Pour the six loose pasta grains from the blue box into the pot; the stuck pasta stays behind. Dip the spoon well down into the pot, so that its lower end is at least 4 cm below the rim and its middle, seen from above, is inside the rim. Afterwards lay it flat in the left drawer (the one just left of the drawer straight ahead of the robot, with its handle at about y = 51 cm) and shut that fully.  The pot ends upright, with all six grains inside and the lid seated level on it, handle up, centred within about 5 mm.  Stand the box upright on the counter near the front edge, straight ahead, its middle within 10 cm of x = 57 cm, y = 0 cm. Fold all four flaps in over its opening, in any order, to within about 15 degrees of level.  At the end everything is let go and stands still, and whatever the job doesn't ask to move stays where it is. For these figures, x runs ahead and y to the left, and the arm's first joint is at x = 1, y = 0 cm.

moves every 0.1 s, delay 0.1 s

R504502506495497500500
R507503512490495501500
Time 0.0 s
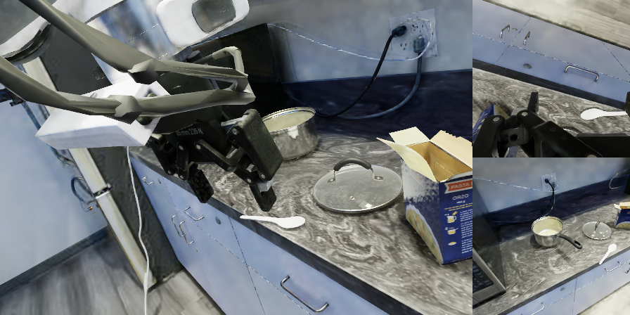C520 R489540329512598513420502560088e385431265

R513506521483491501500
R519507528478490503500
R523508534475489504500
R527510537474488504500
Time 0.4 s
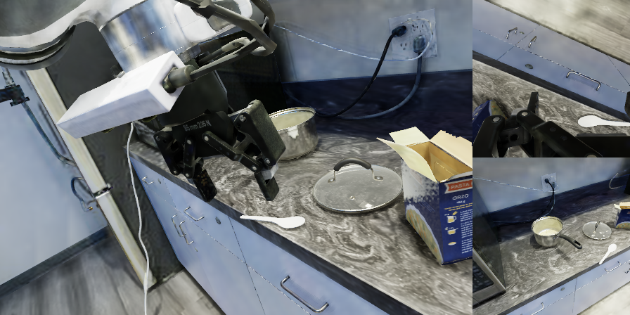C520 R490541334512599501415510551088e391430272

R530511538474488505500
R531512538473488505500
R533512537473488505500
R534513537474487504500
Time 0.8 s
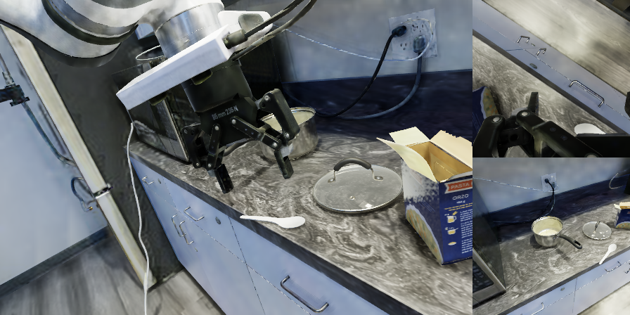C520 R496544343510597478408517535088e406430287

R535513537474487504500
R536514537474487505500
R537514538475487506500
R539514540475486506500
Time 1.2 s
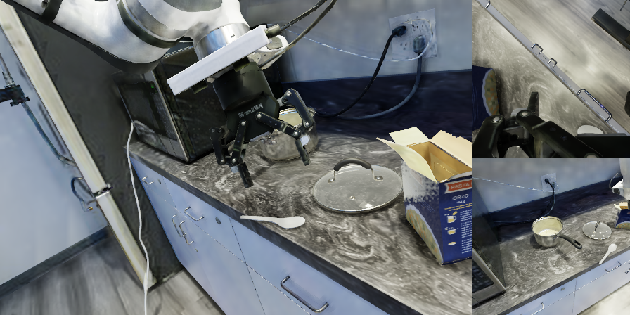C520 R503549353511590457403520516088e421436303

R542515539476486507500
R544515538477486507500
R538512532481490506500
R541513526483491505500
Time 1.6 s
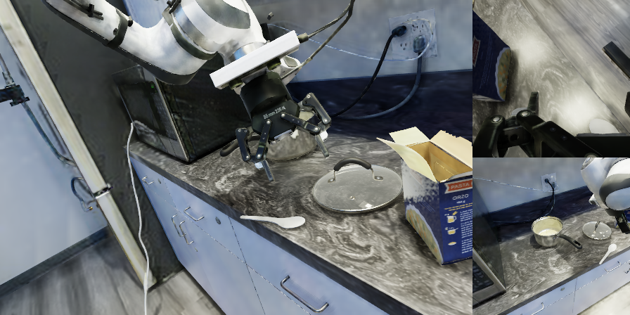C520 R512554362514579441401516498088e433448319

R544513521484492505500
R548513518484492505500
R551516512485493505500
R552518507485493505500
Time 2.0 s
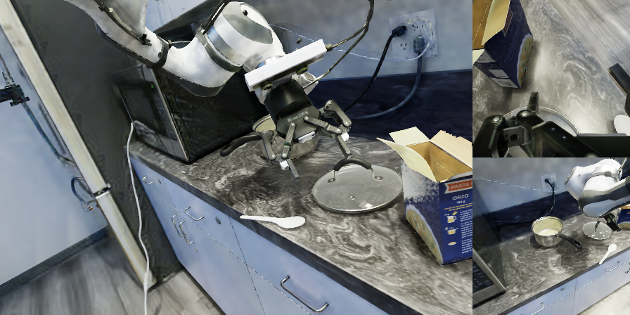C520 R522559367516571431401510487088e441463330

R551518503487494504500
R541513503489496503500
R536510502491497502500
R531506501493497502500
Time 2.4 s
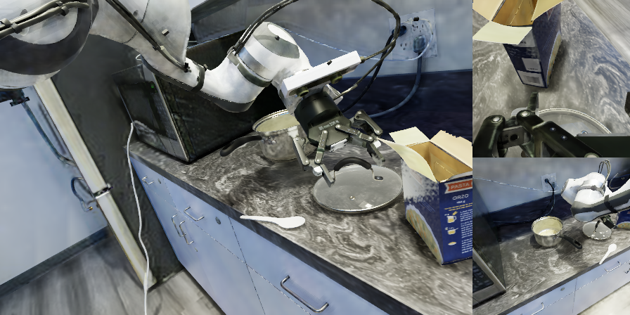C520 R535565366518564425402504481088e447478337

R528504500494498502500
R524502499494498501500
R521502499495499501500
R518502499496499501500
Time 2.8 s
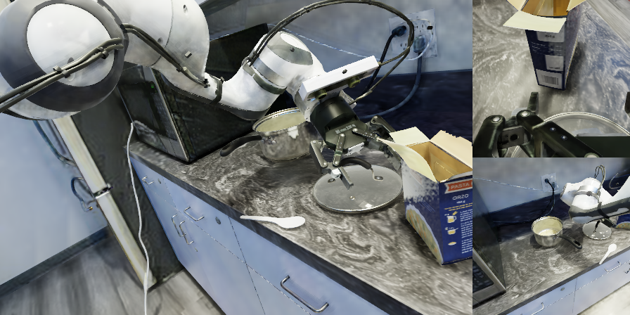C520 R541568366518560422402501478088e450489339

R516501499496499501500
R515500498497499501500
R515500498497499501500
R514500497
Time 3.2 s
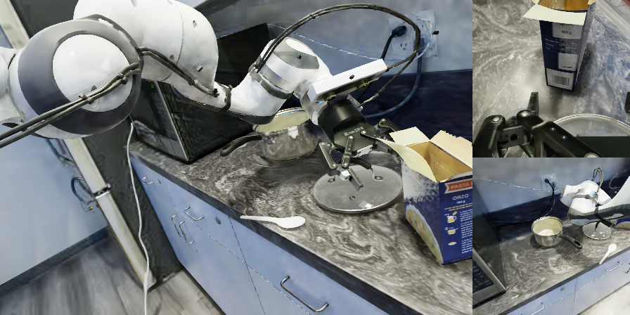C520 R544570365519558421403500477088e451495340

R512499497
R509498498
R507496499
R505495499
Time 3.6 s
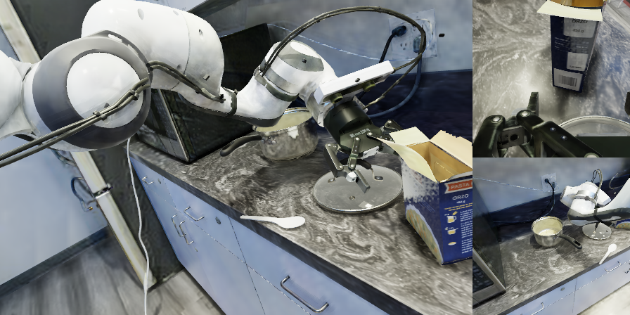C520 R547571365519558421403499476088e452500340

R504495499
R504495498
R504496499
R504497500
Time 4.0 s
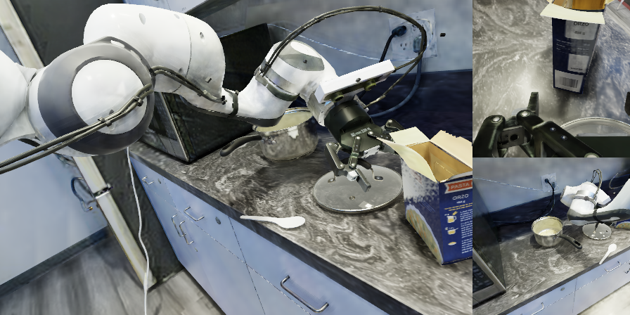C520 R547570365519557420403499476088e453501340

R503498500
hold
hold
hold
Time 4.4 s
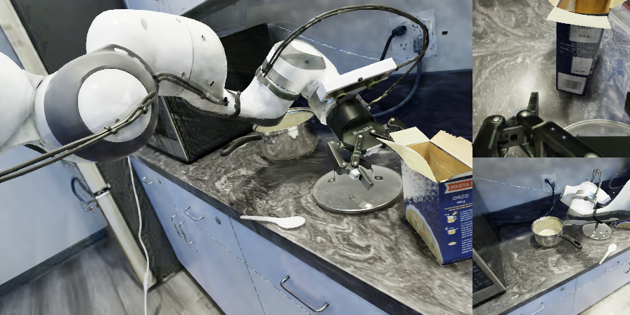C520 R548570365519557420403499476088e453503340

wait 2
R501500490
R504500479
R506501470
R507502465
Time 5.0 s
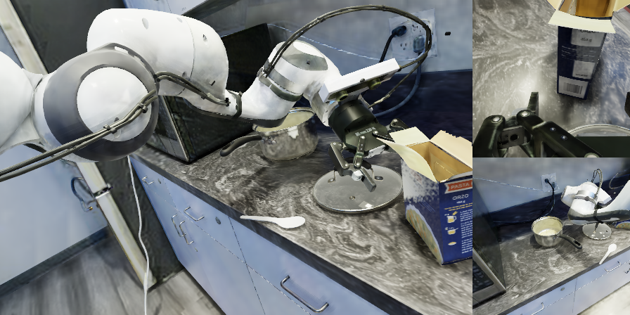C520 R549570362519556419403498476088e453502340

R505501462
R502501462
R497500473
R492499484
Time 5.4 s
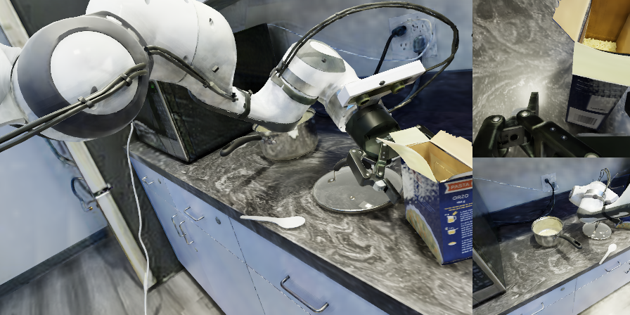C520 R554571353518556419403497476088e455496336

R490499493
R490499498
R491500500
R492500501502500498460
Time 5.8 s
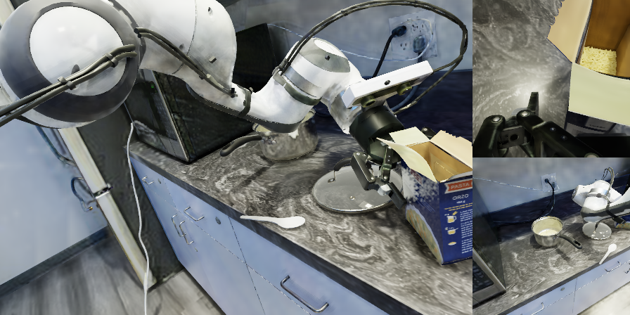C520 R554571349518556419403497477088e456491335

R491500499501500499460
R491503496499500500460
R491507493498500502460
R493510492498500502460
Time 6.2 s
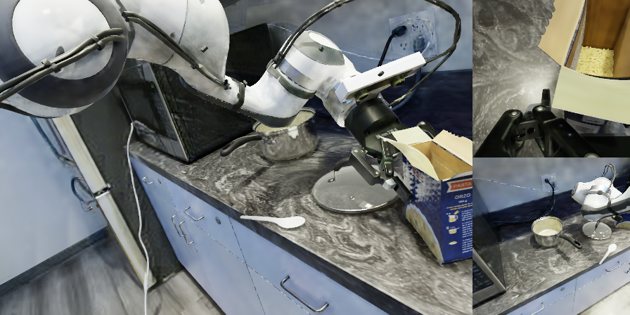C520 R553568351520557421403501476062e454487335

R496511493498500502460
R499508495499500501460
R499508496500500502460
R499508496500500502460
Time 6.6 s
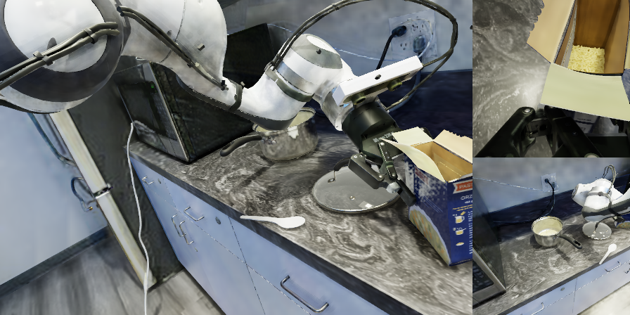C520 R552569350520557420403500476049e454486334

R499508497500501502460
R499508497
R499508497
R499508497
R499508497
R499498498
R498488499
R498477500
R497466501
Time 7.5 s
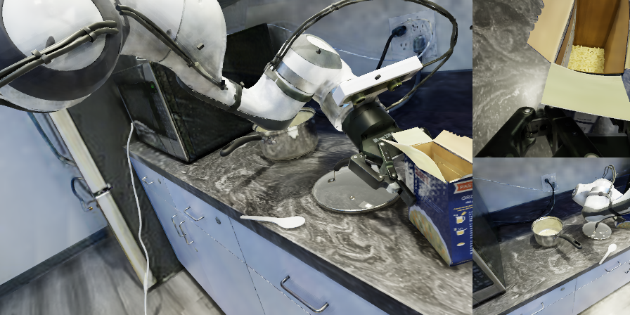C520 R552569350520557420403500476049e454485334

R497466501
R497470501499501502460
R496477500499501502460
R495483500499501502460
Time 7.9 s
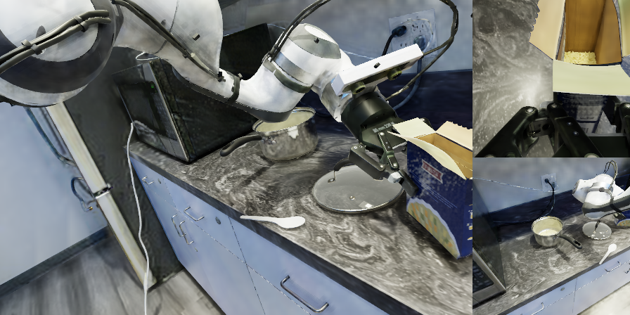C520 R552565350520557420403501476045e453483334

R495485500499501502460
R496484501
R496485501
R497488503
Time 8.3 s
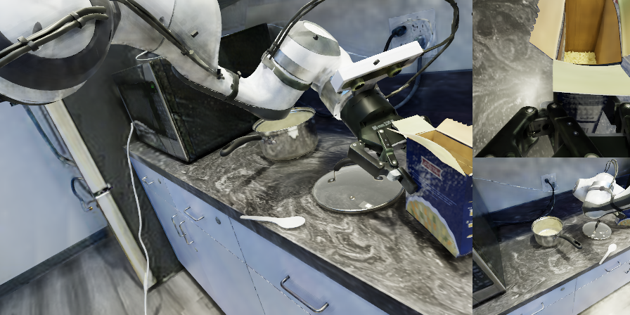C520 R552563350519557420403500476045e453482334

R498493503
R499498503
R501502502
R502503501
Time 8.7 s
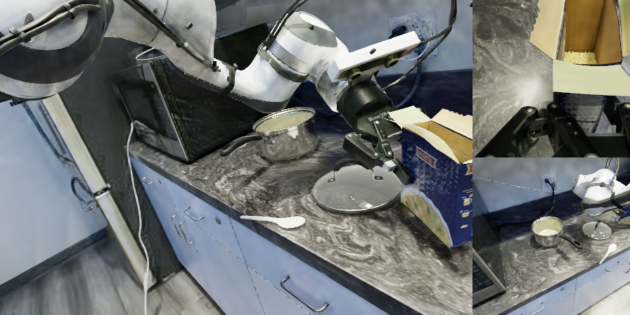C520 R551560350519557420403499476045e452481333

R503503500
R503503500
R503503500
R503503500
R503502500
R503501500
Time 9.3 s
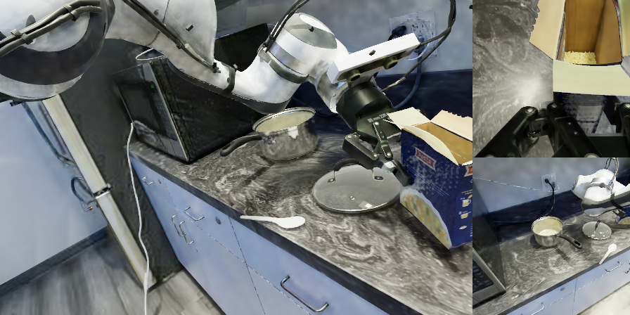C520 R551560350518557420403498476045e452481334

R502500500
hold
hold
hold
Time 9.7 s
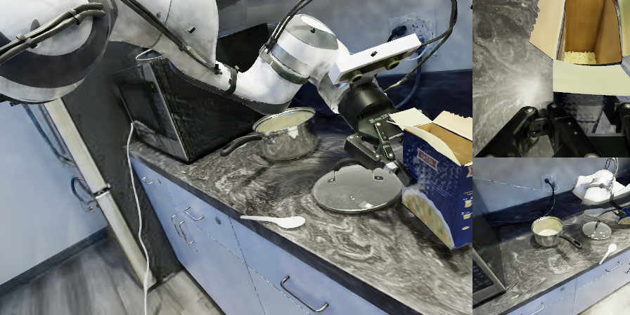C520 R551561350519557420403499477045e453482334

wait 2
R495488509502497497490
R490476519505494494490
R483461534509490490490
R475448544513488486490
R467444550515486484490
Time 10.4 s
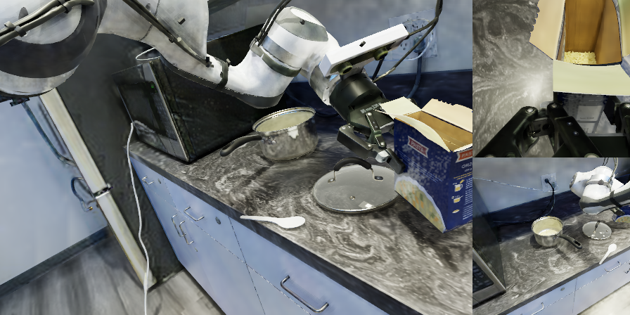C520 R551556357525559423404504472045e449477334

R460446551516485484490
R460458545514485485490
R462470538513487487490
R466479532511488488490
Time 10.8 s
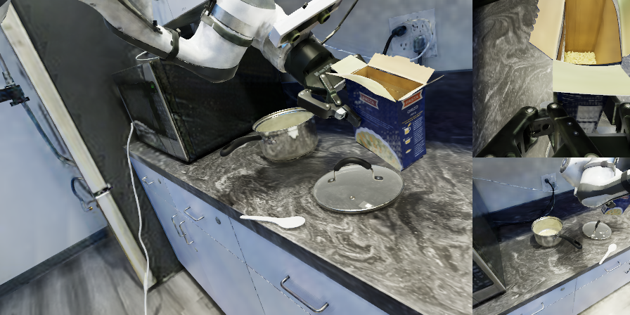C520 R543540375543564436410522462045e439462332

R474489521509490491490
R476490523509490491490
R476490527510490490490
R474487534511489489490
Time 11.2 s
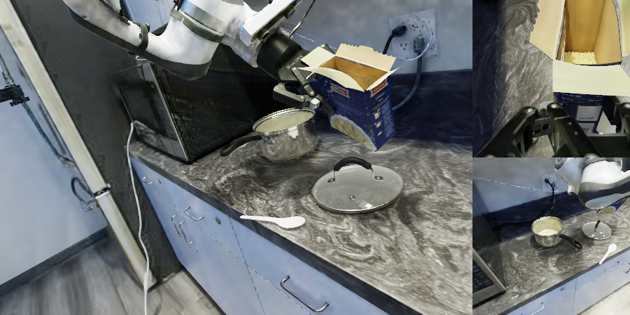C520 R536535384553565445416532457045e432455330

R475489528510490491490
R474489530510489491490
R475489533511489490490
R474489537512488489490
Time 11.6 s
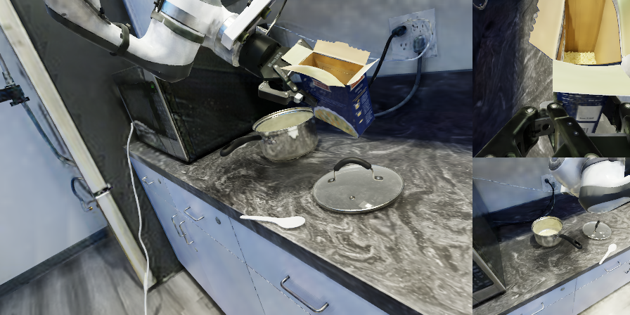C520 R532532393561564454422541453045e429452328

R477492528510490491490
R475493530511490491490
R475493533512489491490
R474492539513488490490
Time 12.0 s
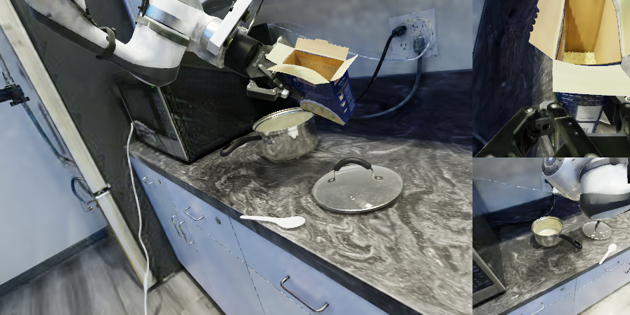C520 R527529405571561466431553451045e425450328

R477494530510490492490
R475496532510490492490
R474497535511490492490
R473497541513489492490
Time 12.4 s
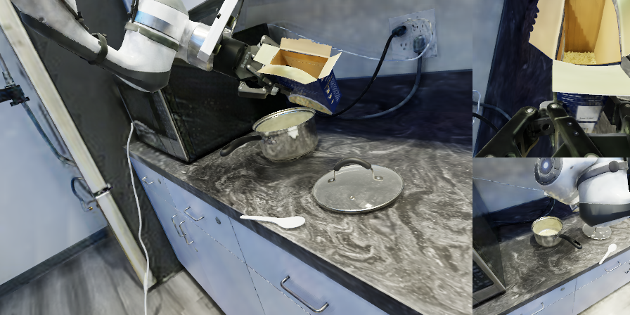C520 R524527414578558475439562450045e423449329

R475499533511490493490
R475501535511491494490
R474504538511491494490
R473506544512490493490
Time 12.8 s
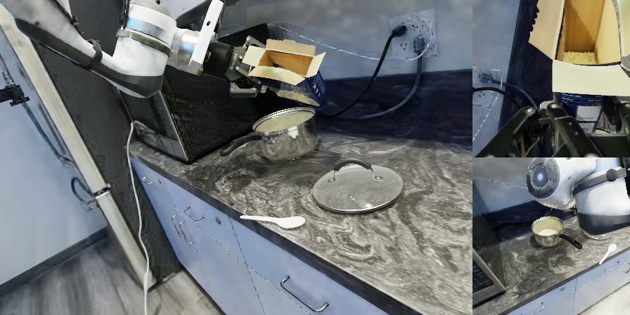C520 R518525425584553487448571453045e420449330

R476507538510492494490
R477509541510492495490
R478509545511492495490
R477509552513492494490
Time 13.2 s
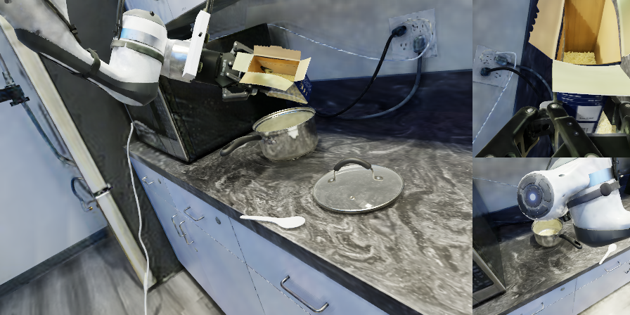C520 R513526435588548496456578456045e418451333

R481508544511493495490
R481510546511493496490
R482510549512492496490
R482510554513492495490
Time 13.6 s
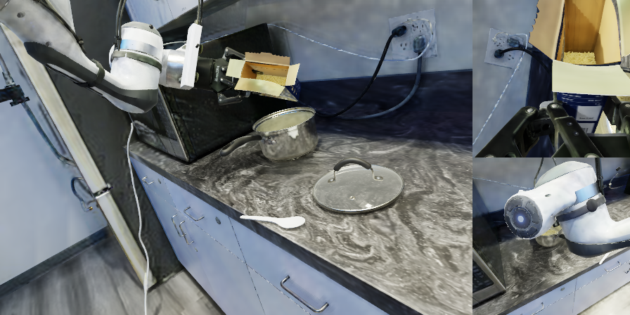C520 R509527445590544503461583460045e417454337

R484510546511493496490
R488511549513493496490
R492511552515493496490
R495511557517492496490
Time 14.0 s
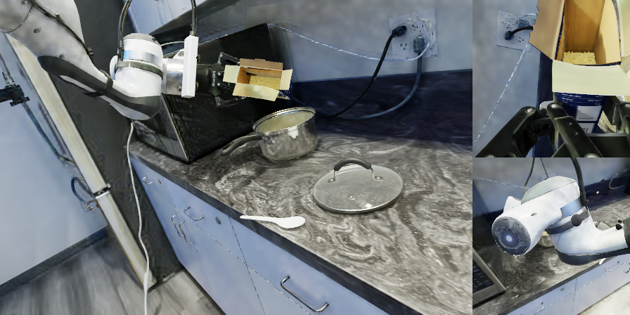C520 R505529458592538511467589468045e417461343

R496510548513493497490
R502509548515493497490
R509508550517493497490
R510506546516493497490
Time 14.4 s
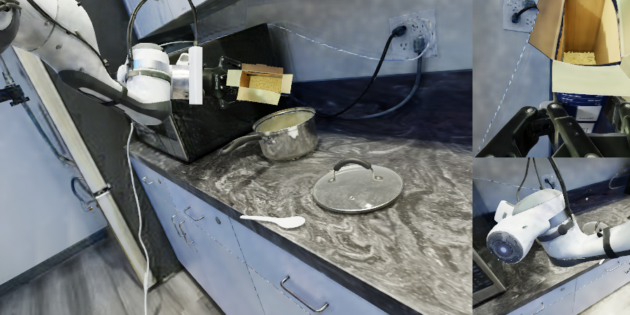C520 R506531469593533518471593479045e418469348

R511506540516494498490
R510506535516495498490
R508503526518499499490
R507502519521502499490
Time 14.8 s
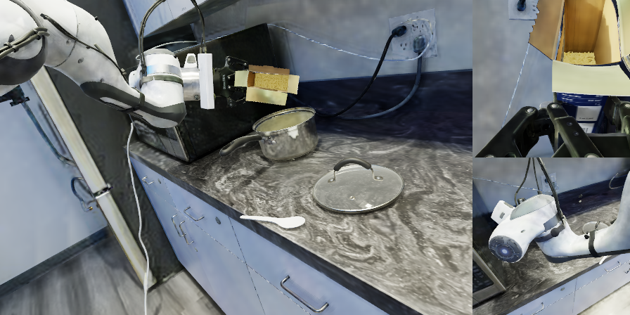C520 R510531476593527523474596490045e420477352

R506500512524504498490
R505499507525506497490
R503498502526507496490
R501498500527508495490
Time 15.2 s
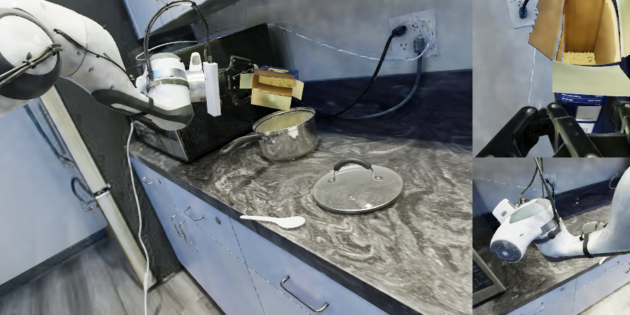C520 R514530479595521522476596514045e420483354

R500498498528507494490
R499499497528506494490
R498497495527506492490
R498495493526507490490
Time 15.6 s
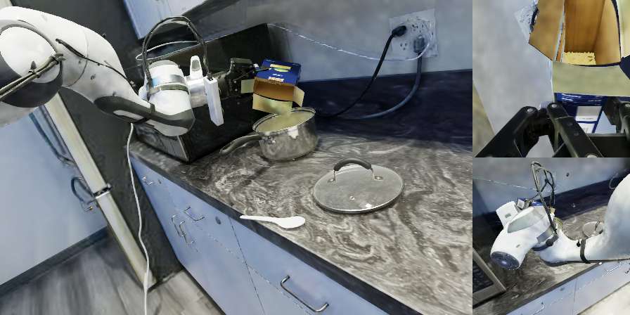C520 R515529476598510516484590541045e418486356

R496493492525506487490
R494492492524506486490
R492494492524504484490
R492494491523504484490
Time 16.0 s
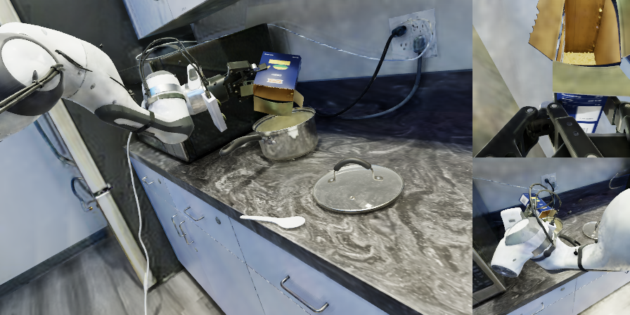C520 R515526473600498508496579561045e416489358

R491496492522502483490
R492498493519500485490
R494499495516499486490
R497501498511498491490
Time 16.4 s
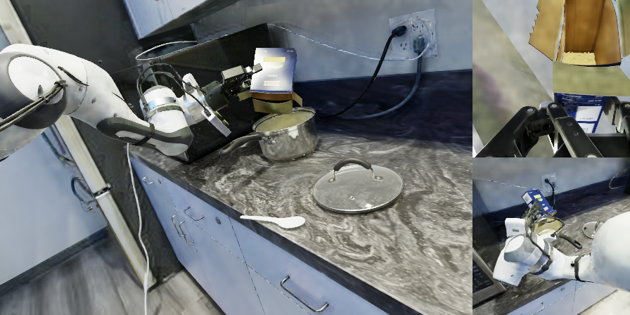C520 R512523468598480499513562578045e412496360

R498501499509498491490
R498501498509497491490
R497501497510497490490
R496503496510497490490
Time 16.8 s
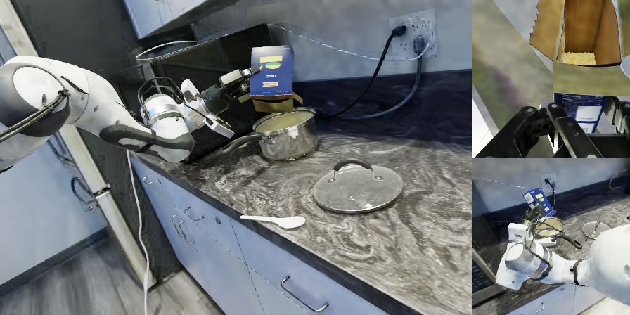C520 R511522466596473497518553583045e411499361

R497504499507497492490
R499504501504497495490
R501504503502497497490
R503503503501497498490
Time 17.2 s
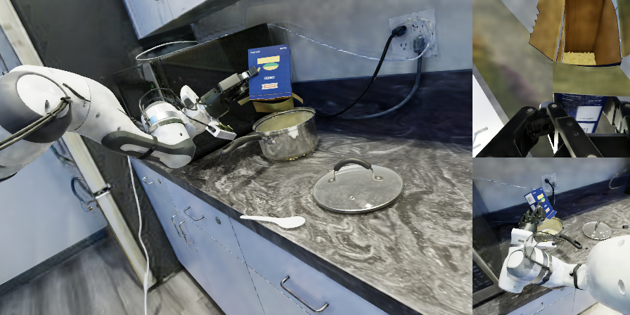C520 R509522465594467494521545587045e410502361

R503502503
R503503503
R503504502
R503505501
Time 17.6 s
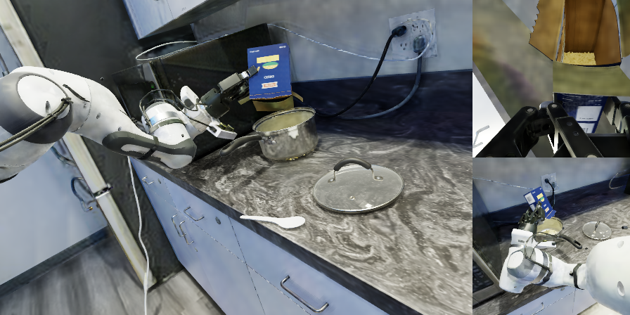C520 R509521465594465495521543588045e410502361

R503504501
R503502500
R503501500
R502501501
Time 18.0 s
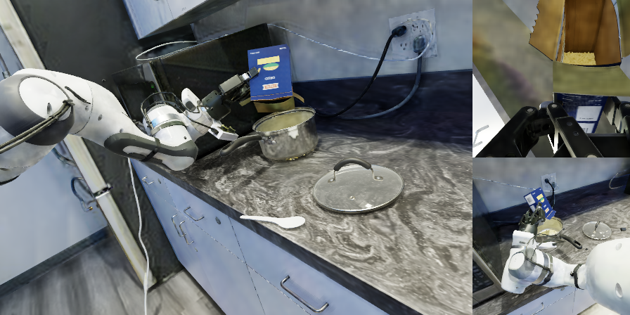C520 R509522465593464496520543588045e411503361

R502501501
hold
hold
hold
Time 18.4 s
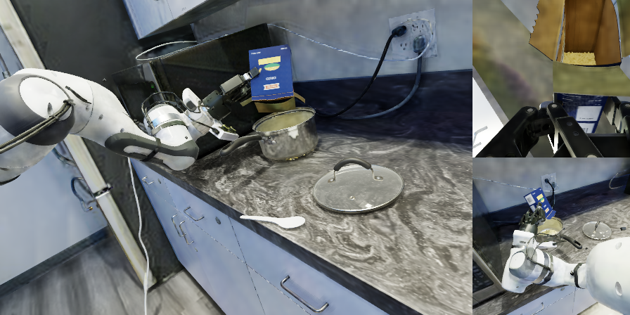C520 R510523466593465496520544588045e411503361

hold
hold
R502498503495501504490
R504498507490502506490
R506498511483503510490
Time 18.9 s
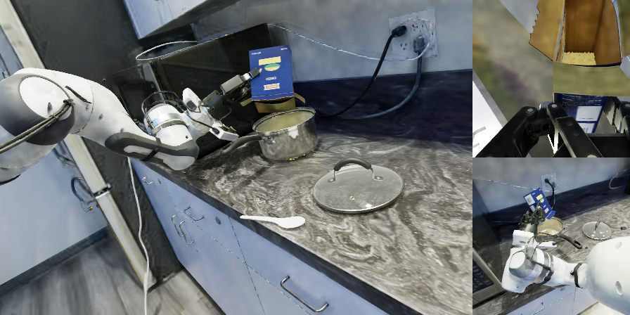C520 R510523466594466498519545587045e411503361

R508498513479503513490
R508501514476503515490
R508503514475503516490
R506506513474502516490
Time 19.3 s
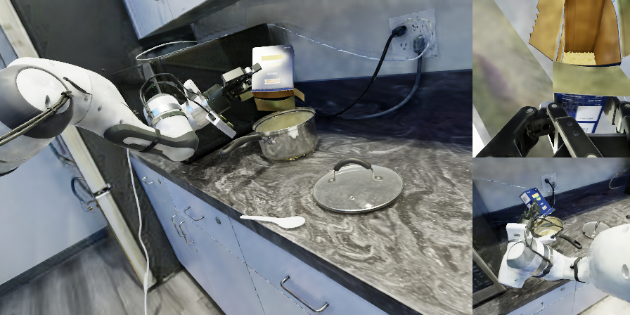C520 R512522471597474503514563576045e413499360

R505508514473500515490
R504510513473499514490
R503511512473498514490
R501513511473497513490
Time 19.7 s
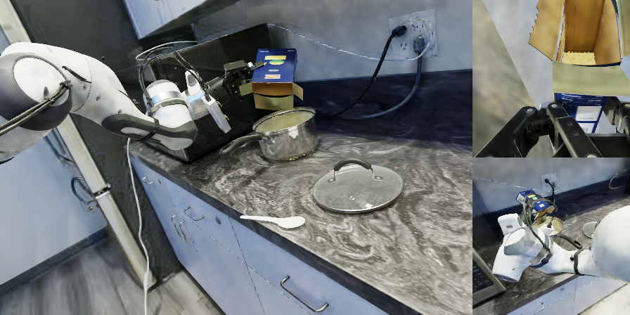C520 R514523475599486509506580560045e415496359

R499514510473495512490
R498513507472496512490
R497513503472497512490
R497512495471499512490
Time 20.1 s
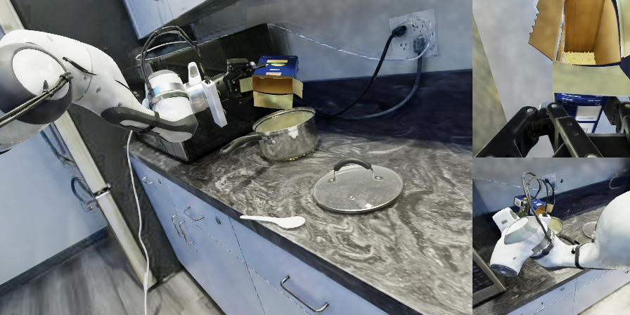C520 R515526479599499516495593537045e417493358

R496510490471499511490
R497508476471499511490
R498506465471499511490
R499505453472500511490
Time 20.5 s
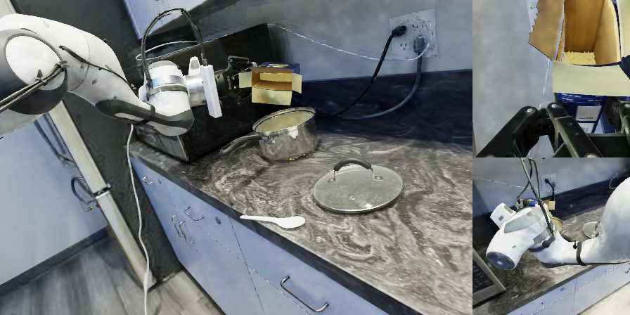C520 R515528477598513516486599507045e418487356

R499503446474500511490
R497503446478500510490
R496503444479500510490
R495504442480501510490
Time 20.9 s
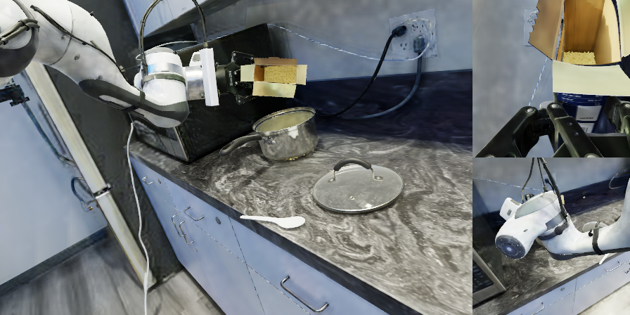C520 R517527466597522512480597484045e418473350

R495505440480501510490
R494504453485501508490
R494505453485501508490
R494505451484501508490
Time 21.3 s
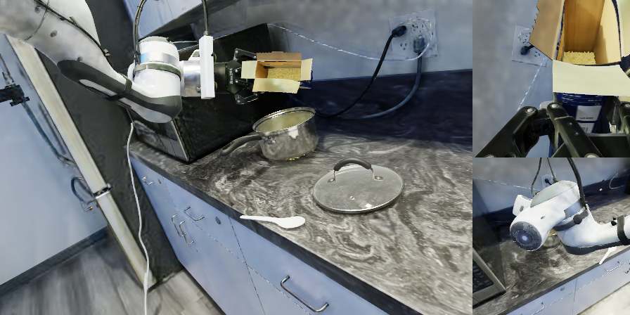C520 R518527452595529508475592469045e418462343

R495506446482502509490
R496505457486502507490
R496504455485502507490
R496505452484502508490
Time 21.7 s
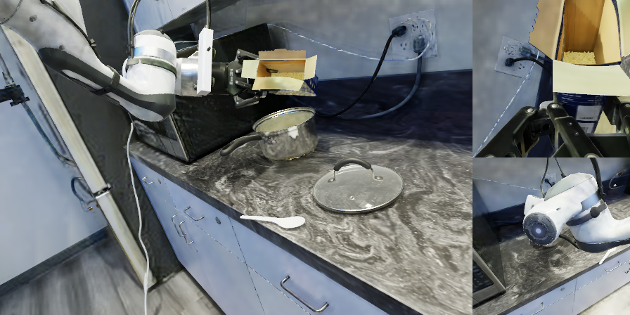C520 R518528440594534503471585456045e417455338

R496506448482503508490
R496507444481504508490
R496506442480504508490
R495506441480505507490
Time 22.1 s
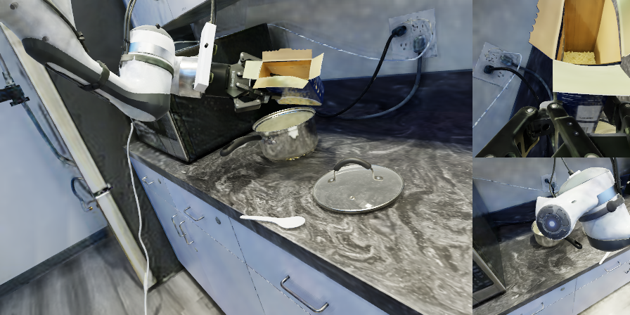C520 R518530430592539498467576445045e417451333

R495506440481505507490
R495506440481505506490
R495506439481505507490
R495504451485504505490
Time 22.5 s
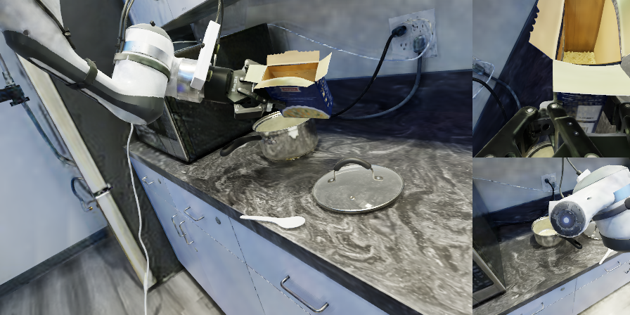C520 R518533415590542489462563433045e417447328

R496504451486504505490
R496504449485504505490
R497505444484505506490
R498503452487505505490
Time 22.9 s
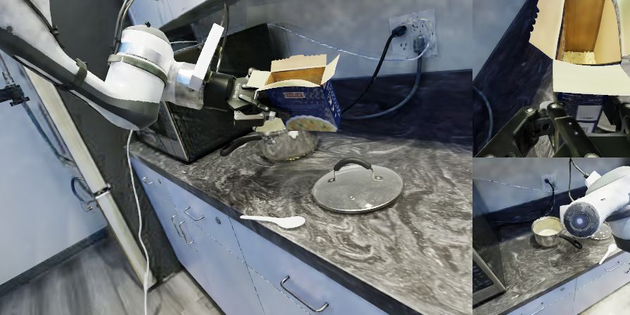C520 R518536403588544482459552425045e416443323

R498505451487505505490
R498507450486504505490
R498510445485504506490
R498507453487504505490
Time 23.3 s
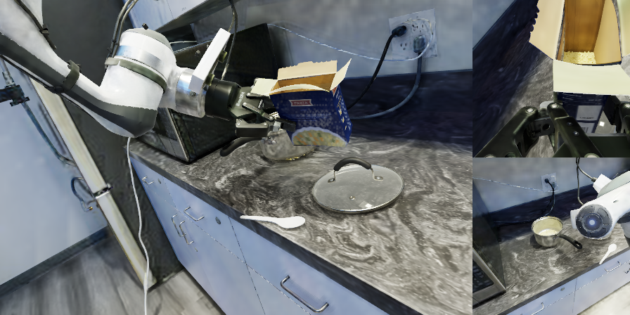C520 R518539389586545474455539419045e416441319

R498510454487504505490
R498512454486504506490
R499517452485503506490
R499513459487503505490
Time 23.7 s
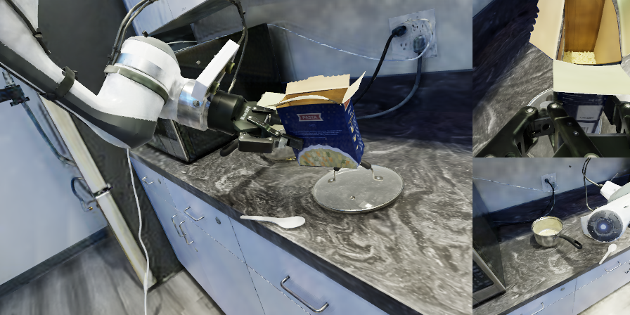C520 R518545377583546468453527416045e417440317

R500518461487503505490
R500522464486503506490
R501527465485502506490
R502522473488502505490
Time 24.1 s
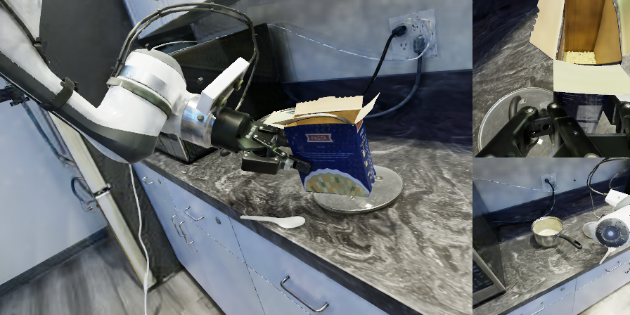C520 R518551367580547463452514413045e418440317

R503524478489502504490
R504523484491502503490
R505523487492502503490
R505519490493502502490
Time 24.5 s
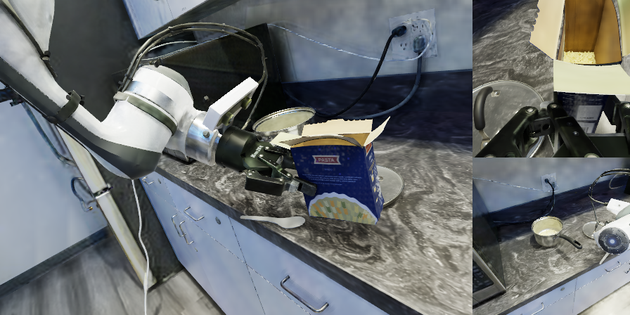C520 R517559361578547459451504413045e420442319

R506517493495502501490
R506514496496502500490
R507512498497502500490
R508511500
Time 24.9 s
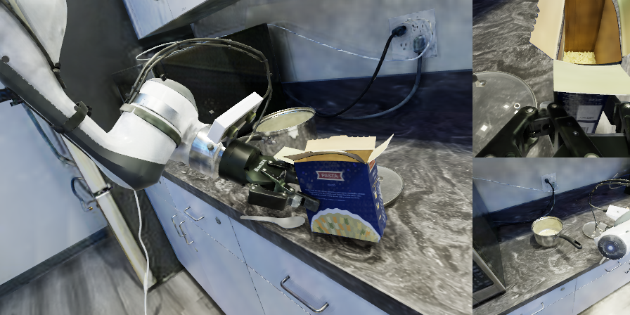C520 R516564359577546457451500413045e421444322

R509510501
R509511502
R509511502
R509509501
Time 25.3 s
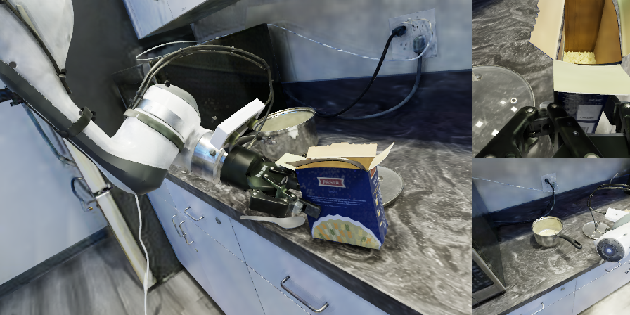C520 R516566358577546456451498413045e422445323

R509506501
R509504501
R508503501
R508503501
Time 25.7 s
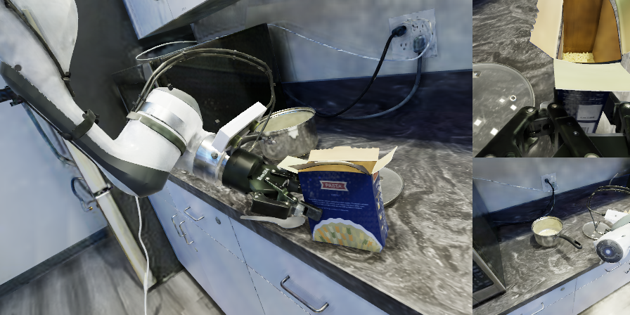C520 R517568358577546456451498413044e422446324

R507503501
R505503500
R502503500
R500503499
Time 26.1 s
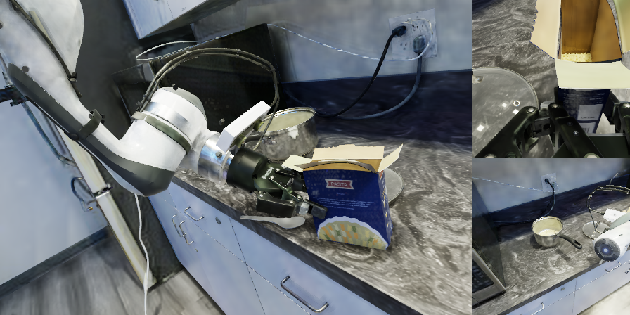C520 R519568359577546455450499413043e423447325

R498503499
R498503499
R497503499
R497502499
R497502499
R497502499
R497502499
R498502499
R498502499500500500536
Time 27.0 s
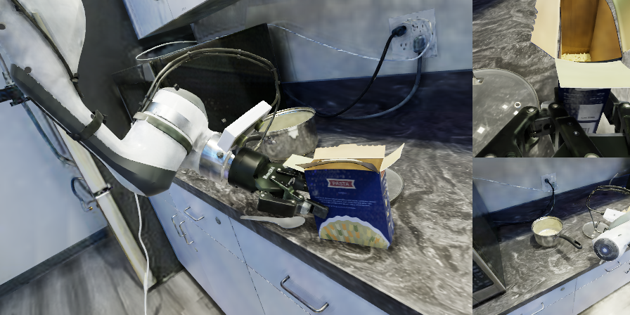C520 R519568359577545455450499413043e423447326

R498502499500500500536
R498502499500500500536
R498500500500500500529
R500495502501500500520
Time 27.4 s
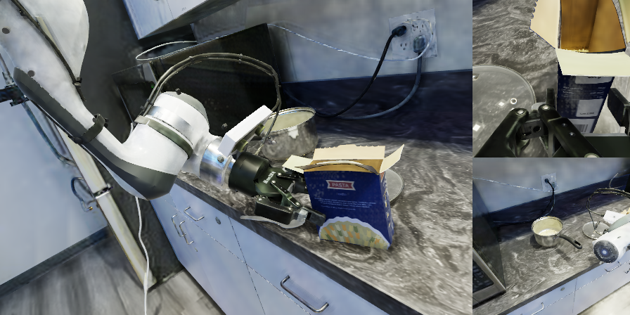C520 R518570358577545454450498414063e423448327

R501492503501500500512
R501492502
R500493501
R499494499
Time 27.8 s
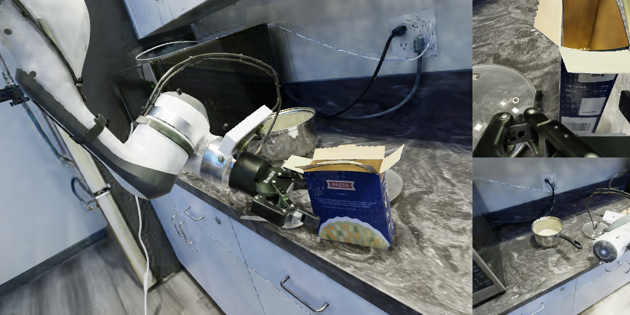C520 R519570359577545454449499414079e423448327

R499495499
R498497498
R498499497
R498500497
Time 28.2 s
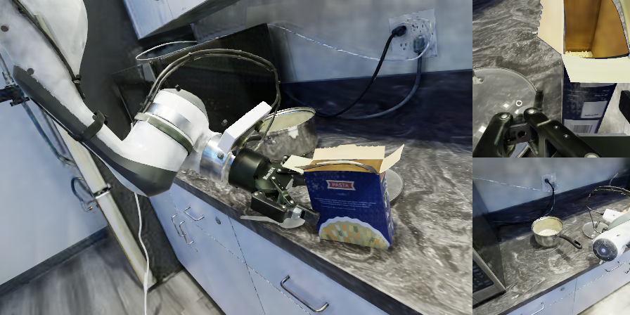C520 R519568359577545455449500414079e423448326

R498500497
R486498505
R474495514
R474494515
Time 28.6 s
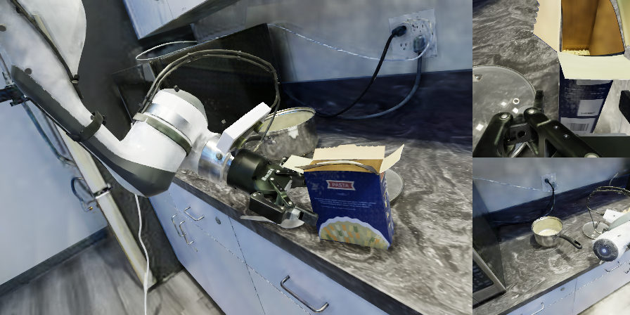C520 R517569359576546455449499414079e423447326

R473492516502500505500
R475492513504500510500
R480490511508501516500
R483489511511501521500
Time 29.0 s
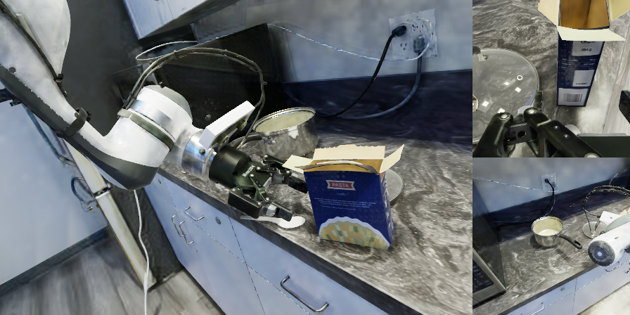C520 R510568364574550455449498414079e420446325

R486488511513501523480
R489488510514500524480
R490489509514500524466
R489491509514499524476
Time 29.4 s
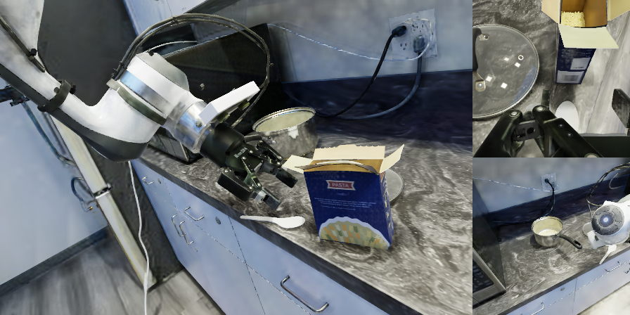C520 R504564368558572461448495415062e419440316

R490492508515499523469
R491493508515499523479
R493492506516499522472
R495492505516499522481
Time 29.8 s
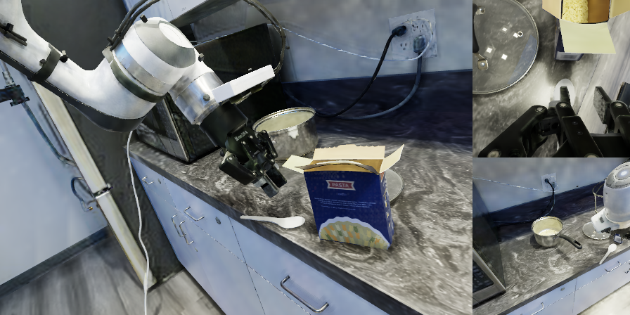C520 R500560370537589472449494414029e418437308

R497491503516499521473
R499490501516499521478
R502490500517499520487
R504489500517499520500
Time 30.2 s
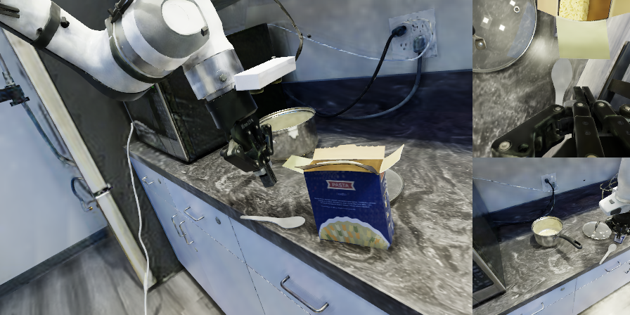C520 R497557371514598487450496413002e418435303

R505493500512500513500
R506496501506500507500
R503499502501500503500
R501501504
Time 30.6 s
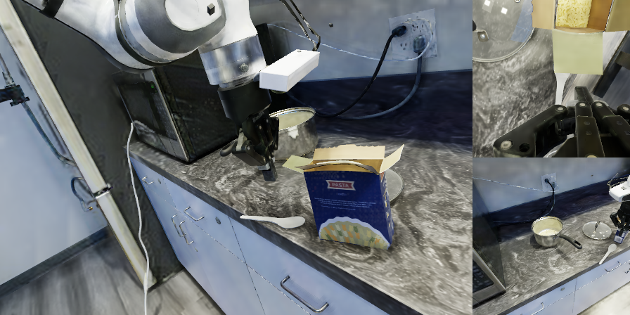C520 R498555370501600500450501413000e419434300

R501501503
R503501502
R504501501
R505501501
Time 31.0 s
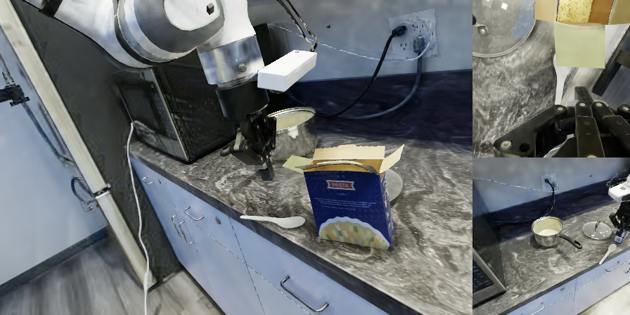C520 R497555371501600500451501413000e419434300

R504502501
R503504501
R502504501
R501503501
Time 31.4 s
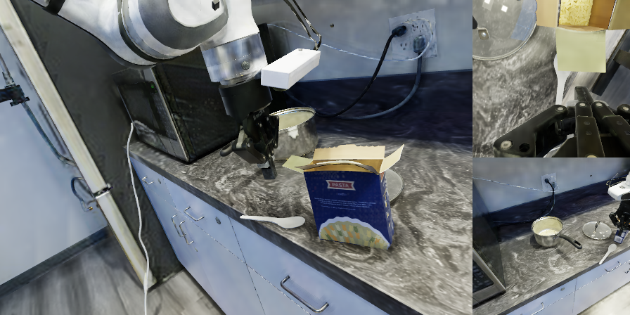C520 R498554371500600500451500413000e419434300

hold
hold
hold
hold
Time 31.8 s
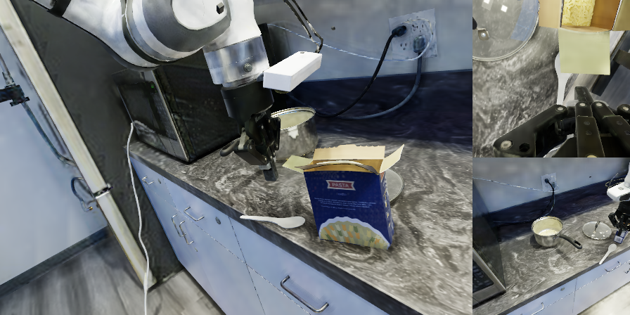C520 R499555371500600500450499413000e420435301

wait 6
R505499499501503500500
R511499499501505500500
R516498495500505500500
R519497492500504500500
R518491492
R517486492
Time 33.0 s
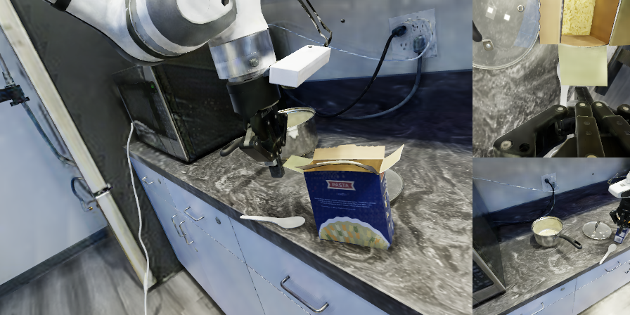C520 R502554370500600501447501415000e421435300

R516481493
R515478492
R516478490
R518479487
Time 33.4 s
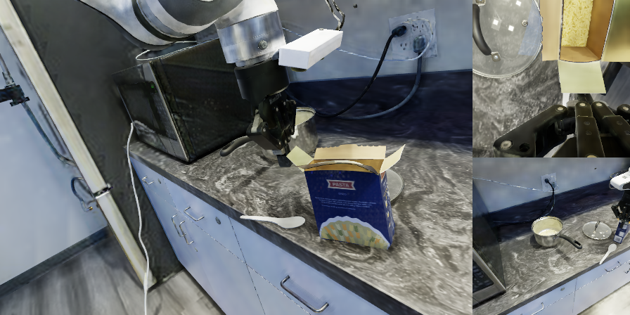C520 R506549368500600501446500416000e421435300

R520484484
R521488483
R521497483
R521504484
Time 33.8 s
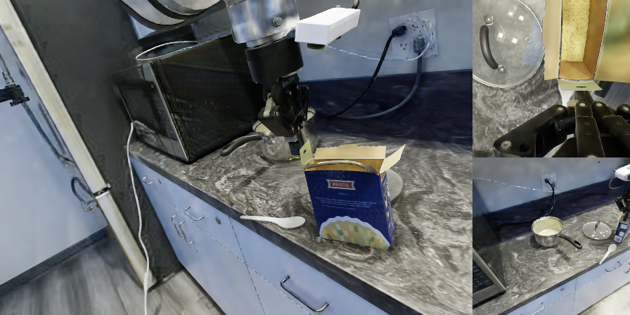C520 R512544364500600501446501416000e422435299

R520514486
R519521489
R515521494
R512518499
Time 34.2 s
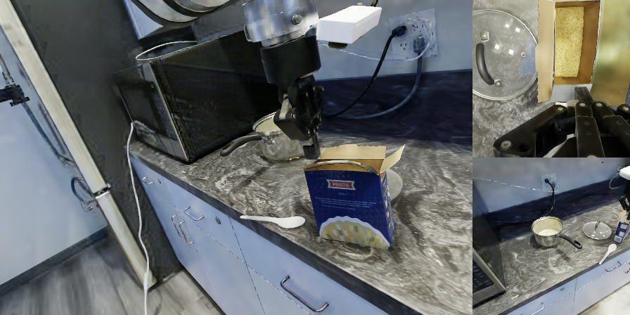C520 R516546359499600500446500416000e424435299

R510512502
R509506503
R518490497
R528475490
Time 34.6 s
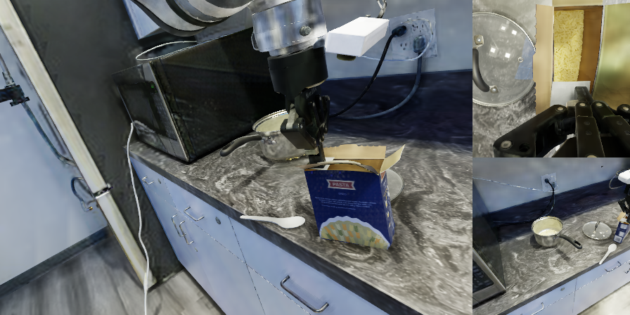C520 R517549359498600500446499416000e426436300

R537473482
R540475476
R540481474
R530491481
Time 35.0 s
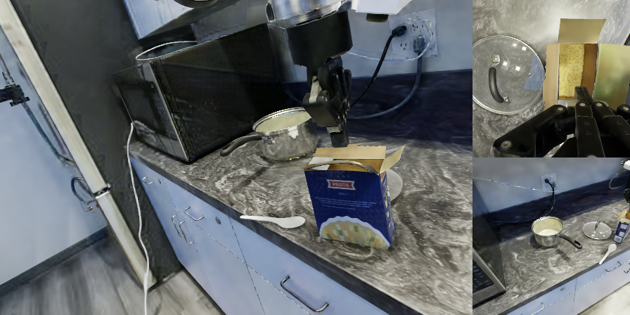C520 R527540354501600501446502416000e427437299

R531496482
R534499481
R539499478
R531500483
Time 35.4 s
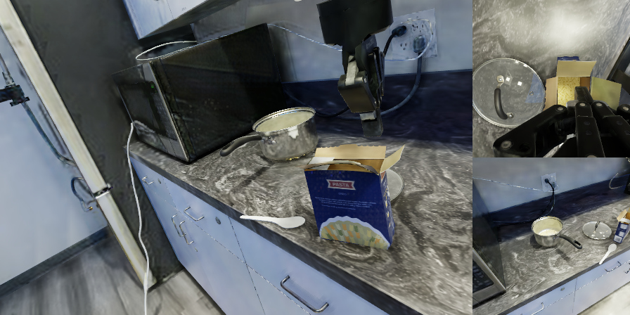C520 R536537347501600501446502416000e431438299

R531508483
R532516483
R526516487
R520528490
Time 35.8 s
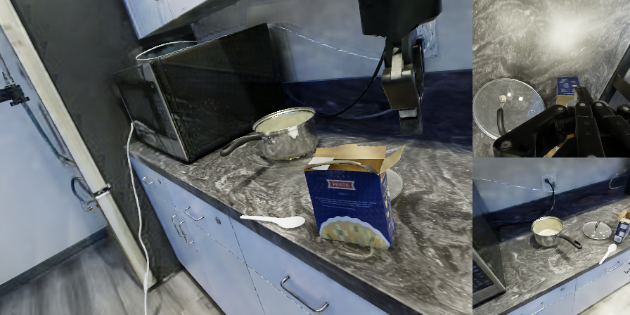C520 R545539342501600501446501416000e436441300

R513537494
R508531498
R502526504
R496520508
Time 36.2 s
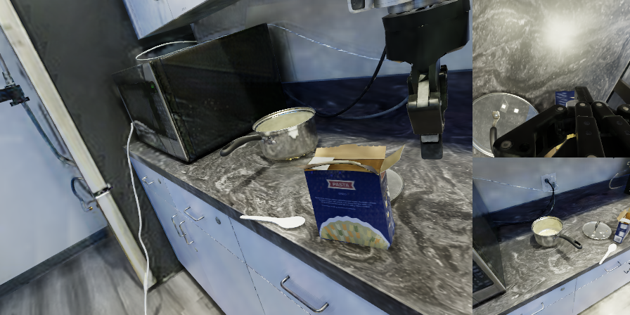C520 R548547339498600500446499416000e441445302

R488510512
R481504515
R478493515
R477484514
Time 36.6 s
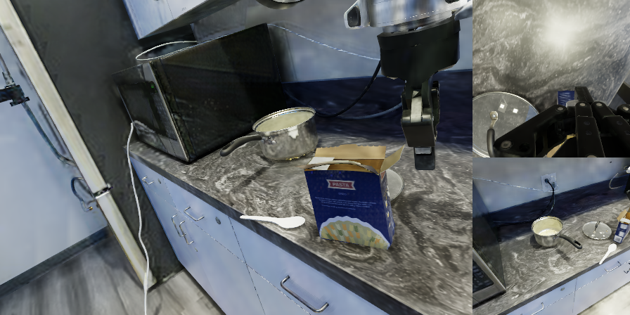C520 R547551342498600500447499415000e442446303

R474477513
R471475512
R468484510
R467493508
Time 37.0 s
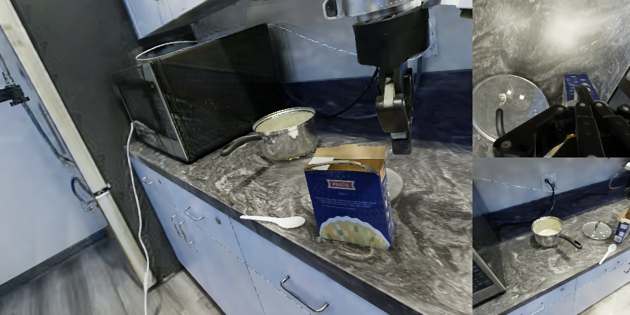C520 R542545348499600502448501415000e438443302

R469501505497501500500
R476504501497501500500
R481506499497501499500
R486506498497502498500
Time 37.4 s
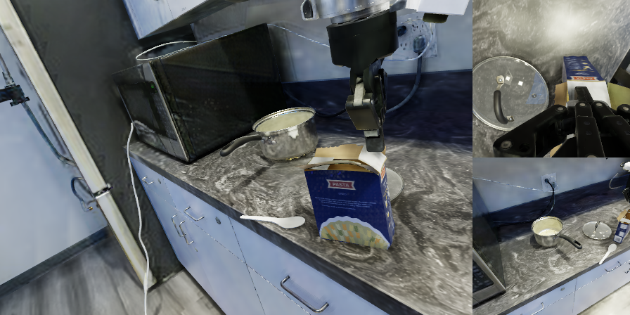C520 R535545351498600502448501415000e434441302

R488507498498502498500
R489507499498501498500
R489507500498501497500
R489507500498501497500
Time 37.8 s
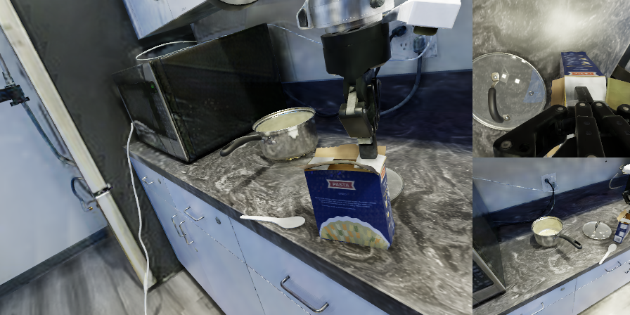C520 R533547352497600502448500415000e434441302

R490505500498501497500
R492503498498501497500
R494500497498501497500
R494500497498501498500
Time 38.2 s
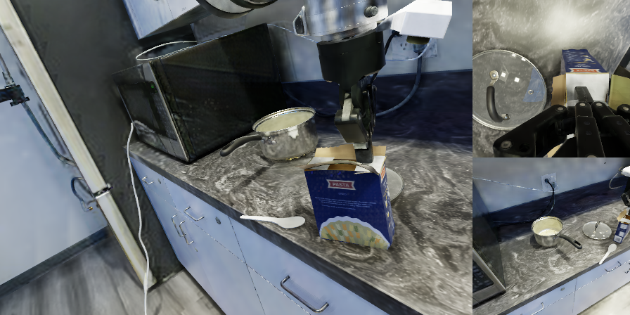C520 R532549352498600502448500415000e433440302

R494500497498501498500
R494500497498501498500
R494500497
R495500497
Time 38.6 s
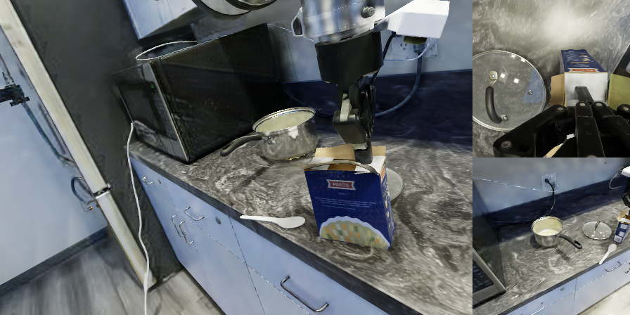C520 R532549352498600501447500415000e433440302

R497500498
hold
hold
R502500500
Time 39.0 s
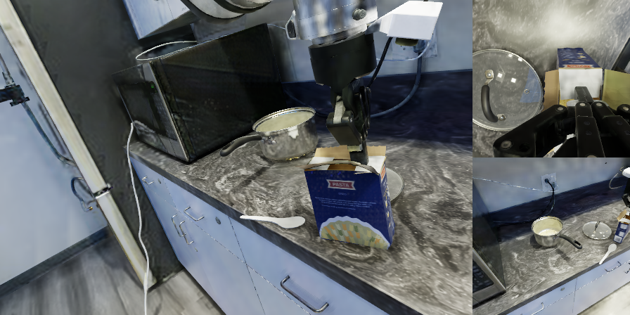C520 R530549352499600500447500415000e431439301

R502500500
R502500500
R502500500
R502500500
R502500500
R502500500
R502500500
R501489511
R499477522
R502475536
R503477544
R504484543
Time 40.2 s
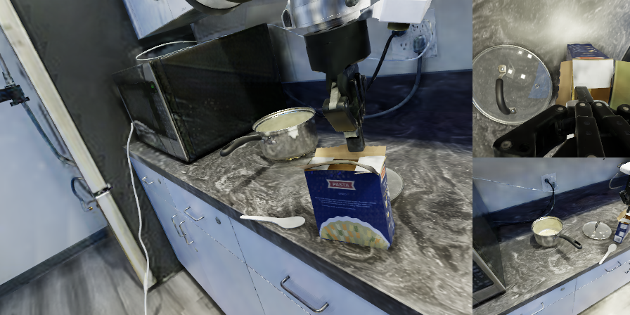C520 R531544357501600501447502415000e431439302

R510505538498501502500
R515524533498501503500
R514528522498501503500
R509537511498500503500
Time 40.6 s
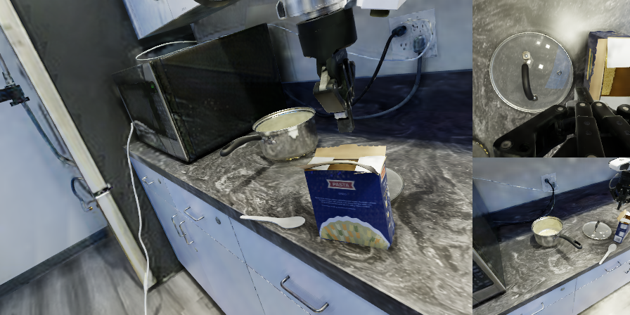C520 R532543368502600501447502415000e433442306

R503541502
R502531501
R496517493
R491504487
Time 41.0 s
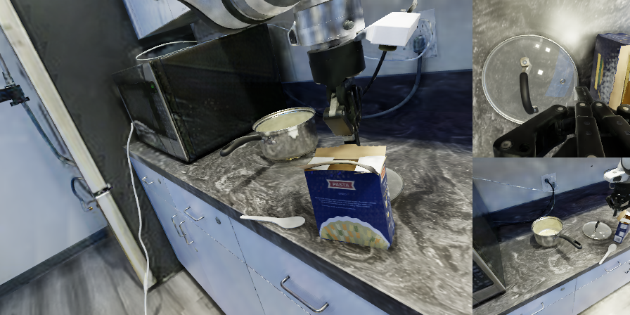C520 R533553368500600499447499415000e437445310

R489488483
R487477481
R483474477
R479477473
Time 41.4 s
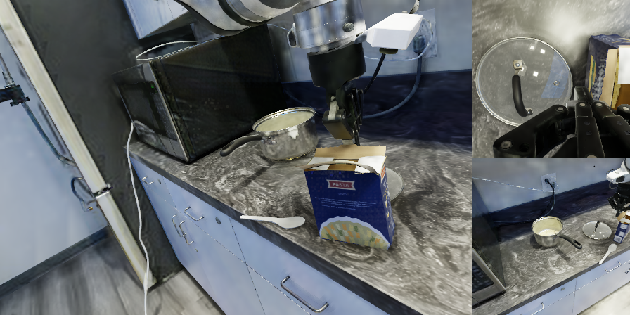C520 R532551365501600500446500416000e436444308

R477490471
R476501472
R481506479
R487507487
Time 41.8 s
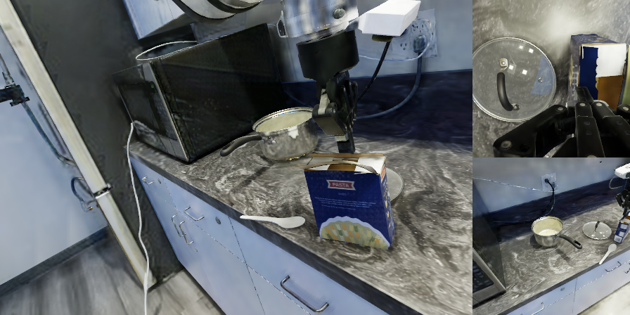C520 R528548359500600500445500417000e431440303

R490493488
R490478487
R484468477
R477462467
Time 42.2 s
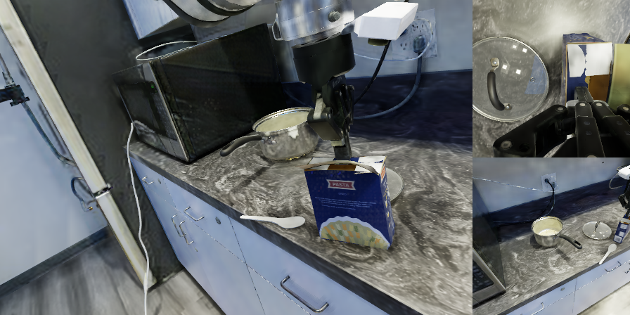C520 R526547357501600500445500417000e429438301

R469469458500498502500
R464478453500498502500
R465488458500497503500
R468507464500497503500
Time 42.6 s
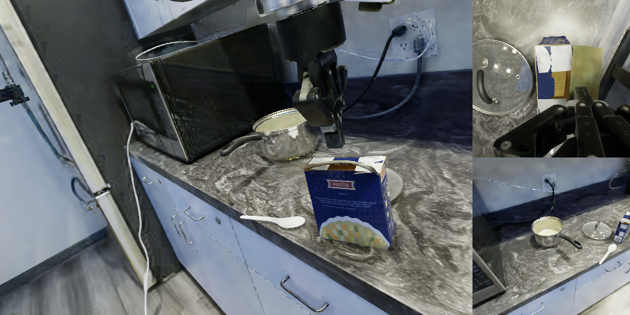C520 R522538347502600500444501417000e421434294

R471523469500497502500
R479523478500497502500
R490531491
R499534502
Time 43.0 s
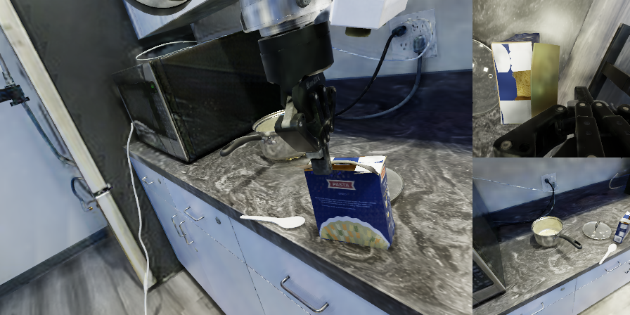C520 R515543339499600500445499417000e417432290

R508522513
R514510522
R517496528
R520486533
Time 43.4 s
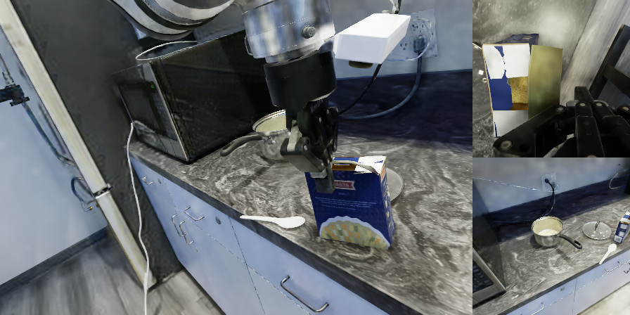C520 R515548340500600499445499416000e419432291

R520485534
R518488534
R517499533500501504500
R516509533500501504500
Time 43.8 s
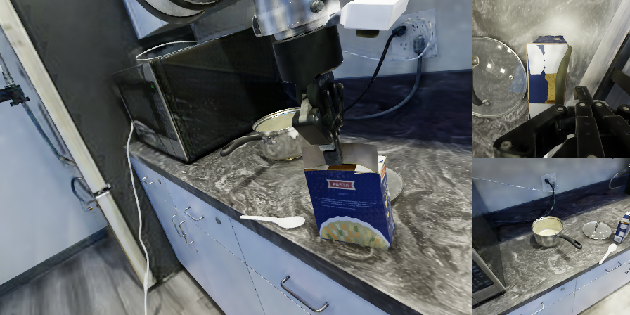C520 R522543348503600500447502415000e422434295

R512518526500501504500
R508522520500501504500
R505519514500501504500
R504514511501501503500
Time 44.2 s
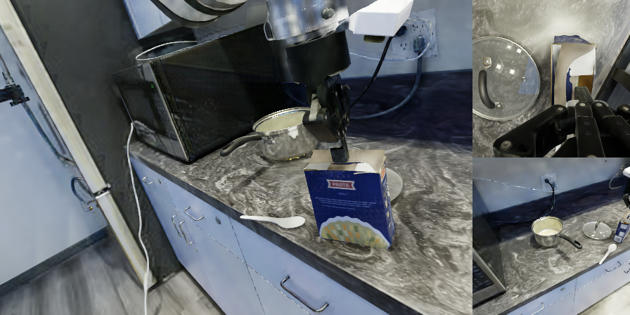C520 R525547354502600499447500415000e427437299

R503507510
R502504509
R501493508
R500482507
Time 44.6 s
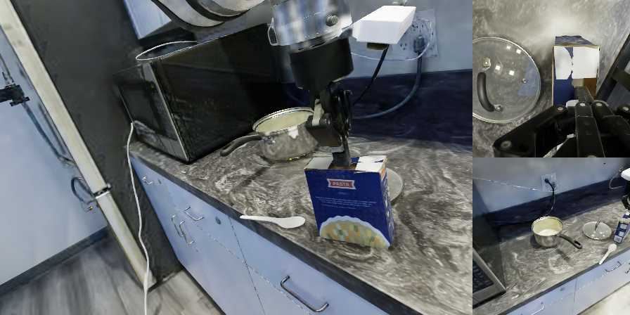C520 R525548354501600499447500415000e428437300

R499465506
R496451503501501503500
R493458501501500503500
R493471501500500503500
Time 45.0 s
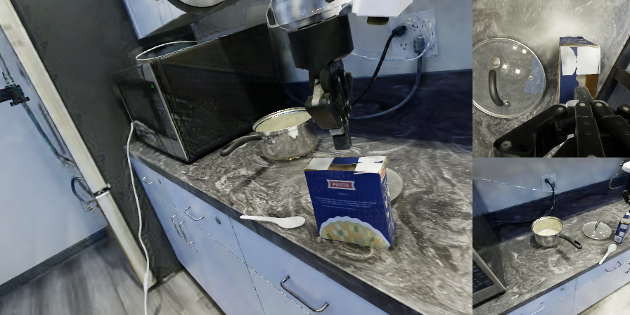C520 R527543355502600500447501415000e427437299

R492487500500500503500
R493497501500500504500
R494500501499500504500
R494500501499500504500
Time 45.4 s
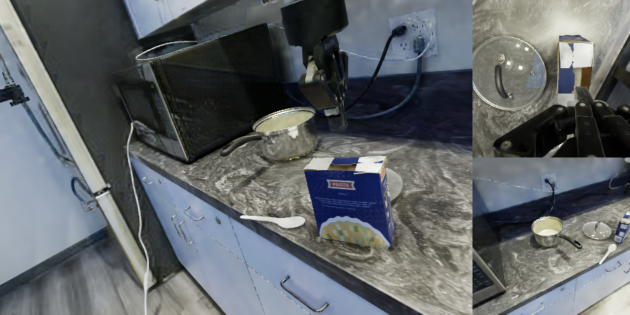C520 R526535355503600500447502415000e425436298

R496499502
R499499504
R501499504
R502501503
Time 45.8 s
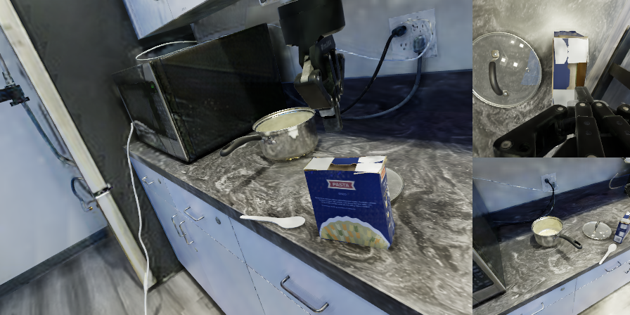C520 R524535354500600499447499415000e425436298

R502502501
R502502500
hold
hold
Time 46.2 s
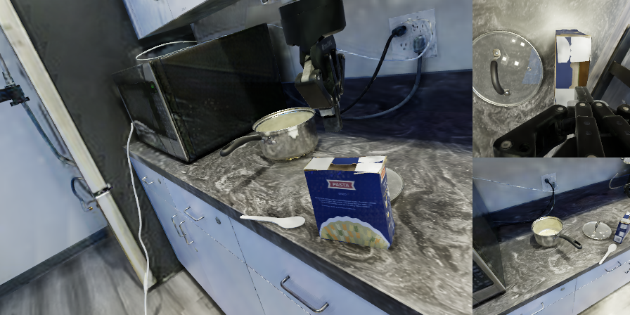C520 R524535355499600499447499415000e425436298

hold
hold
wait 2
R487501508502501496500
R475503516503502493500
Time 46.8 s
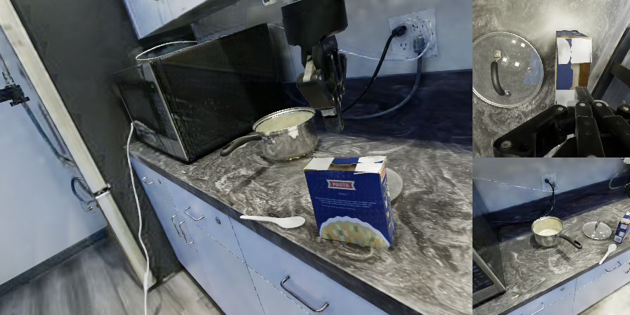C520 R525535355499600499446499416000e426436298

R473503516503502492500
R464504518504503490500
R460504517504503488500
R455504517504504487500
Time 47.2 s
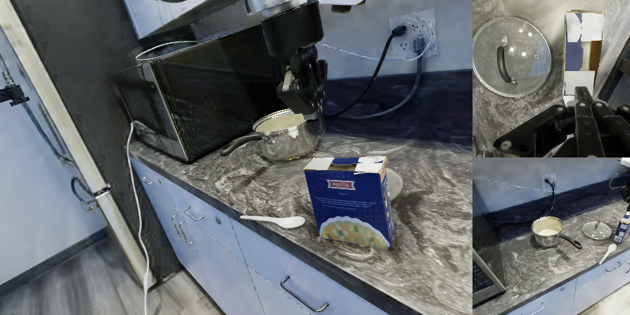C520 R520537361502600502445503416000e423435298

R461503512503503488500
R459504512504503488500
R459505512504503488500
R456507514505503487500
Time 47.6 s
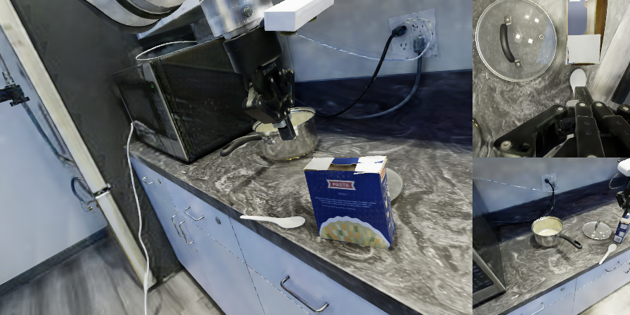C520 R510538368511599505443511418000e416432294

R461506511504503489500
R460507512505502489500
R459508513506502489500
R456510516507502489500
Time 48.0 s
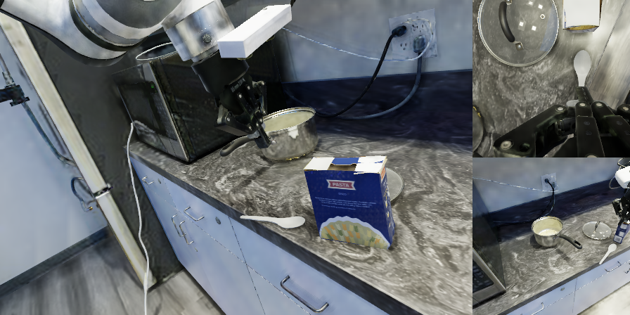C520 R500541374520598507442518420000e410431292

R461509512506502491500
R460509513506502491500
R460510515507501491500
R457512518508501491500
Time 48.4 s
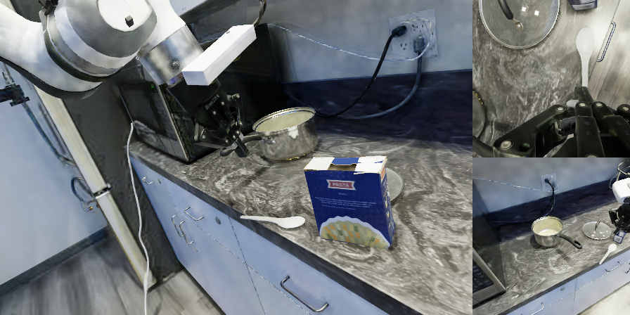C520 R489545380528595511442526423000e406430291

R461510515507501492500
R461512516507501493514
R461512518508500493508
R459514522509500493506
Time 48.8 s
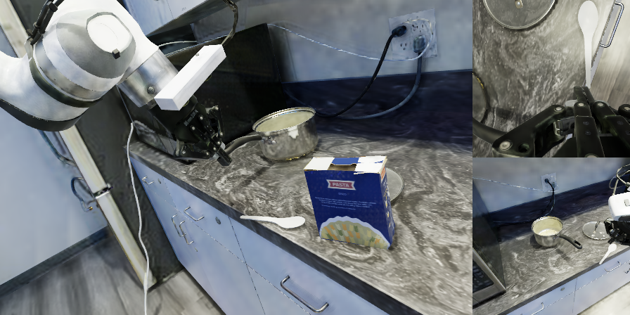C520 R480549386534593514442533425002e405430291

R464514518508499495500
R465518520508499496507
R466520523509499497507
R464524527509499497505
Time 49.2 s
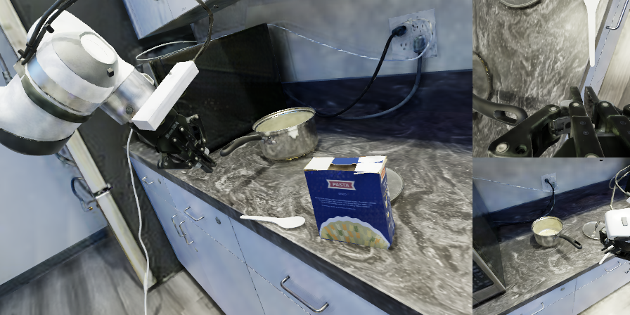C520 R470552393541589520444542428013e404430293

R468522523508499499500
R467523527508498500506
R467523531509498500506
R464525535510497500500
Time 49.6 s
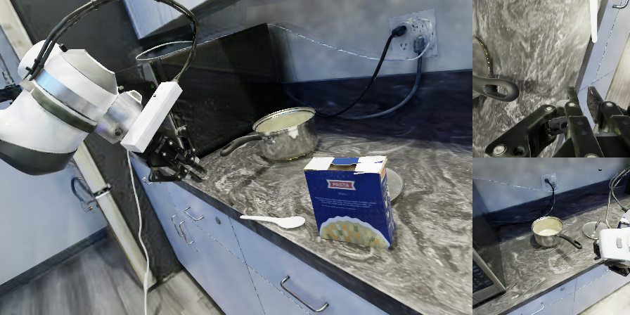C520 R462557399545586524446548431019e407431298

R467523530508497501500
R465526531508497502506
R464527531508497501506
R461530533509497501505
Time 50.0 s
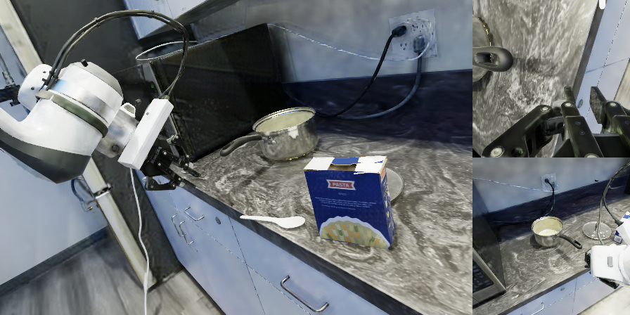C520 R457562406546583530446553435023e411433303

R466527527507497501500
R466529527506497501505
R466530528507497501505
R464533530508497500505
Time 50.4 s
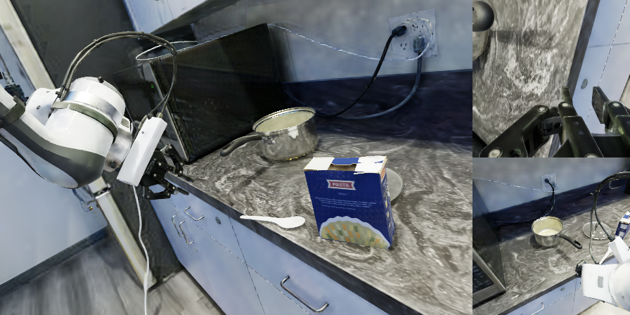C520 R448569415546580538447559439029e415437312

R467530524506497501500
R467533525506497501500
R467534526507497501500
R465537528508496501500
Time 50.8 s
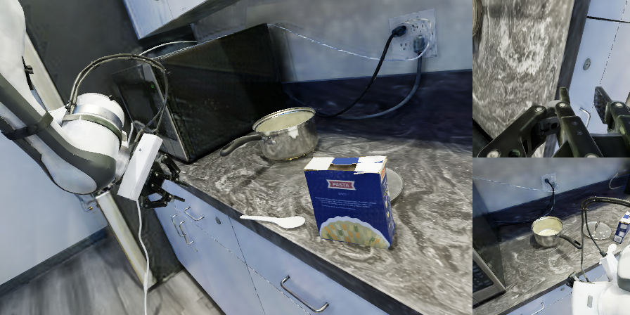C520 R442576423547577543448564444032e418442320

R468533522506496501500
R468536523506496502500
R469537525507496502500
R468540528508496501500
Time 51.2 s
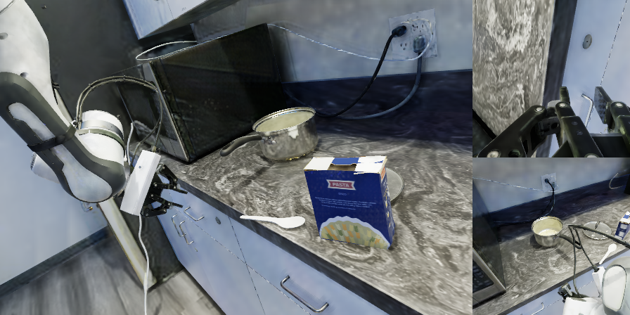C520 R436583431547573549448569449032e421448328

R471536522506496501500
R472539523507495502500
R473540525507495502500
R474542527508495502500
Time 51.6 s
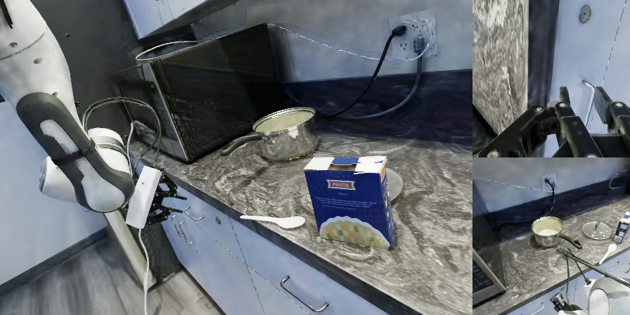C520 R432591439548568556449573454032e423456336

R475539522506495501500
R476538520506495501500
R477534518505495501500
R478530516505495502500
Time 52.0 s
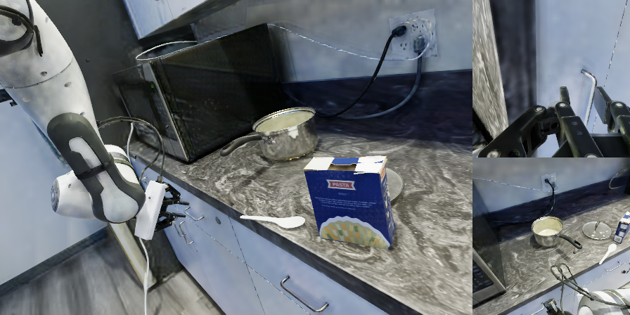C520 R430600447548563561449577460032e424465343

R479526513504495502500
R480523510503495501500
R481521507502495501500
R480519504501495501500
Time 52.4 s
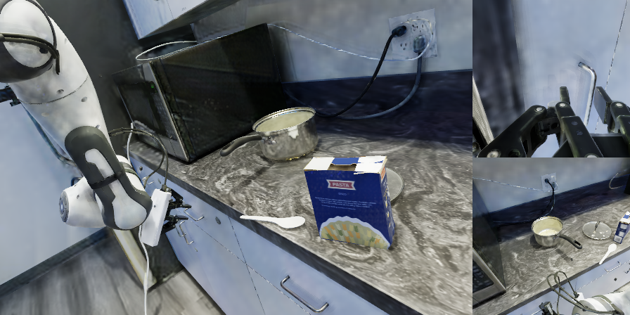C520 R429605452547560564449578464032e425471347

R480518503501495501500
R480517503501494501500
R480517502501494501500
R481516501501494501500
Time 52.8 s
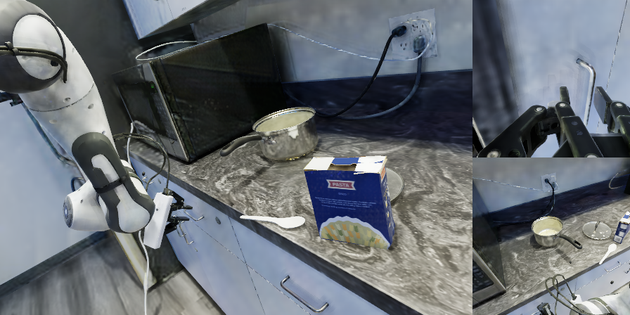C520 R428607454547559566449579466032e425474348

R481514498500495501500
R481512497499495501500
R481511496499495500500
R481510495499495500500
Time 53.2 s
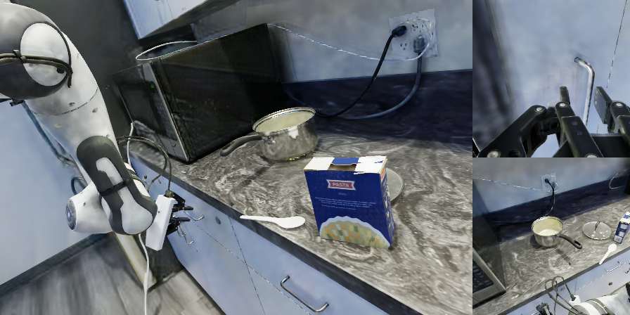C520 R428608455547558567449579467032e426476349

R481510494499495500500
R484509494499495500500
R491506494499497500500
R498503494
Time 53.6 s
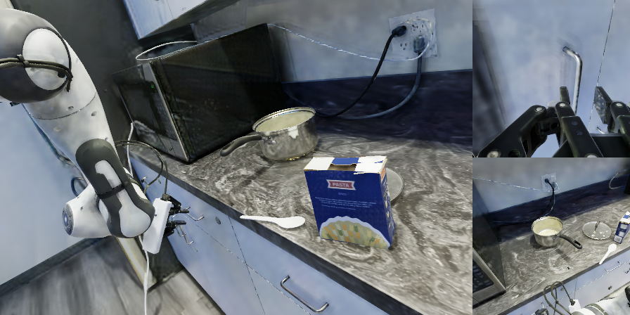C520 R423610455545558568450579465032e424477350

R502500496
R502498497
R501497498
R500496499
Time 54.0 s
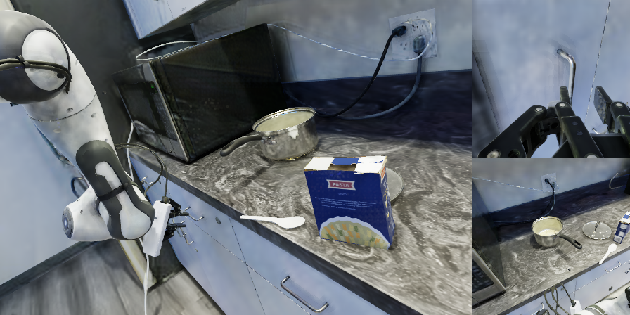C520 R423612454544558568450579465032e424477351

R499496499
R499496499
R499497499
R499498499
hold
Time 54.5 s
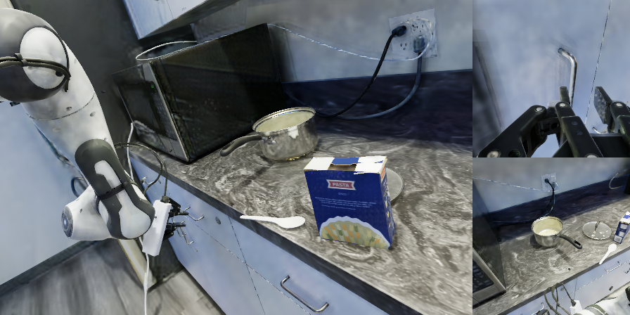C520 R423611454544558568450579465032e424477350

hold
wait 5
R506506508
R511512516
R514517522
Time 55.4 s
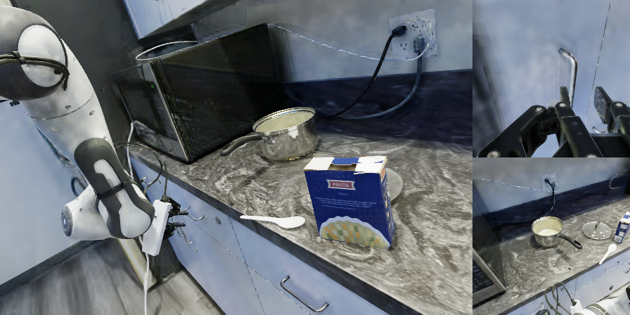C520 R424611454544558568450579464032e424477350

R515523527
R509523522
R504520517
R500516513
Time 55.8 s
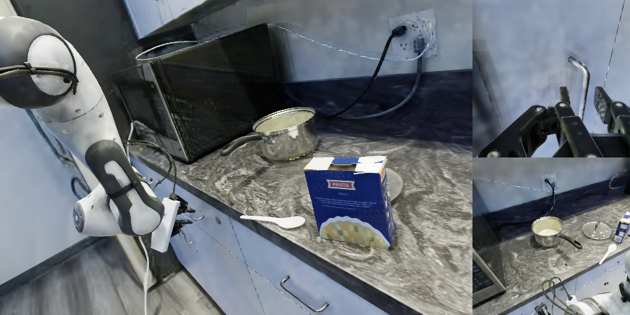C520 R428613458545558568449579466032e425480351

R498512510
R498510510
R499509509
R499508507
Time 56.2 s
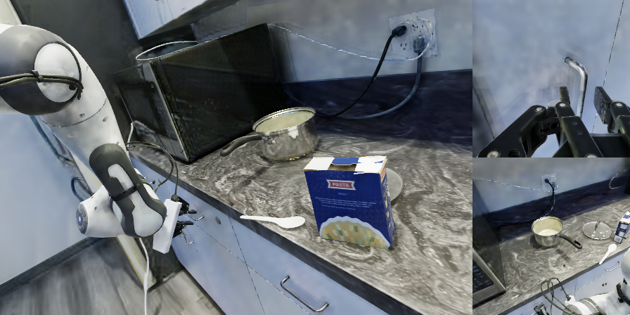C520 R428614459544558568449579466032e425482352

R500507505
R500504503499499500468
R499501501500499500468
R499499500500500500471
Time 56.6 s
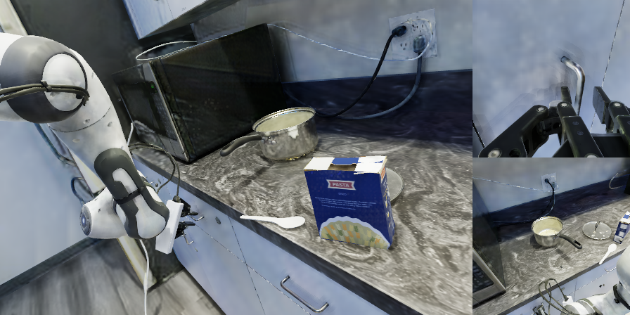C520 R428617461544559568450579464024e425485353

R500498499500500500480
R498500497500500501489
R498501496499500501492
R498501496499500501492
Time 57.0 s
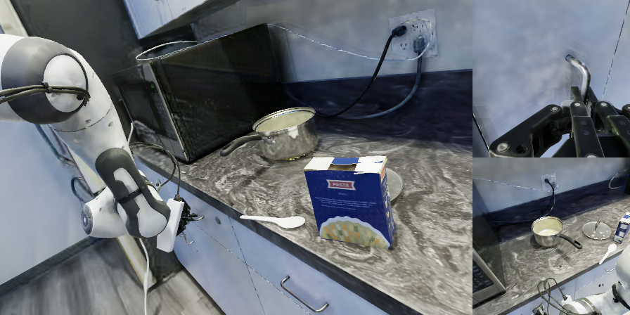C520 R428616462544558568451579464008e425485353

R498501496499500501492
R498501496
R498501496
R498501496
R498501496
R495501494
R492501492
R485501487499500503492
R478501483499499504492
R469501476498499505492
R461501471498499506492
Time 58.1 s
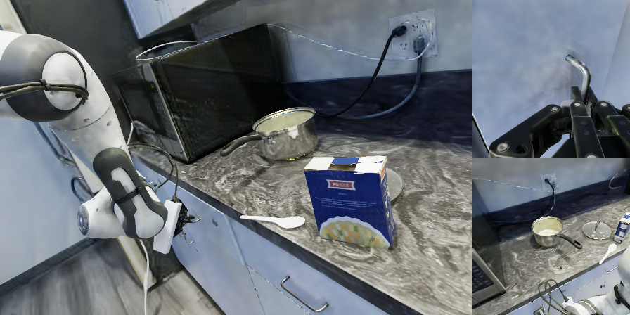C520 R426616461543559568450579463008e425484353

R456501467498499507492
R453501465498500508492
R458500468499500507492
R459500469499501507492
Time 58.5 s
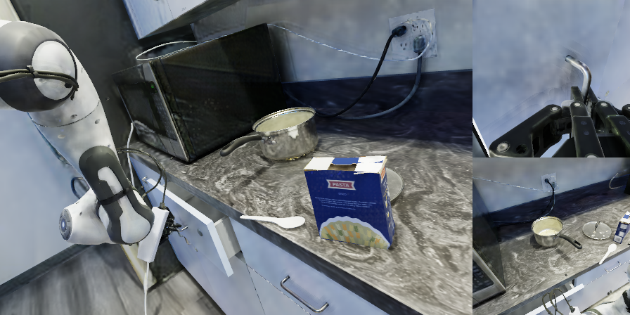C520 R414616452537564568447574459008e424479352

R460500469499501506492
R463500471499501506492
R462500470500501506492
R461500470500501506492
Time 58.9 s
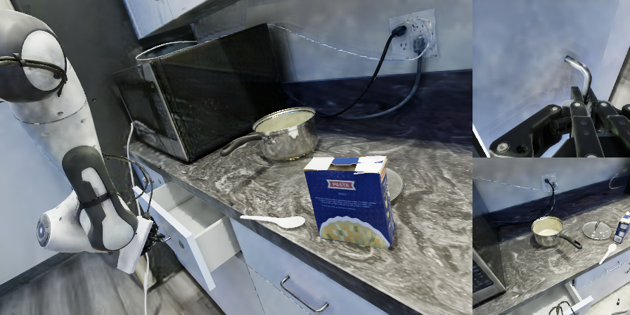C520 R402616444531568567443569456008e423476350

R466500473500502505492
R465500473500502505492
R468499474500502504492
R475499479500503503492
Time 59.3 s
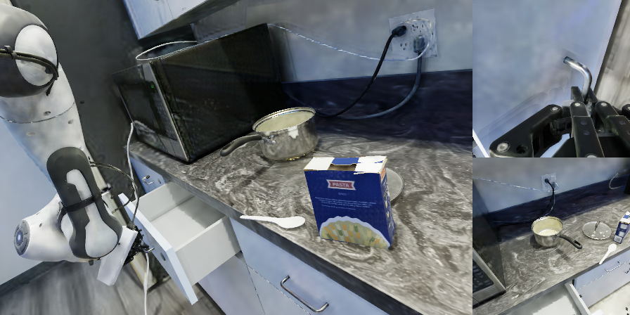C520 R391616437525571566440565453008e421473350

R478499482501503502492
R482499484501503502492
R487499488501503501492
R491499490501503501492
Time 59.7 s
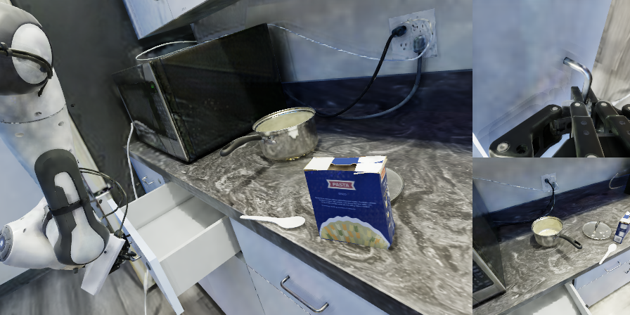C520 R383617431521573565438562452008e420472349

R493499492502504500492
R500498496502504500492
R505498500502504499492
R509497503502504499492
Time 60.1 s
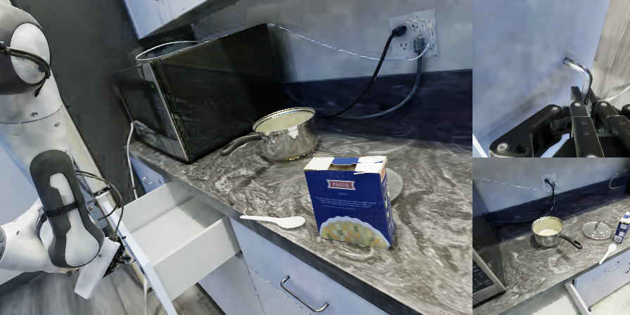C520 R380617429520573565437560451008e420472349

R512497505502504499492
R514496506502504499492
R515496507502504499492
R515496507502504499492
R515496507502504499492
R515496507502504499492
R515496507502504499492
R515496507502504499492
R515496507502504499492
R514496506502503498492
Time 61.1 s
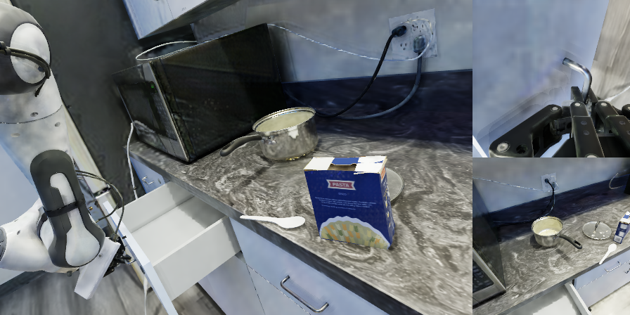C520 R381617430520573565436560452008e420472349

R511496504502502498492
R507496502
R504496500
R503496499
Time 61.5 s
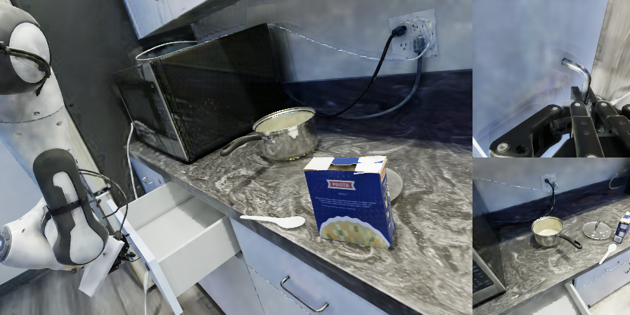C520 R383617431521573565435560454008e419472349

R503496499
R503496499
R503496499
R503496499
R503496499
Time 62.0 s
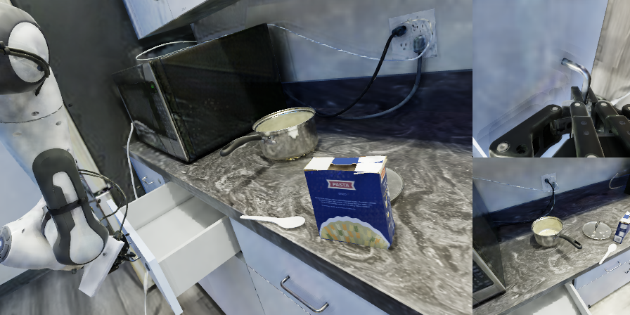C520 R383616431522573565435561454008e419472349

R503496498
R503496499
R503496499
R501498499500500498517
R500500500500500498517
R498488490499500498517
R491475480498499499509
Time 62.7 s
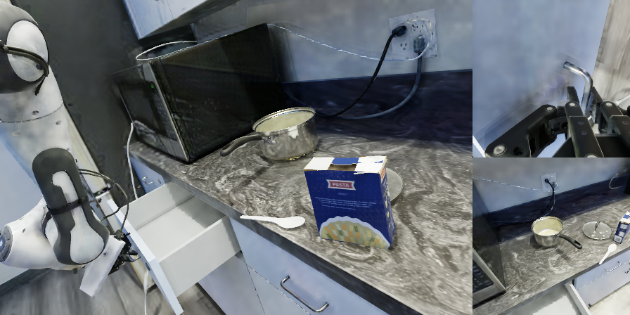C520 R385617431522573565435561454016e419472349

R492457468494499500500
R493443457489498501500
R501434451485496502500
R512430450482495502500
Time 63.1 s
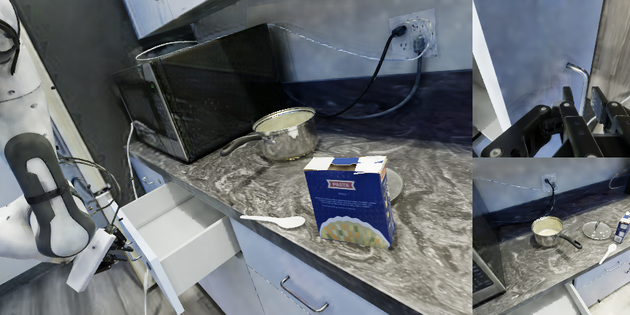C520 R386607424525577559432557453025e417461342

R530436453482494502500
R543444457482494501500
R546461465484493500500
R543475473486493500500
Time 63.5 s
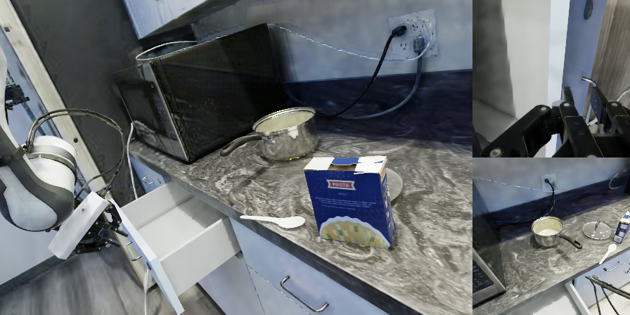C520 R395590413523586546430547446025e414444326

R537486479487493501500
R523495484490492501500
R522499487491492501507
R524501488491492501507
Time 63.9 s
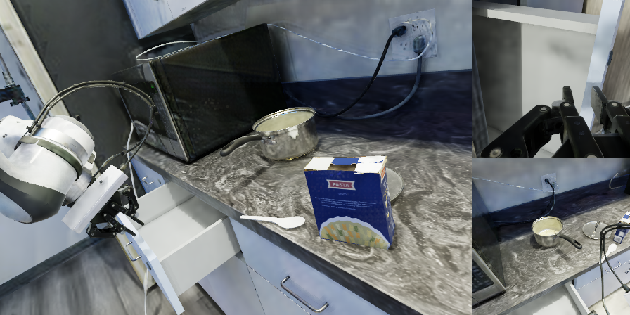C520 R412582407523591535430540441025e413438315

R530502489490492502500
R524502492492492502500
R525501492492491502500
R525501491492491502500
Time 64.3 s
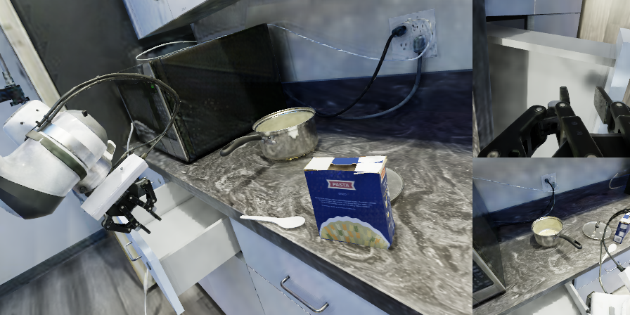C520 R425581404523594526430535438032e415437311

R529499490491491502500
R522500492492491501500
R523498491492491501506
R524496489491491501506
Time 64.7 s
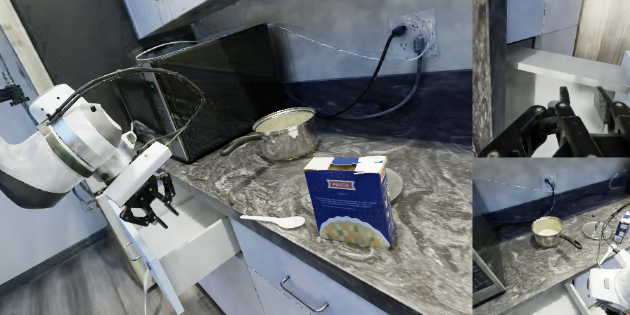C520 R435579401521595522430530436032e417436309

R528493488491491501500
R522494491492491501500
R523492491492491501500
R524490491492491502500
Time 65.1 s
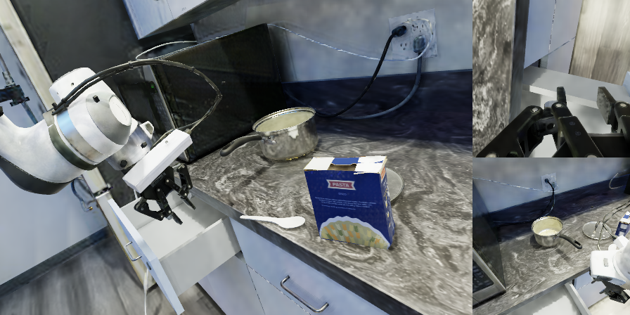C520 R448576397520597517430526433038e417435305

R528487491491491502500
R522489495492491502500
R523489495492491503506
R524489494492490504506
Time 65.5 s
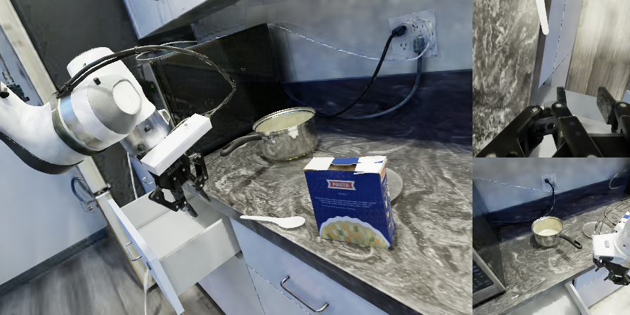C520 R459572393519597512431522431038e416434302

R528488492492490505500
R522490495493490504500
R524493494493490505500
R525496493493490506500
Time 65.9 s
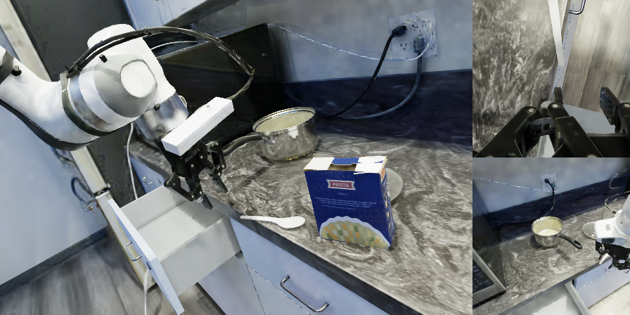C520 R468568389517598508432518429043e416434300

R528498492493490507500
R524500495494490507500
R522505497494490508500
R517511500494491509500
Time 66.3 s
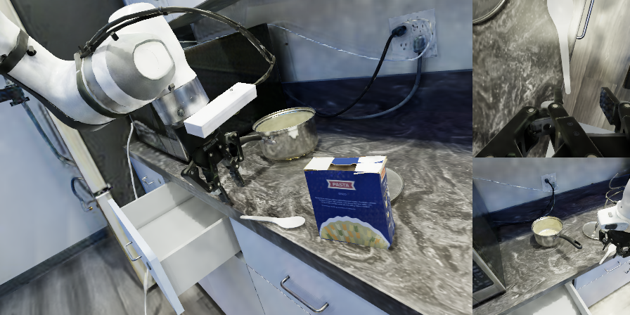C520 R479564383516599503434513426043e418434299

R514514502495491509500
R511516504496491509500
R509516505497491508500
R506515506497492508500
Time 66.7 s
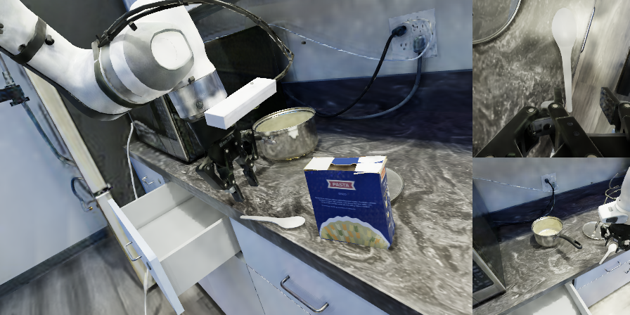C520 R486564379512599499435507424043e421435299

R504514507497492507500
R503513508497492507500
R503513508497492507500
R504513507497492507500
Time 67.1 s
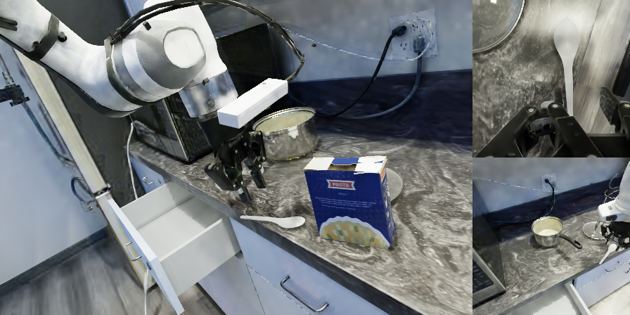C520 R489565378510599498436505424043e424436299

R503513508498492506500
R500513509498492506500
R497512509498492505500
R496512510498493505500
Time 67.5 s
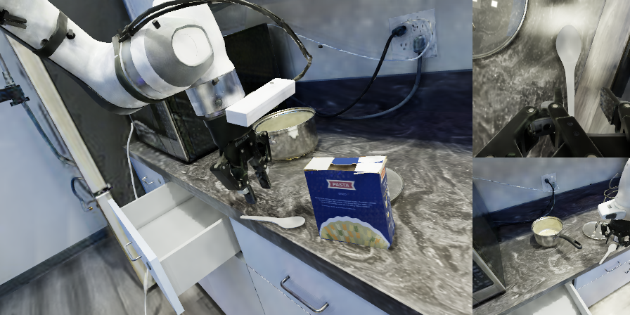C520 R491565377509600497436504423043e426436299

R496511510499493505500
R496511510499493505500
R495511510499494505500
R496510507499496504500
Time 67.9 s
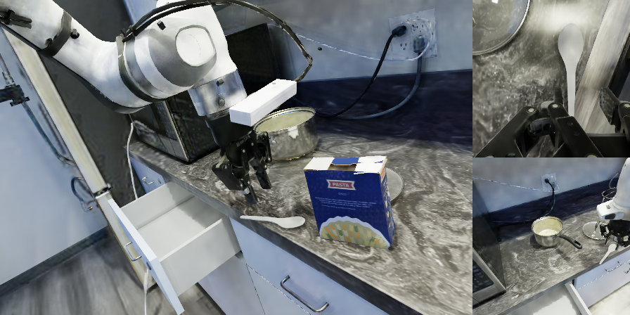C520 R491566378507600497439502421043e428437300

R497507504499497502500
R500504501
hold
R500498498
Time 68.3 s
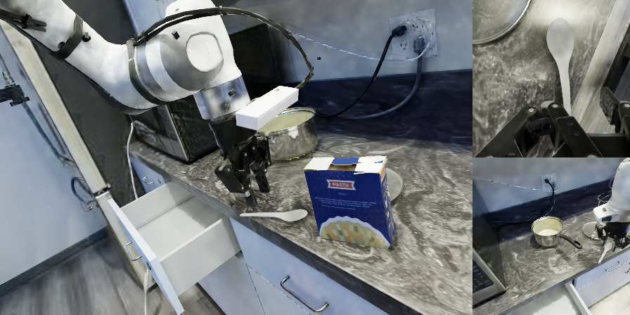C520 R490569380504600496441499419043e431439300

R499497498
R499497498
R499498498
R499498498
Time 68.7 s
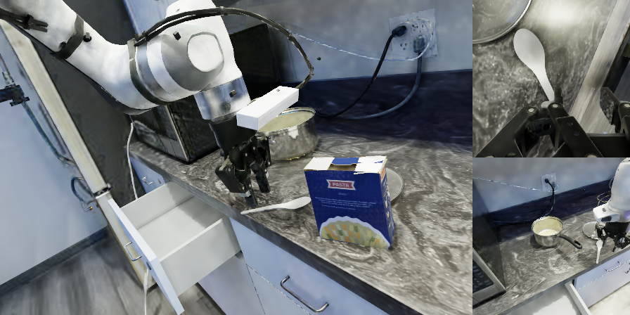C520 R490568380504600496442499419043e431439300

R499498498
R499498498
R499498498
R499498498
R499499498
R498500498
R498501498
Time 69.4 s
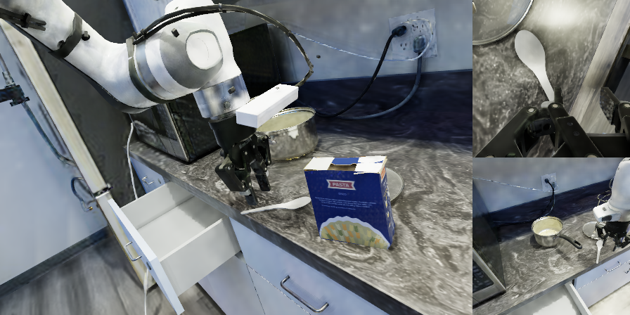C520 R490568380505600496442500419043e431439300

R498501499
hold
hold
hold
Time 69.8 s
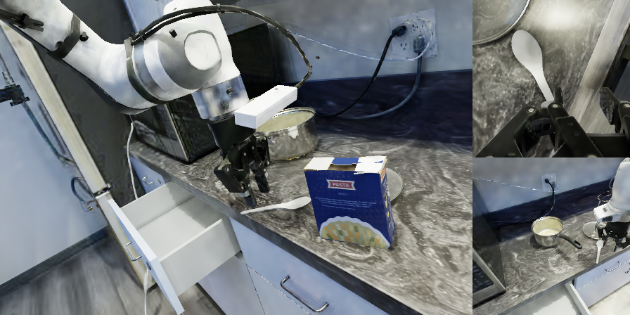C520 R490568380505600495442499419043e430438300

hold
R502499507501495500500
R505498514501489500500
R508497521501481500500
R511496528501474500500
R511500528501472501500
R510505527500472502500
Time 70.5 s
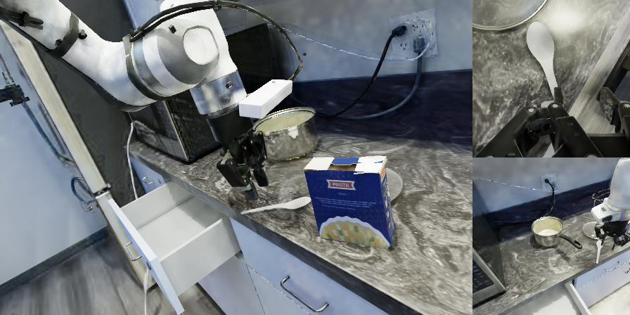C520 R491566382507600496453500412043e430439301

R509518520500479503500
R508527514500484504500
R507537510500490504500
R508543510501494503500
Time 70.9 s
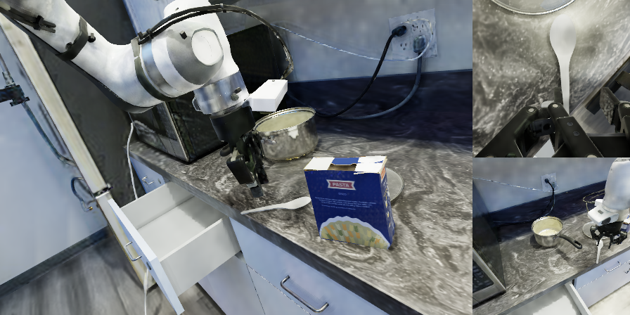C520 R492568386508600497473499404043e434441302

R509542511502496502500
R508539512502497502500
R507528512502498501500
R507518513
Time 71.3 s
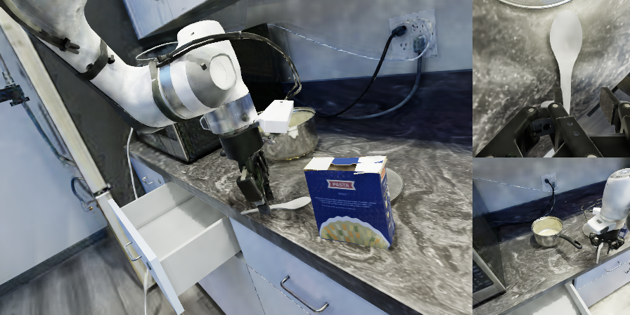C520 R492578385506600496477498403043e440445304

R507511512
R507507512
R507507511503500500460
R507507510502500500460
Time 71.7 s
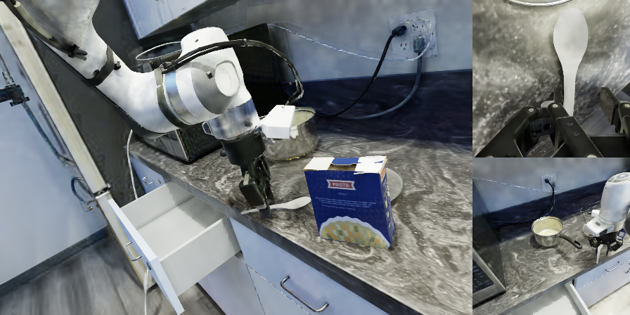C520 R492580386506600496478498403043e441446305

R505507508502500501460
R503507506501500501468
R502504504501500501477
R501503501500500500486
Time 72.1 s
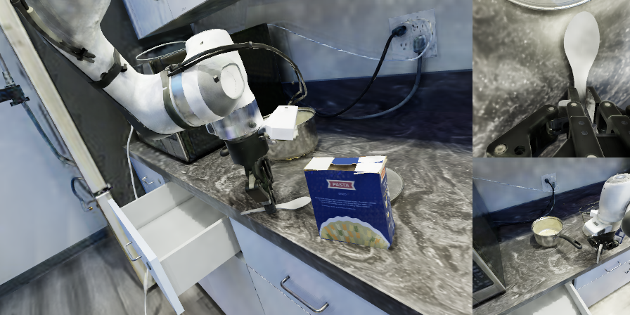C520 R494581388506600498478500403012e443448305

R499502499500500500490
R499502498500500500490
R498502498500500500490
R498502498
R498502498
R498502498
R498502498
R498480498
R498459498
R498459498
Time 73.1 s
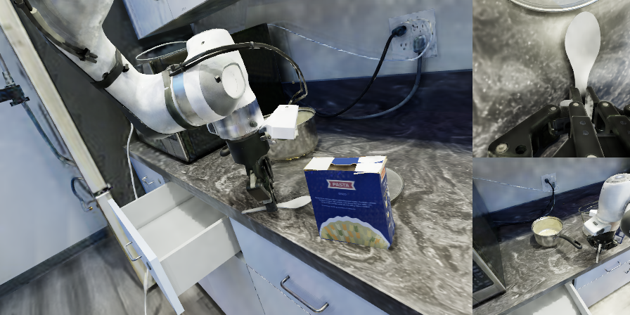C520 R494581389506600499477500403010e443448306

R498462497
R497472493
R495481492498498502490
R494486491498498503490
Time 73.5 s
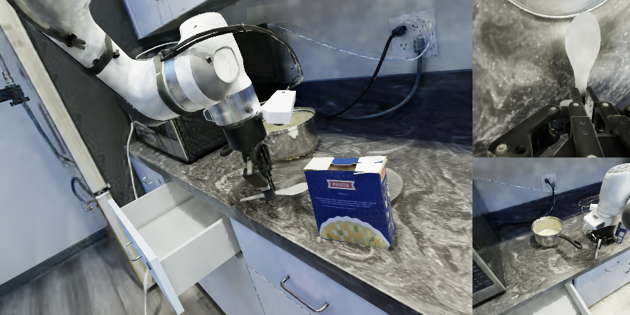C520 R496574390508600500476502403010e440445305

R494486492498498503490
R496487493
R497489495
R498494497
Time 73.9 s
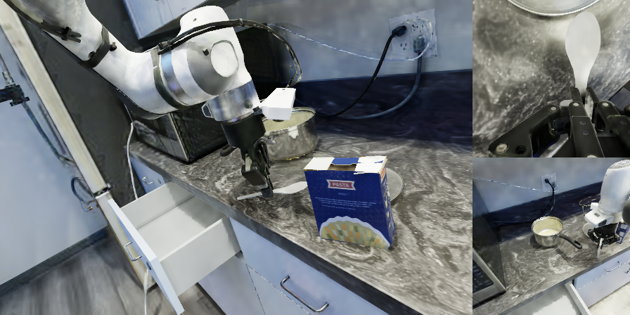C520 R495572389506600499478500403010e439444304

R498498498
R498502499
R499503499
R500502500
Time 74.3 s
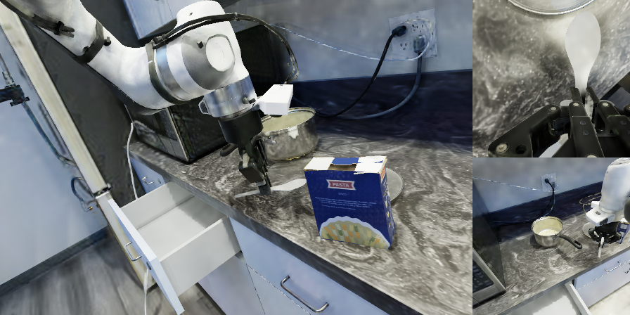C520 R494570388506600498478499402010e438443303

R501501501
R502500502
R502500502
R501500502
R501500502
R501500502
R503491515503503501490
R505482528506505502490
R508469546510508504490
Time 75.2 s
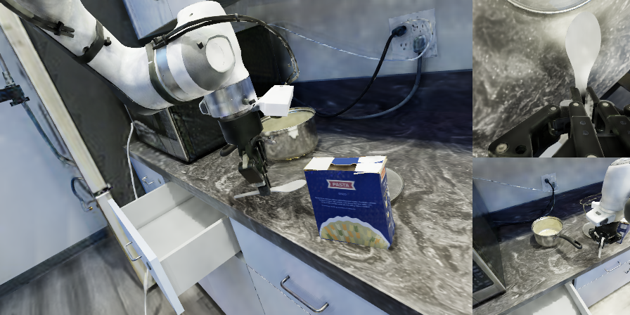C520 R494570389505600499477500403010e438443303

R510461558512509506490
R511457565513510508490
R511458567513511509490
R511460569513511511490
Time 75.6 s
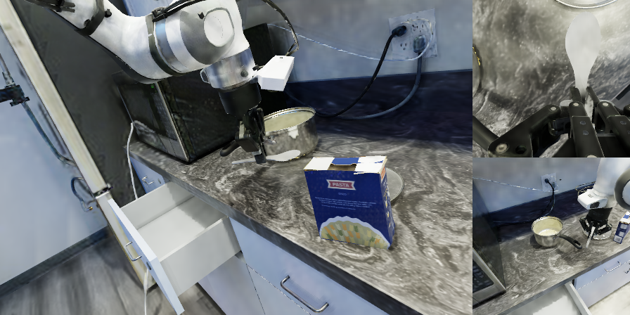C520 R496559402503599510470511405010e438443304

R511463569514512512490
R511465572515513513490
R511467574515513514490
R510476569513512513490
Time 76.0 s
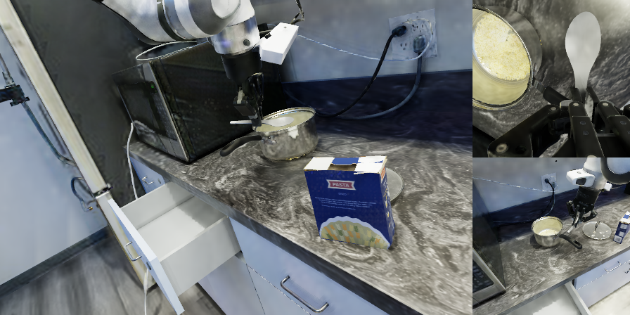C520 R499542423496596529458524413010e442447306

R509484564512510513490
R508491560510509513490
R506498546507506510490
R508505546507506511490
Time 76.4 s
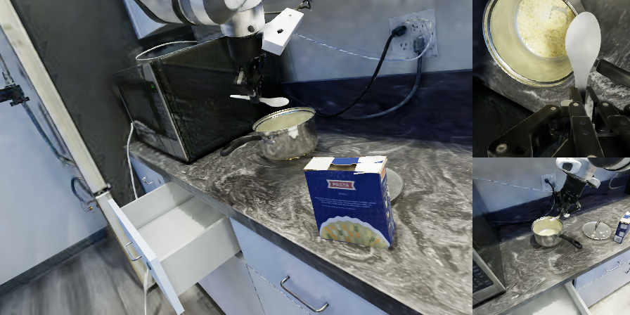C520 R501534439491590542448531421010e447454311

R508510548508507512490
R509513554509508513490
R508514543507506510490
R509526539508506511490
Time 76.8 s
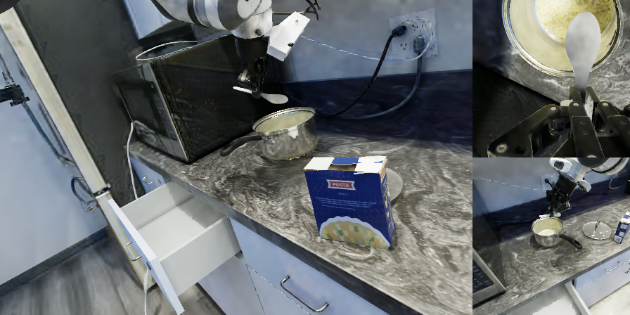C520 R503534449486586549442533426010e451460316

R511536534508507511490
R511536530508507510490
R510542522506505507490
R507542517504503504490
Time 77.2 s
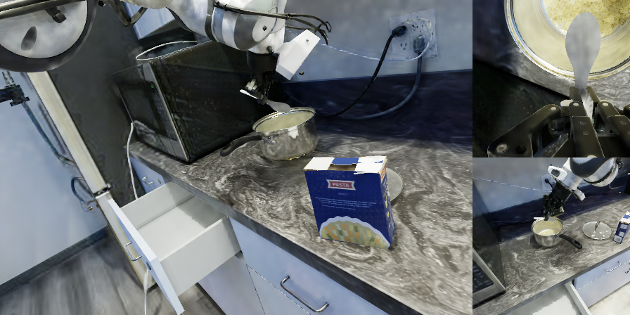C520 R505541457481580556434532432010e456470320

R505539513502501502490
R503528511
R503525510
R503523509
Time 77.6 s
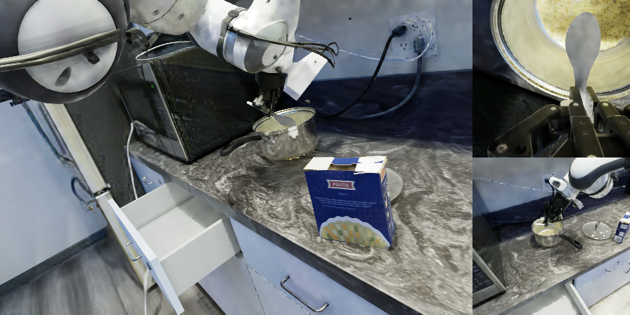C520 R507551458479579558432531433010e459475321

R503523509
R502523508
R503523508
R503522507
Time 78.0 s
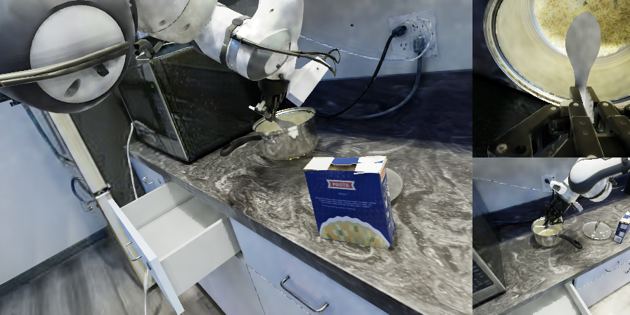C520 R507554458479578558432531434010e460477321

R503521507
R503521507
R503520506
R503517506
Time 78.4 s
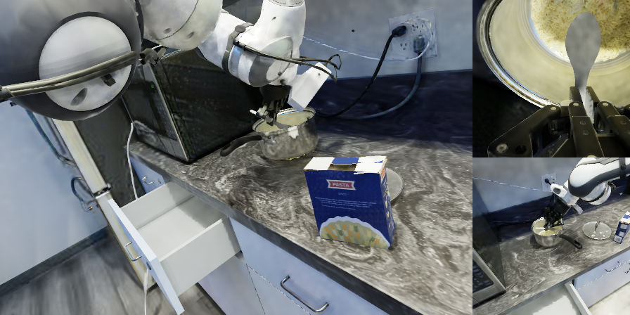C520 R507557458478578559432531434010e460479322

R503515506
R503513506
R503512506
R503511506
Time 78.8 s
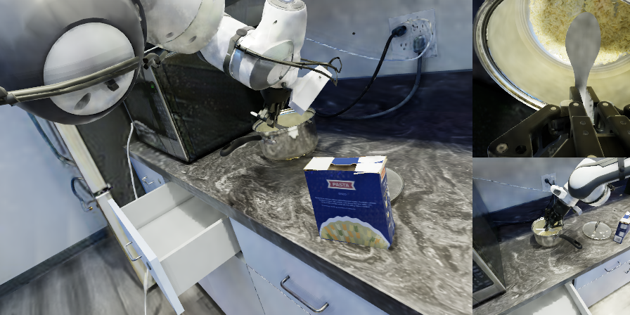C520 R507558458478578559432531434010e461479322

R502508505
R502504504
R502501501
R502499499
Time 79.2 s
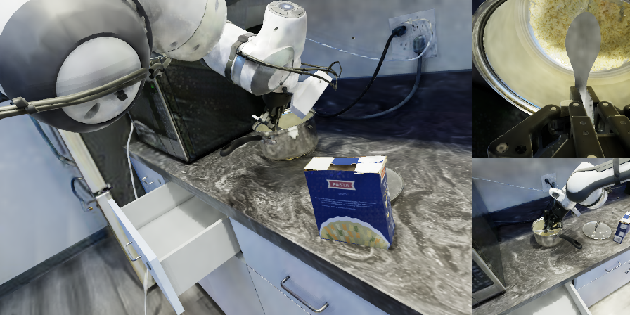C520 R507561460479578559432532434010e461482324

R501499498
R500499498
R499500498
R499500498
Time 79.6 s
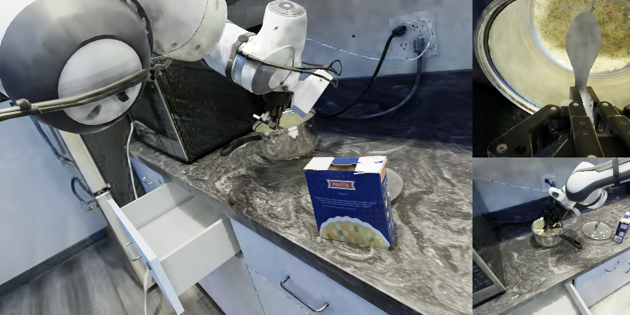C520 R508561460480578559432532434010e460482324

R499500498
R499500498
R499500498
R499500498
R499484498
R499468498
R496449498
R492435497
R474433494494501501490
R458437491489502500490
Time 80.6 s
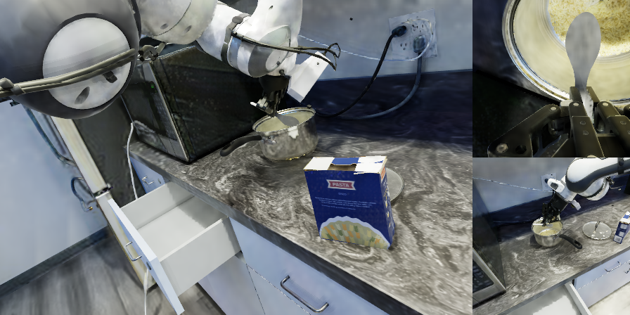C520 R508549461481578559433534434010e458477324

R447455490487502499490
R442473488486503498490
R443488485486503497490
R460498483489503498490
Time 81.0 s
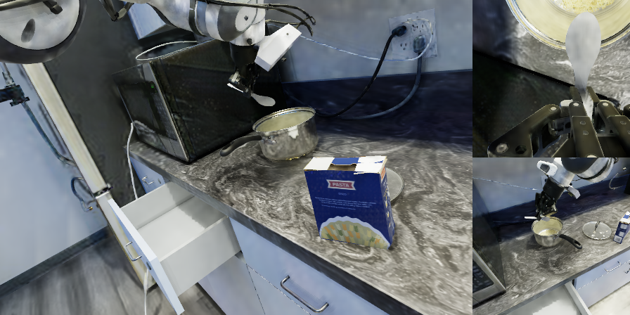C520 R497534462481582554432529433010e452467323

R463506481489503498490
R463510480490503498490
R458513480489503498490
R465510483491503498490
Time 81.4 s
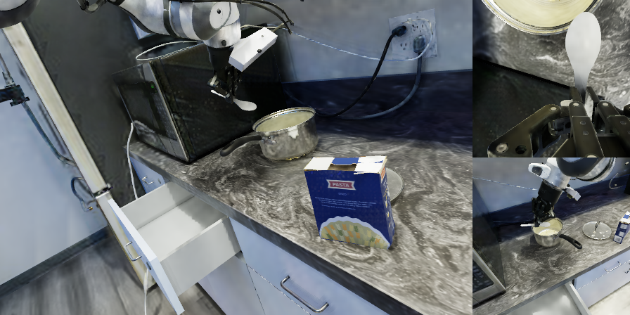C520 R483535461483587546431523431010e446460323

R464512482491503497490
R464514481492504497490
R461518479491504497490
R469514482493503497490
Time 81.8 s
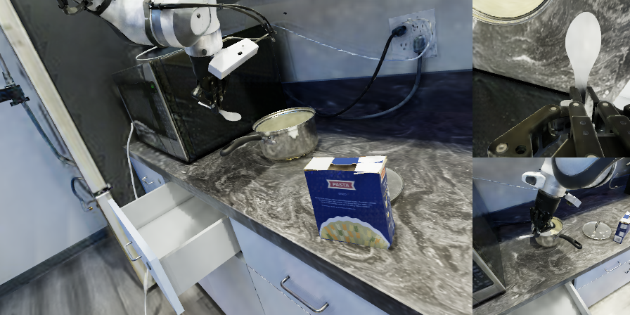C520 R472539458484591539431518430010e441456323

R470517480493503497490
R470519478493504497490
R467524476492504497490
R473519480494503497490
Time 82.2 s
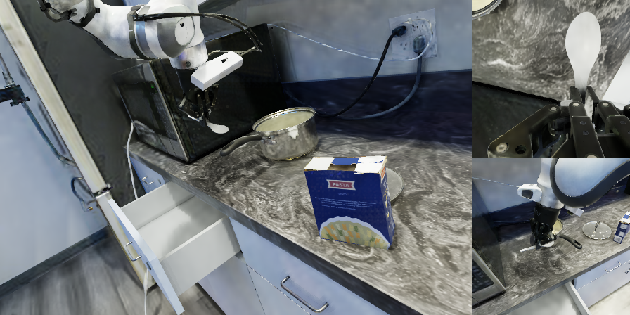C520 R462545455485594532430513430010e437454324

R473521479494503496490
R473523477494504496490
R471527475493504496490
R476521478494503497490
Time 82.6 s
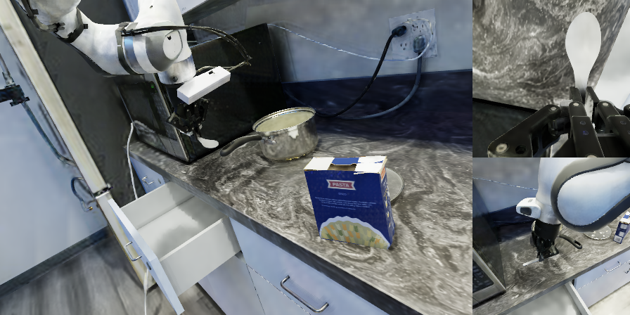C520 R455551451487595527429510430010e434452324

R476523479494503497490
R477525478494503497490
R474530477494503496490
R479524481495503497490
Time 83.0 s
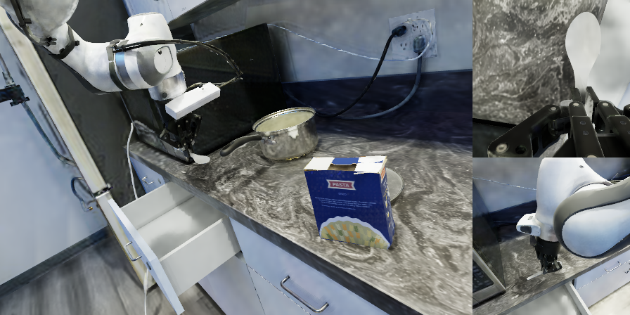C520 R446560446489597519428505431010e432451326

R478526482496503497490
R478528483496503497490
R476533482495503496490
R480527485496502497490
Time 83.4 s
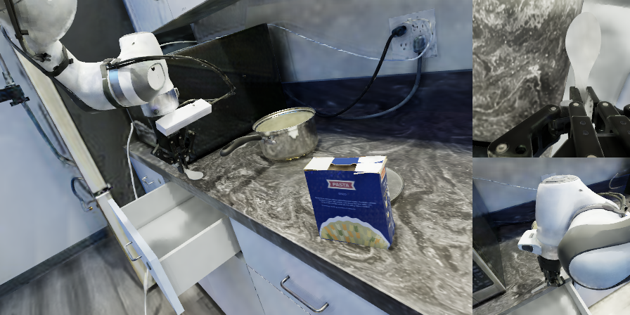C520 R440567442491598515427503432010e430452327

R479531488496502497490
R479534490496502497490
R477541489496502497490
R481534492497502498490
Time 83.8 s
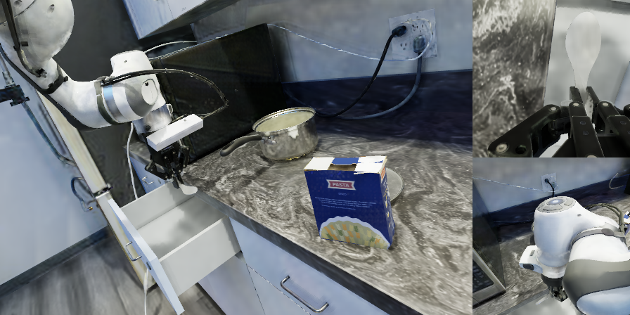C520 R435576438494599509426502432010e427452330

R481537493497502498490
R483539493497502498490
R481543493496502497490
R484536494497502498490
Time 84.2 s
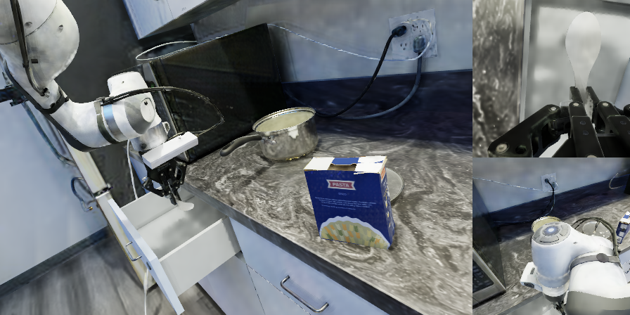C520 R429587436497600504426501433010e426456335

R484538495497502498490
R486540496497502498490
R486545497497502497490
R489536499498502498490
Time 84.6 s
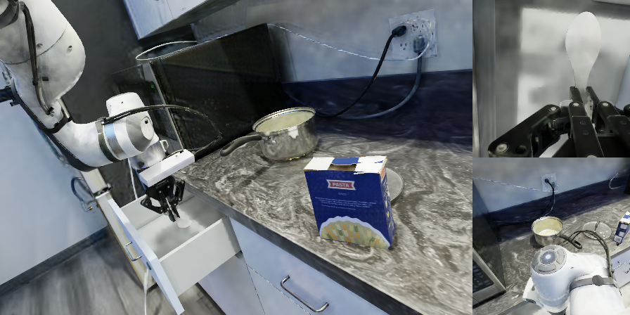C520 R424598433500600500425499434010e424461340

R488539500498502497490
R490538501498502497490
R491534501498502497490
R493533503
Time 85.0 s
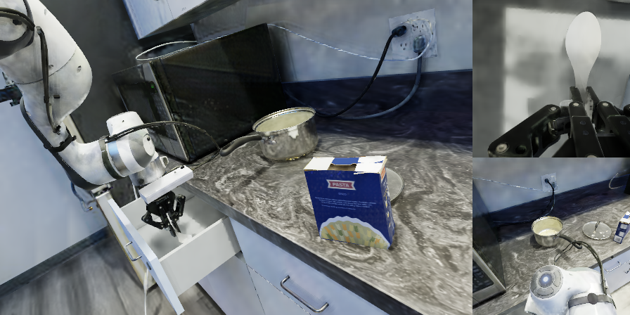C520 R421607431502600496425499434010e422465344

R496530504
R498527505
R499521504
R499518504
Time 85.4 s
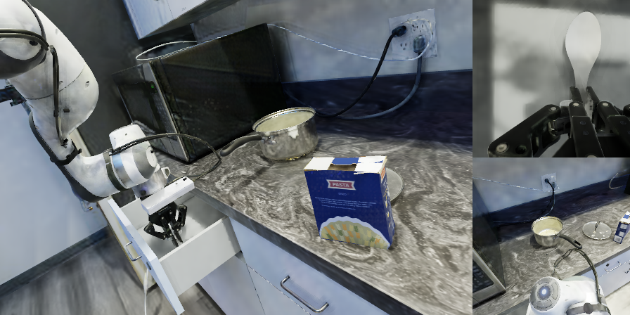C520 R420616431504600494424499434010e421471348

R498516504
R497515504
R497515504
R497515503
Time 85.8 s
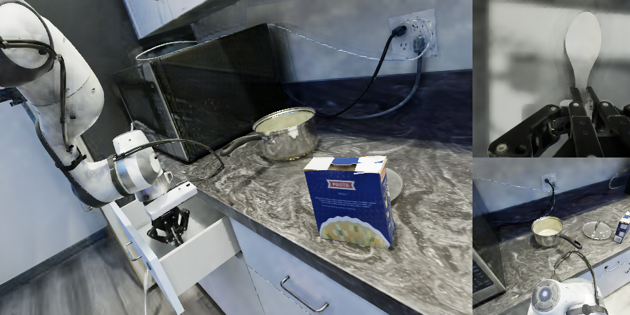C520 R420619431504600494424499435010e422473349

R497515503
R497513503
R498510503
R498507503
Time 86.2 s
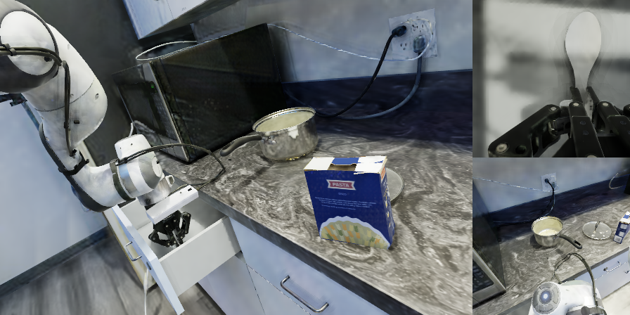C520 R420622431504600494424499435010e422475350

R498505503
R497505503
R497505503
R497505502
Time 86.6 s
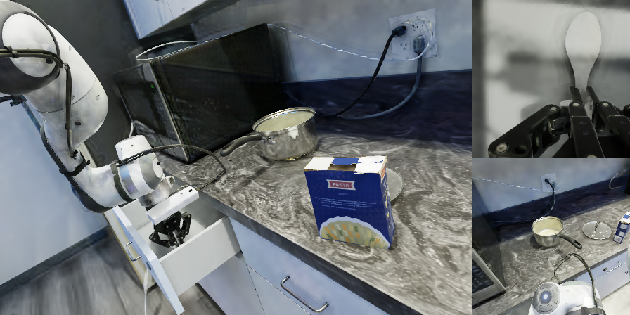C520 R420623431504600495424499435010e422476351

R498503501
hold
hold
hold
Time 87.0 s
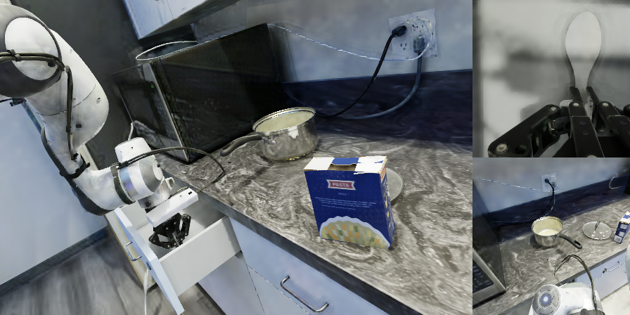C520 R419624432504600495424500435010e421477351

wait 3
R500500499499500500514
R500500499499500500511
R500500499499500500511
hold
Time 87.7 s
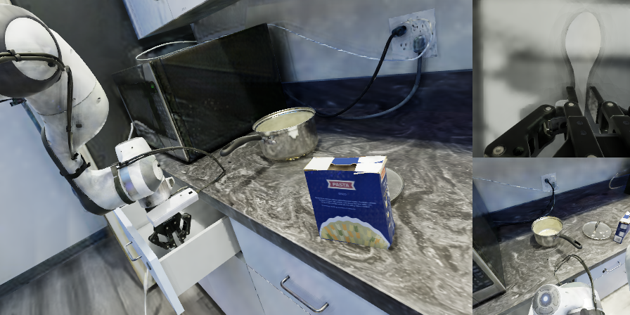C520 R420624432504600496424500435020e421477351

hold
hold
hold
hold
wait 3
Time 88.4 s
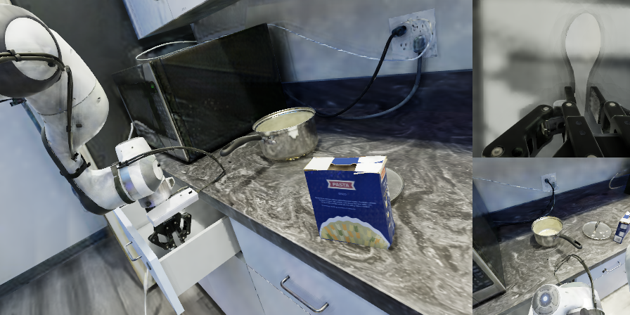C520 R420624432504600495424500435022e421477351

R500484500
R500468500500499500500
R504448494503493499500
R509430486506487498500
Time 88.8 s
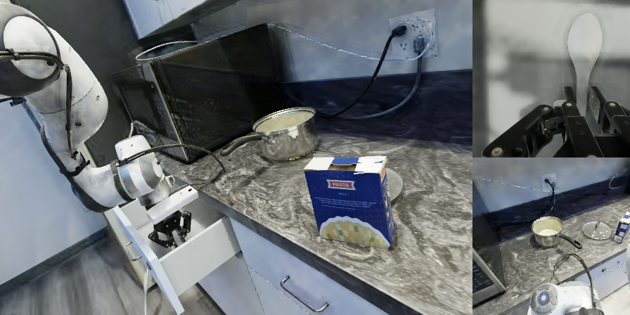C520 R420622433505600495424501435021e421475350

R512422470507481496500
R510439467505485497500
R509442457506483497500
R505449448507480496500
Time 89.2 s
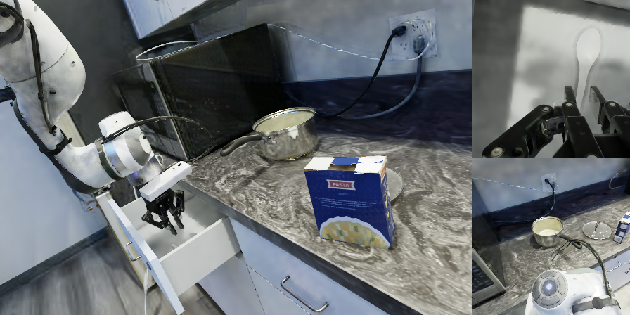C520 R424604431509600501433507426021e420462342

R503450440508476495500
R499455435508476494491
R495459434507476493491
R493467443506481494494
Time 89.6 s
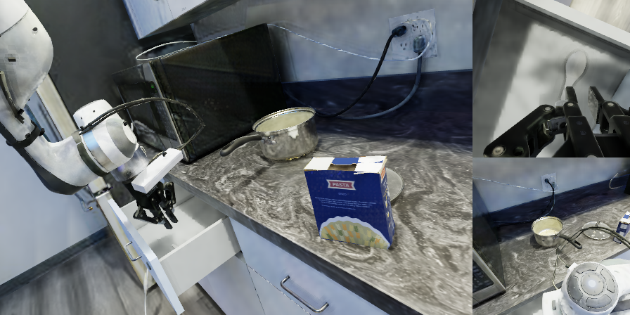C520 R426594422514599508448514416019e418450332

R488472446505480493493
R484474448506478492493
R476478452506476491487
R468481454506477490493
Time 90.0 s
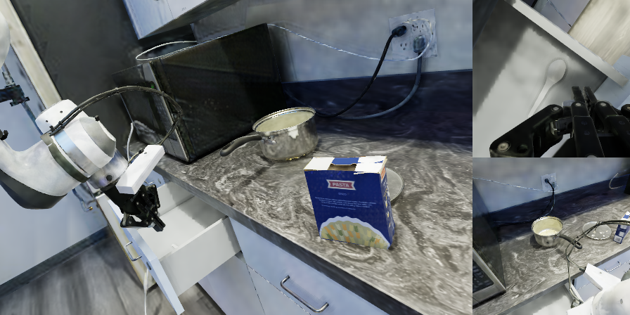C520 R424587407520597516471522407006e413441320

R460489460506477490494
R454495466506478490500
R454508475506478490500
R455518482505479490500
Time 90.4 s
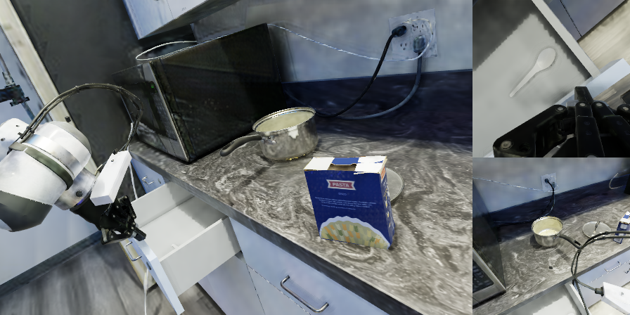C520 R414585399528592527498529404000e407437315

R469517487503486493500
R476527494502487494500
R481535501502487493500
R483539505502487494500
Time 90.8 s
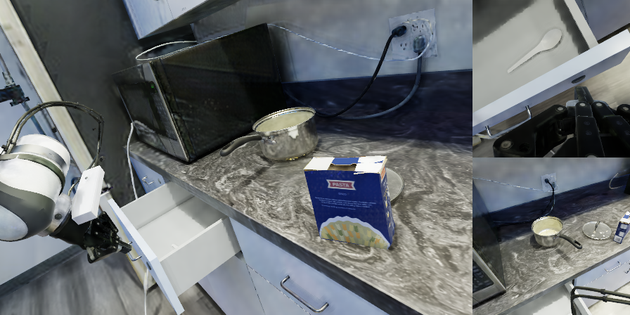C520 R406589397532588536515532407000e404438317

R484547509501488494500
R486551512501488494500
R488553514501488494500
R489543508500491497500
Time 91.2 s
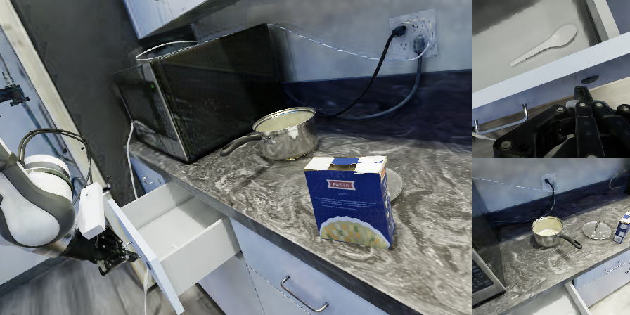C520 R405600402536582545533534412000e404445329

R492530504499495500500
R496517500498497502500
R505508502498499503500
R513504504498499503500
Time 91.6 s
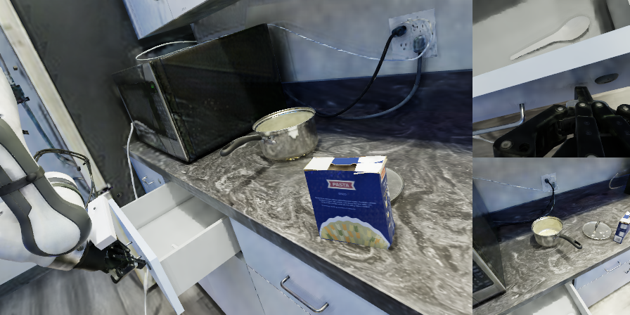C520 R405608406537580547539533414000e404452337

R525503509498499503500
R536503516497499503500
R532503513497500503500
R536503516497500503500
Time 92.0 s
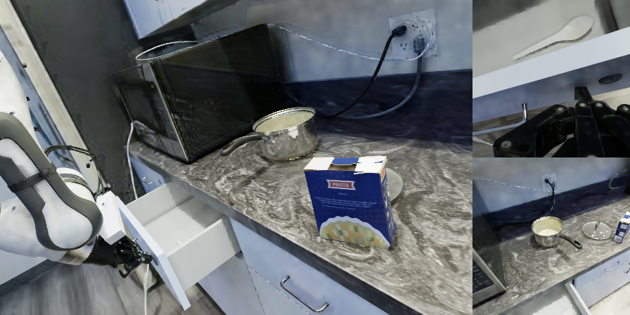C520 R410608410537580548539534414000e406453338

R537504517497499503500
R534505515496498503500
R536505517496498503500
R539505518496498503500
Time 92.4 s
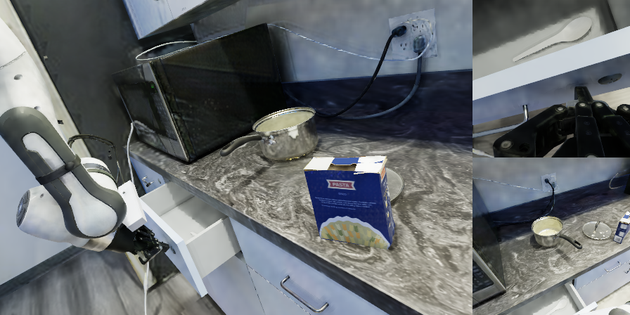C520 R420608417537579548537535414000e411455339

R539505518496498503500
R541505520497498503500
R542505521497498503500
R538506518497498503500
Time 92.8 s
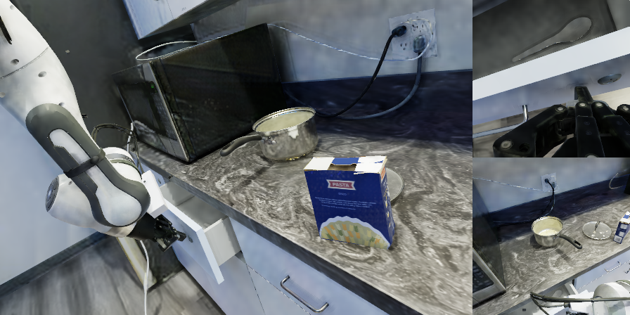C520 R431608425538579548537534414000e415459341

R535506517497497503500
R531506514497498503500
R526507511497498504500
R519507507496498504500
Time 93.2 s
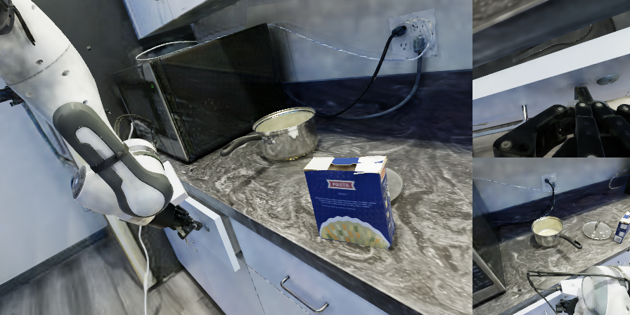C520 R441607432538579548538534414000e419462343

R515507504496498504500
R512507502496499504500
R509507500497499505500
R508507499497499505500
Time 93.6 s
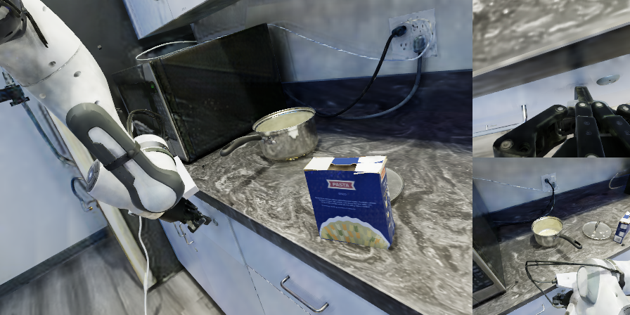C520 R447607435538579548539534414000e421465344

R507507499497498505500
R505507497497498505500
R506506498497499504500
R509505499497499504500
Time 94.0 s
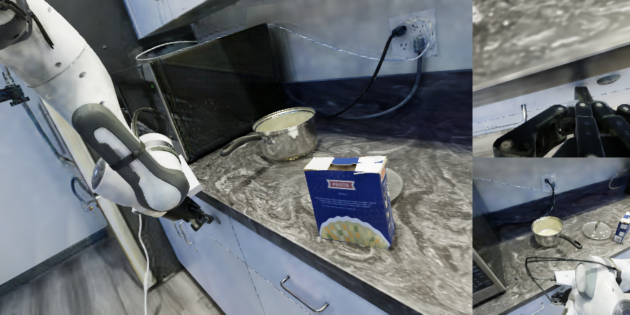C520 R448608436537579548539534414000e422466345

R510505500497499504500
R510504500498499503500
R510504500498500503500
R510504500498500502500
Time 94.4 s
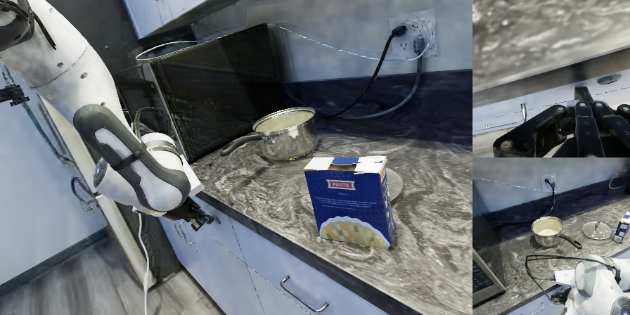C520 R448608436536580547539533414000e422466345

R510504500
R510503500
R510503500
R510503500
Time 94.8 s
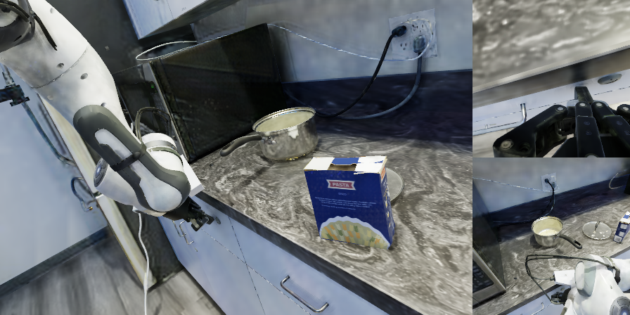C520 R448608436536580547539533414000e422466345

R510503500
R510503500
R510503500
R510503500
R510503500
R510503500
R498501491
R486499483
R483498481
R477488465497504502500
R473477450495507502500
R484460437493512502500
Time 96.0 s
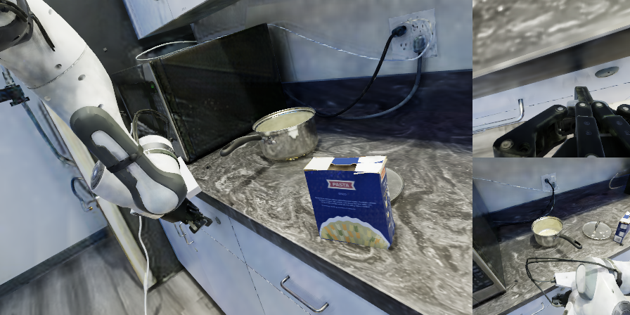C520 R446609434537581546537532413000e421465344

R497447428492514501500
R503454439493510501500
R515452439493510501500
R524453438493511501500
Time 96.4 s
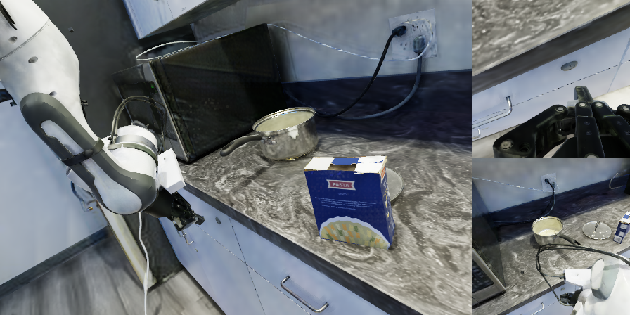C520 R446598423542583537526528408000e417454336

R533453436493512501514
R538451434493512501506
R541452434493512502511
R542453434494513502500
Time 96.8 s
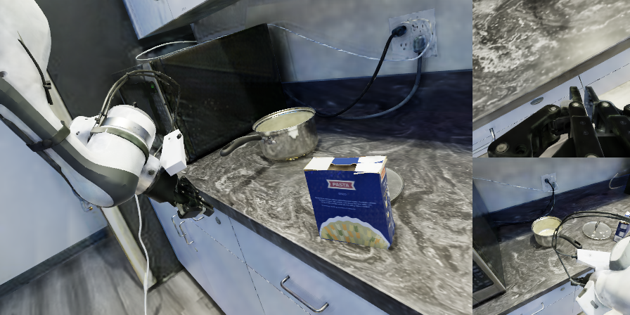C520 R459585411548583527514523404009e416444325

R536459442494511502513
R530465450495510503507
R525471457496509503505
R514480466497506503500
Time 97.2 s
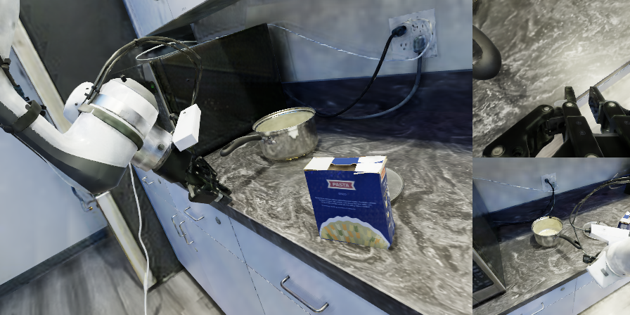C520 R474573398552584516500518402021e415438313

R516481471497505503507
R520481474496506503507
R526478475496507503505
R521481480497505503500
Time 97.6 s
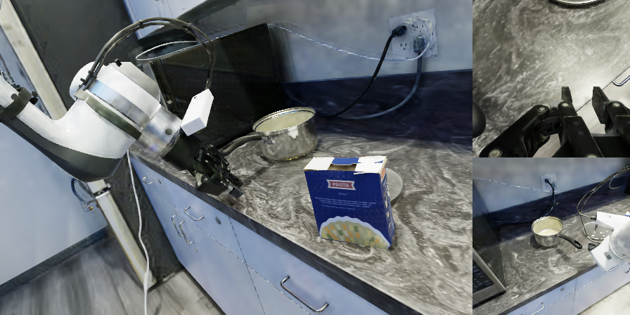C520 R482567392552585509492515401027e415436308

R525480485498505503507
R529481488498505503507
R535479490497506503505
R528484493498504503500
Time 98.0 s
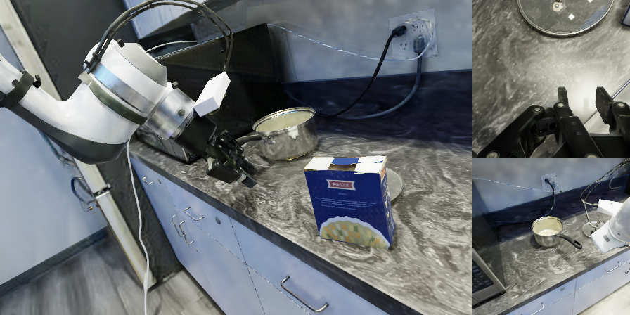C520 R490562389552585504486513402034e415435306

R530486496498504503507
R533490498497505503507
R539491499496506504505
R533496501497504503500
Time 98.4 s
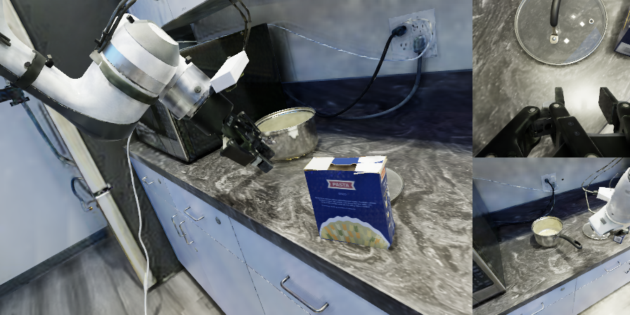C520 R500556388552586499479511403041e416435306

R536500502497504504500
R539504502497505504500
R543505503496505505500
R538505503497504504500
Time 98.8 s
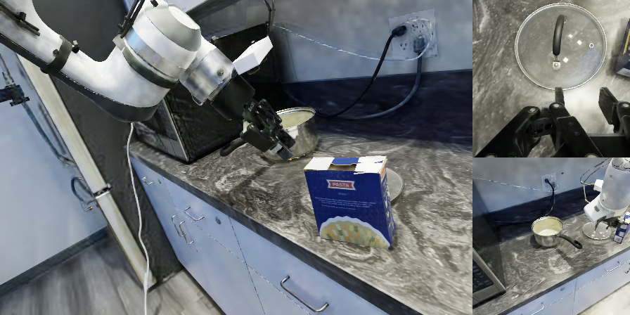C520 R512552388550586492472507404041e421438310

R535509503497504504500
R529511502497503504500
R526512502497503505500
R522511501498502504500
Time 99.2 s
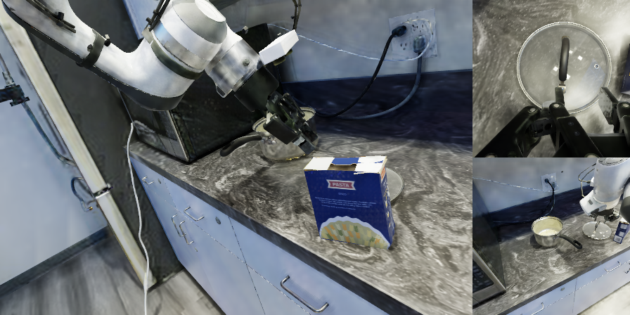C520 R521553388548587487467504406041e425442315

R519510501499502504500
R516509500499501504500
R514507500499501504500
R512507500499501504500
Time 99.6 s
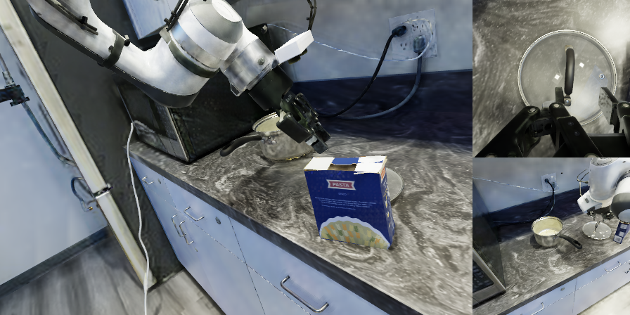C520 R527555388546587484464502407041e429445318

R511506500500501503500
R511507500500501503500
R509506499500500503500
R506506498500500503500
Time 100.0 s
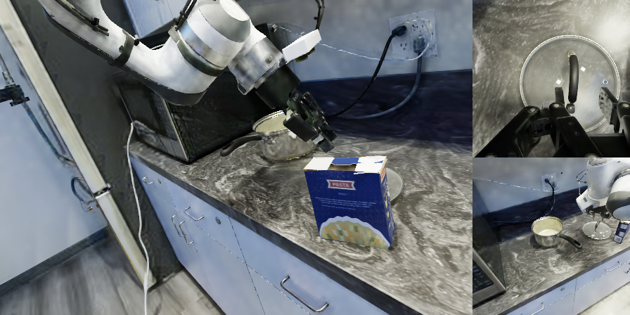C520 R530555389546587482462500407041e430447320

R504505498500499503500
R502504498500499504500
R501504498500499504500
R501504498501499503500
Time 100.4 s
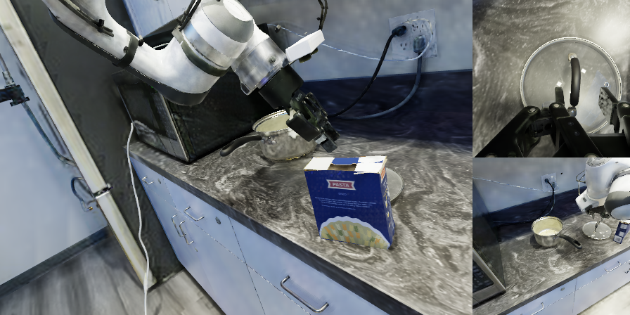C520 R531556389545587481462500407041e431448321

R501504498
R500503500
R499502502
R499501503
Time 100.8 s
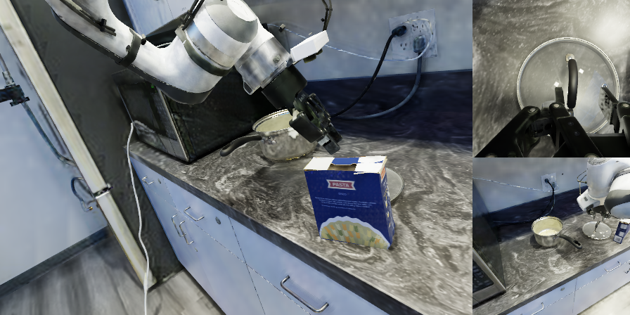C520 R532557388543588481462499407041e432448320

R499501503
R500500502
hold
hold
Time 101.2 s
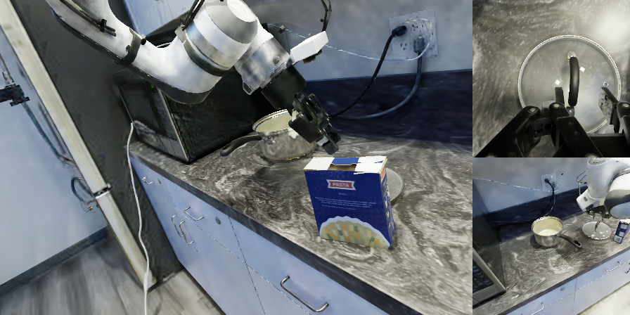C520 R532557388543588482463499407041e432448320

hold
hold
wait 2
R505513497
R511525494499499500500
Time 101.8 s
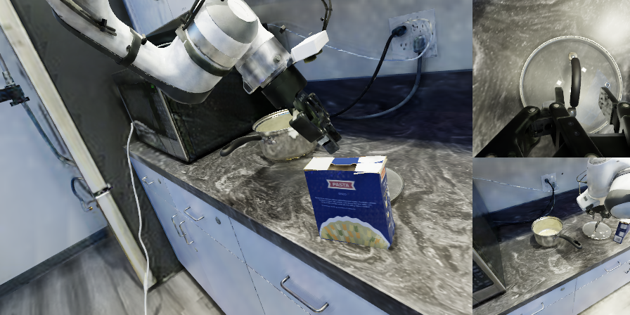C520 R532557388543588482463500407041e432448320

R517536491
R520539490
R518530493
R514516496
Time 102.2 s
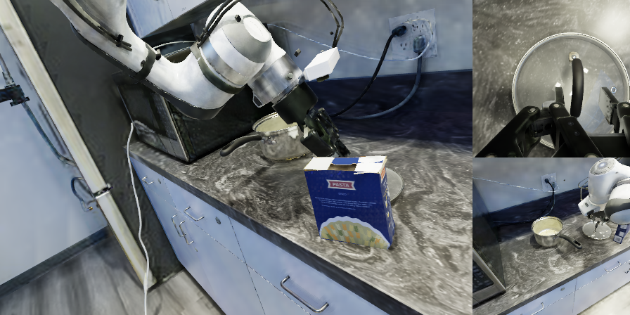C520 R535567386541589483463499407041e436451322

R511503500
R509496502499499497500
R508493502499499497500
R507494501499499498500
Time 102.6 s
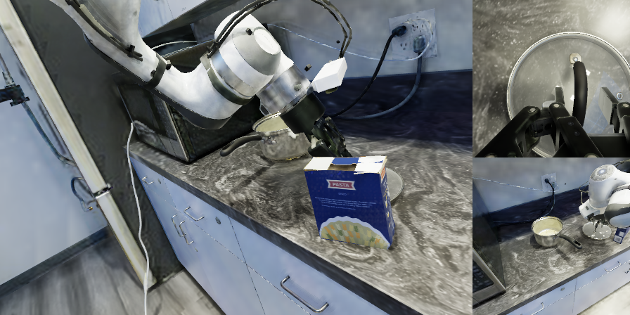C520 R536570386541590483463500407041e438454323

R506496500
R505497499498499498460
R504498499498500498460
R502499499499500499461
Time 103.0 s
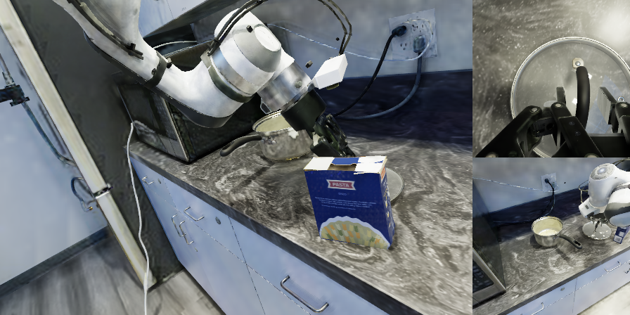C520 R538569386543589483464500407034e438454323

R500500500499500499470
R499501500499501500479
R498501501500501500486
R498501500500501500486
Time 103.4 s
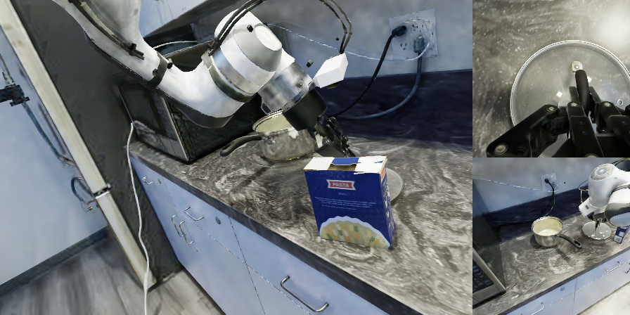C520 R538569386543588483464499407013e438454323

R498501500500501500486
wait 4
R499491500
R499481501
R499470502
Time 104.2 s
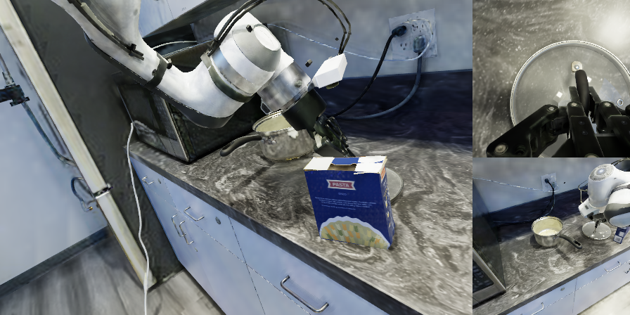C520 R538569386543588482464499407013e437454324

R499459503
R499462502
R497469501
R496478499
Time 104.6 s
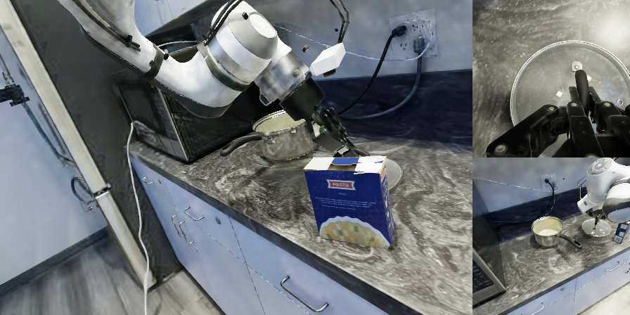C520 R539564387544588481462499407013e437453323

R495484498
R496488498
R497492498
R498496497
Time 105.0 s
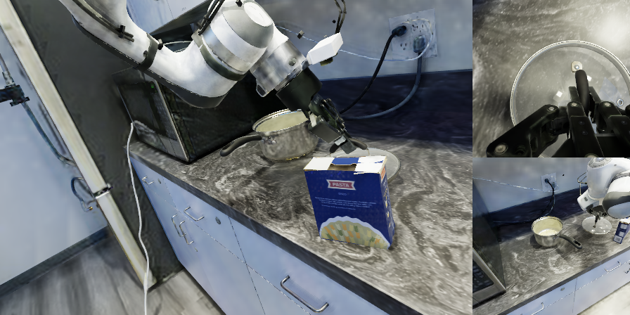C520 R538559387544588482463499407013e435451322

R498500497
R499502497
R499503498
hold
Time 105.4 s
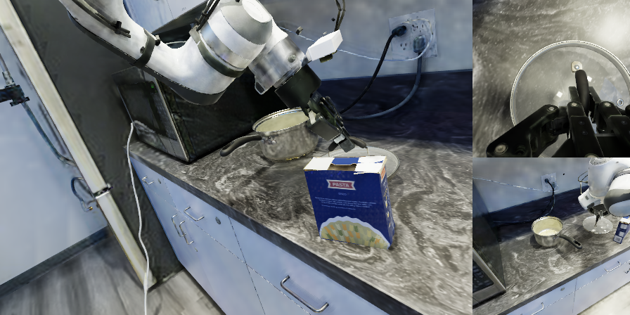C520 R538558386543588482463499407013e435450321

hold
R501499502
R501499502
R502499502
R502500502
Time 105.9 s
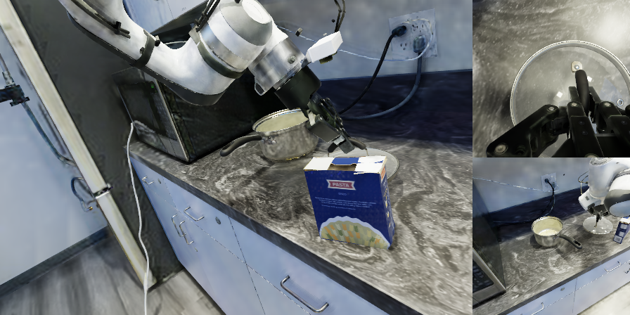C520 R537559386543589482463499407013e435450321

R501500502
R501500502
R501500502
R501501501
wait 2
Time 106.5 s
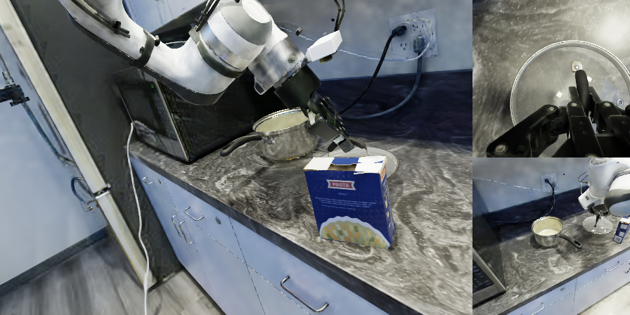C520 R537558387543589482464499407013e435450321

hold
R499489509500496499490
R497477518501492498490
R494460530501487496490
R492446539500483494490
R490438545500480493490
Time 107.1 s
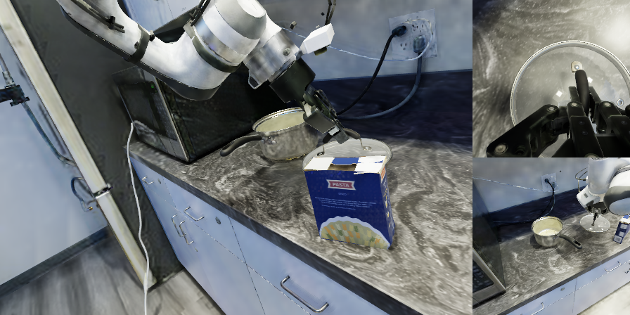C520 R536553392545588488471502404013e433449320

R489437549499479492490
R487445554499478492490
R486453558499478492490
R486468557499479493490
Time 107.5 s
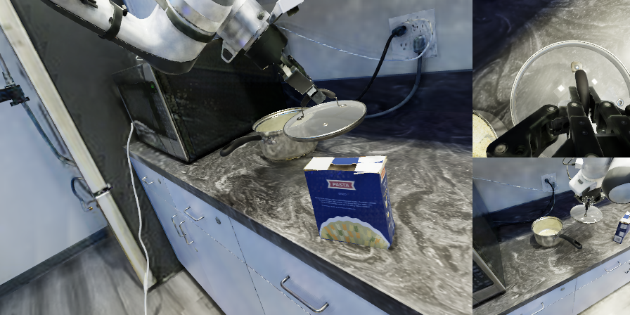C520 R532535407553585499491505400013e429445318

R488479554498482493490
R490486551498483493490
R497493537498488495490
R498499539498489495490
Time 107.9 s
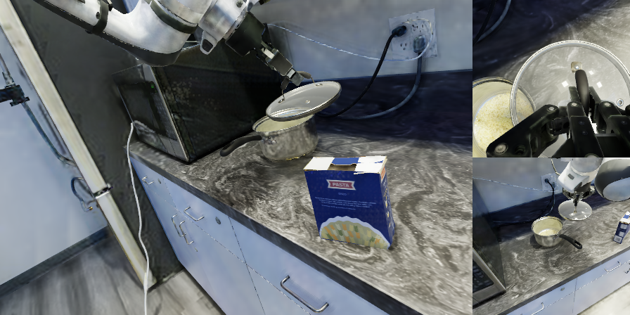C520 R527528420556582509508505400013e427445319

R498504543498488495490
R496506551498486494490
R498506542499489495490
R497509544499489495490
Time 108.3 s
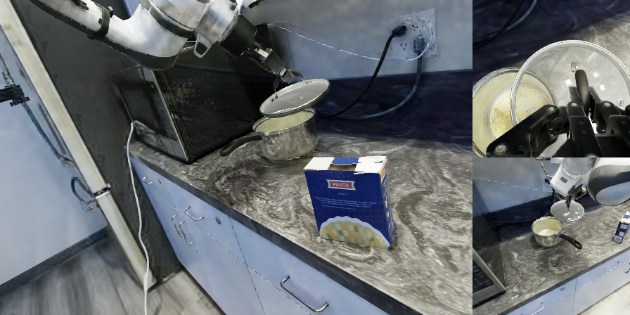C520 R523527431557580516521504402013e427447322

R497512545499489494490
R496514548498488494490
R497513542498490495490
R498513539499492495490
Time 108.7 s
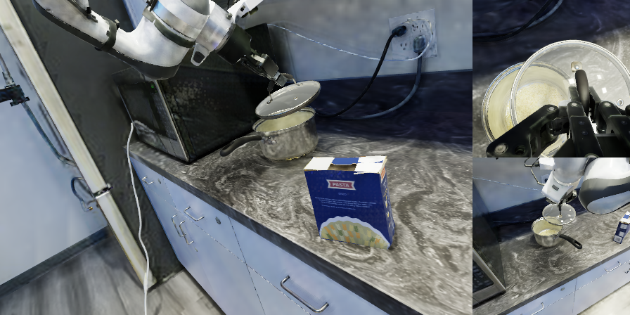C520 R520530440558579521531503405013e428450326

R500512534499493495490
R501511531499493495490
R501510528499494496490
R502509526499495496490
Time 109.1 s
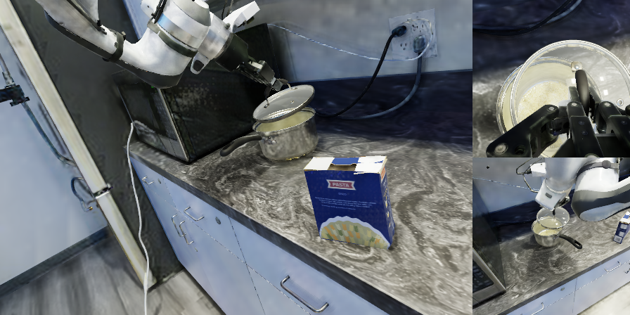C520 R517534448558577525538501407013e429454330

R502507523499495496490
R502507522499496497490
R502507521500496497490
R502506520500496497490
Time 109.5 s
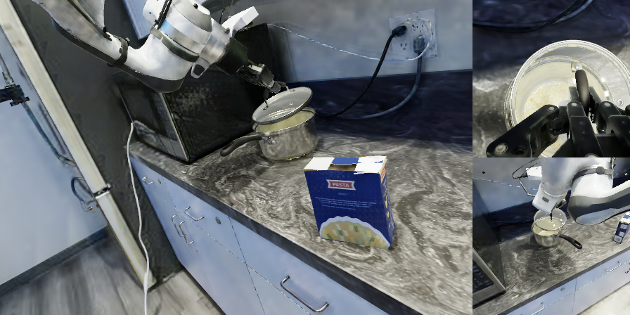C520 R516535451558577527541501409013e430456332

R502507520500496497490
R502505517499497497490
R503504515499498497490
R503503513499498497490
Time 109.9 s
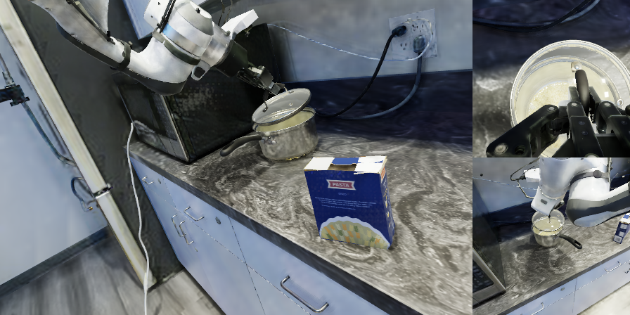C520 R516536453558577528543501410013e430457333

R504502511499499497490
R504502511499499497490
R504503510
R504503509
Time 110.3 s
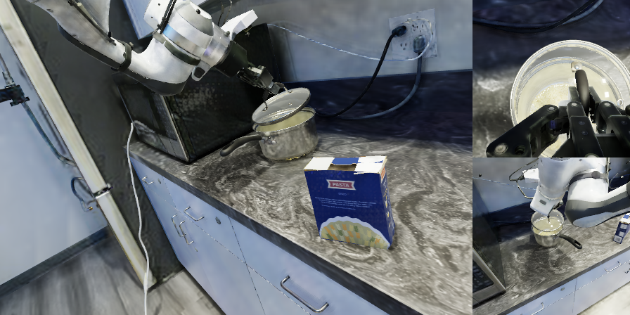C520 R516536455558576529544500410013e430458334

R503503506
R503501502
R503499499
R502498497
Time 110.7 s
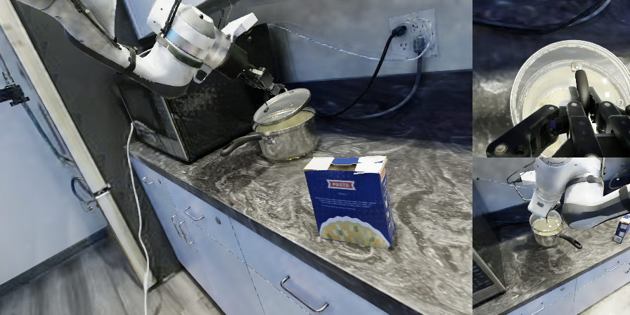C520 R517538457559575529545499411013e431460336

R501498497
R499499497
R498500497
R498500498
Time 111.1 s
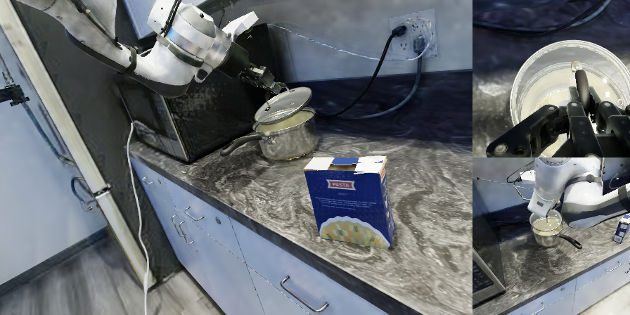C520 R517537457560575528544499410013e431460336

R499500498
R499500498
R499500498
R499499498
R499504497499500503490
R500509497498500506490
R500514498498500506490
R500518500499499505490
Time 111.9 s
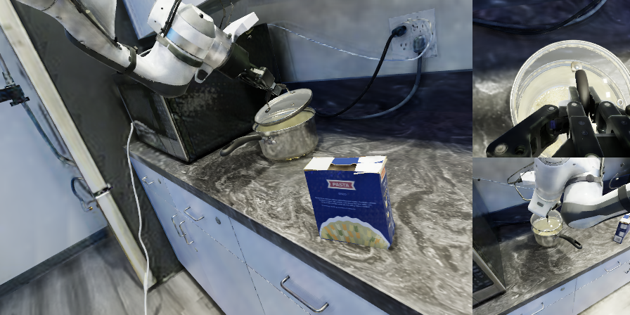C520 R517538456559576527543498410013e431460336

R499518502500499504490
R498519503501499504490
R496514503501499503490
R493510502502499503490
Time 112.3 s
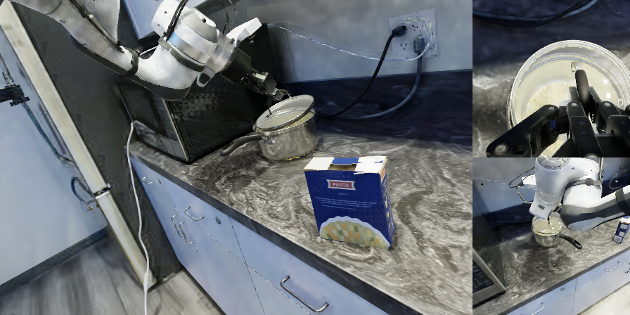C520 R517542455558577525543497410013e431461336

R491506501502499503490
R488504500502499503490
R491507501501499506490
R494509501499499509490
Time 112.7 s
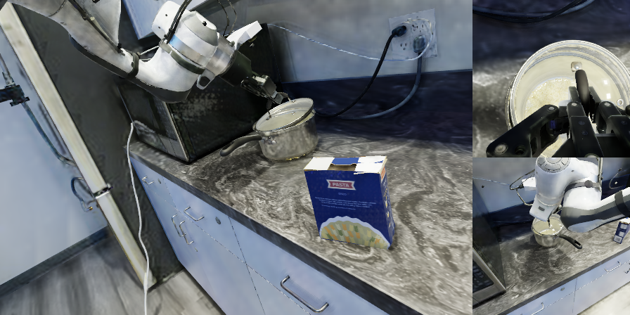C520 R516543455558578525543496410013e431462337

R496508501499499509490
R499509502498499510490
R501511504497499511490
R502512505497499510490
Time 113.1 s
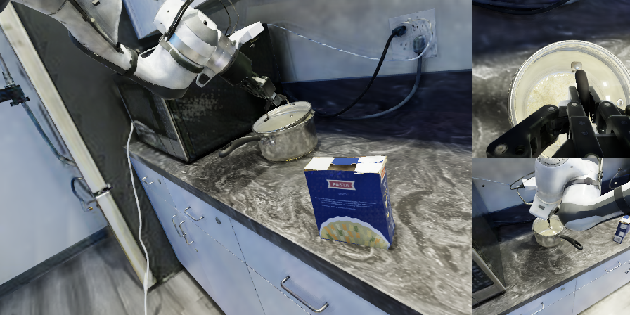C520 R515544454553582523544497410013e432462336

R504513507498499510490
R505514508498499510490
R505514508499500509490
R504512507500500507490
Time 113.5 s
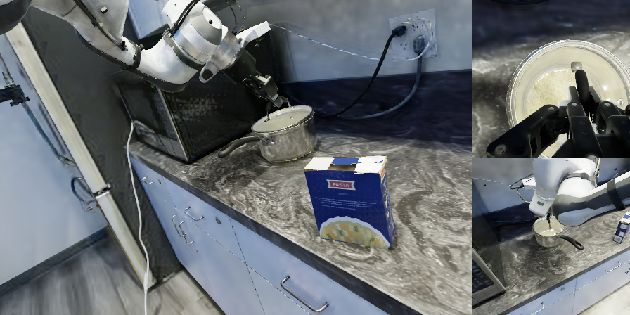C520 R516546454547586520544497410013e435464337

R503509507501499505490
R501507506501499504490
R501505505501499504490
R501504505501499504490
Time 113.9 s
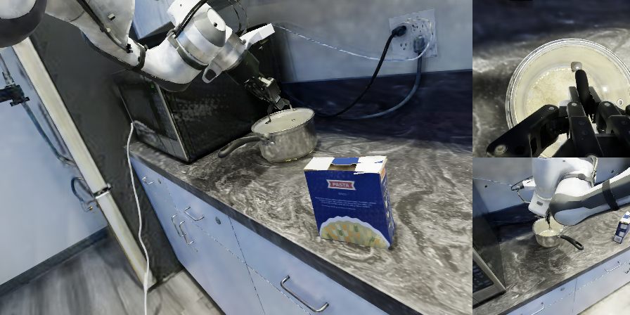C520 R517547455546587519544497410013e436467338

R501503505501499503490
R501502504
R501502504
R500501503
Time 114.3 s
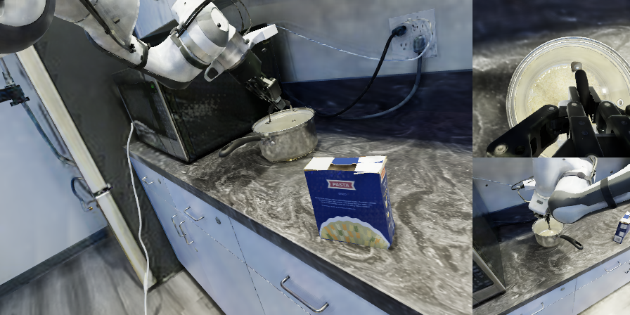C520 R517548455543588520544499410013e437468338

R499501502
hold
hold
hold
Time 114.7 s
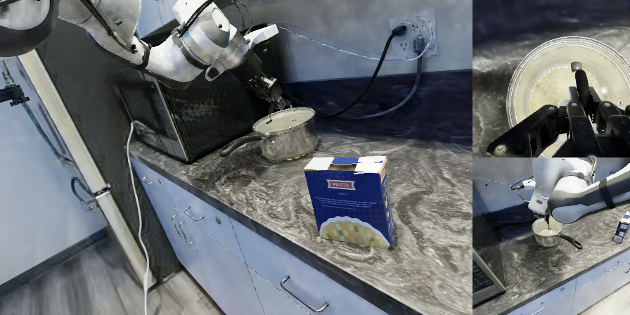C520 R517548456543588520544499410013e437469338

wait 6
R498491500
R498482500
R499476500502500497490
R499471499503500494490
R500466498505501488490
R501463496508501483490
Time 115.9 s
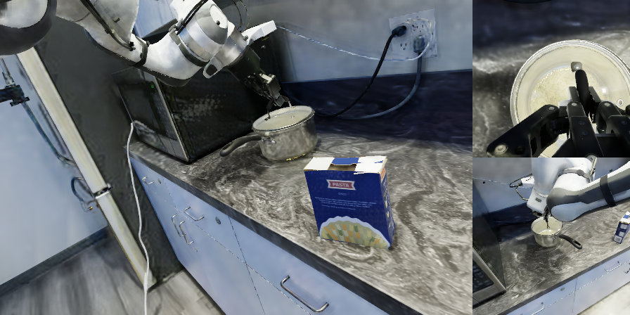C520 R517545458544587522545500411013e437468338

R501471491506502485490
R500481486503502491490
R501487484502502495490
R504489484501502496490
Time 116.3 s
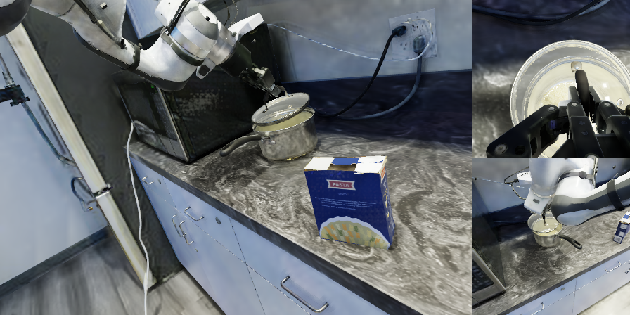C520 R516539460553581527546499411013e434464337

R505489486501503497490
R504489487501503497490
R502491489501502498490
R499496492
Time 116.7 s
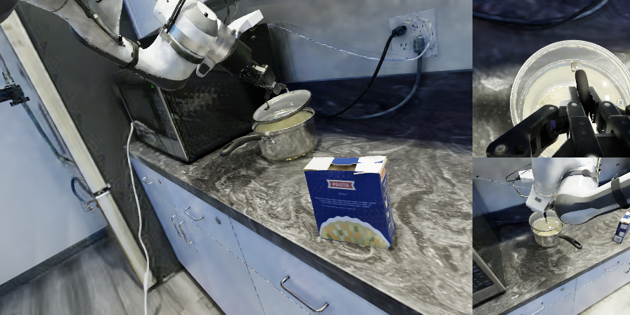C520 R518537458555579527545499411013e433462336

R498501494
R498503498
R499504500
R500502502
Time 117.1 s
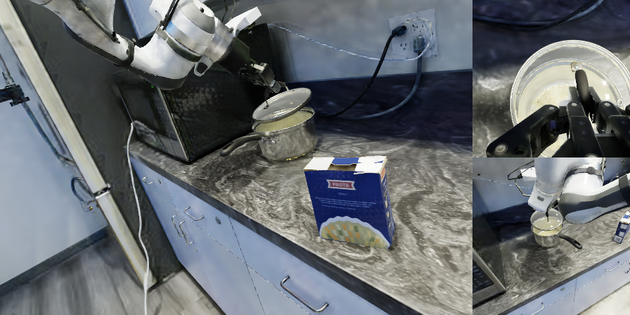C520 R517536456556579527544499410013e432460335

R501500503
R502499503
R502499503
R502499503
R502499503
R502499502
R502500502
R502500502
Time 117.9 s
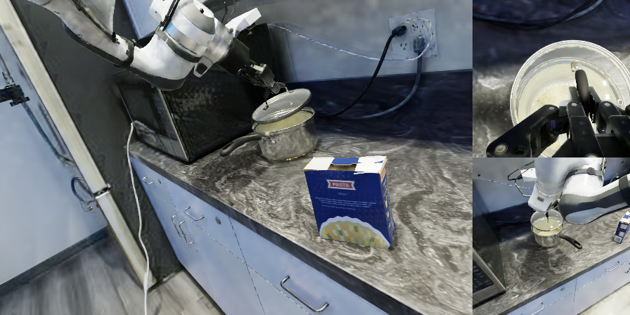C520 R517536456556579527544499410013e432460335

R502501502
R502501502
R501502501
R501503501
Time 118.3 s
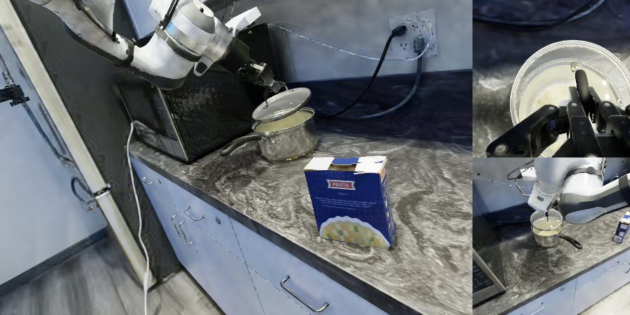C520 R517536456556579527544500410013e432460335

R501503501
R501502501
hold
hold
hold
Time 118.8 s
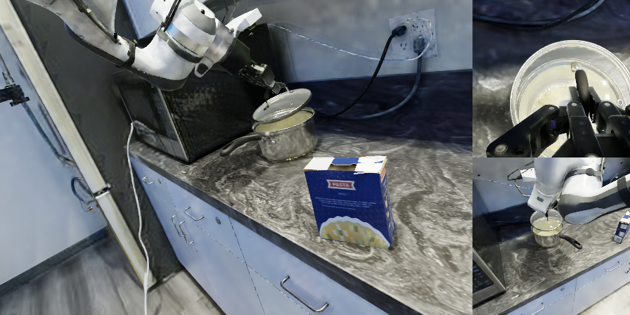C520 R517537456556579527544500410013e432460335

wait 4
R499506500
R498512500
R498517500
R498520501
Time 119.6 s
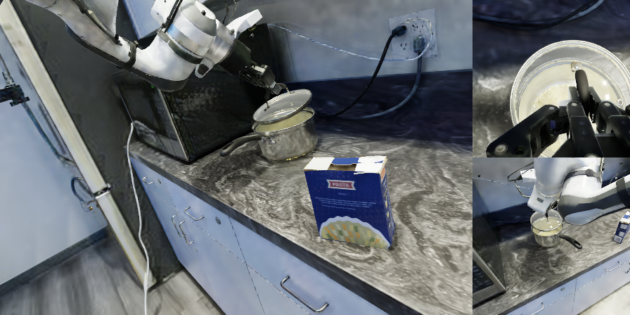C520 R517538456555579527544499410013e432461336

R498517501
R498514501
R495508500
R492504499
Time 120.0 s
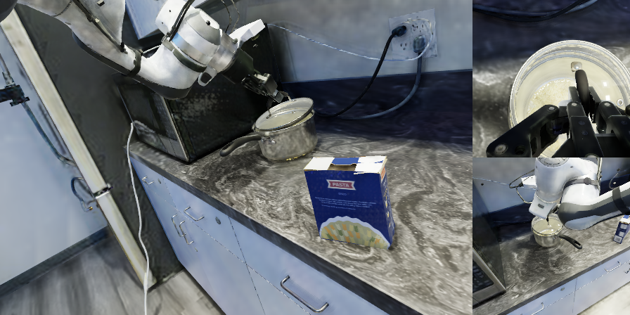C520 R517543456555580526545498411013e433463337

R489501497
R487500495
R490503495500501503490
R494505495498501507490
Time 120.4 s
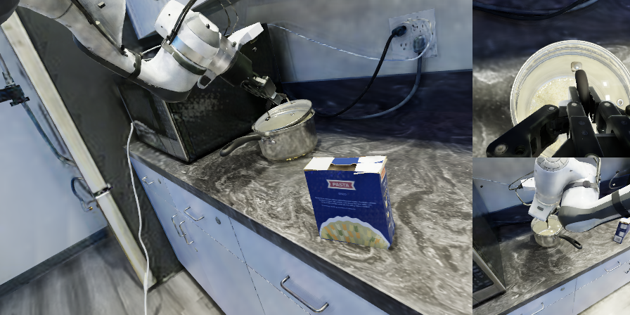C520 R516544457555579526545498411013e433463337

R496504494498501507490
R498506496497501508490
R499507498497501509490
R499508500497501509490
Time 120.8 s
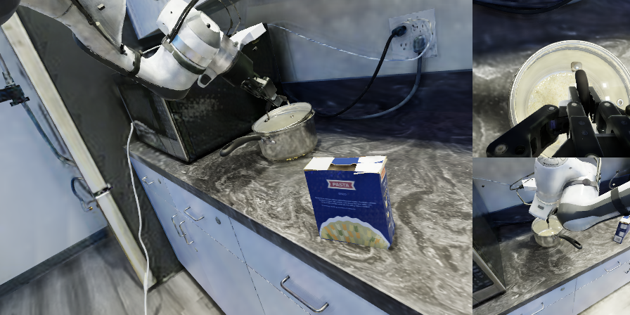C520 R516545456552582524544498410013e433463337

R500510502497500509490
R501511503496500509490
R501510503497500508490
R499508502498500507490
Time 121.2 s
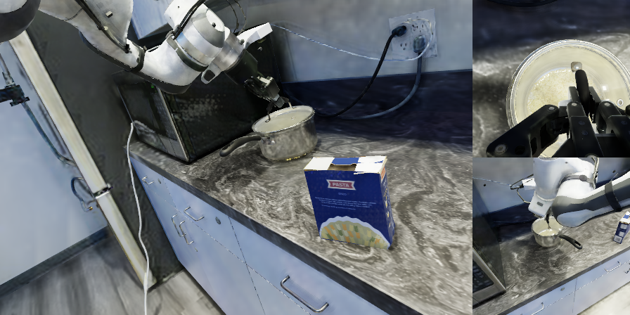C520 R517547456547585522544498410013e435466338

R498506501499500505490
R497504500499500504490
R497503500499500503490
R497503500499500503490
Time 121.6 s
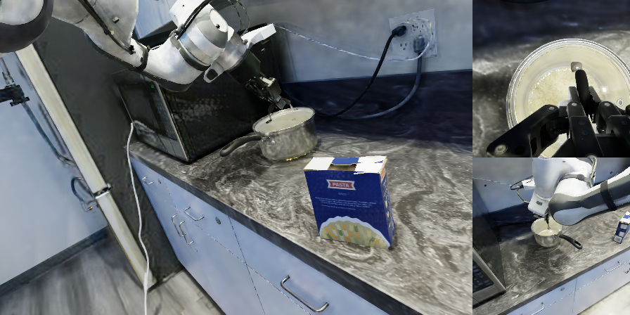C520 R517548456545587521544499410013e437468338

R497503500499500503490
R497502500
R497501500
R497501500
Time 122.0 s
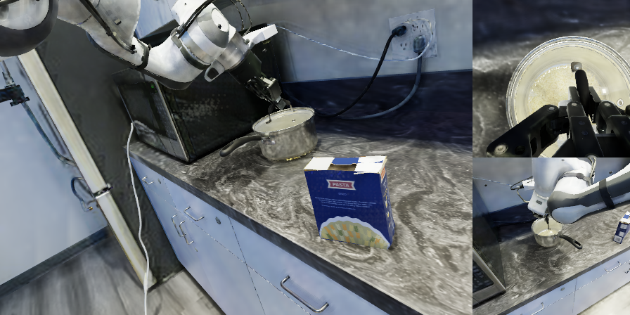C520 R517548456543588520544499410013e437469339

R497501500
R498501500
R498501500
R498501500
R498501500
R498501500
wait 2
R498501500500500500526
R498501500500500500526
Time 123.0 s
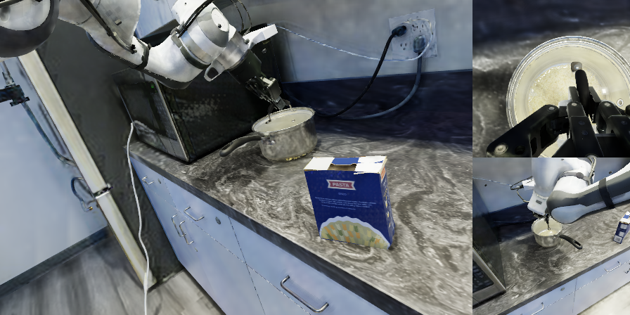C520 R517548456543588520544499410013e437469339

R499501500500500500526
R501501499500500500517
R503501497500501499509
R503501497
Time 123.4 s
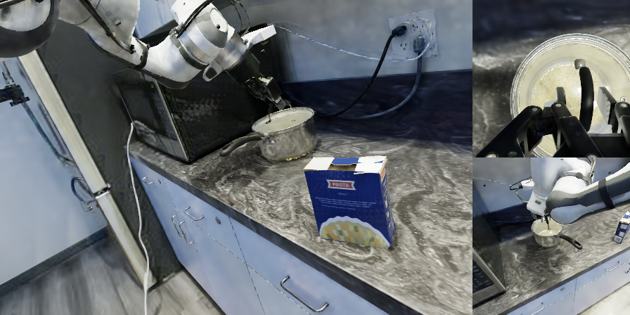C520 R516548457542588521545500411039e437469339

R503501497
R503501497
R503501498
R501500498
hold
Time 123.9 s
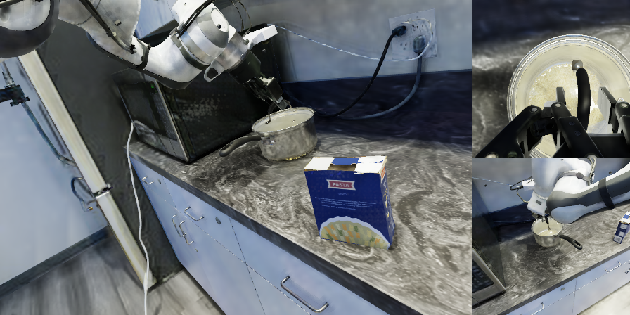C520 R516548456542588520544499410039e437469339

hold
R491483497
R484466493
R473455476
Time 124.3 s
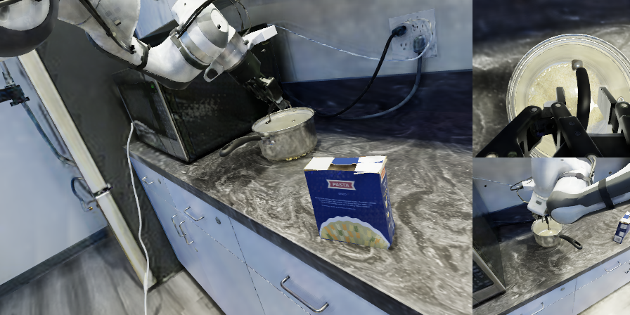C520 R516548457543588520544499410039e437467338

R464449457
R468462458
R476477465
R485491476
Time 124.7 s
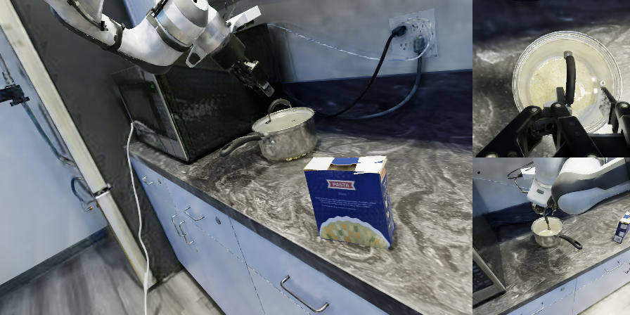C520 R510536452544587521544499410039e432458333

R492501485
R496503492
R498501496
R499498498
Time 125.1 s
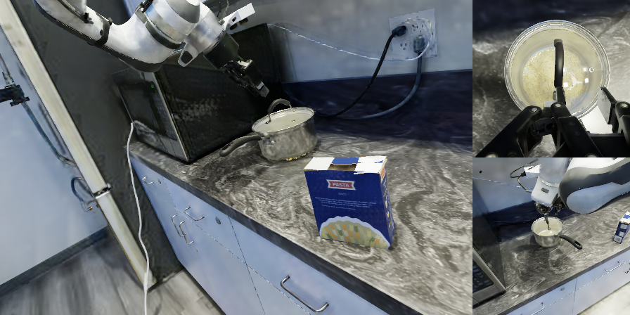C520 R507535446544588519544498410039e430453329

R498496499
R497496500
R497497501
R498499502
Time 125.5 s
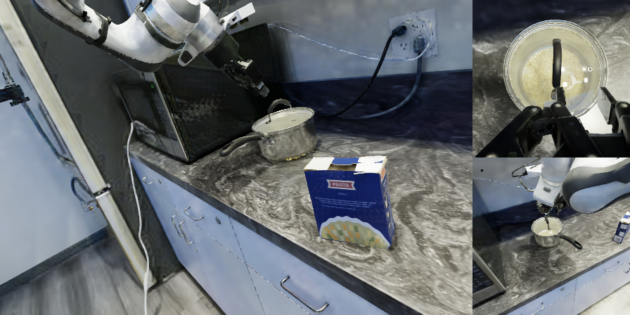C520 R507534446543588520544499410039e430452328

hold
R501502501
R502502500
R502501501
R502501501
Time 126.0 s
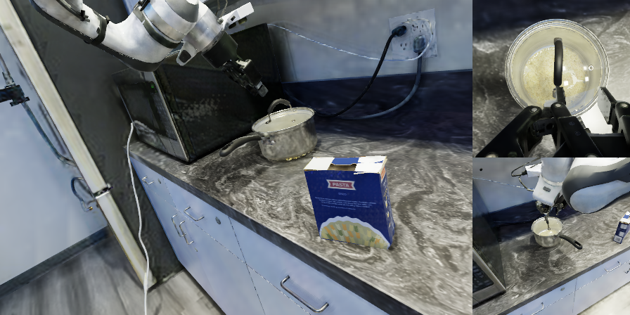C520 R506534446543588520544499410039e430452327

R501501502
R501501502
R501501502
R501501502
R501501502
R501501502
R501501502
R501501502
hold
R501500502
R501499502
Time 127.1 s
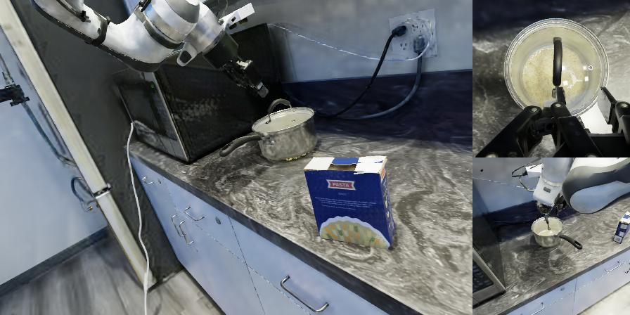C520 R506534446543588520544499410039e430452327

R501499502
hold
hold
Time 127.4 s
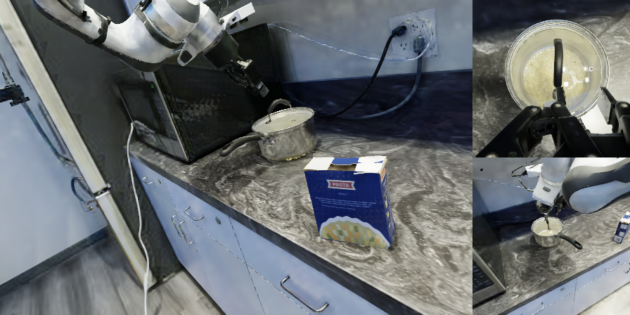C520 R507534446543588520544499410039e430452328

done
